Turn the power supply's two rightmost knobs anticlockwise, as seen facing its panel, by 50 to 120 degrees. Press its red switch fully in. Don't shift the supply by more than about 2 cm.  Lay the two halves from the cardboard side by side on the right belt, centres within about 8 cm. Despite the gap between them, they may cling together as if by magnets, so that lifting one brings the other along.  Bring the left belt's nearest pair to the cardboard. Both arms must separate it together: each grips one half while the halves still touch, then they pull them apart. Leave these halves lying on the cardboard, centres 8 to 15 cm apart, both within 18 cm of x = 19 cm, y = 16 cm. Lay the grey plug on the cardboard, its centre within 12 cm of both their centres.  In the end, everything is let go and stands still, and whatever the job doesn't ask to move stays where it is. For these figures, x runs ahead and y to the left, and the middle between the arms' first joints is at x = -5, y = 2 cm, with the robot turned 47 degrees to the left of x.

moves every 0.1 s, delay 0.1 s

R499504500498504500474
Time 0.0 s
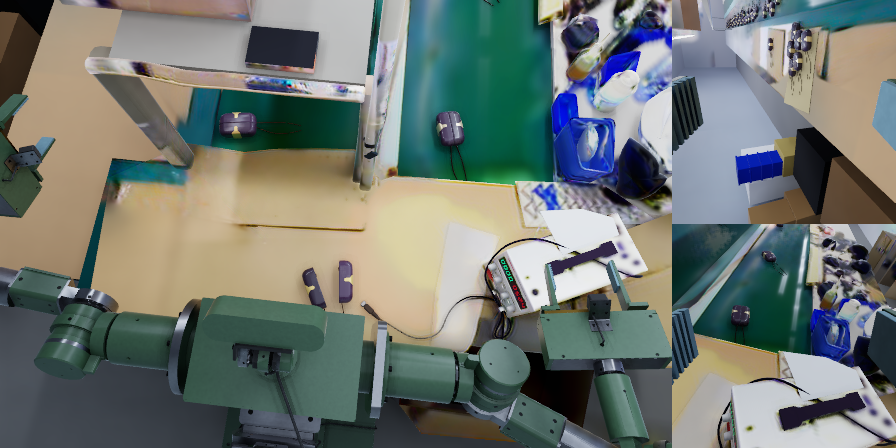C574 R597682286508537593597476501086e651701190 L368681354513536592501593463086e290699291

R498505498497508500474 L502498500
R495512497492514500488 L502498500
R493518497489520500500e451430461
R492525496485525498500e428407466
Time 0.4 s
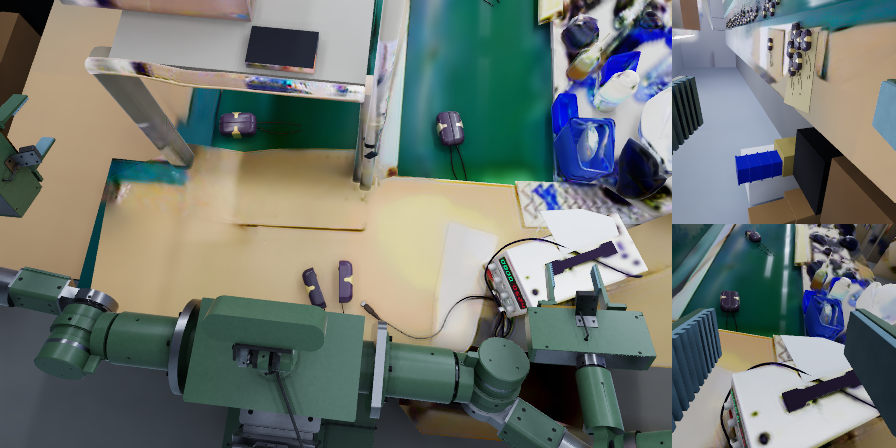C574 R596688286525547585596476484062e637683182 L368681354513536592501593463086e290699291

R490529496482527496500
R489529496480528495500
R489529496480527495500
R489529497479525494500
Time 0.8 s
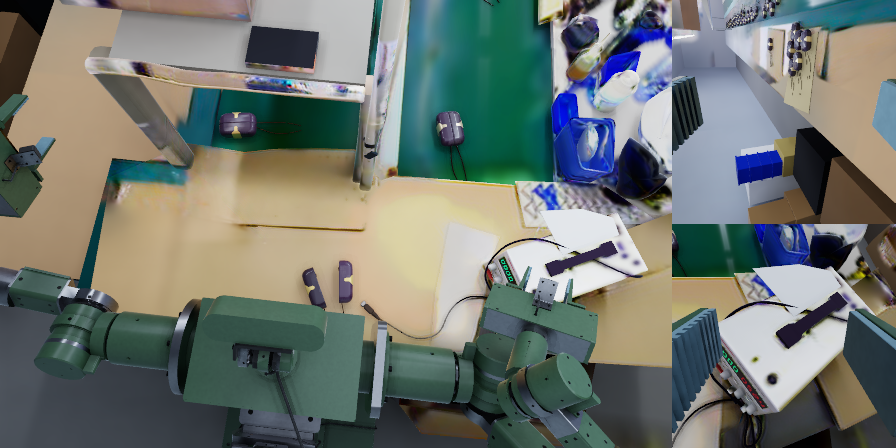C574 R592702284556565552582463457061e601645183 L368681354513536592500593463086e290699291

R489529498477524494500
R488529499476523493500
R488529499474521492500
R489528499472517491500
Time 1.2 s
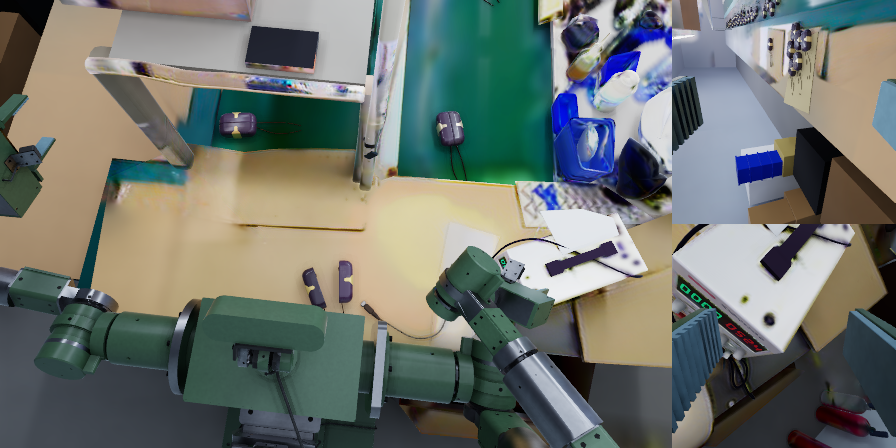C574 R588715282572569505562439450061e567620218 L368681354513536592500593463086e290699291

R490528500470515490500
R491528501466511489500e469511636
R491527502463508489500e484530640
R493528502460502490500
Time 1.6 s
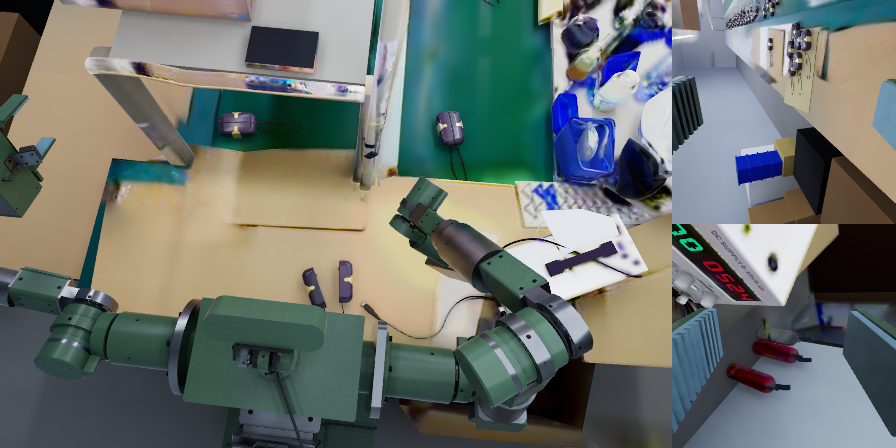C574 R585726282578549461543413477061e551623269 L368681354513536592500593463086e290699291

R496527502457497490500
R498527501455491493500e497579607
R499529501453486496500e506590595
R501532500453481502500
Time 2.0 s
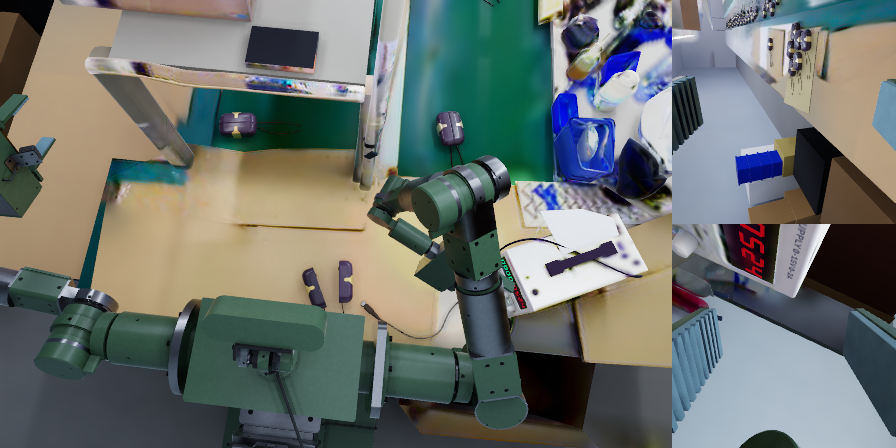C574 R585736282587509451532415541061e548650312 L368681354513536592500593463086e290699291

R502534499454478507500
R502535499457476513500e506578540
R502537498459475518500e517572533
R503535499466479520500
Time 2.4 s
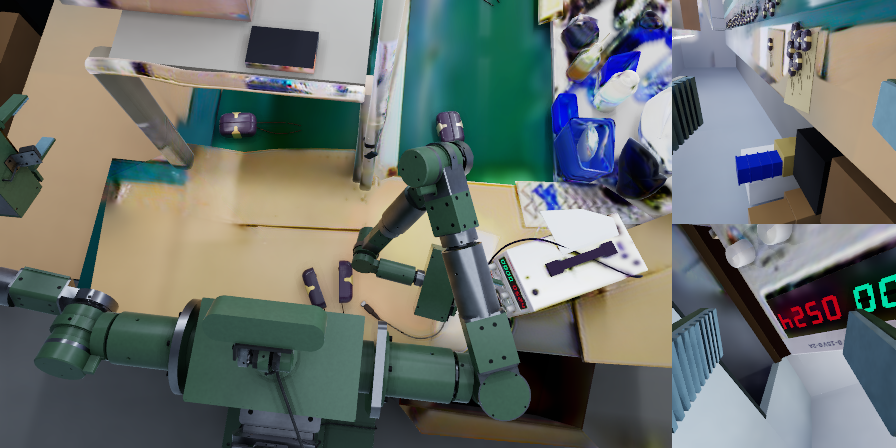C574 R587751281598504482518466592061e550680332 L368681354513536592500593463086e290699291

R503531500472483519500
R502521501481489514500e521524509
R500514502489494510500e522517507
R499508502495497505500
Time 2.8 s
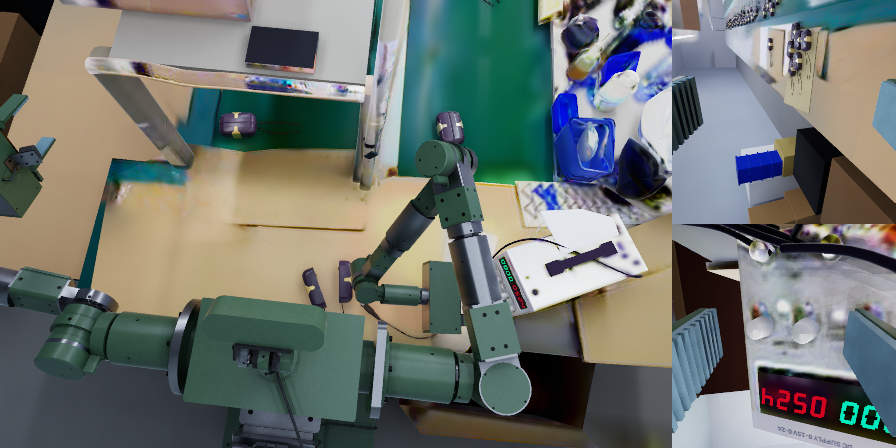C574 R589760281597522496504499600061e556693337 L368681354513536592500593463086e290699291

R498503501
R497501501
R497501501
R497501501
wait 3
R503499495505501500462
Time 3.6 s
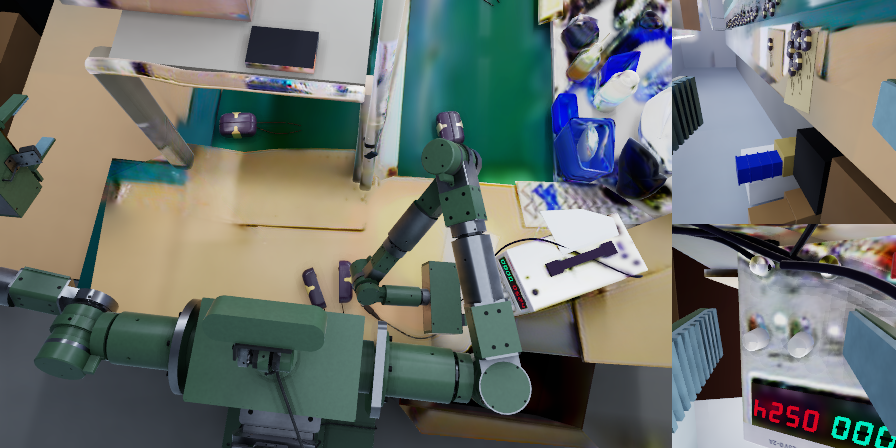C574 R589760281597523497503501600061e556694337 L368681354513536592500593463086e290699291

R507497490511501499462
R512495487515499497478
R515494485517497497495e480521500
R514496492511494499500e491529503
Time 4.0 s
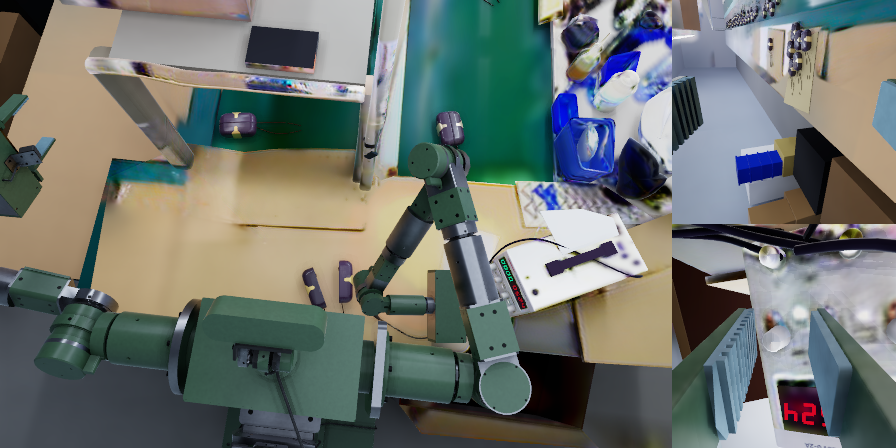C574 R593759276598521503502478597025e551696336 L368681354513536592500593463086e290699291

R512499498504492500500
R509500501501494501500
R505500501500496501500e509522504
R502500500e512520504
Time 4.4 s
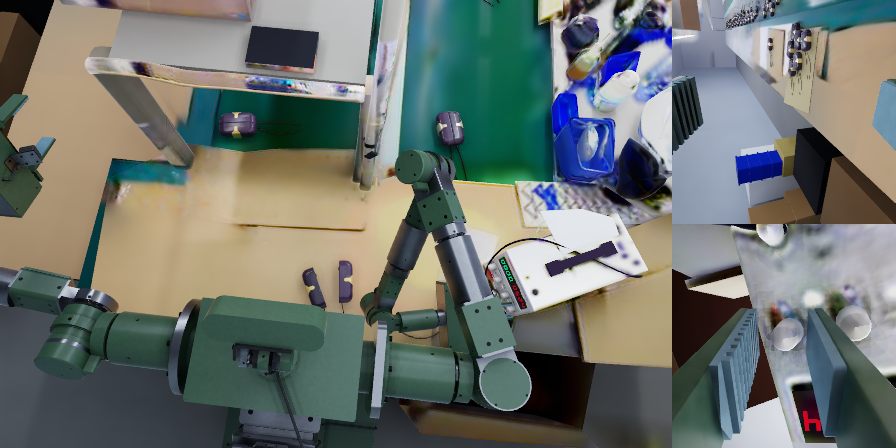C574 R597758276597521512493474596024e548704337 L368681354513536592500593463086e290699291

hold
hold
hold
R500500500500500500484
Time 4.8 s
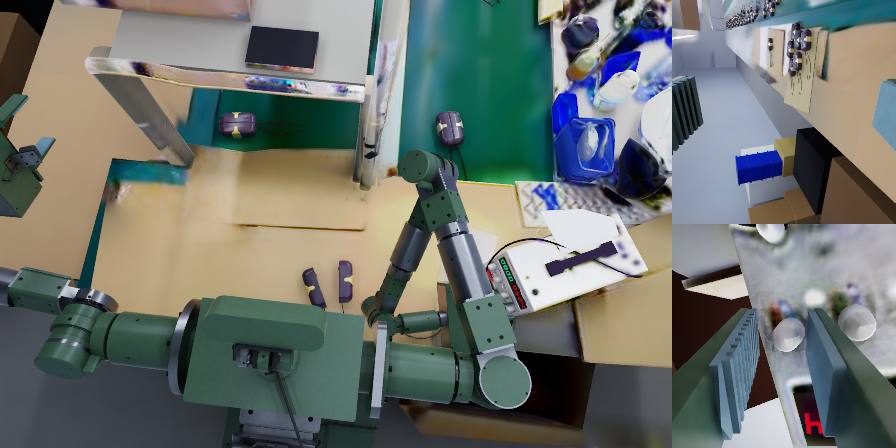C574 R597758276597521512493474596024e550708338 L368681354513536592500593463086e290699291

R500500500500500500484
R500501500500500500494
R500500500500500500494
R500500500500500500494
R500500500487497498490
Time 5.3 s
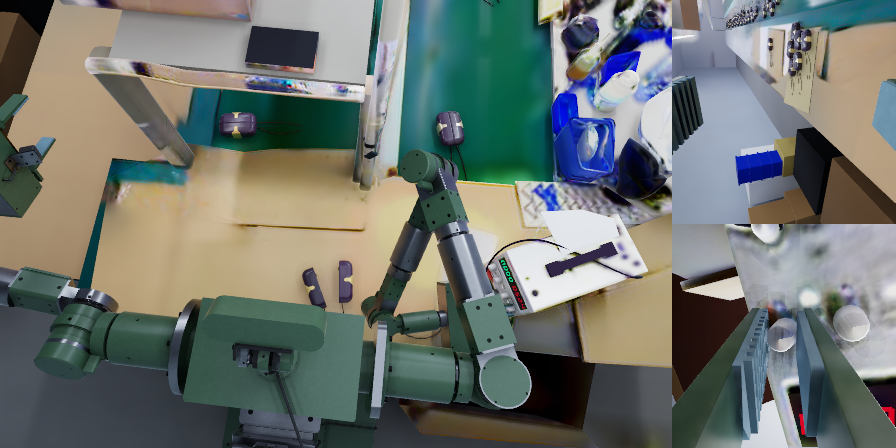C574 R597758276597521513493474596014e552709338 L368681354513536592500593463086e290699291

R501500500475495496490
R501500500461492494490
R500500500449489492490
R500500500446489492490e516522501
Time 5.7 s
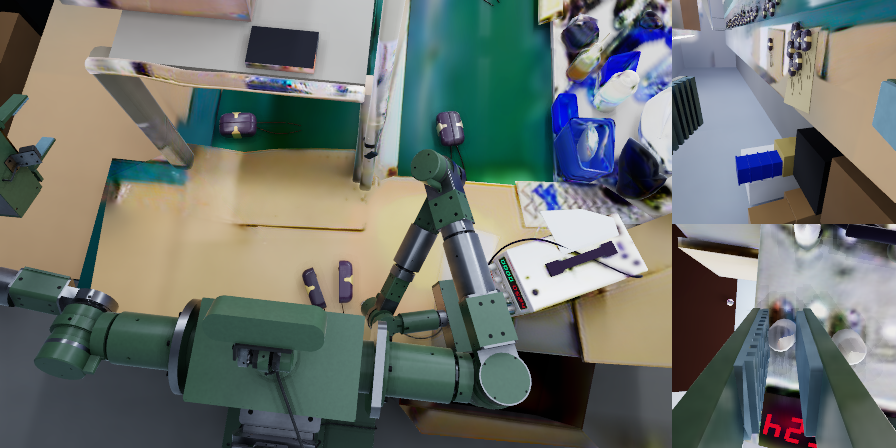C574 R597758276597520513481531593013e558717339 L368681354513536592500593463086e290699291

R500501500447489493490e510512500
R500500500459491494490
R501500500469493495490
R501500500484497498490e498496500
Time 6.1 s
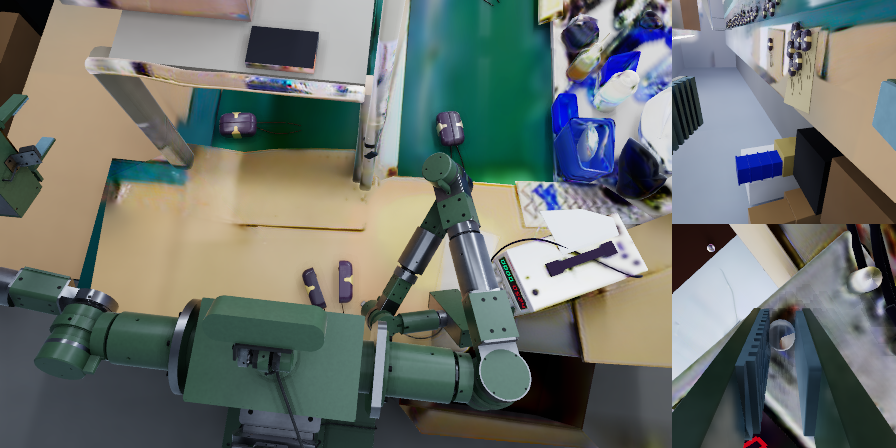C574 R597757276597520512476582552013e562723339 L368681354513536592500593463086e290699291

R500501500496499500490e491486501
hold
hold
hold
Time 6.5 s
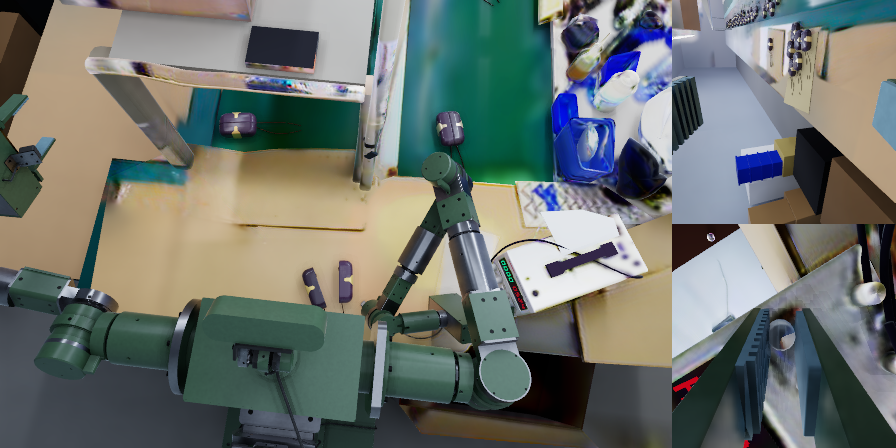C574 R597758276597521512476584549013e562722339 L368681354513536592500593463086e290699291

hold
R498500499500502499514
R496500498500503499512
R493499498503506499505e492471501
R490499498505509499500e490462501
R490498502519510500500
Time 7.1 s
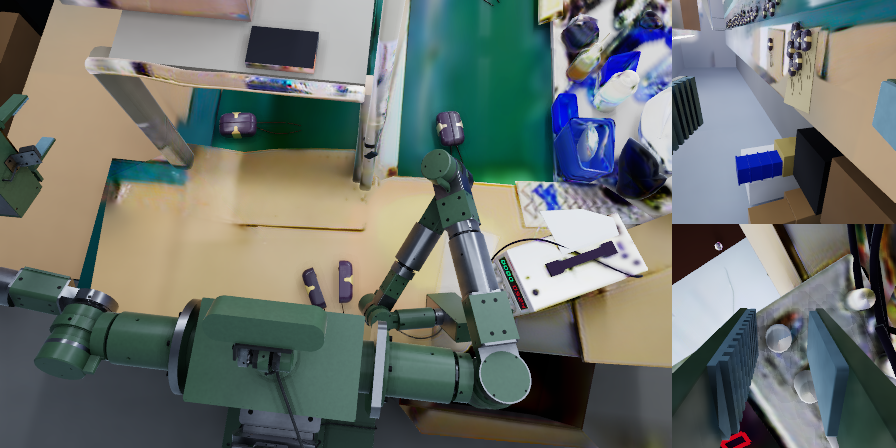C574 R594758275598519505481583553025e560715339 L368681354513536592500593463086e290699291

R492499504529510500500
R494499508539510501500
R496499510548510501500
R497499511550509500500
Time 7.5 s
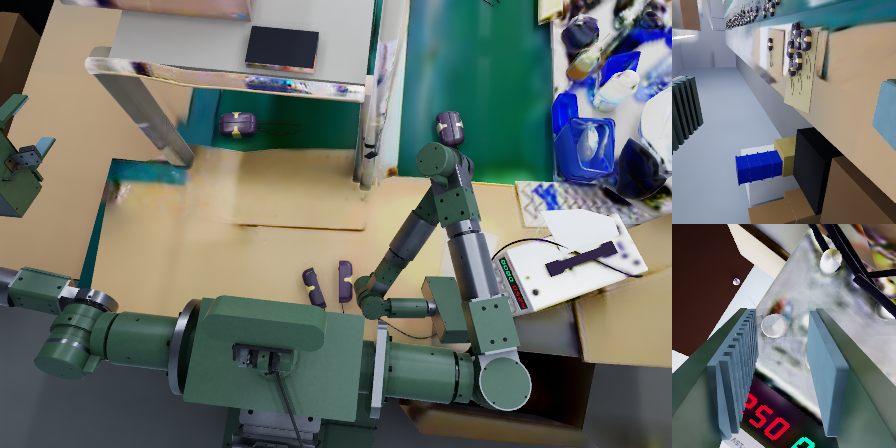C574 R592758278598519500492540591025e555700338 L368681354513536592500593463086e290699291

R497499512549509500500
R499499511539505502500e494485496
R502499509530501502500e502499500
R507500505516497502500
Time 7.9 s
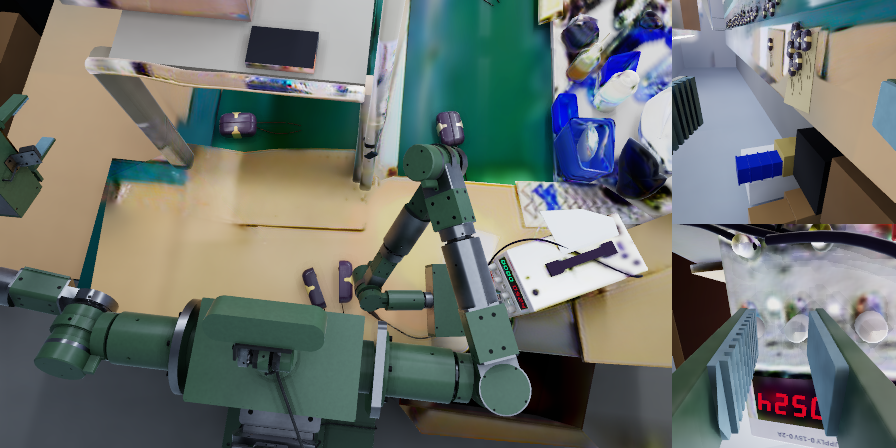C574 R591758282598519503501479598025e550691335 L368681354513536592500593463086e290699291

R509499505506493501500
R508499504502494501500e509518505
R505500502500496501500e516522508
R503501499
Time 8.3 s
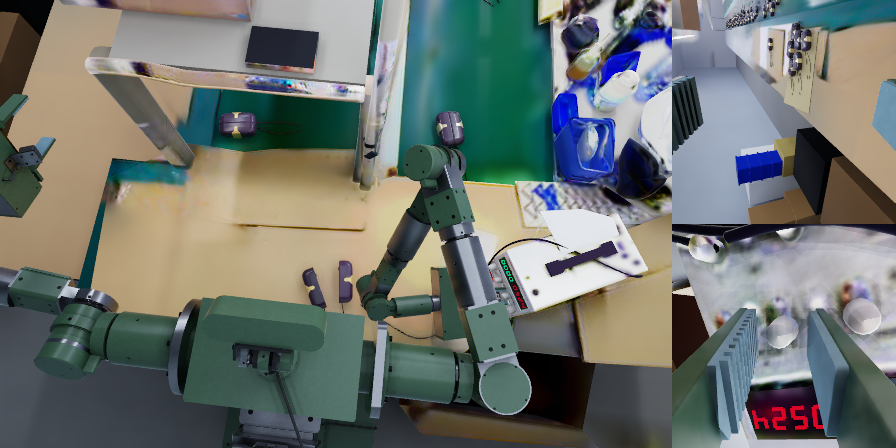C574 R594758284597520512493475597025e550694336 L368681354513536592500593463086e290699291

hold
hold
hold
R500500500500500500483
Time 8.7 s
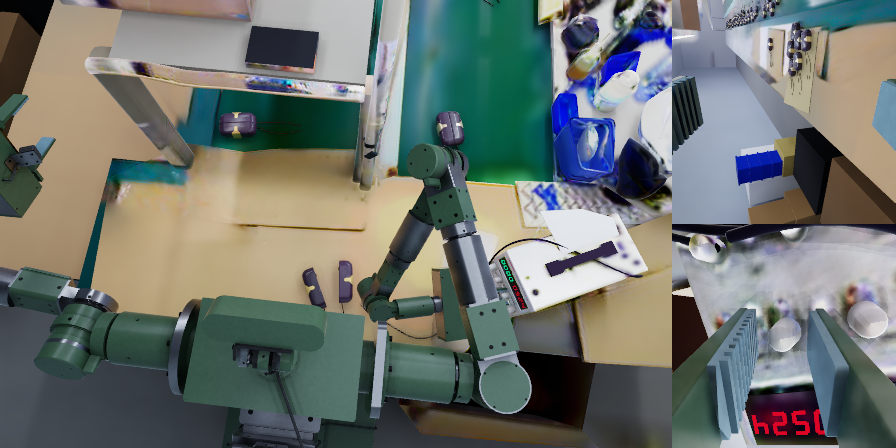C574 R595758284597521512493475596025e552696337 L368681354513536592500593463086e290699291

R500500500500500500483
R500500500500500500494
R500500500500500500494
R500500500500500500494
R500500500488497498490
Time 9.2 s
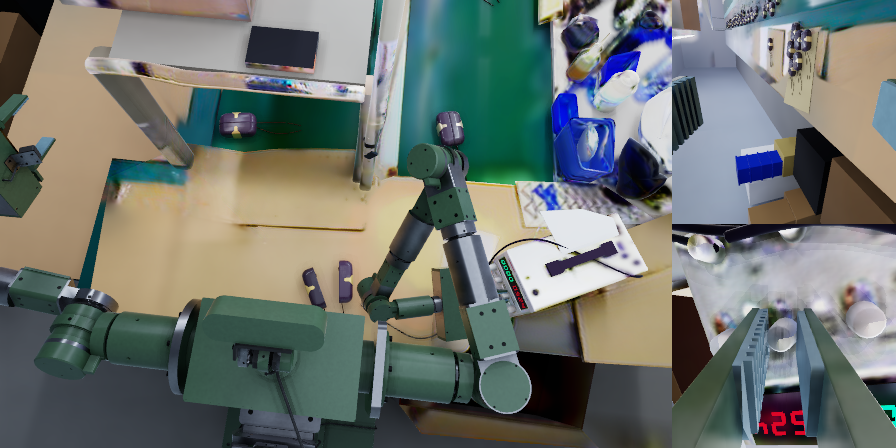C574 R595758284597520513493475596014e553697337 L368681354513536592500593463086e290699291

R500500500475495496490
R499501500460492494490
R500501500450489493490
R500501499447489492490e512517503
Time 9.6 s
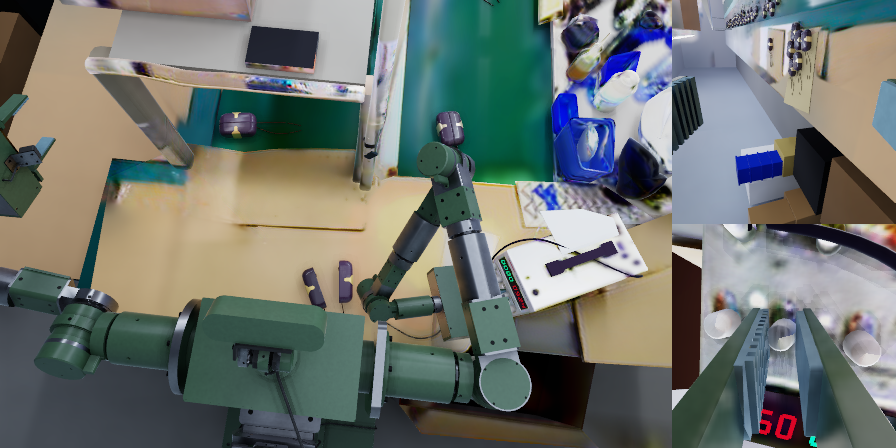C574 R594758284597520513481531593013e558704338 L368681354513536592500593463086e290699291

R500501500447489492490e506508501
R500500500459491494490
R500500500469494496490
R500501500484497498490e498495500
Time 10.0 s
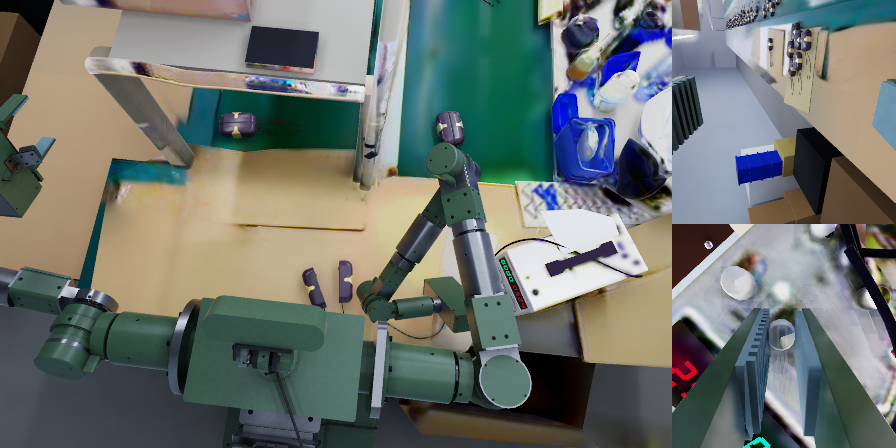C574 R594757284597520512476582552013e562709339 L368681354513536592500593463086e290699291

R500501500497499499490e490487499
hold
hold
hold
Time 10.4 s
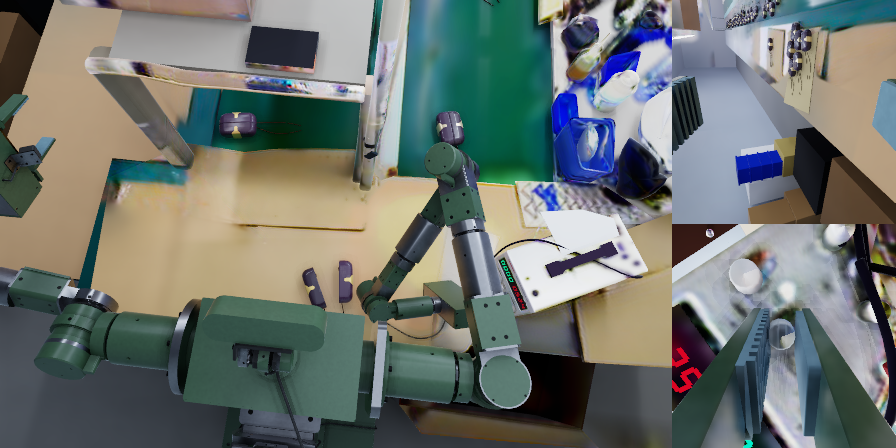C574 R594757283597520512476584549013e561707339 L368681354513536592500593463086e290699291

hold
R498500500500502500514
R496500499500503500512
R493501498501506501505e493476498
R490501498502509501500e493469497
R488505505514511506500
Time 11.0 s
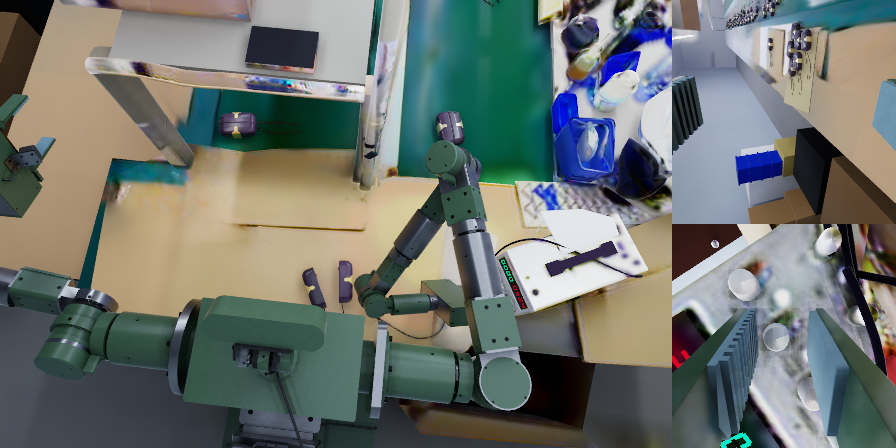C574 R591758283598521505480583552025e562701338 L368681354513536592500593463086e290699291

R488510510523512511500
R488514517533512516500
R488517522541512519500e509449487
R490516523539511519500e506454486
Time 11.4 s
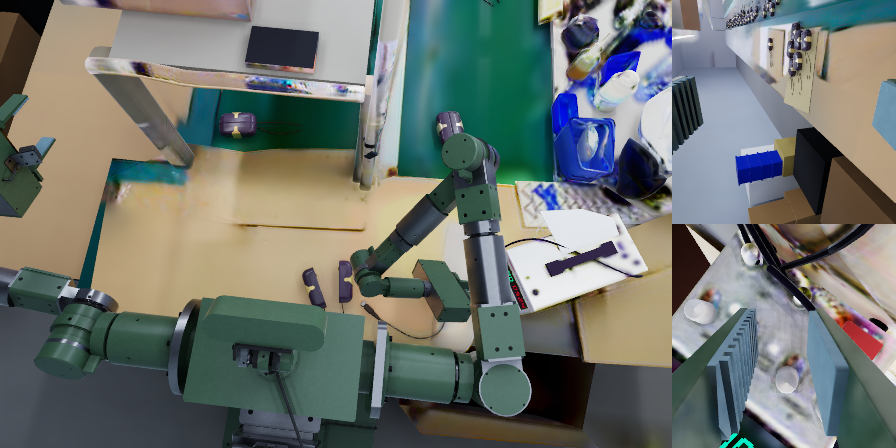C574 R586764289591540501479544587025e565686335 L368681354513536592500593463086e290699291

R492516523536510518500
R499513517526507512500
R504510512515504507500
R506507507507502503500
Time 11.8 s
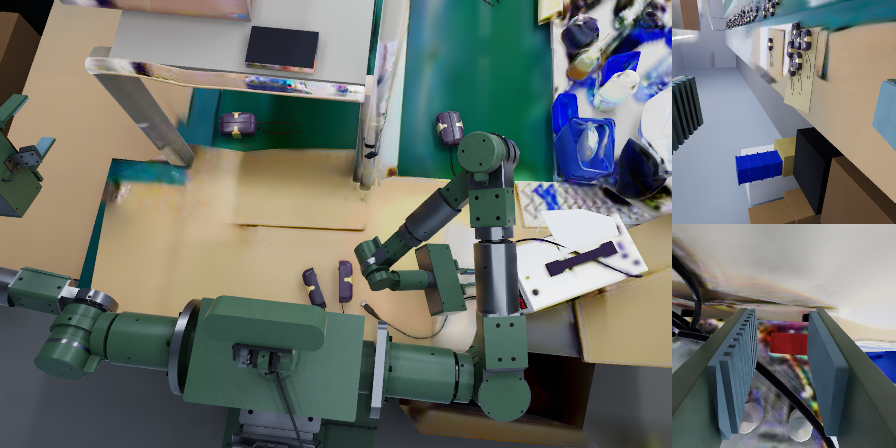C574 R585770297583555511485502599025e567675332 L368681354513536592500593463086e290699291

R506504503
R503502501
hold
hold
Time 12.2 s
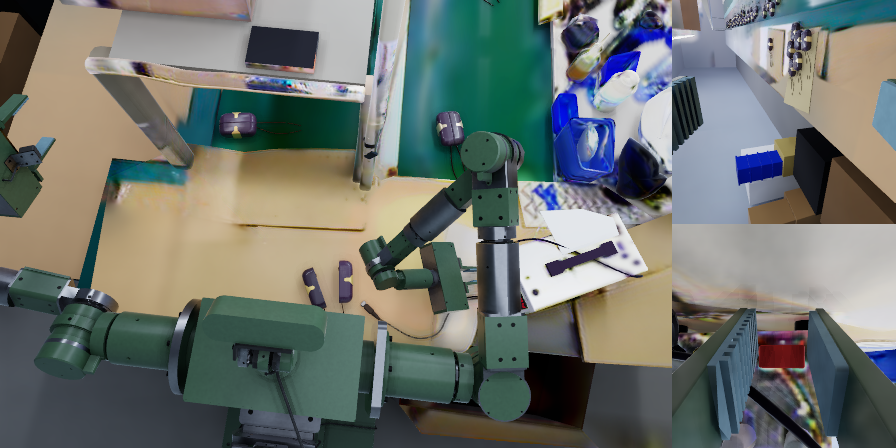C574 R586771298583555512486500599025e569674332 L368681354513536592500593463086e290699291

hold
R501500501500500500475
R502500501500500500475
R503500501500499500491
R503500501
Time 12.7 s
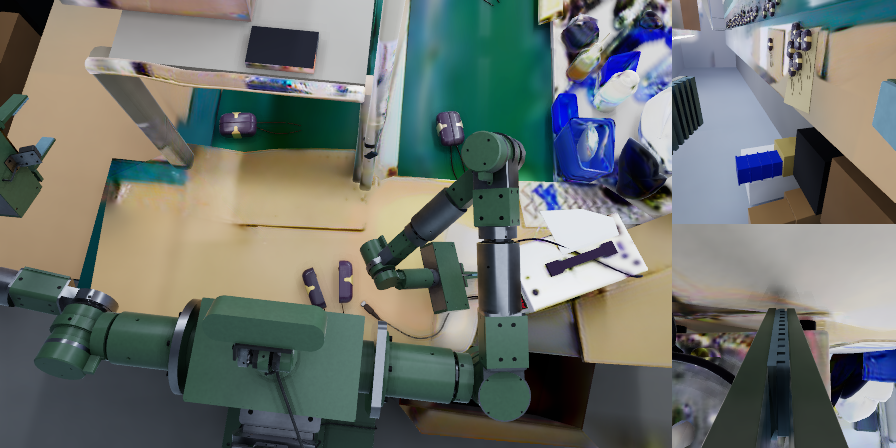C574 R587771298583555512485500599000e570674332 L368681354513536592500593463086e290699291

R503499501
R503499501
R503500501
R503500501
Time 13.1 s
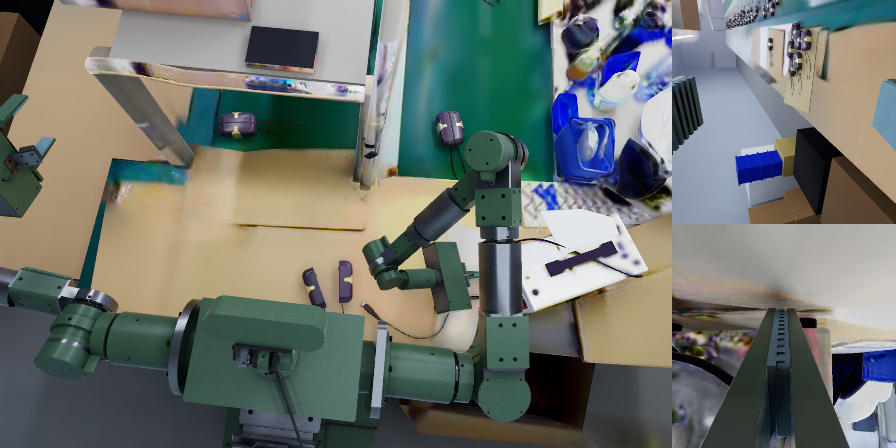C574 R588771298583555512485500599000e571674331 L368681354513536592500593463086e290699291

R503500501
R503500501
R503500502
R503500502
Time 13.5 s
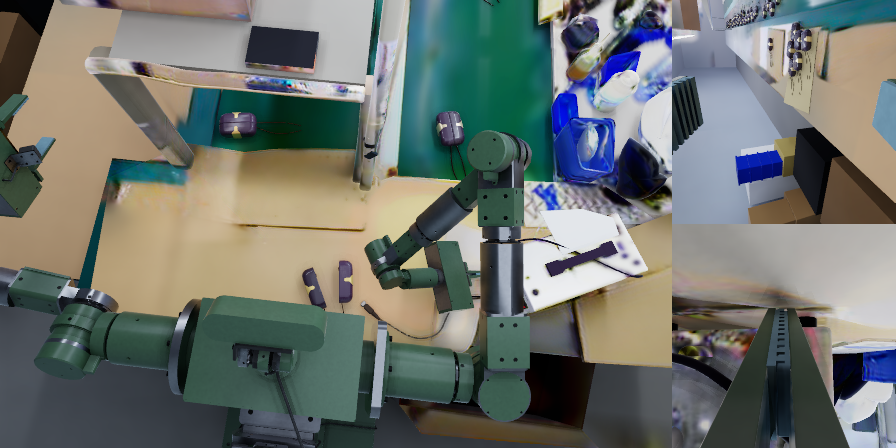C574 R589771298583555512485500599000e572674331 L368681354513536592500593463086e290699291

R500500500
R500500500
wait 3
R494499498500500500540
R487498496500501501540
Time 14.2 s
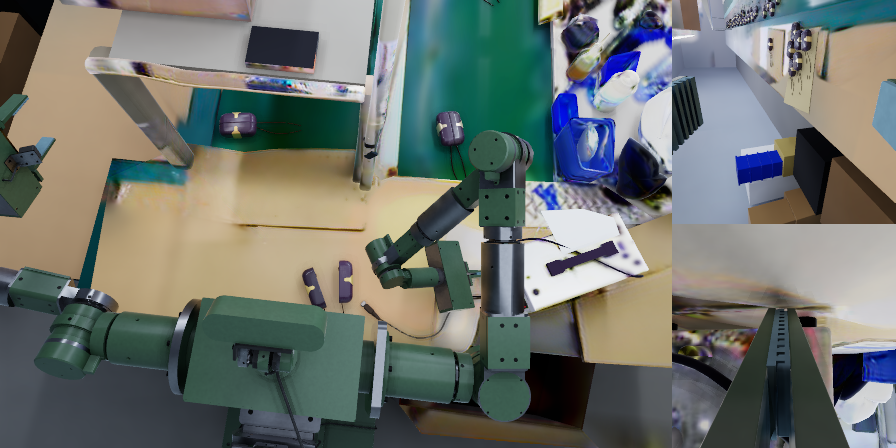C574 R589771298583555512485501599013e571673331 L368681354513536592500593463086e290699291

R472492495503505506540
R460486494506509510529
R447485496509516514513
R439485498511521517500
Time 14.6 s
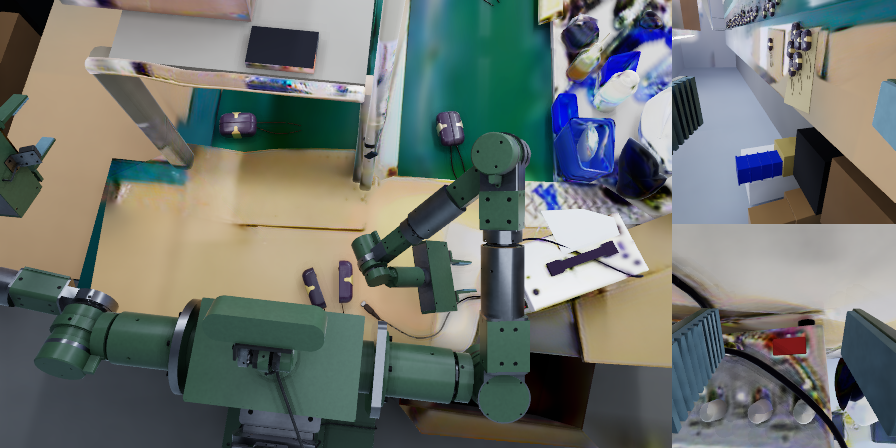C574 R573767296576565506500491600062e569667328 L368681354513536592500593463086e290699291

R434488498512523517500
R432491498512524516500e488477486
R431493498510524516500e485479486
R431494498510523516500
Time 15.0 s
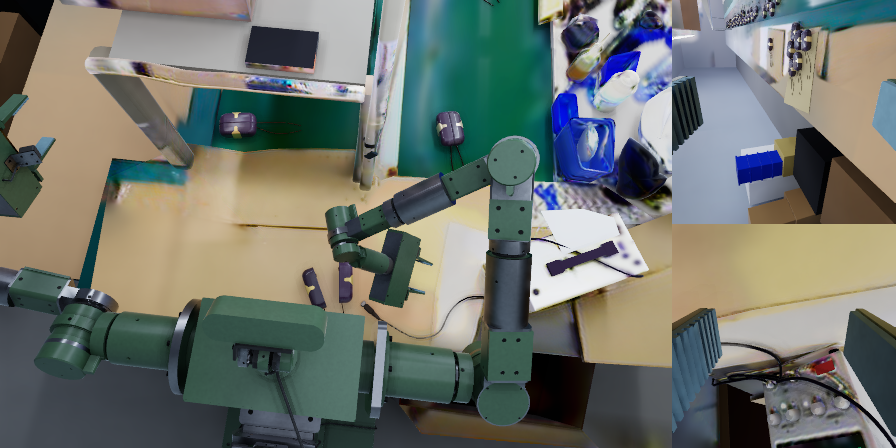C574 R544763296558581494539479590062e567658323 L368681354513536592500593463086e290699291

R431494498510523516500
R431494498509523516500
R430494498507524517500
R431494497506524517500
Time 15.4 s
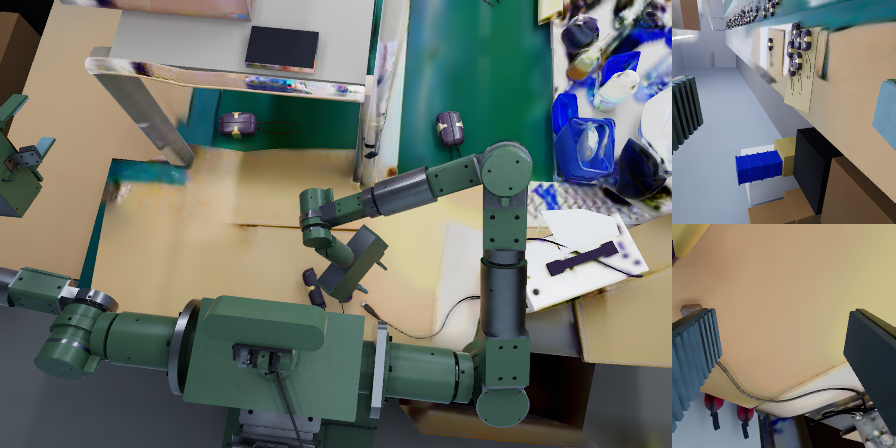C574 R514760295533594490573482566062e561653319 L368681354513536592500593463086e290699291

R434494497504523516500e486489490
R436493497503523515500e487490490
R454495499501518511500
R470496499499511508500
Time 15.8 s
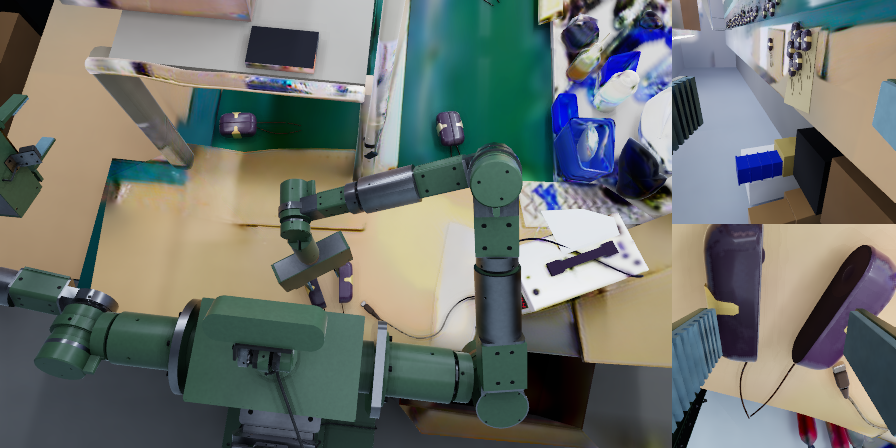C574 R488758294508599487592497538062e556650316 L368681354513536592500593463086e290699291

R487498500500505504500
R497499500
hold
hold
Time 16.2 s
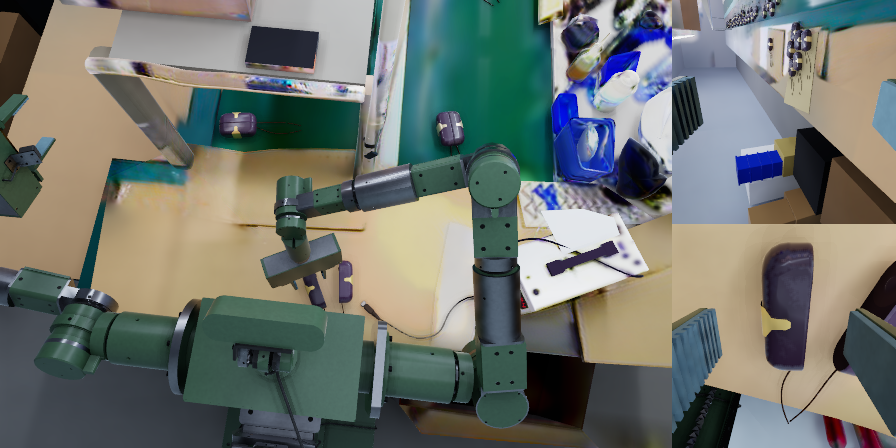C574 R484757295505599487594500534062e555651316 L368681354513536592500593463086e290699291

R501507498
R503513495
R504522493500501500500
R504529492
R503527493
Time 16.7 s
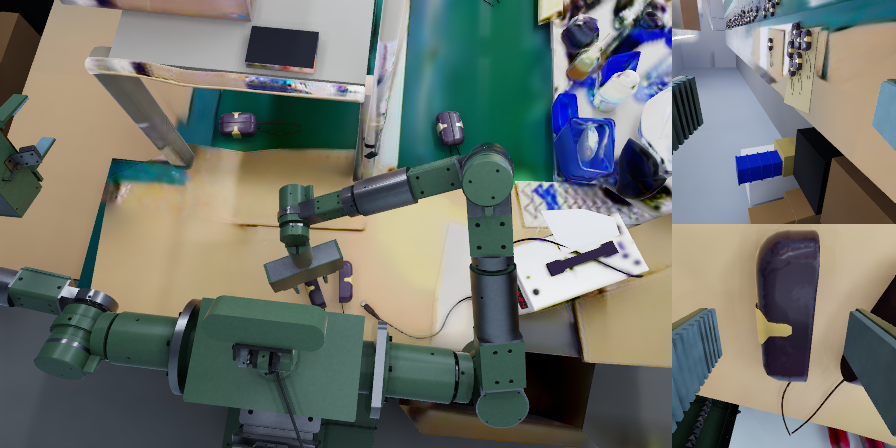C574 R486766292504599487594501533062e554652317 L368681354513536592500593463086e290699291

R502523495
R501515498
R501508499
R500503499
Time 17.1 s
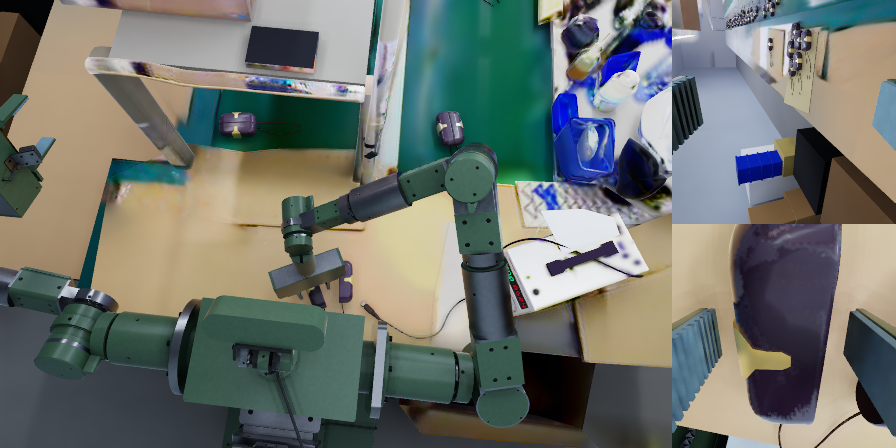C574 R486772291504599487594500533062e551655319 L368681354513536592500593463086e290699291

Re500504503
Re501504503
hold
hold
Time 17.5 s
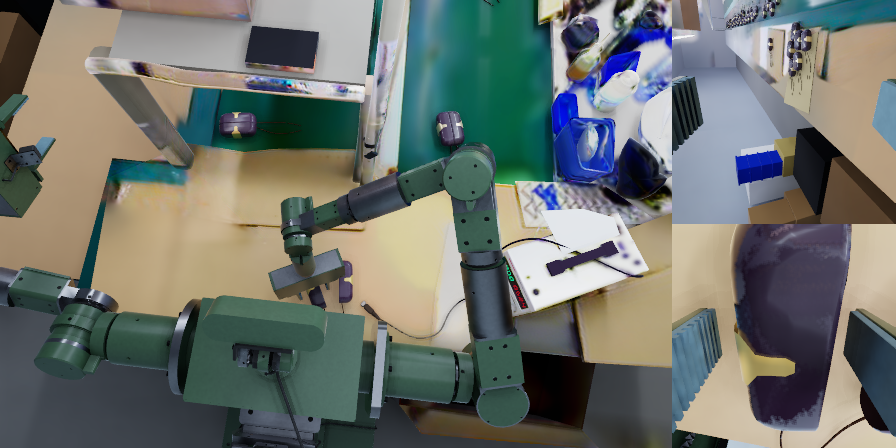C574 R486773291504599487594500533062e551656319 L368681354513536592500593463086e290699291

hold
R500500500500500500460
R501500500500500500460
R500500500500500500460
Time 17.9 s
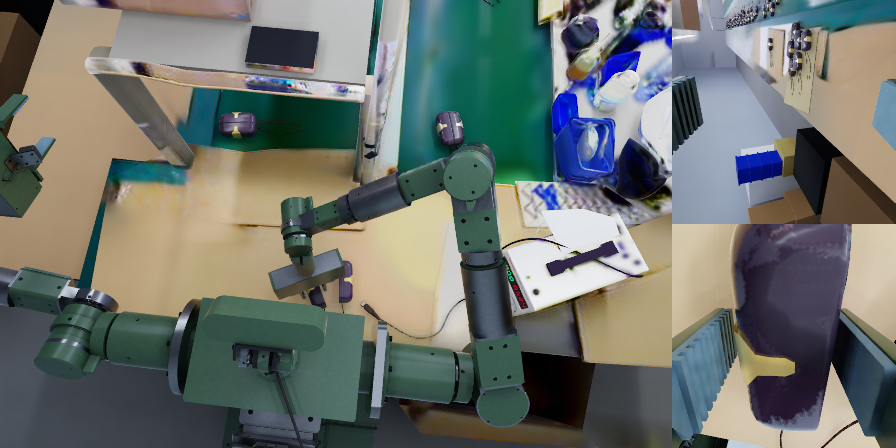C574 R486773291504599487594500533032e551656319 L368681354513536592500593463086e290699291

R500500501500500500469
R500500500500500500469
R500500500500500500469
R501496501
R501491501
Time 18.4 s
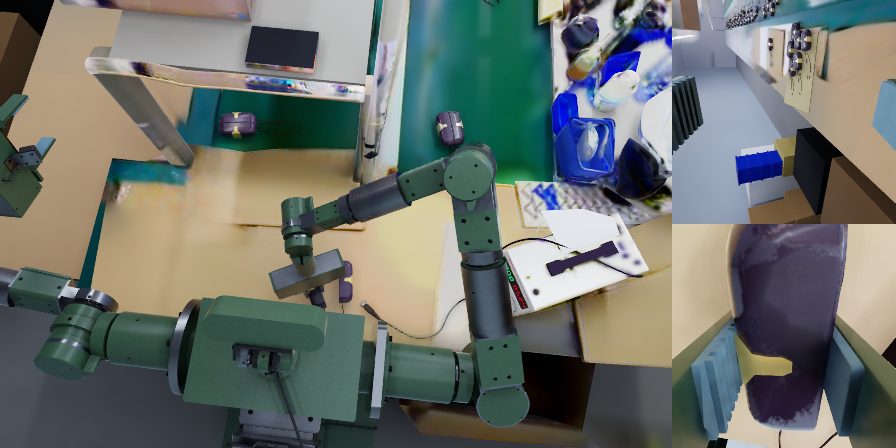C574 R486772291504599487594500533032e552655319 L368681354513536592500593463086e290699291

R510487506502503501490
R519485512504504502490
R532487522506506502490
R541490529507507503490
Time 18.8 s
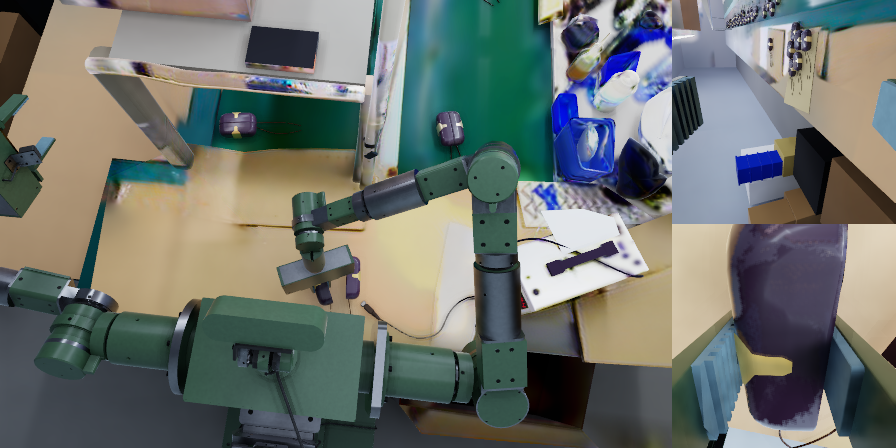C574 R494767295502600491596501528032e563651317 L368681354513536592500593463086e290699291

R548493537507506503490
R551496542506506503490
R552496545504505502490
R551495545503503501490
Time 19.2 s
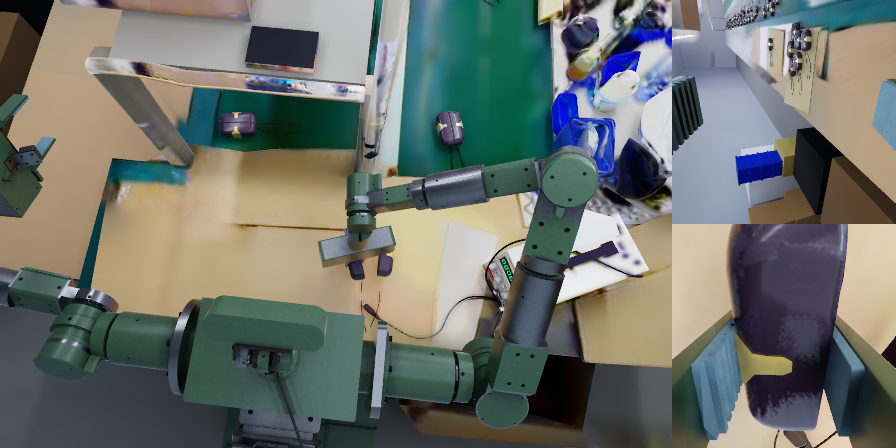C574 R516765311498600500598502521032e587648312 L368681354513536592500593463086e290699291

R550494546e556508487
R549494547e551510486
R548495548499502501490
R548496547
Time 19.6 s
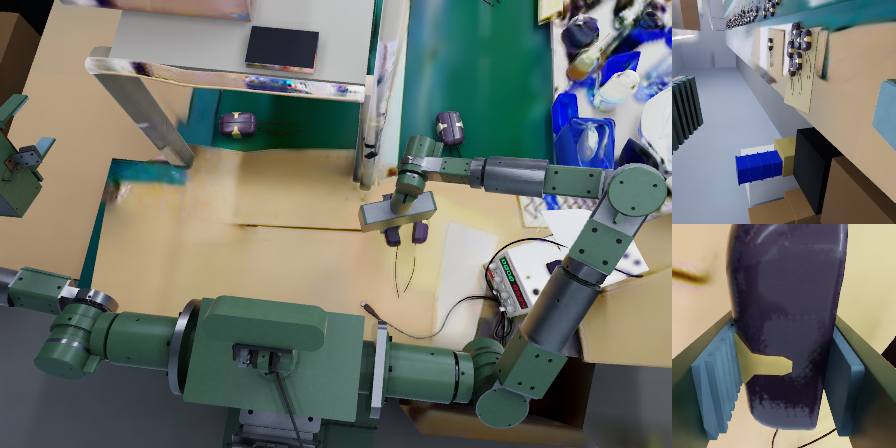C574 R537762332497600502598502520032e608653307 L368681354513536592500593463086e290699291

R549497547498501499490
R549497547497500499490
R548499547496500499490
R549501546496501499490e510514504
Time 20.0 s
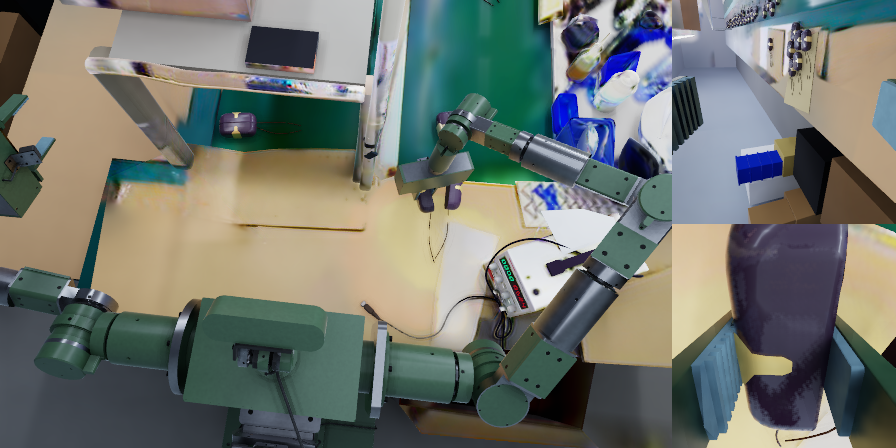C574 R558761352499600498598502520032e620661306 L368681354513536592500593463086e290699291

R549504544496502498490e505514507
R550506544496502498490
R550512541495503499490
R551517537495505499490
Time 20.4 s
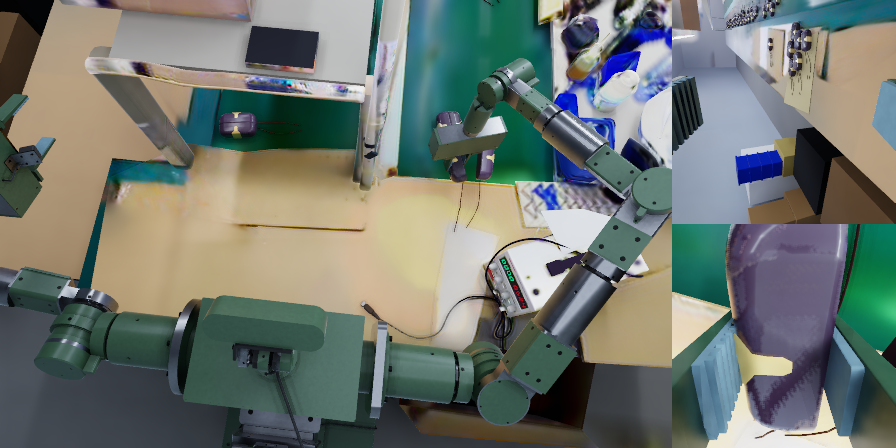C574 R579764371501600492598501518032e623669310 L368681354513536592500593463086e290699291

R549524530496506499490
R546529524497507499490
R535532515497507499490
R525533509498506499490
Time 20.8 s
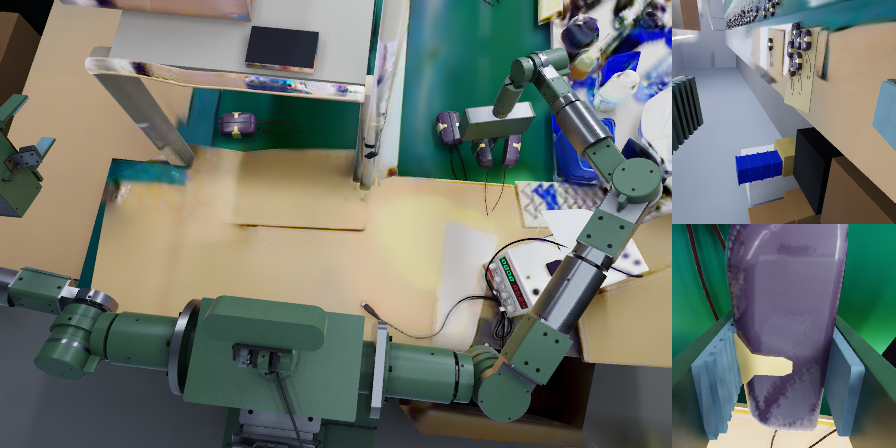C574 R599775381501599487600500508032e623679315 L368681354513536592500593463086e290699291

R513528503499503500490
R505522500
R502514500
R501509500
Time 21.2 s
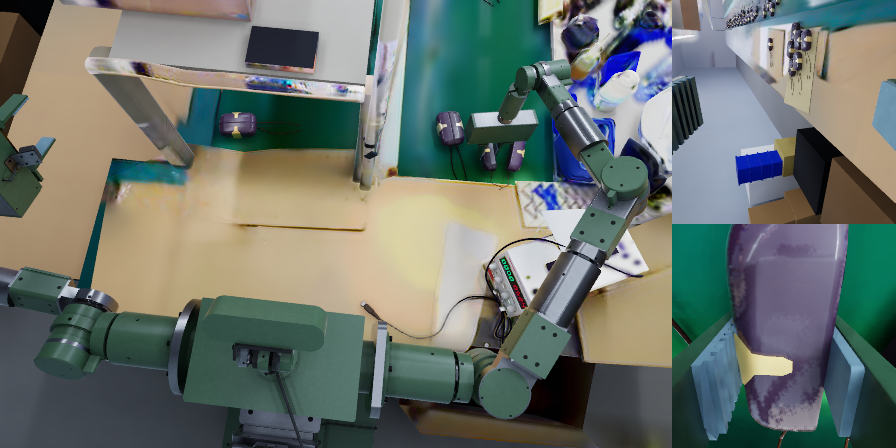C574 R601784382501599486600500505032e624685317 L368681354513536592500593463086e290699291

R500504500
hold
hold
hold
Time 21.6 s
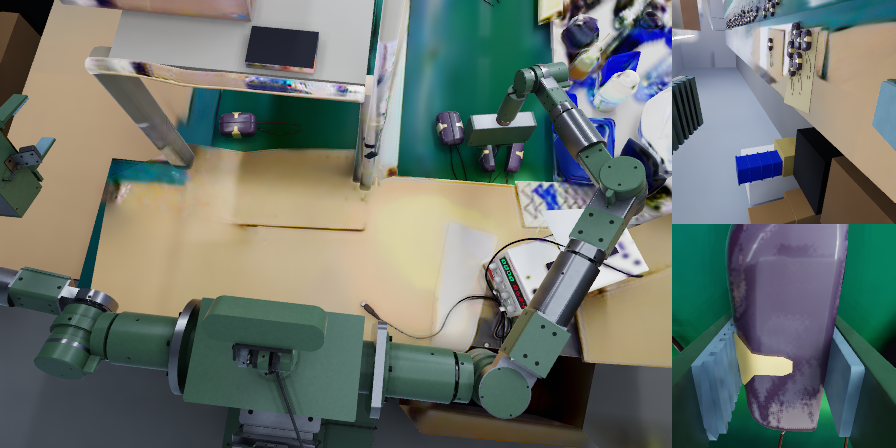C574 R601785382501599486600500505032e624686317 L368681354513536592500593463086e290699291

hold
hold
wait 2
R500499500500501500529 L501500499497498503500
R500498500500501500529 L503501498494497505500
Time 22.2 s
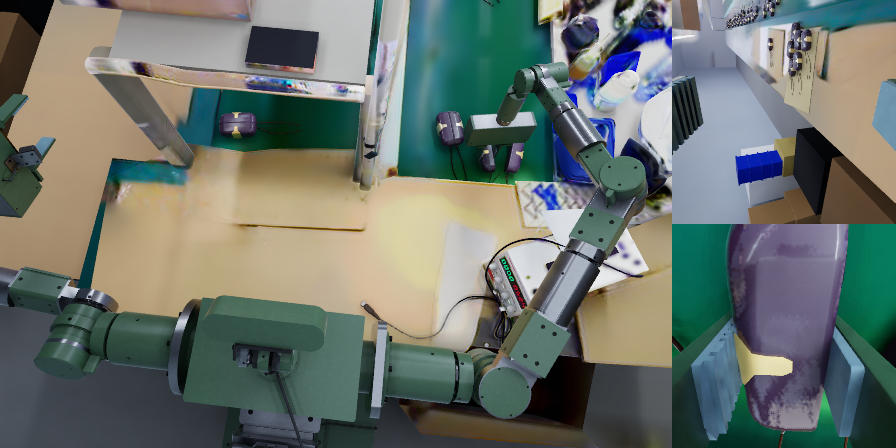C574 R602785382501599486600500505038e624685317 L369680354511538592499592462086e292694293

R499490500500500501522 L507500496490494511500
R497482500 L510500494485491516500
R487474494501501505500 L514499492481489520500
R478469487502502509500 L515500491479487523500
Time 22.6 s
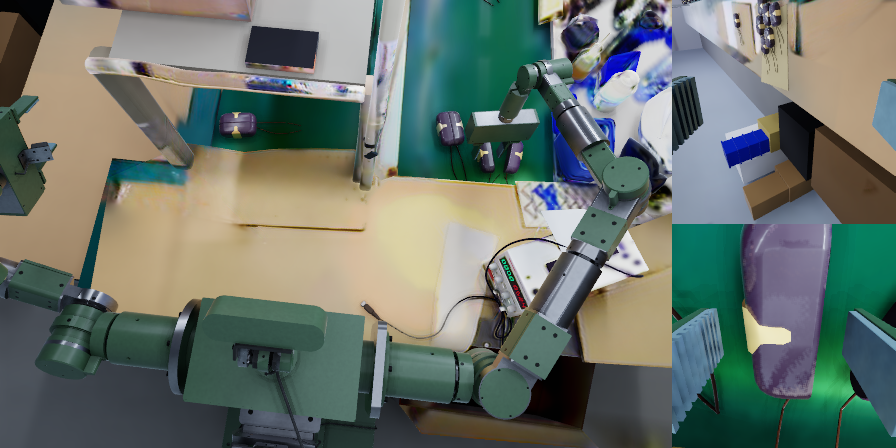C574 R599779381498599486600503505060e627683314 L372681352490557582487581442086e305671300

R468469477503503514500 L517502490479486524500
R460471470504504517500 L519503489479485523500
R456473466504505519500 L521506488480484523500
R454473464503506521500 L522508487481484523500e581445499
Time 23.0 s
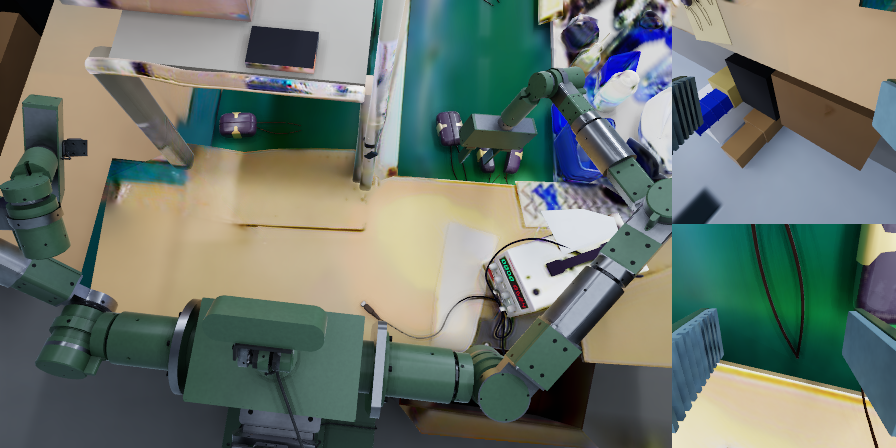C574 R582767369474596492596526500060e637679302 L380682347452568555480553417086e334642306

R455471464503507521500 L525514486483482522500e587451494
R456470464503507521500 L528518485487480520500
R455469465503506521500 L532529487493479514500
R455468465502507521500e522505465 L535537488498478510500e589489503
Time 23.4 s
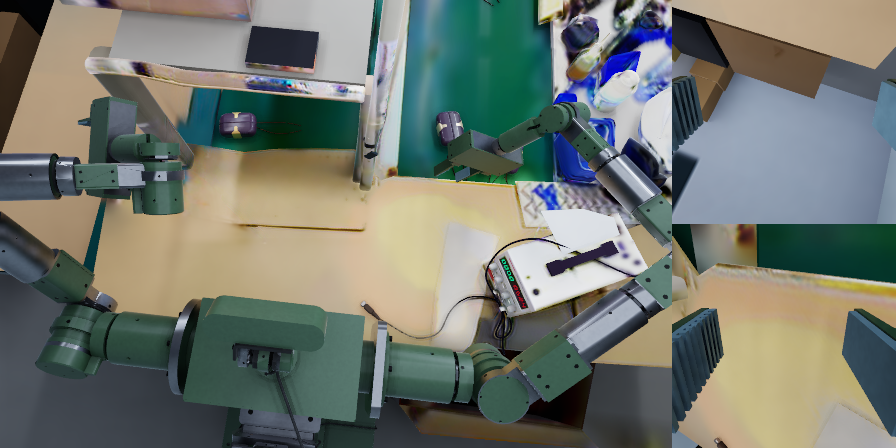C574 R562754354445583500583555494060e649680286 L391691341423559524496532405086e369627308

R456468465502507521500e520506466 L535546493506477503500e581494497
R457468465502507520500 L534550497514476497500
R456468465502508520500 L531553504520476492500
R455467466503508521500 L528555510524476488500
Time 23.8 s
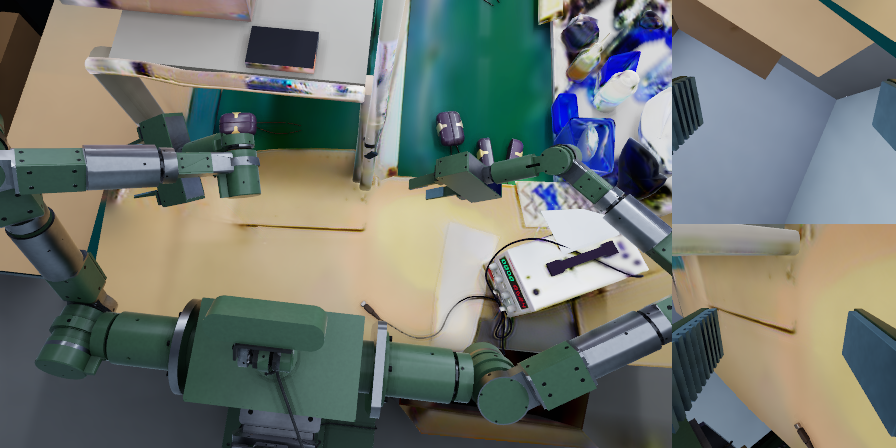C574 R542740340423563511561578488060e656684274 L405712340420560506530548418086e396627310

R461472470503507518500 L525554516526475486500
R467477474502506516500 L523553520527474486500
R477483482501504511500 L520550526527474486500
R485490488500503507500 L518548531526474486500
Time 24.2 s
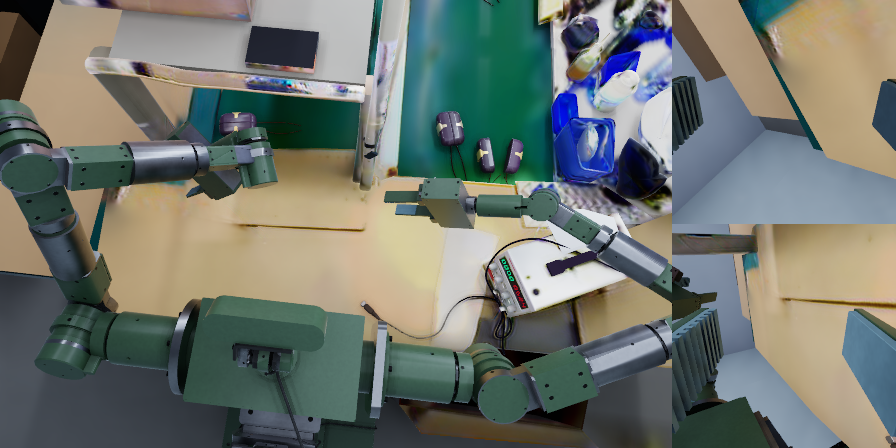C574 R528730328412543519541590488060e660689267 L416734348434575505568562461086e408630312

R493495495500501503500e502510500 L517546537525473489500
R498499498e502510501 L516544540525473491500
L515541544524473494500e527527523
L514537548522473496500e525534530
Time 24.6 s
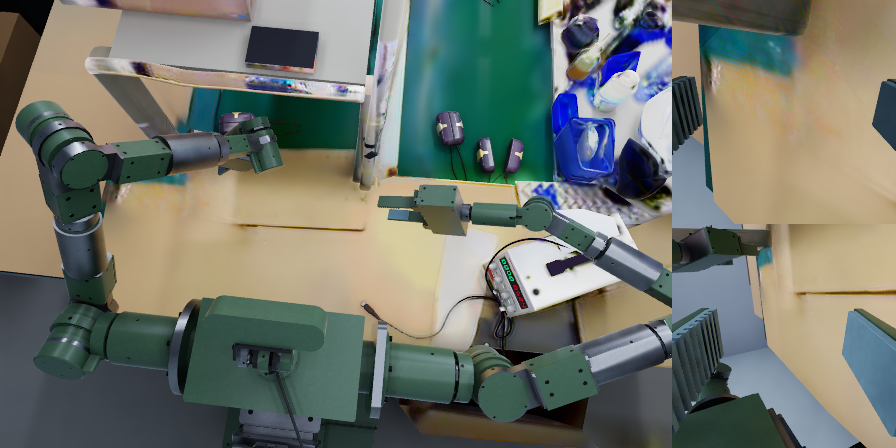C574 R526728327411540520538591487060e660692267 L423753365443581509581556517086e421639317

L513534551521473499500
L512531553521472503500
L511527553521471506500e532561534
L510523553521471508500e522571539
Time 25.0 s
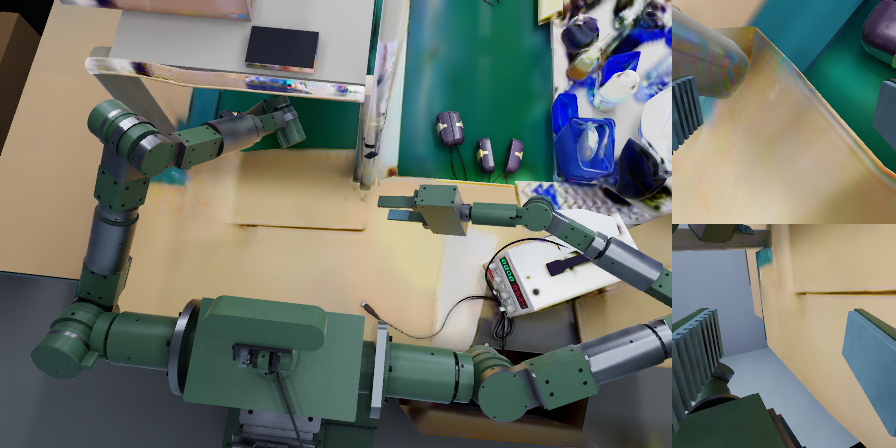C574 R526728327411540520538591487060e660692267 L429765389437577510562542566086e434659328

L507520546521470505500
Re501506499 L506517539522468502500
Re502507499 L504512527520472497500e497544523
L503511517517477493500e485520518
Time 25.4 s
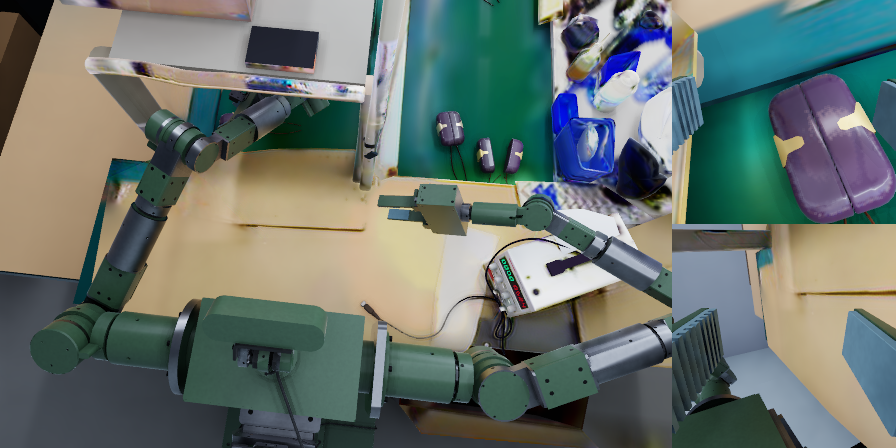C574 R526728328411540520538591487060e660693267 L432772405432573504523517596086e439681339

L500505510512484492500
L499503503508491493500
L500501500504496496500
Le494498503
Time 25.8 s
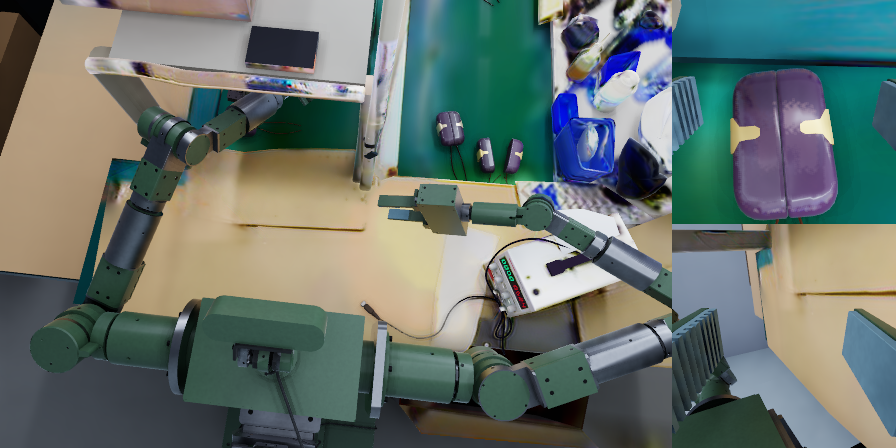C574 R526728328411540520538591487060e661693267 L431773408438578503507502600086e435683343

Le495501503
hold
hold
hold
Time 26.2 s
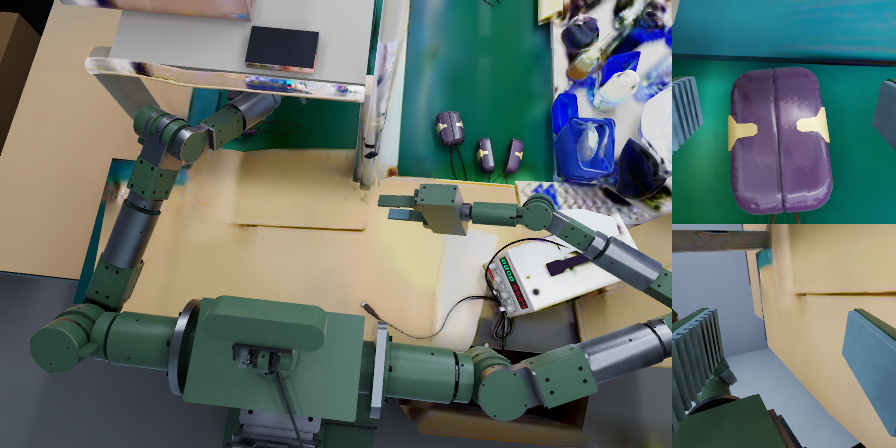C574 R526728328411540521538591487060e661694267 L432772408438579503508502600086e434682343

L501505498
L502510497
L503518496
L503523496e495514508
L502523497e492515510
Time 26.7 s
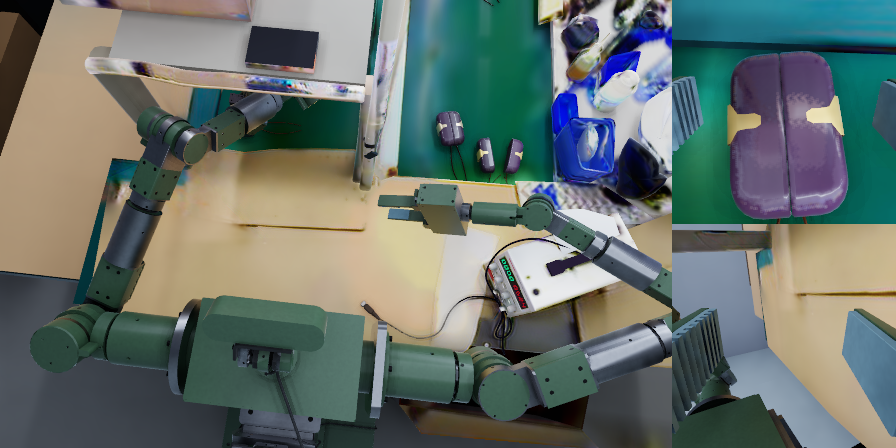C574 R526728328411540521538591487060e661694267 L433779407438579503507502600086e434685344

L500520499
L500513500
L500508500
L500503501e494504504
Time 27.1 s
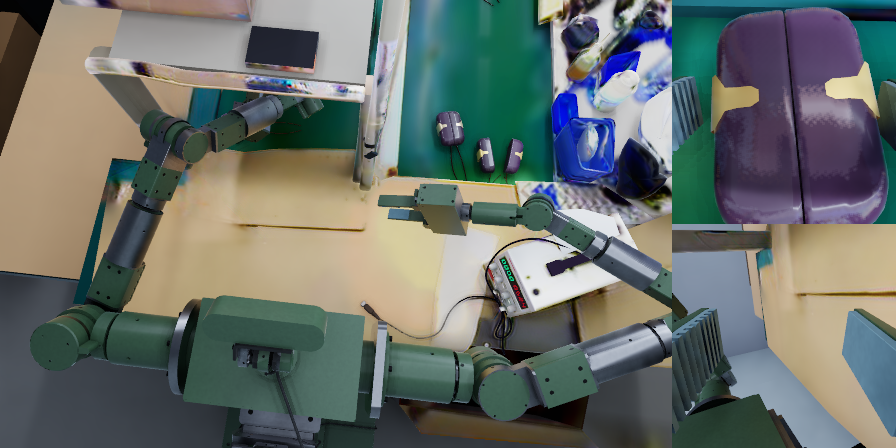C574 R526728328411540521538591487060e661694267 L433785406438579503507502600086e433689346

L500501500e494503504
hold
hold
hold
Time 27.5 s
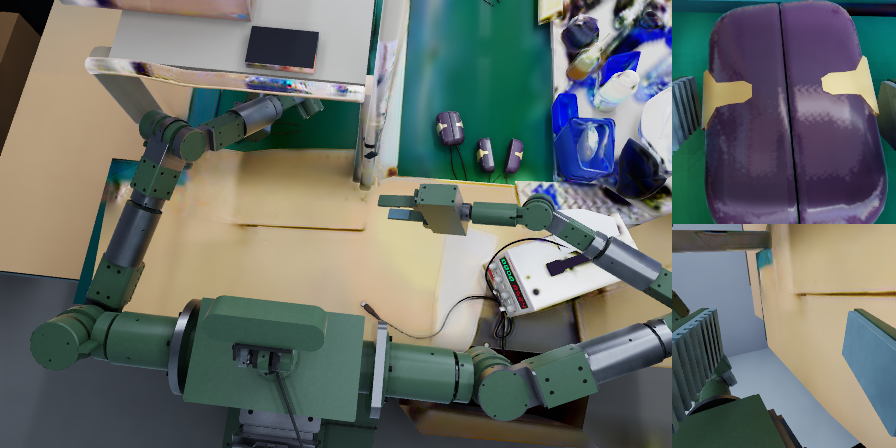C574 R526728328411540521538591487060e661694267 L433785407438579503507502600086e432690347

L500500500500500500460
L500500500500500500460
L500500500500500500460
L500500500500500500460
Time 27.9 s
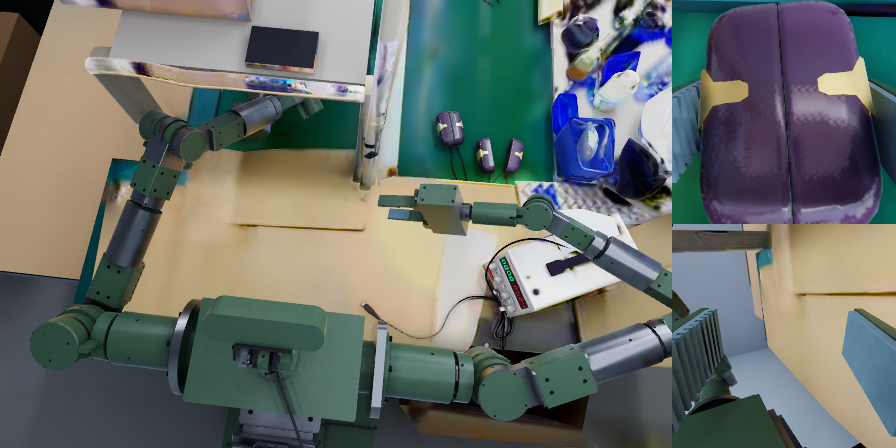C574 R526728328411540521538591487060e661694267 L433785407438579503508502600067e432690347

L500500500500500500460
L500500500500500500460
L500496500502501502490
L501492500504501503490
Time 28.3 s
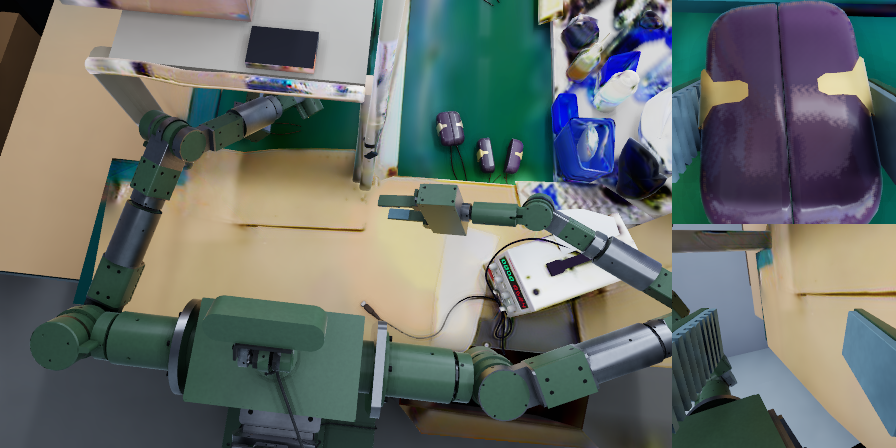C574 R526728328411540521538591487060e661694267 L433785406438578504508501600067e433688346

L505486499509504507490
L507481498513506510490
L513475495513513512490e515476481
L517470493512520513490e512471478
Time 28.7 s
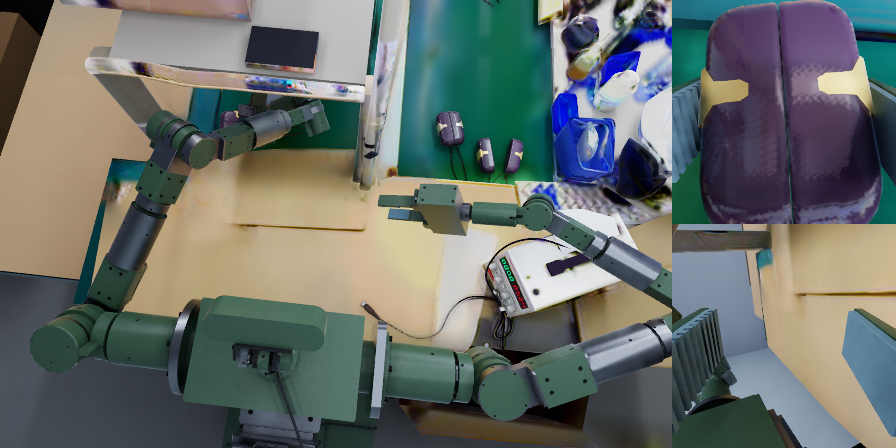C574 R526728328411540521538591487060e661694267 L436778405430567523519487597067e438680339

L522468488505528508490
L525467484499532505490
L528468479494535500490
L530471473488537498490e452447494
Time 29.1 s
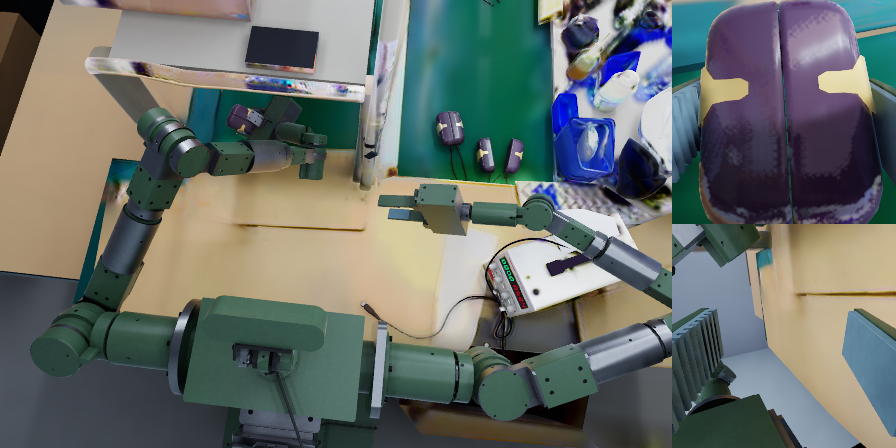C574 R526728328411540521538591487060e661694267 L447766397444563553562489578067e435663330

L532473469487536497490e440457504
L532478465487534496490
L535480460489533496490
L537481458491531496490
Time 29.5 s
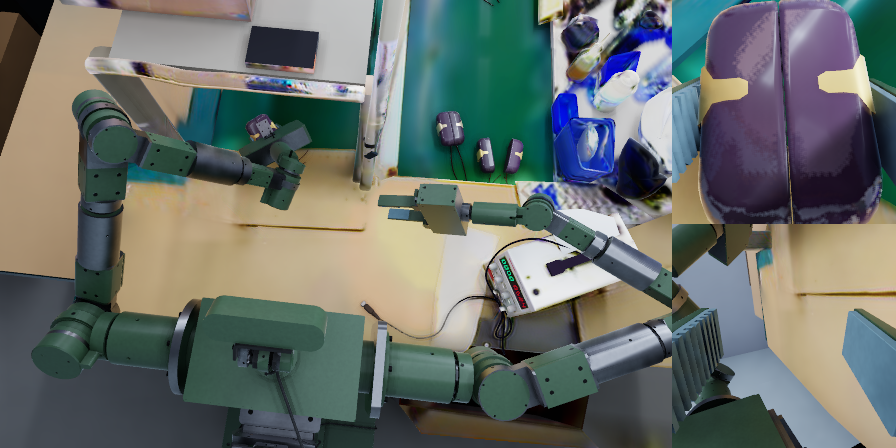C574 R526728328411540521538591487060e661694267 L460757382477576561593498538067e417646328

L538483456494530496490
L538484455495529496490e472491500
L539484454497527496490e478495502
L541485454498526494490
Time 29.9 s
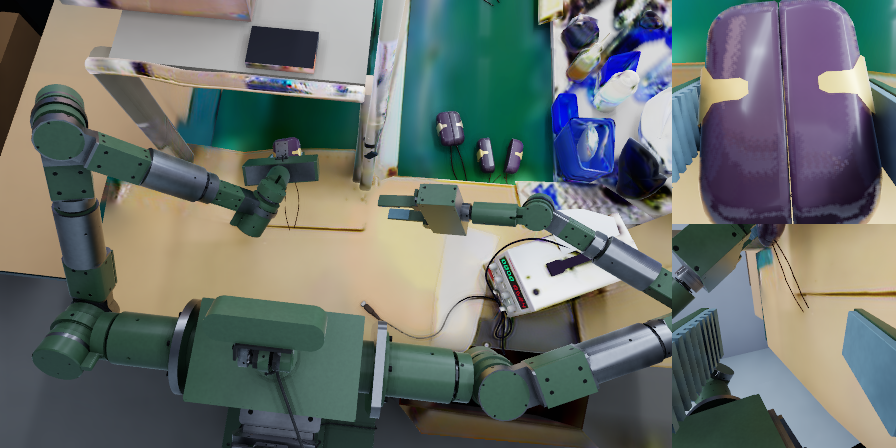C574 R526728328411540521538591487060e661694267 L477749362508581558600493496067e405640327

L541486453499525493490
L541485455501523491490
L540484457502521488490
L540484458502520485490
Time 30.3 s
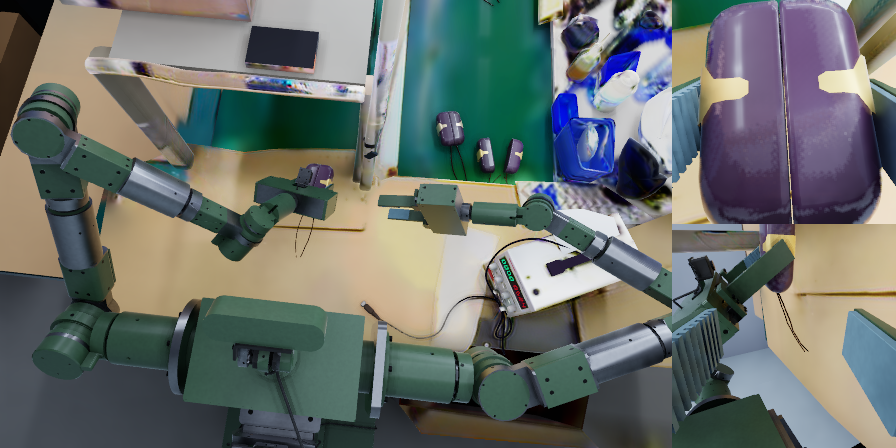C574 R526728328411540521538591487060e661694267 L494743342538577550590480461067e401641329

L534486465502517485490e491520523
L528489472502514487490e493526528
L519493481501509490490
L512496488500506493490
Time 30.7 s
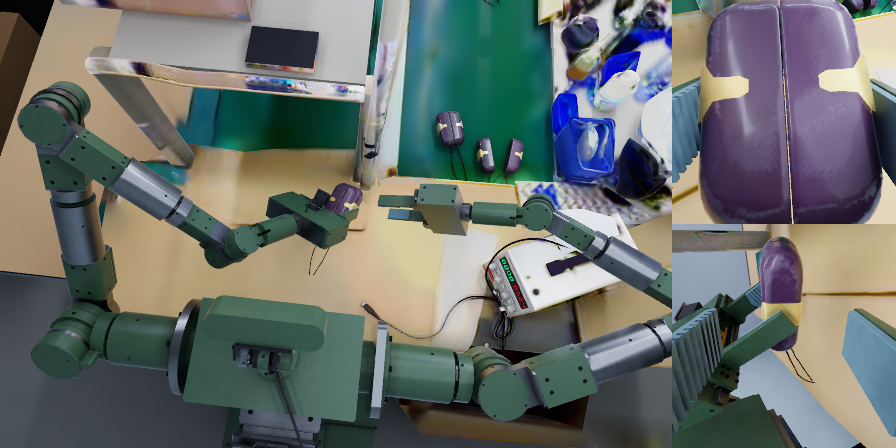C574 R526728328411540521538591487060e661694267 L506738330562567542575465444067e399647335

L506498495500503497490
L502499499
hold
hold
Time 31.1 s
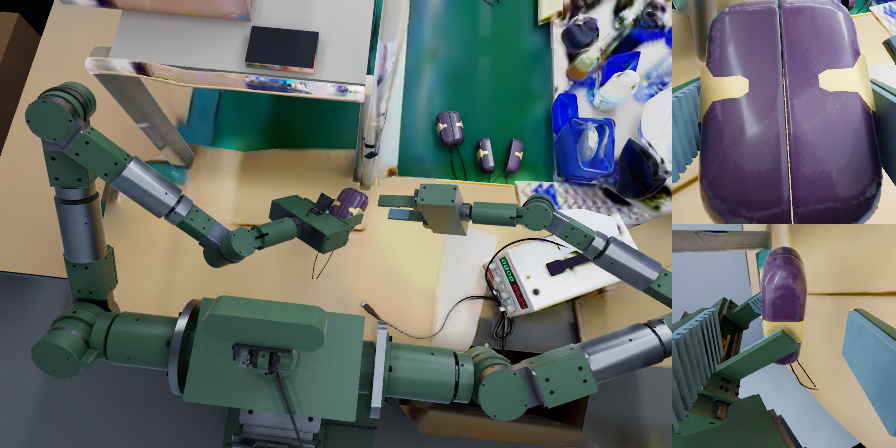C574 R526728328411540521538591487060e660694268 L507738329565565540573463442067e398650338

hold
R495503501
R490505503
R481509505
R474512506
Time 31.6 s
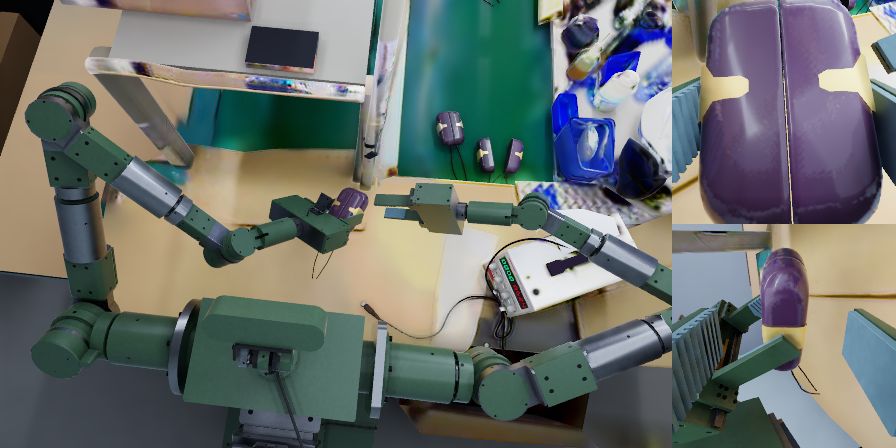C574 R522730329411540521538592487060e658693273 L507738329565565540573463442067e398650338

R476511505
R480510504500499500500
R486507502
R491504501
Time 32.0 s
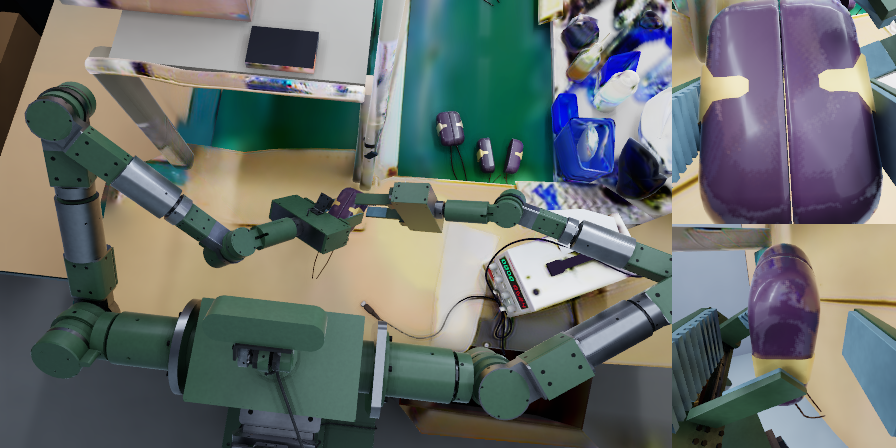C574 R513734331411540520538592487060e654691283 L507738329565565540573463442067e398650338

R496501501
hold
hold
hold
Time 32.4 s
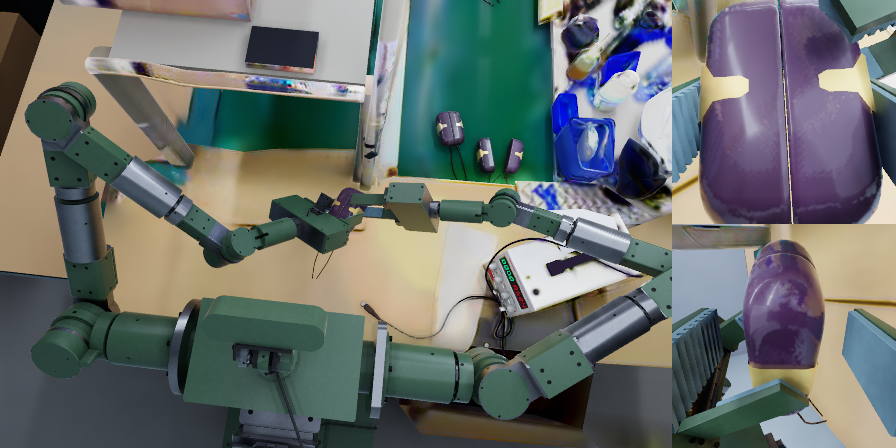C574 R512734331411540520538592487060e653691285 L507738329565565540573463442067e398650338

R500500500499500500460
R500500500500500500460
R500500500500500500460
R500500500500500500465
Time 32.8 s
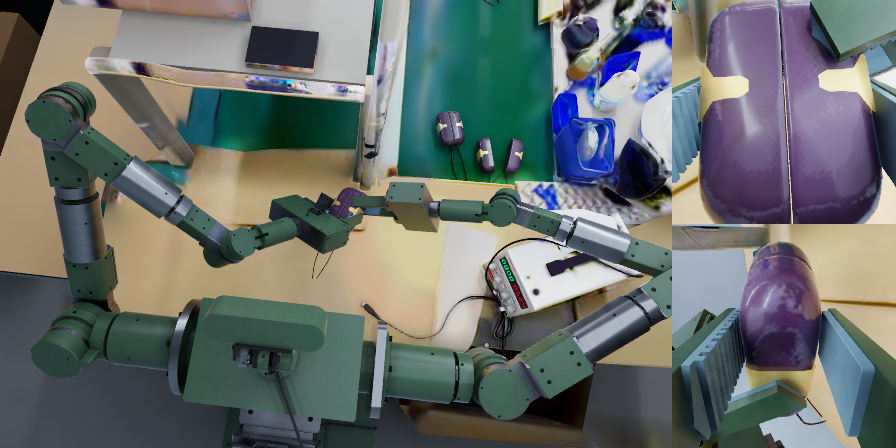C574 R512735331411540520538591487036e653691285 L507738329564565540573463442067e398650338

R500500500500500500465
R500500500500500500465
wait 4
L498499499500500500521
L497498498500500500521
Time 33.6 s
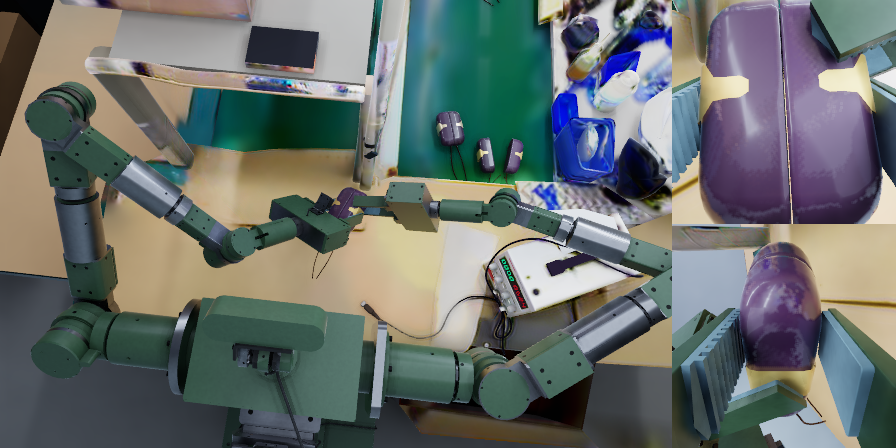C574 R512735331411540520538591487036e653691285 L507738329565565540573463442071e397649337

R501500500502499499490 L492492495502501500515
R501500499505497498490 L487487492503502500500
R502499498513493494490 L486484491507507501500
R503499497521490491490 L486484492511512502500
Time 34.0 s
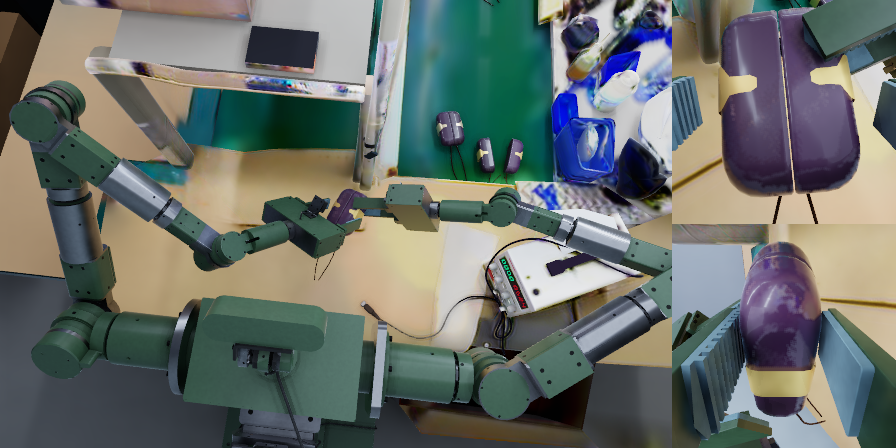C574 R513735330412543519543590497036e653690284 L503733326566563540570467436086e393647336

R504498496531485487490 L490488495517516502500e480503505
R505497495538482484490 L495493498521520502500e483511512
R505496495541481482490 L498498499522522503500
R505497494543480481490 L499498500523522503500
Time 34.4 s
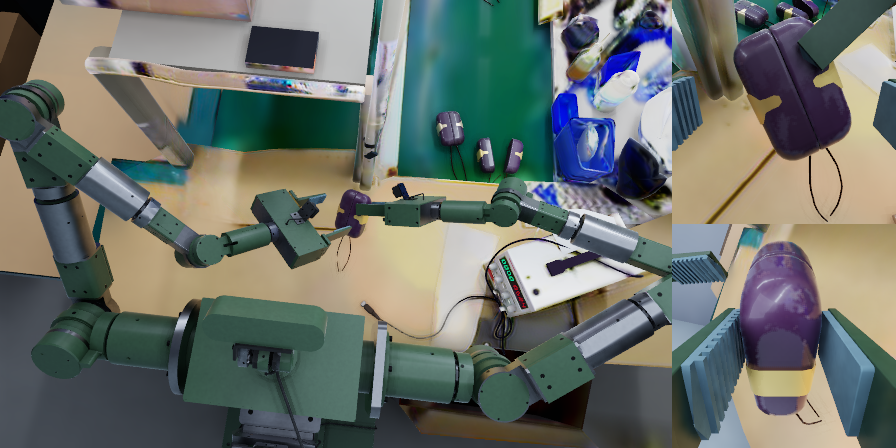C574 R515734329418552522555565552036e652684283 L500729324576554537548493413086e385648338

R506497495543479481490 L499498500523522503500
R506497495543479481490 L499498501523523503500e475519514
R505496495543480481490e495475488 L500498501523523504500e473520513
R505496495543480481490e495474486 L500499501522522503500
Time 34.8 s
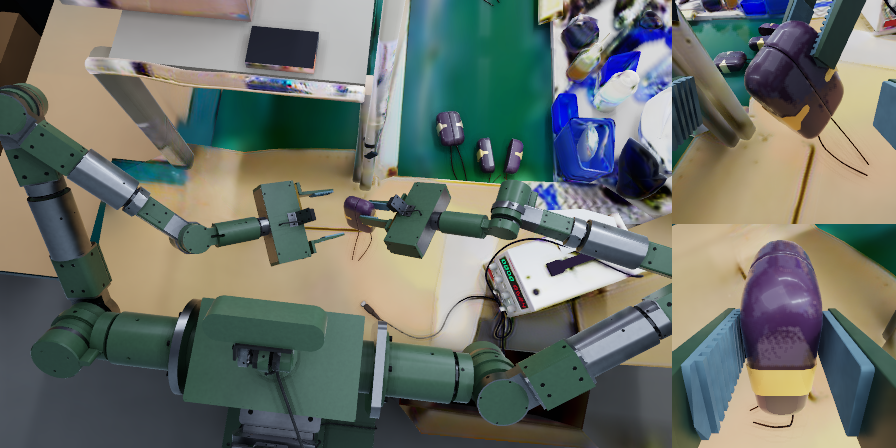C574 R517733326425557533542502591036e651677279 L500728324585546527515528405086e376654342

R505496496538482484490 L499499501519519502500
R505497497532485486490 L499499501516516502500
R503497498522490490490 L499499501511511502500
R502498499514493494490 L499500501507507501500
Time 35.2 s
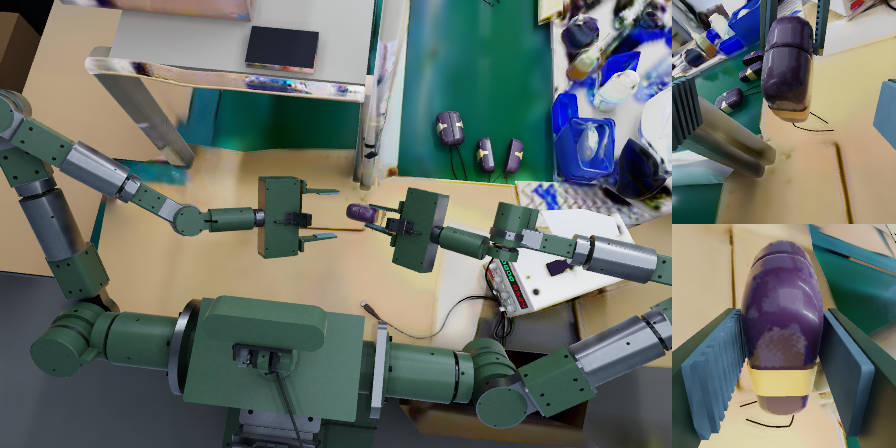C574 R518733323428555543517454587036e650670275 L500728324589543517492550414086e369658344

R501499500507496497490 L500500500504503501500
Re498493497
Re498493497
hold
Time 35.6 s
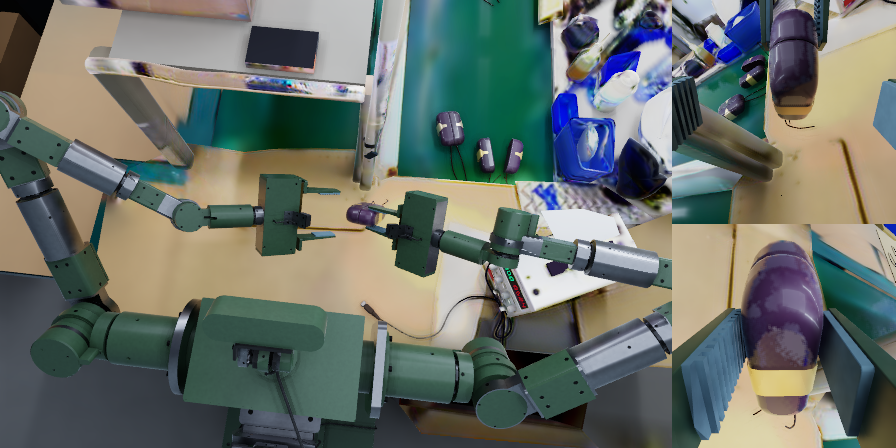C574 R519733323428555543512448585036e649669274 L500728324589543516489554416086e367658344

hold
hold
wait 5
L505503501499500499474
L510507502499501499474
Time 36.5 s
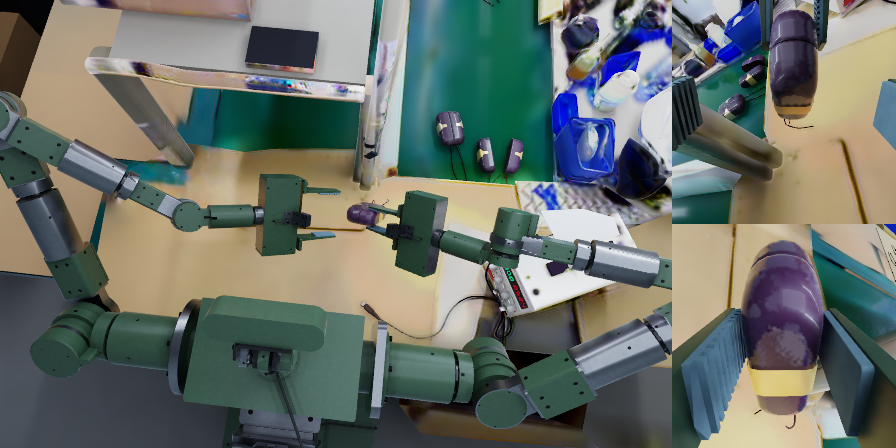C574 R519733323428555544512448585036e649668274 L501728324589543516489553416073e369659345

L516513503498501499488
L522516503
L521514502
L518512502499500500500
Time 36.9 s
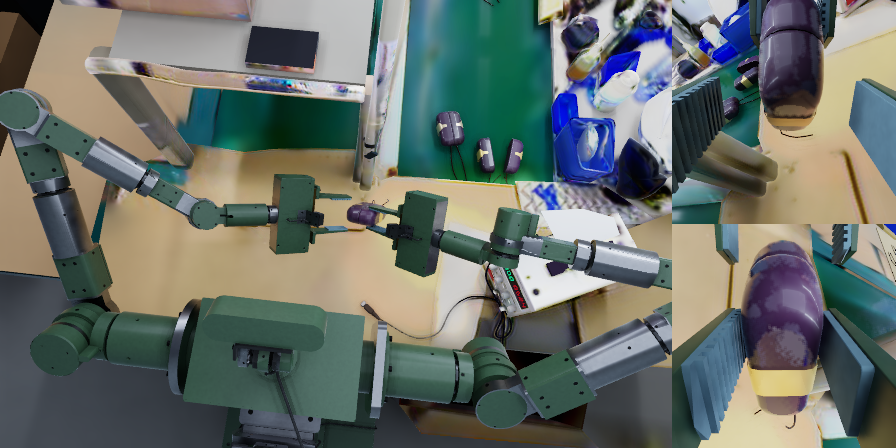C574 R519733323428555544512448585036e649668274 L508734326589543514489552415062e376665349

L512507502
L508504501
L504502500e503506503
Le500505503
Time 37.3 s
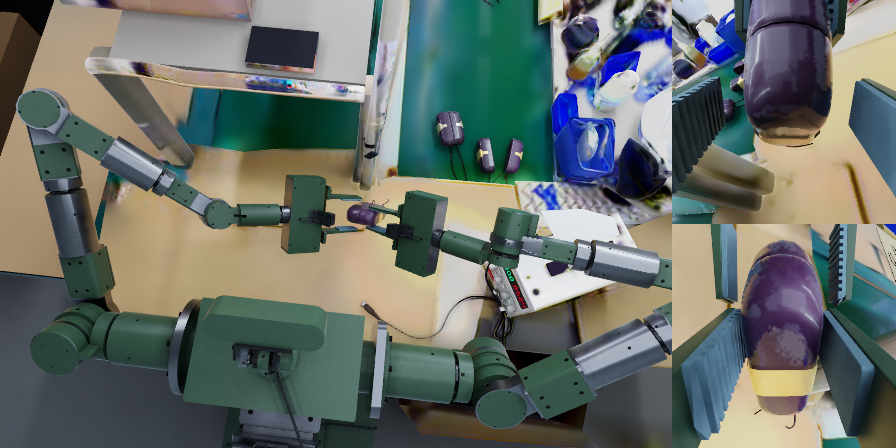C574 R519733323428555544512448585036e649668274 L512736326589543514489551415062e380668351

hold
hold
hold
L500499500500500500460
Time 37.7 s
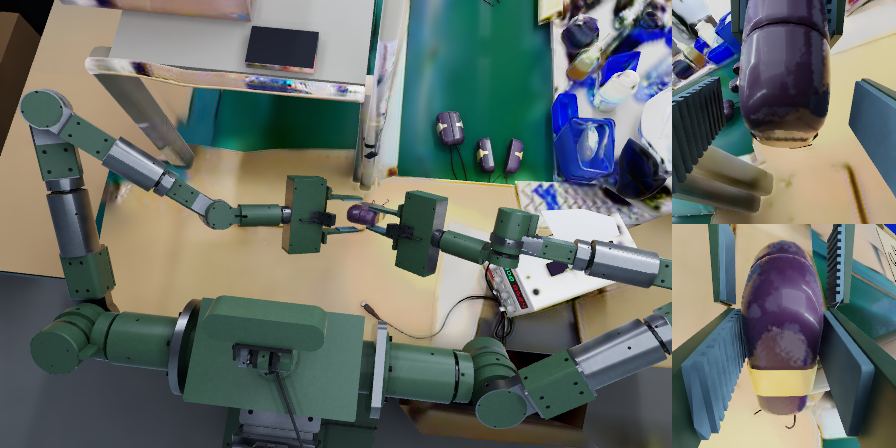C574 R519733323428555544512448585036e649668274 L512736326589543514489551415062e380668352

L500499500500500500460
L500499501500500500460
L500500501500500500465
L500500501500500500465
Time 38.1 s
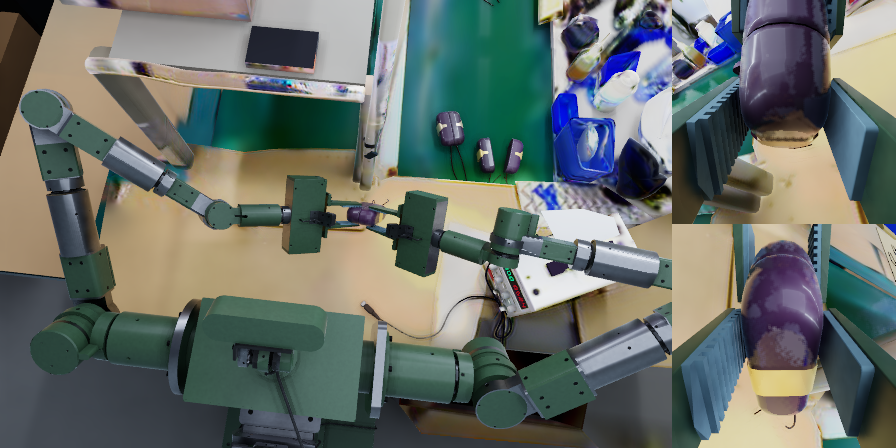C574 R519733323428555544512448585036e649668274 L512736326589543514489551415036e380668352

L500500500500500500465
R501500500 L500499500
R501500500e499495496 L499500501
R505499498e502496490 L495501502
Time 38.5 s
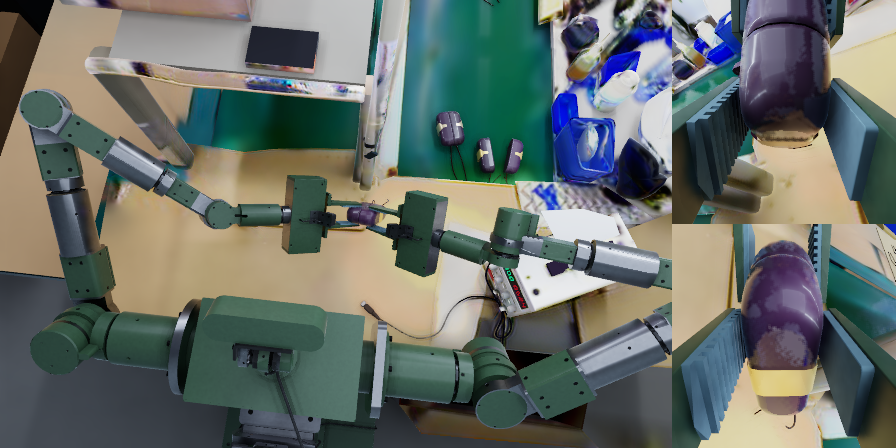C574 R519732323428554544512448585036e650668273 L512736327589543514489551415036e379669352

R508498497 L492502502
R511499496499501498490 L490505503501504503490
R512501495499501496490 L489506502503508506490
R509506493498501491490 L492506501506515511490
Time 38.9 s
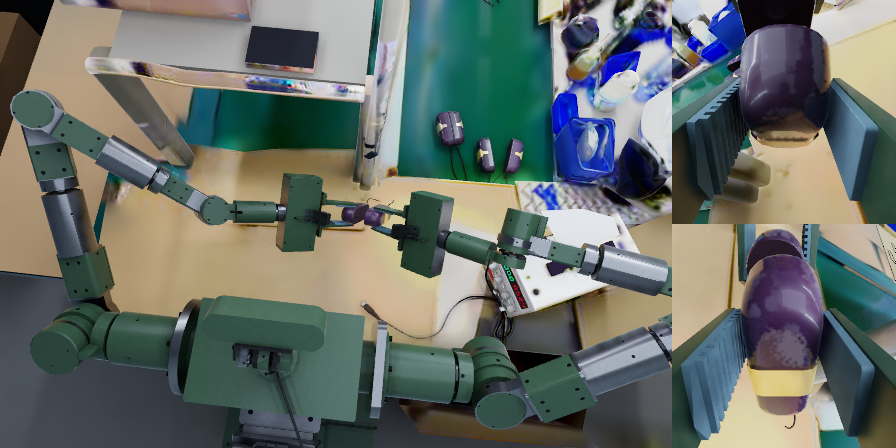C574 R523732322430557544511448585036e650666270 L508738327588546510482552416036e377665349

R507510491496501488490 L496508499508522515490
R504513490495500484490 L498509498513528519490
R502517489494500481490e461455515 L500512495517532521490
R501519487494501479490e449449518 L501513494523536521490
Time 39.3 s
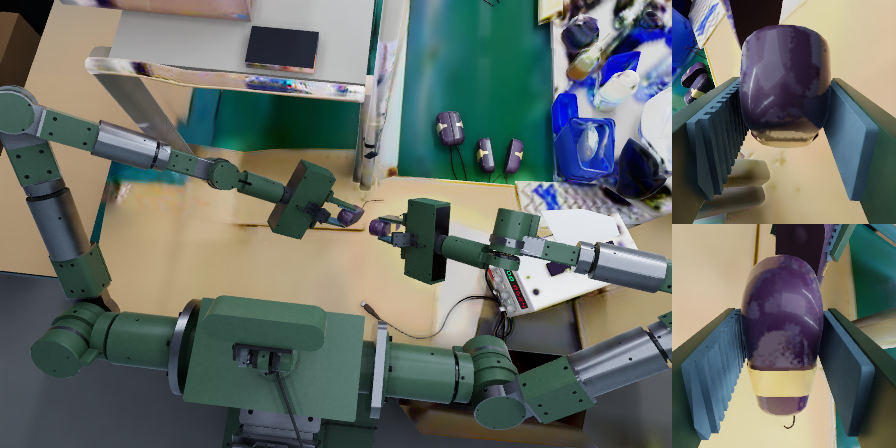C574 R524738317445574539499453588036e640656273 L507742326572568487438554443036e384650339

R502521486494501477490 L500515494526538520490e558467463
R502522486494500476490 L499517493530539516490
R503522486493501476490 L499518493532540512490
R503523486492501476490 L498518493533540507490
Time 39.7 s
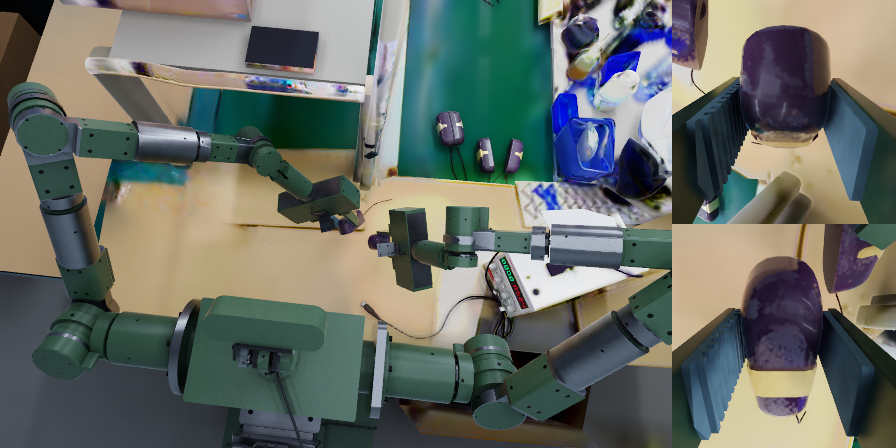C574 R526747311475592531487465593036e615639283 L507749323545589489412546514036e403639326

R503524485492501476490 L498518494534540502490
R504524485493501476490 L498518495534540496490
R505524485493500475490 L498519496533541491490e508493486
R505523485492500476490 L498518497530539486490
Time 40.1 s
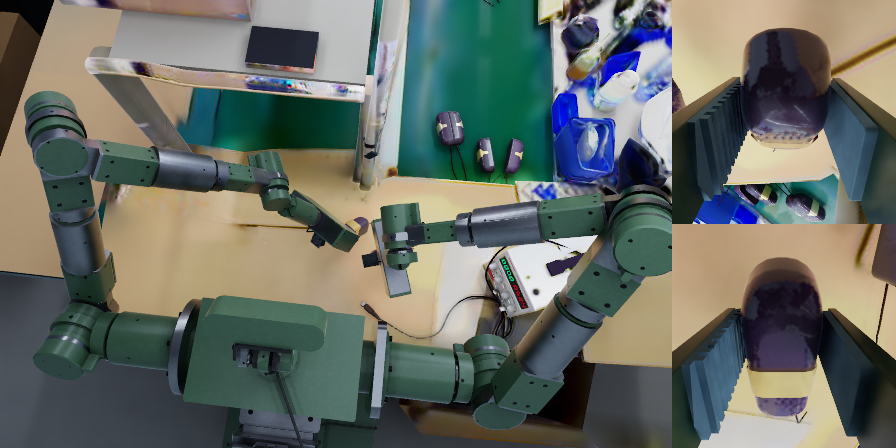C574 R528757305510597520479482596036e585633294 L507757321550587507445525580036e411636320

R505523485492501478490 L498518497526537484490
R504523489494501482490 L498519497519530486490
R503522492496501486490 L499519498514523487490
R503519495497500491490 L499517499508514492490
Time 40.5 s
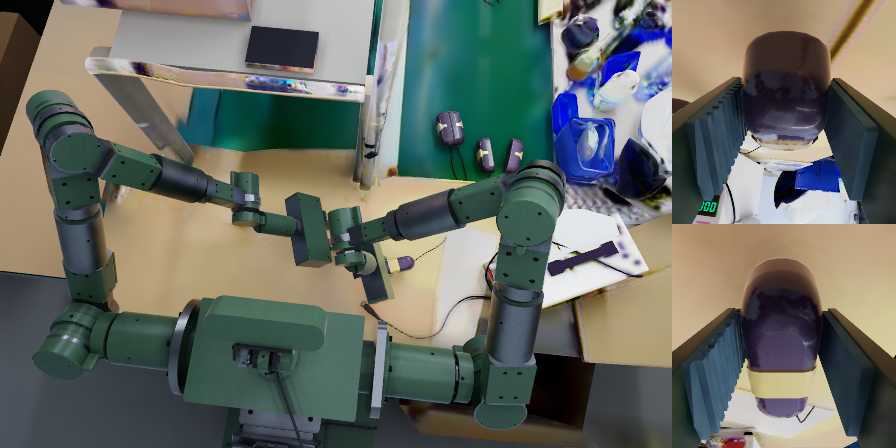C574 R529766300535593511477498597036e561637303 L507764321571570505491503600036e414640323

R503517497498500495490 L499516499503507496490
R502512499 L500512499501503498490
R501507501 L500508499
R501503501 L500504500
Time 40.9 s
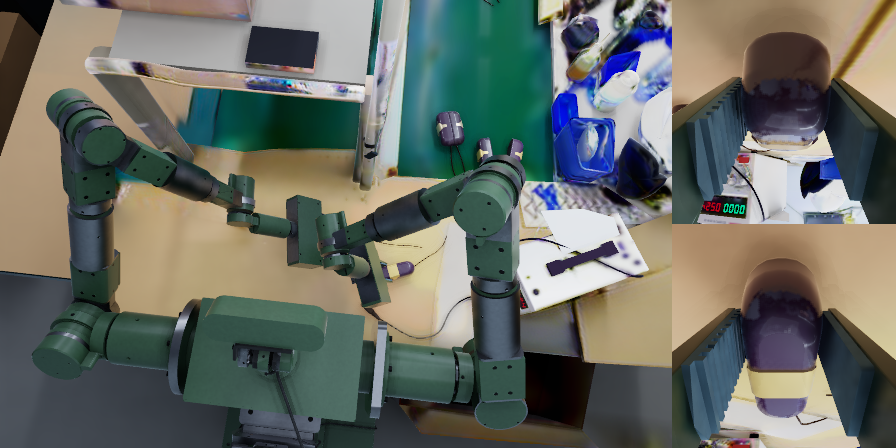C574 R529771299539592509477501597036e553641306 L506769320574568502497500600036e417645327

Re502502503 Le497503504
R501500501e503502503 Le496502504
R501501502
R501501502
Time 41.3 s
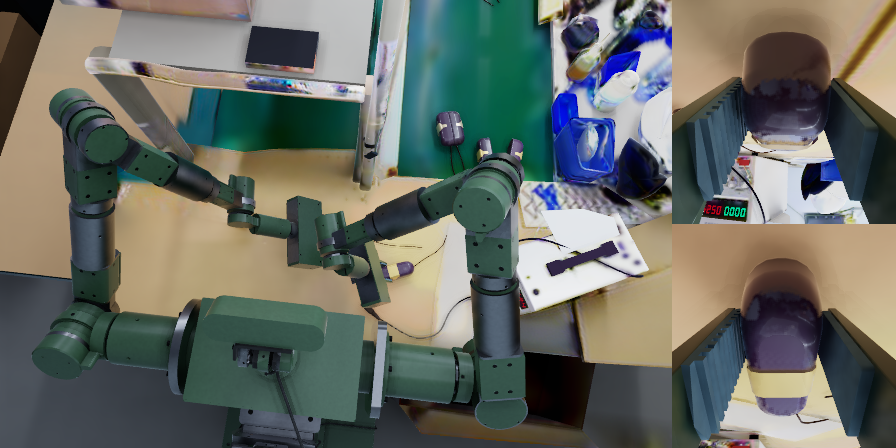C574 R529771299540591509477501597036e553642307 L506770320573568502497500600036e417645328

R501500501
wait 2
R501500501501501500519 L499499500500500500523
R501499501501501500519 L499499500500500500523
R497491500500501500514 L494494500500500500517
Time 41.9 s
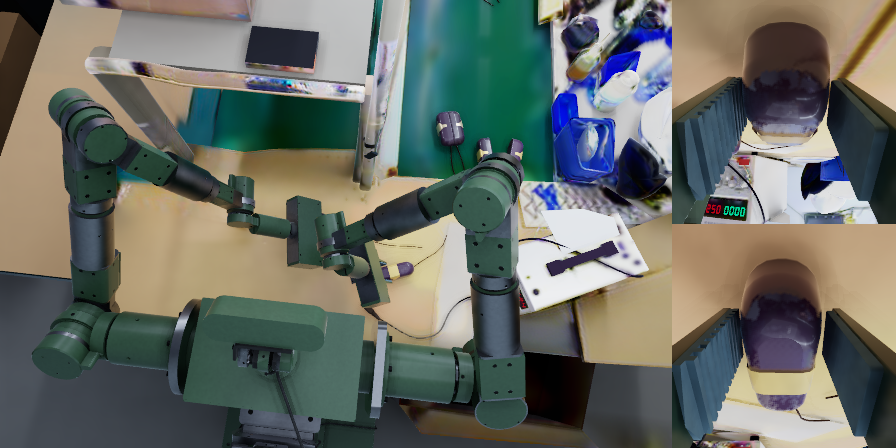C574 R529771299539592509477500597055e554642307 L506770320573568502497500600058e415645328

R494484499e510497499 L488489499
R491482494499508502500e515498501 L477478499
R489483489497515504500 L468470500
R488488484495527505500 L465467501
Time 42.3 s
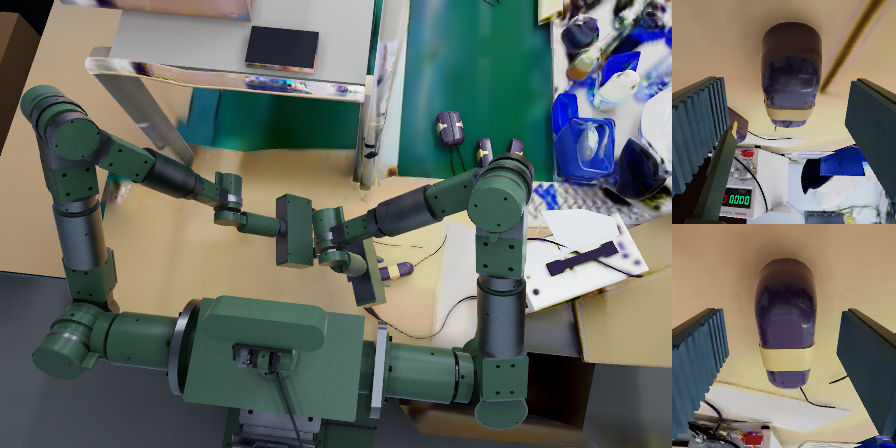C574 R526764297538593503488502599055e558641307 L497762320573568502497501600059e403641327

R489494480495536506500 L466468501
R489499478496543505500 L474476501
R489501478497547503500 L483483500
R491499482499542501500 L492492500
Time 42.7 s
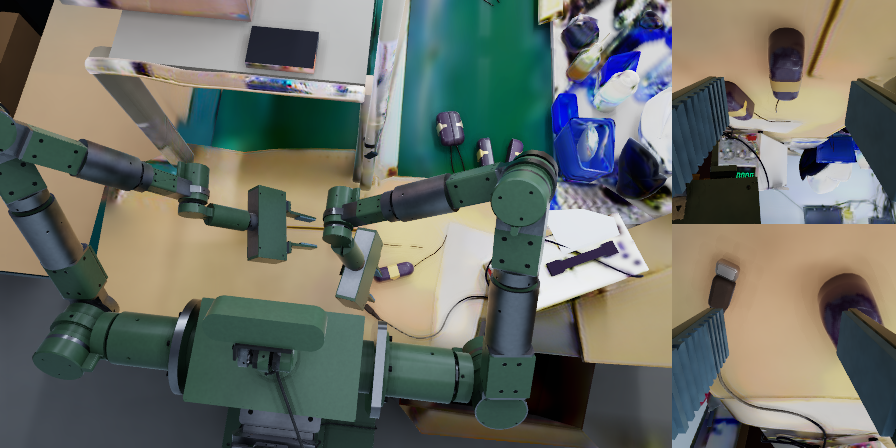C574 R520763288524594477549509587055e565640307 L486752320573568502497501600059e383637327

R492497485501536500500 L498497501
R494497490501525500500
R497497495501516500500
R499499498501508499500
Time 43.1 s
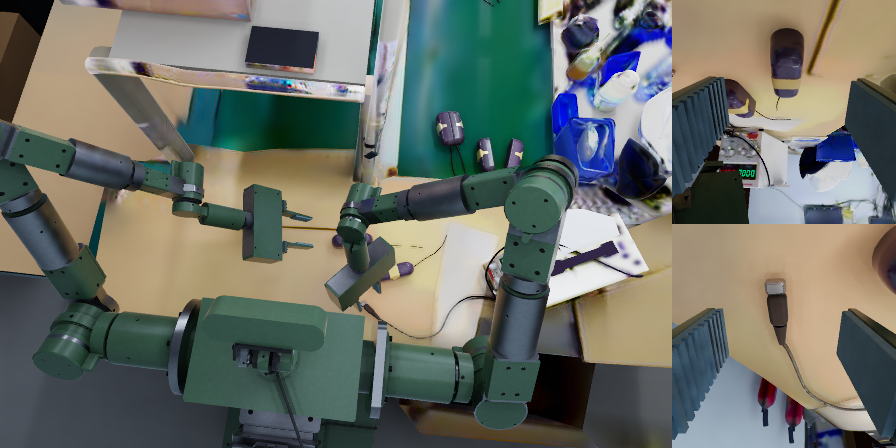C574 R517762283513595470579508561055e569638305 L485751320574568502497500600059e380637327

Re503503504
Re504505505
hold
hold
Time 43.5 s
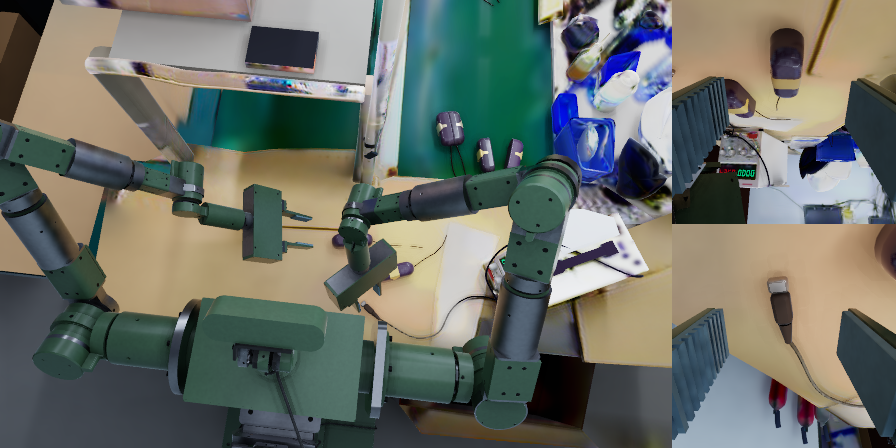C574 R517762283513595470580508560055e570638305 L485751320574568502497500600059e380637327

hold
R501505498500500500482
R502510496500500500482
R503517494500500500492
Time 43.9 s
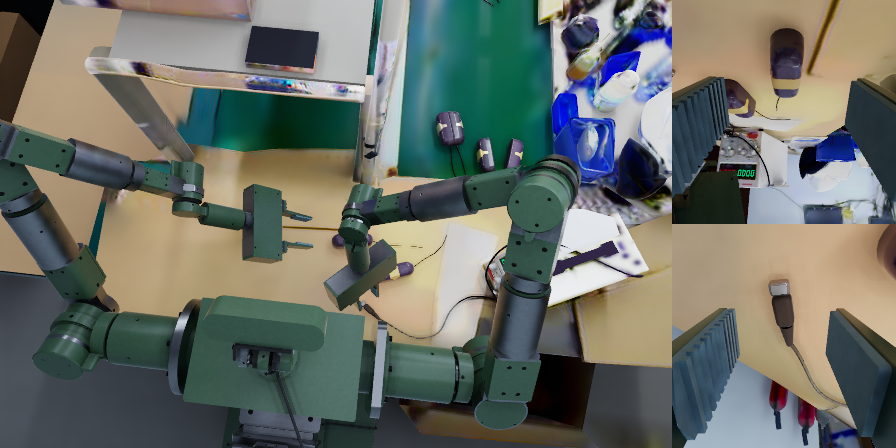C574 R517764283513595471580508560039e569639306 L485751320574568502497500600059e380637327

R504522492e493512513
R504520492e494512513
R503515494
R502509497
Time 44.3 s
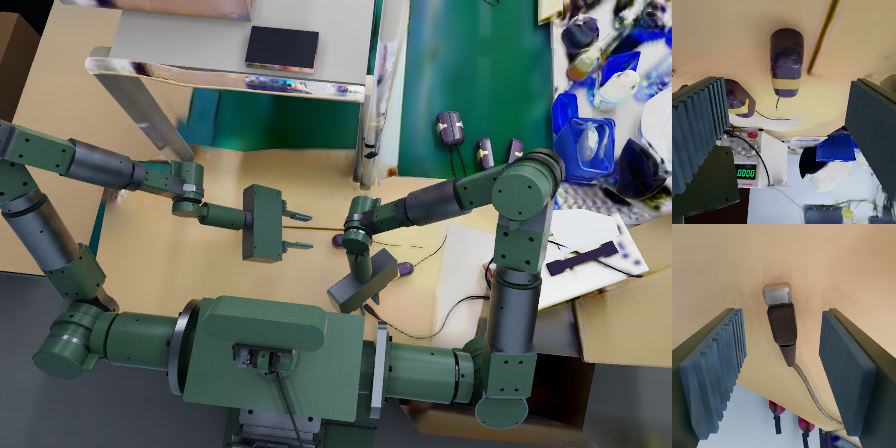C574 R519772280513595471580508560037e566642310 L485751320574568502497500600059e380637327

R501506498
R500503499
hold
hold
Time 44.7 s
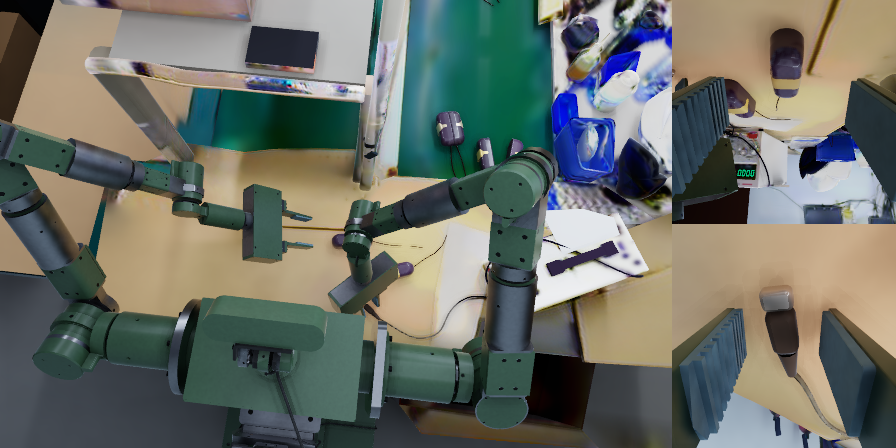C574 R519773279513595471580508560037e565643310 L485751320574568502497500600059e380637327

hold
R500500500500500500463
R500500500500500500463
R500500500500500500479
R500500500500500500487
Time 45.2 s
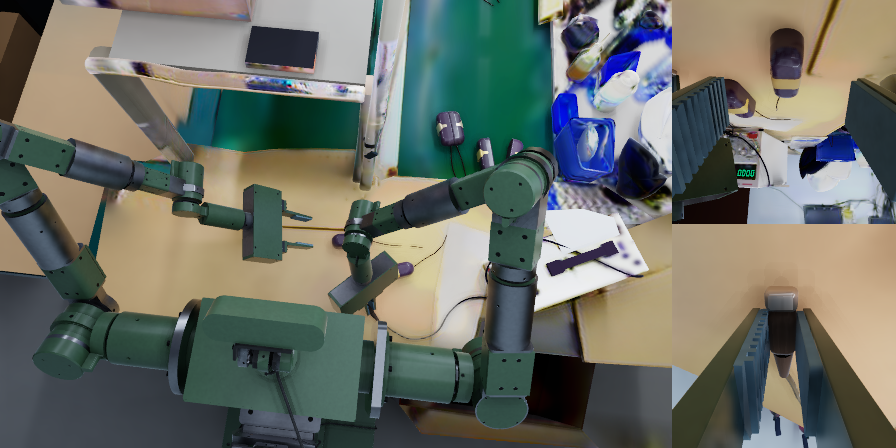C574 R519773279513595471580508560014e565643310 L485751320574568502497500600059e380637327

R500500500500500500487
R500500500500500500487
R499496502
R498492505
R493489516
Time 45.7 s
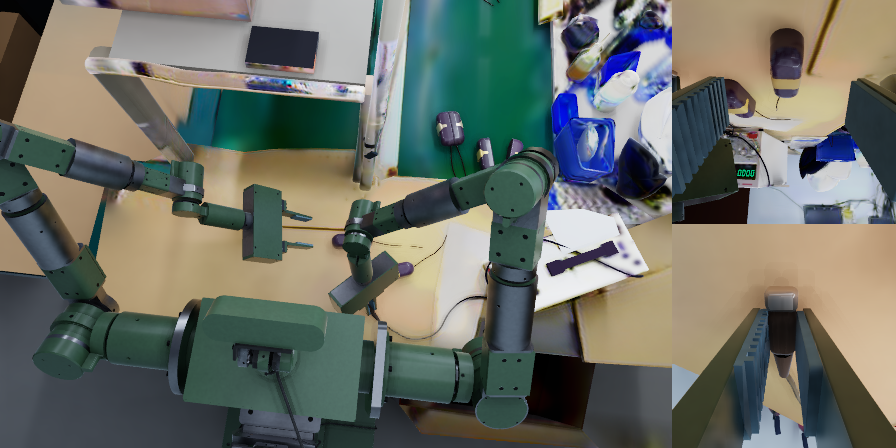C574 R519772280514595470580507560014e566643311 L485751320574568502497500600059e380637327

R487489525
R484495531
R483500534
R487506526
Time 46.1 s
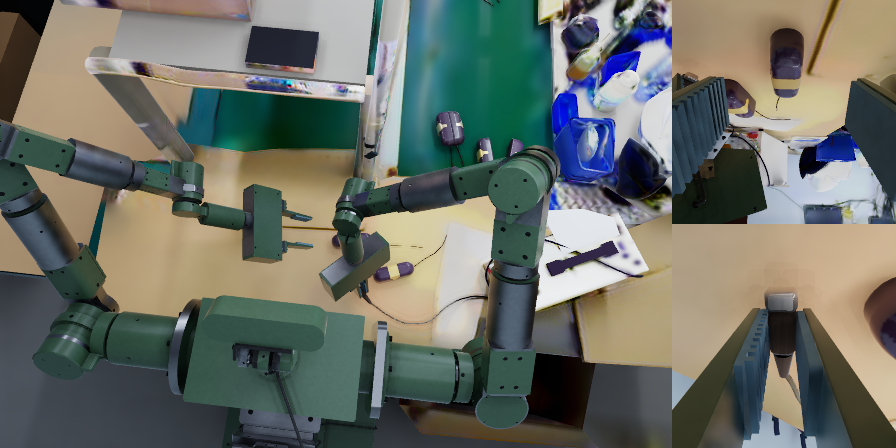C574 R513769293513595471580507560014e566645313 L485751320574568502497500600059e380637327

R492510517
R496509508
R498507504
R500504501
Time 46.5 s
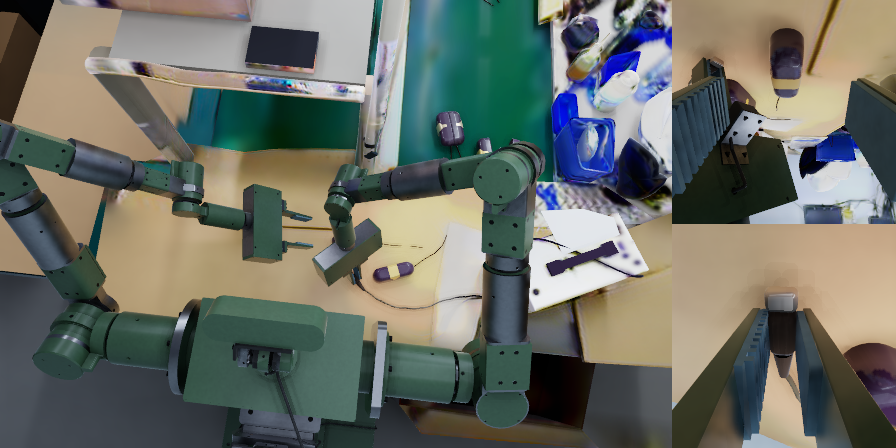C574 R511773297513595470580507560014e564649316 L485751320574568502497500600059e380637327

hold
hold
hold
R499498500500500500535
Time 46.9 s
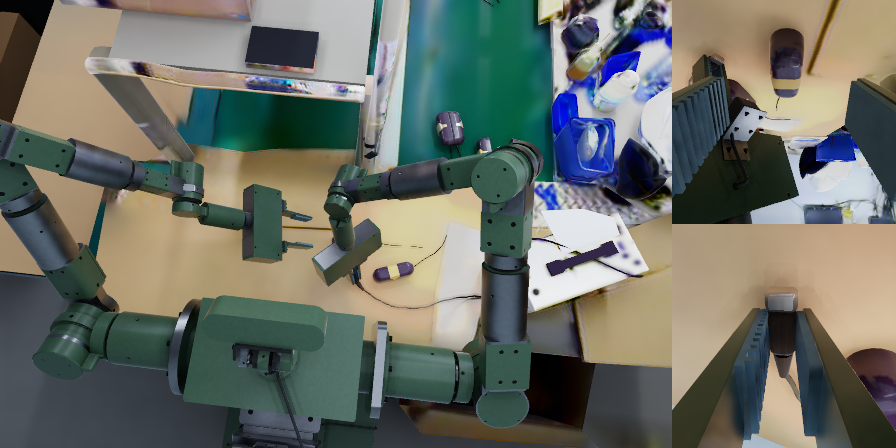C574 R511773297513595470580508560014e564649316 L485751320574568502497500600059e380637327

R500496500500500500535
R502485500501500501524
R503475499502500501505
R510465498505500502500
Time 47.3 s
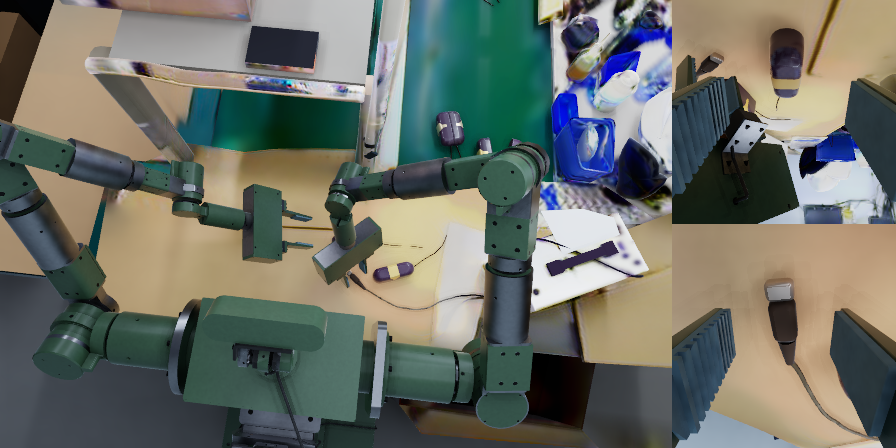C574 R511767298512595472580507560048e568645312 L485751320574568502497500600059e380637327

R516459497508500504500
R515467497508500504500
R513477498506500503500e527486479
R507489499503500501500e516496492
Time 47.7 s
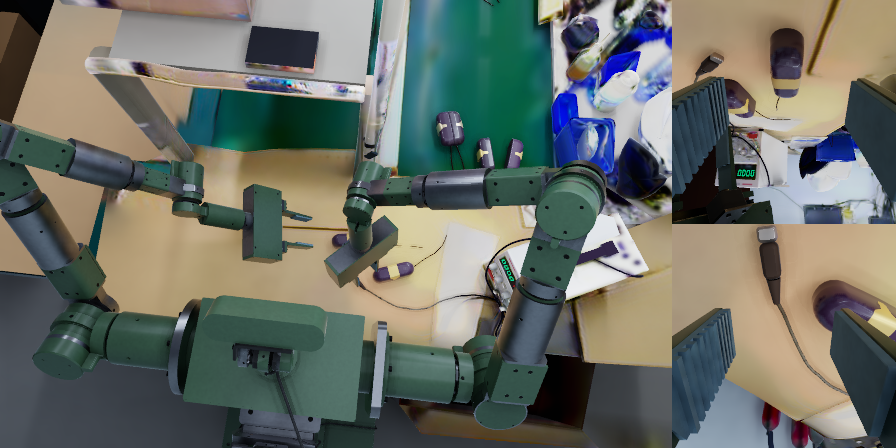C574 R517754296508598481579505561048e577636302 L485751320574568502497500600059e380637327

R501497500
hold
hold
hold
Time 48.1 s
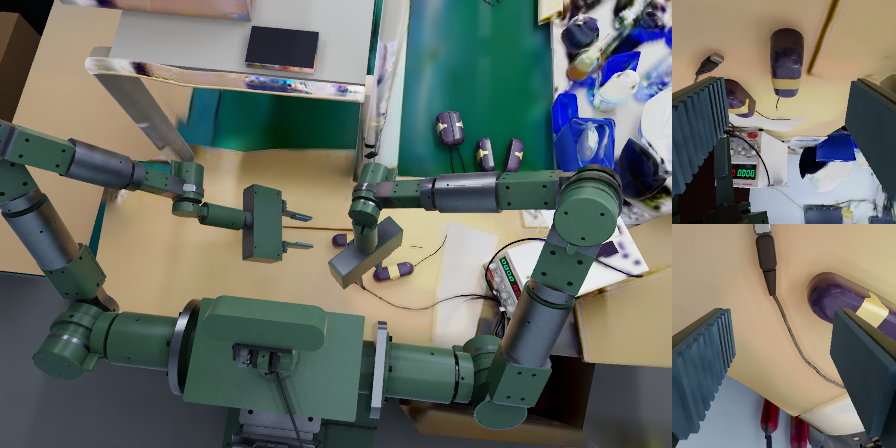C574 R517753296508598482579505561048e580635300 L485751320574568502497500600059e379637327

hold
hold
hold
hold
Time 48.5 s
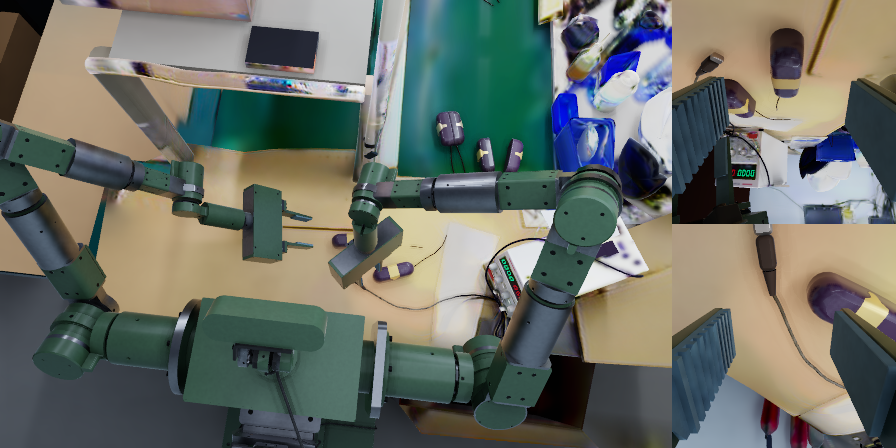C574 R517753296508598482579505561048e580635300 L485751320574568502497500600059e379637327

hold
hold
hold
hold
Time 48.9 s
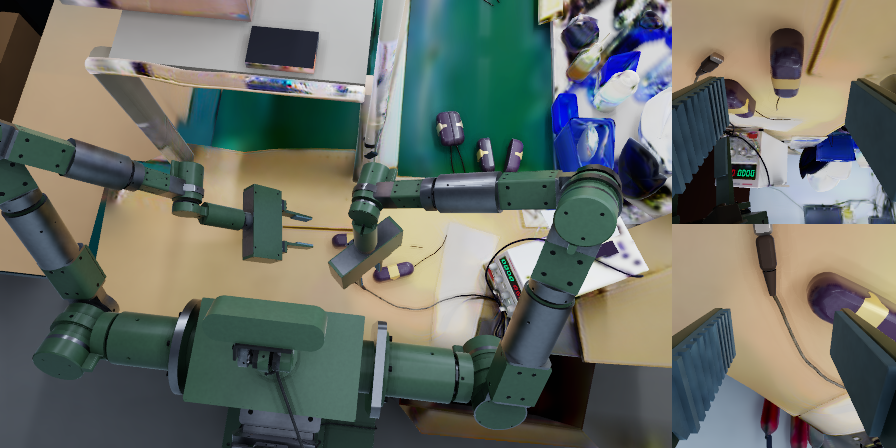C574 R517753296508598482579505561048e580635300 L485751320574568502497500600059e379637327

hold
hold
hold
hold
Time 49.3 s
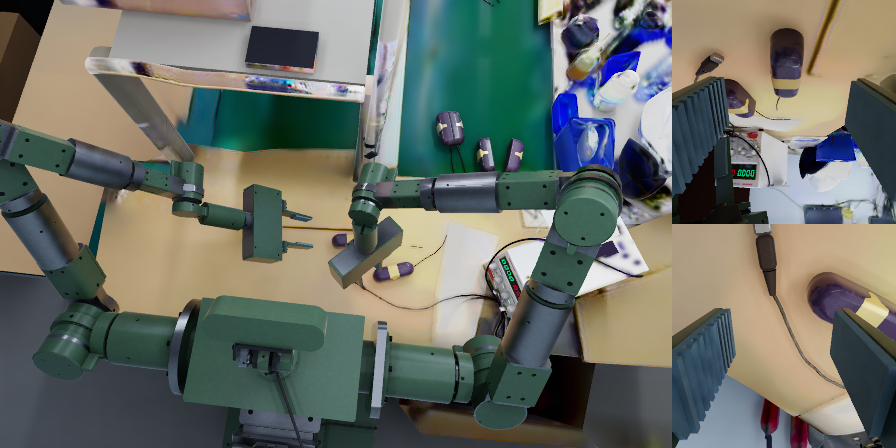C574 R517753296508598482579505561048e580635300 L485751320574568502497500600059e379637327

done
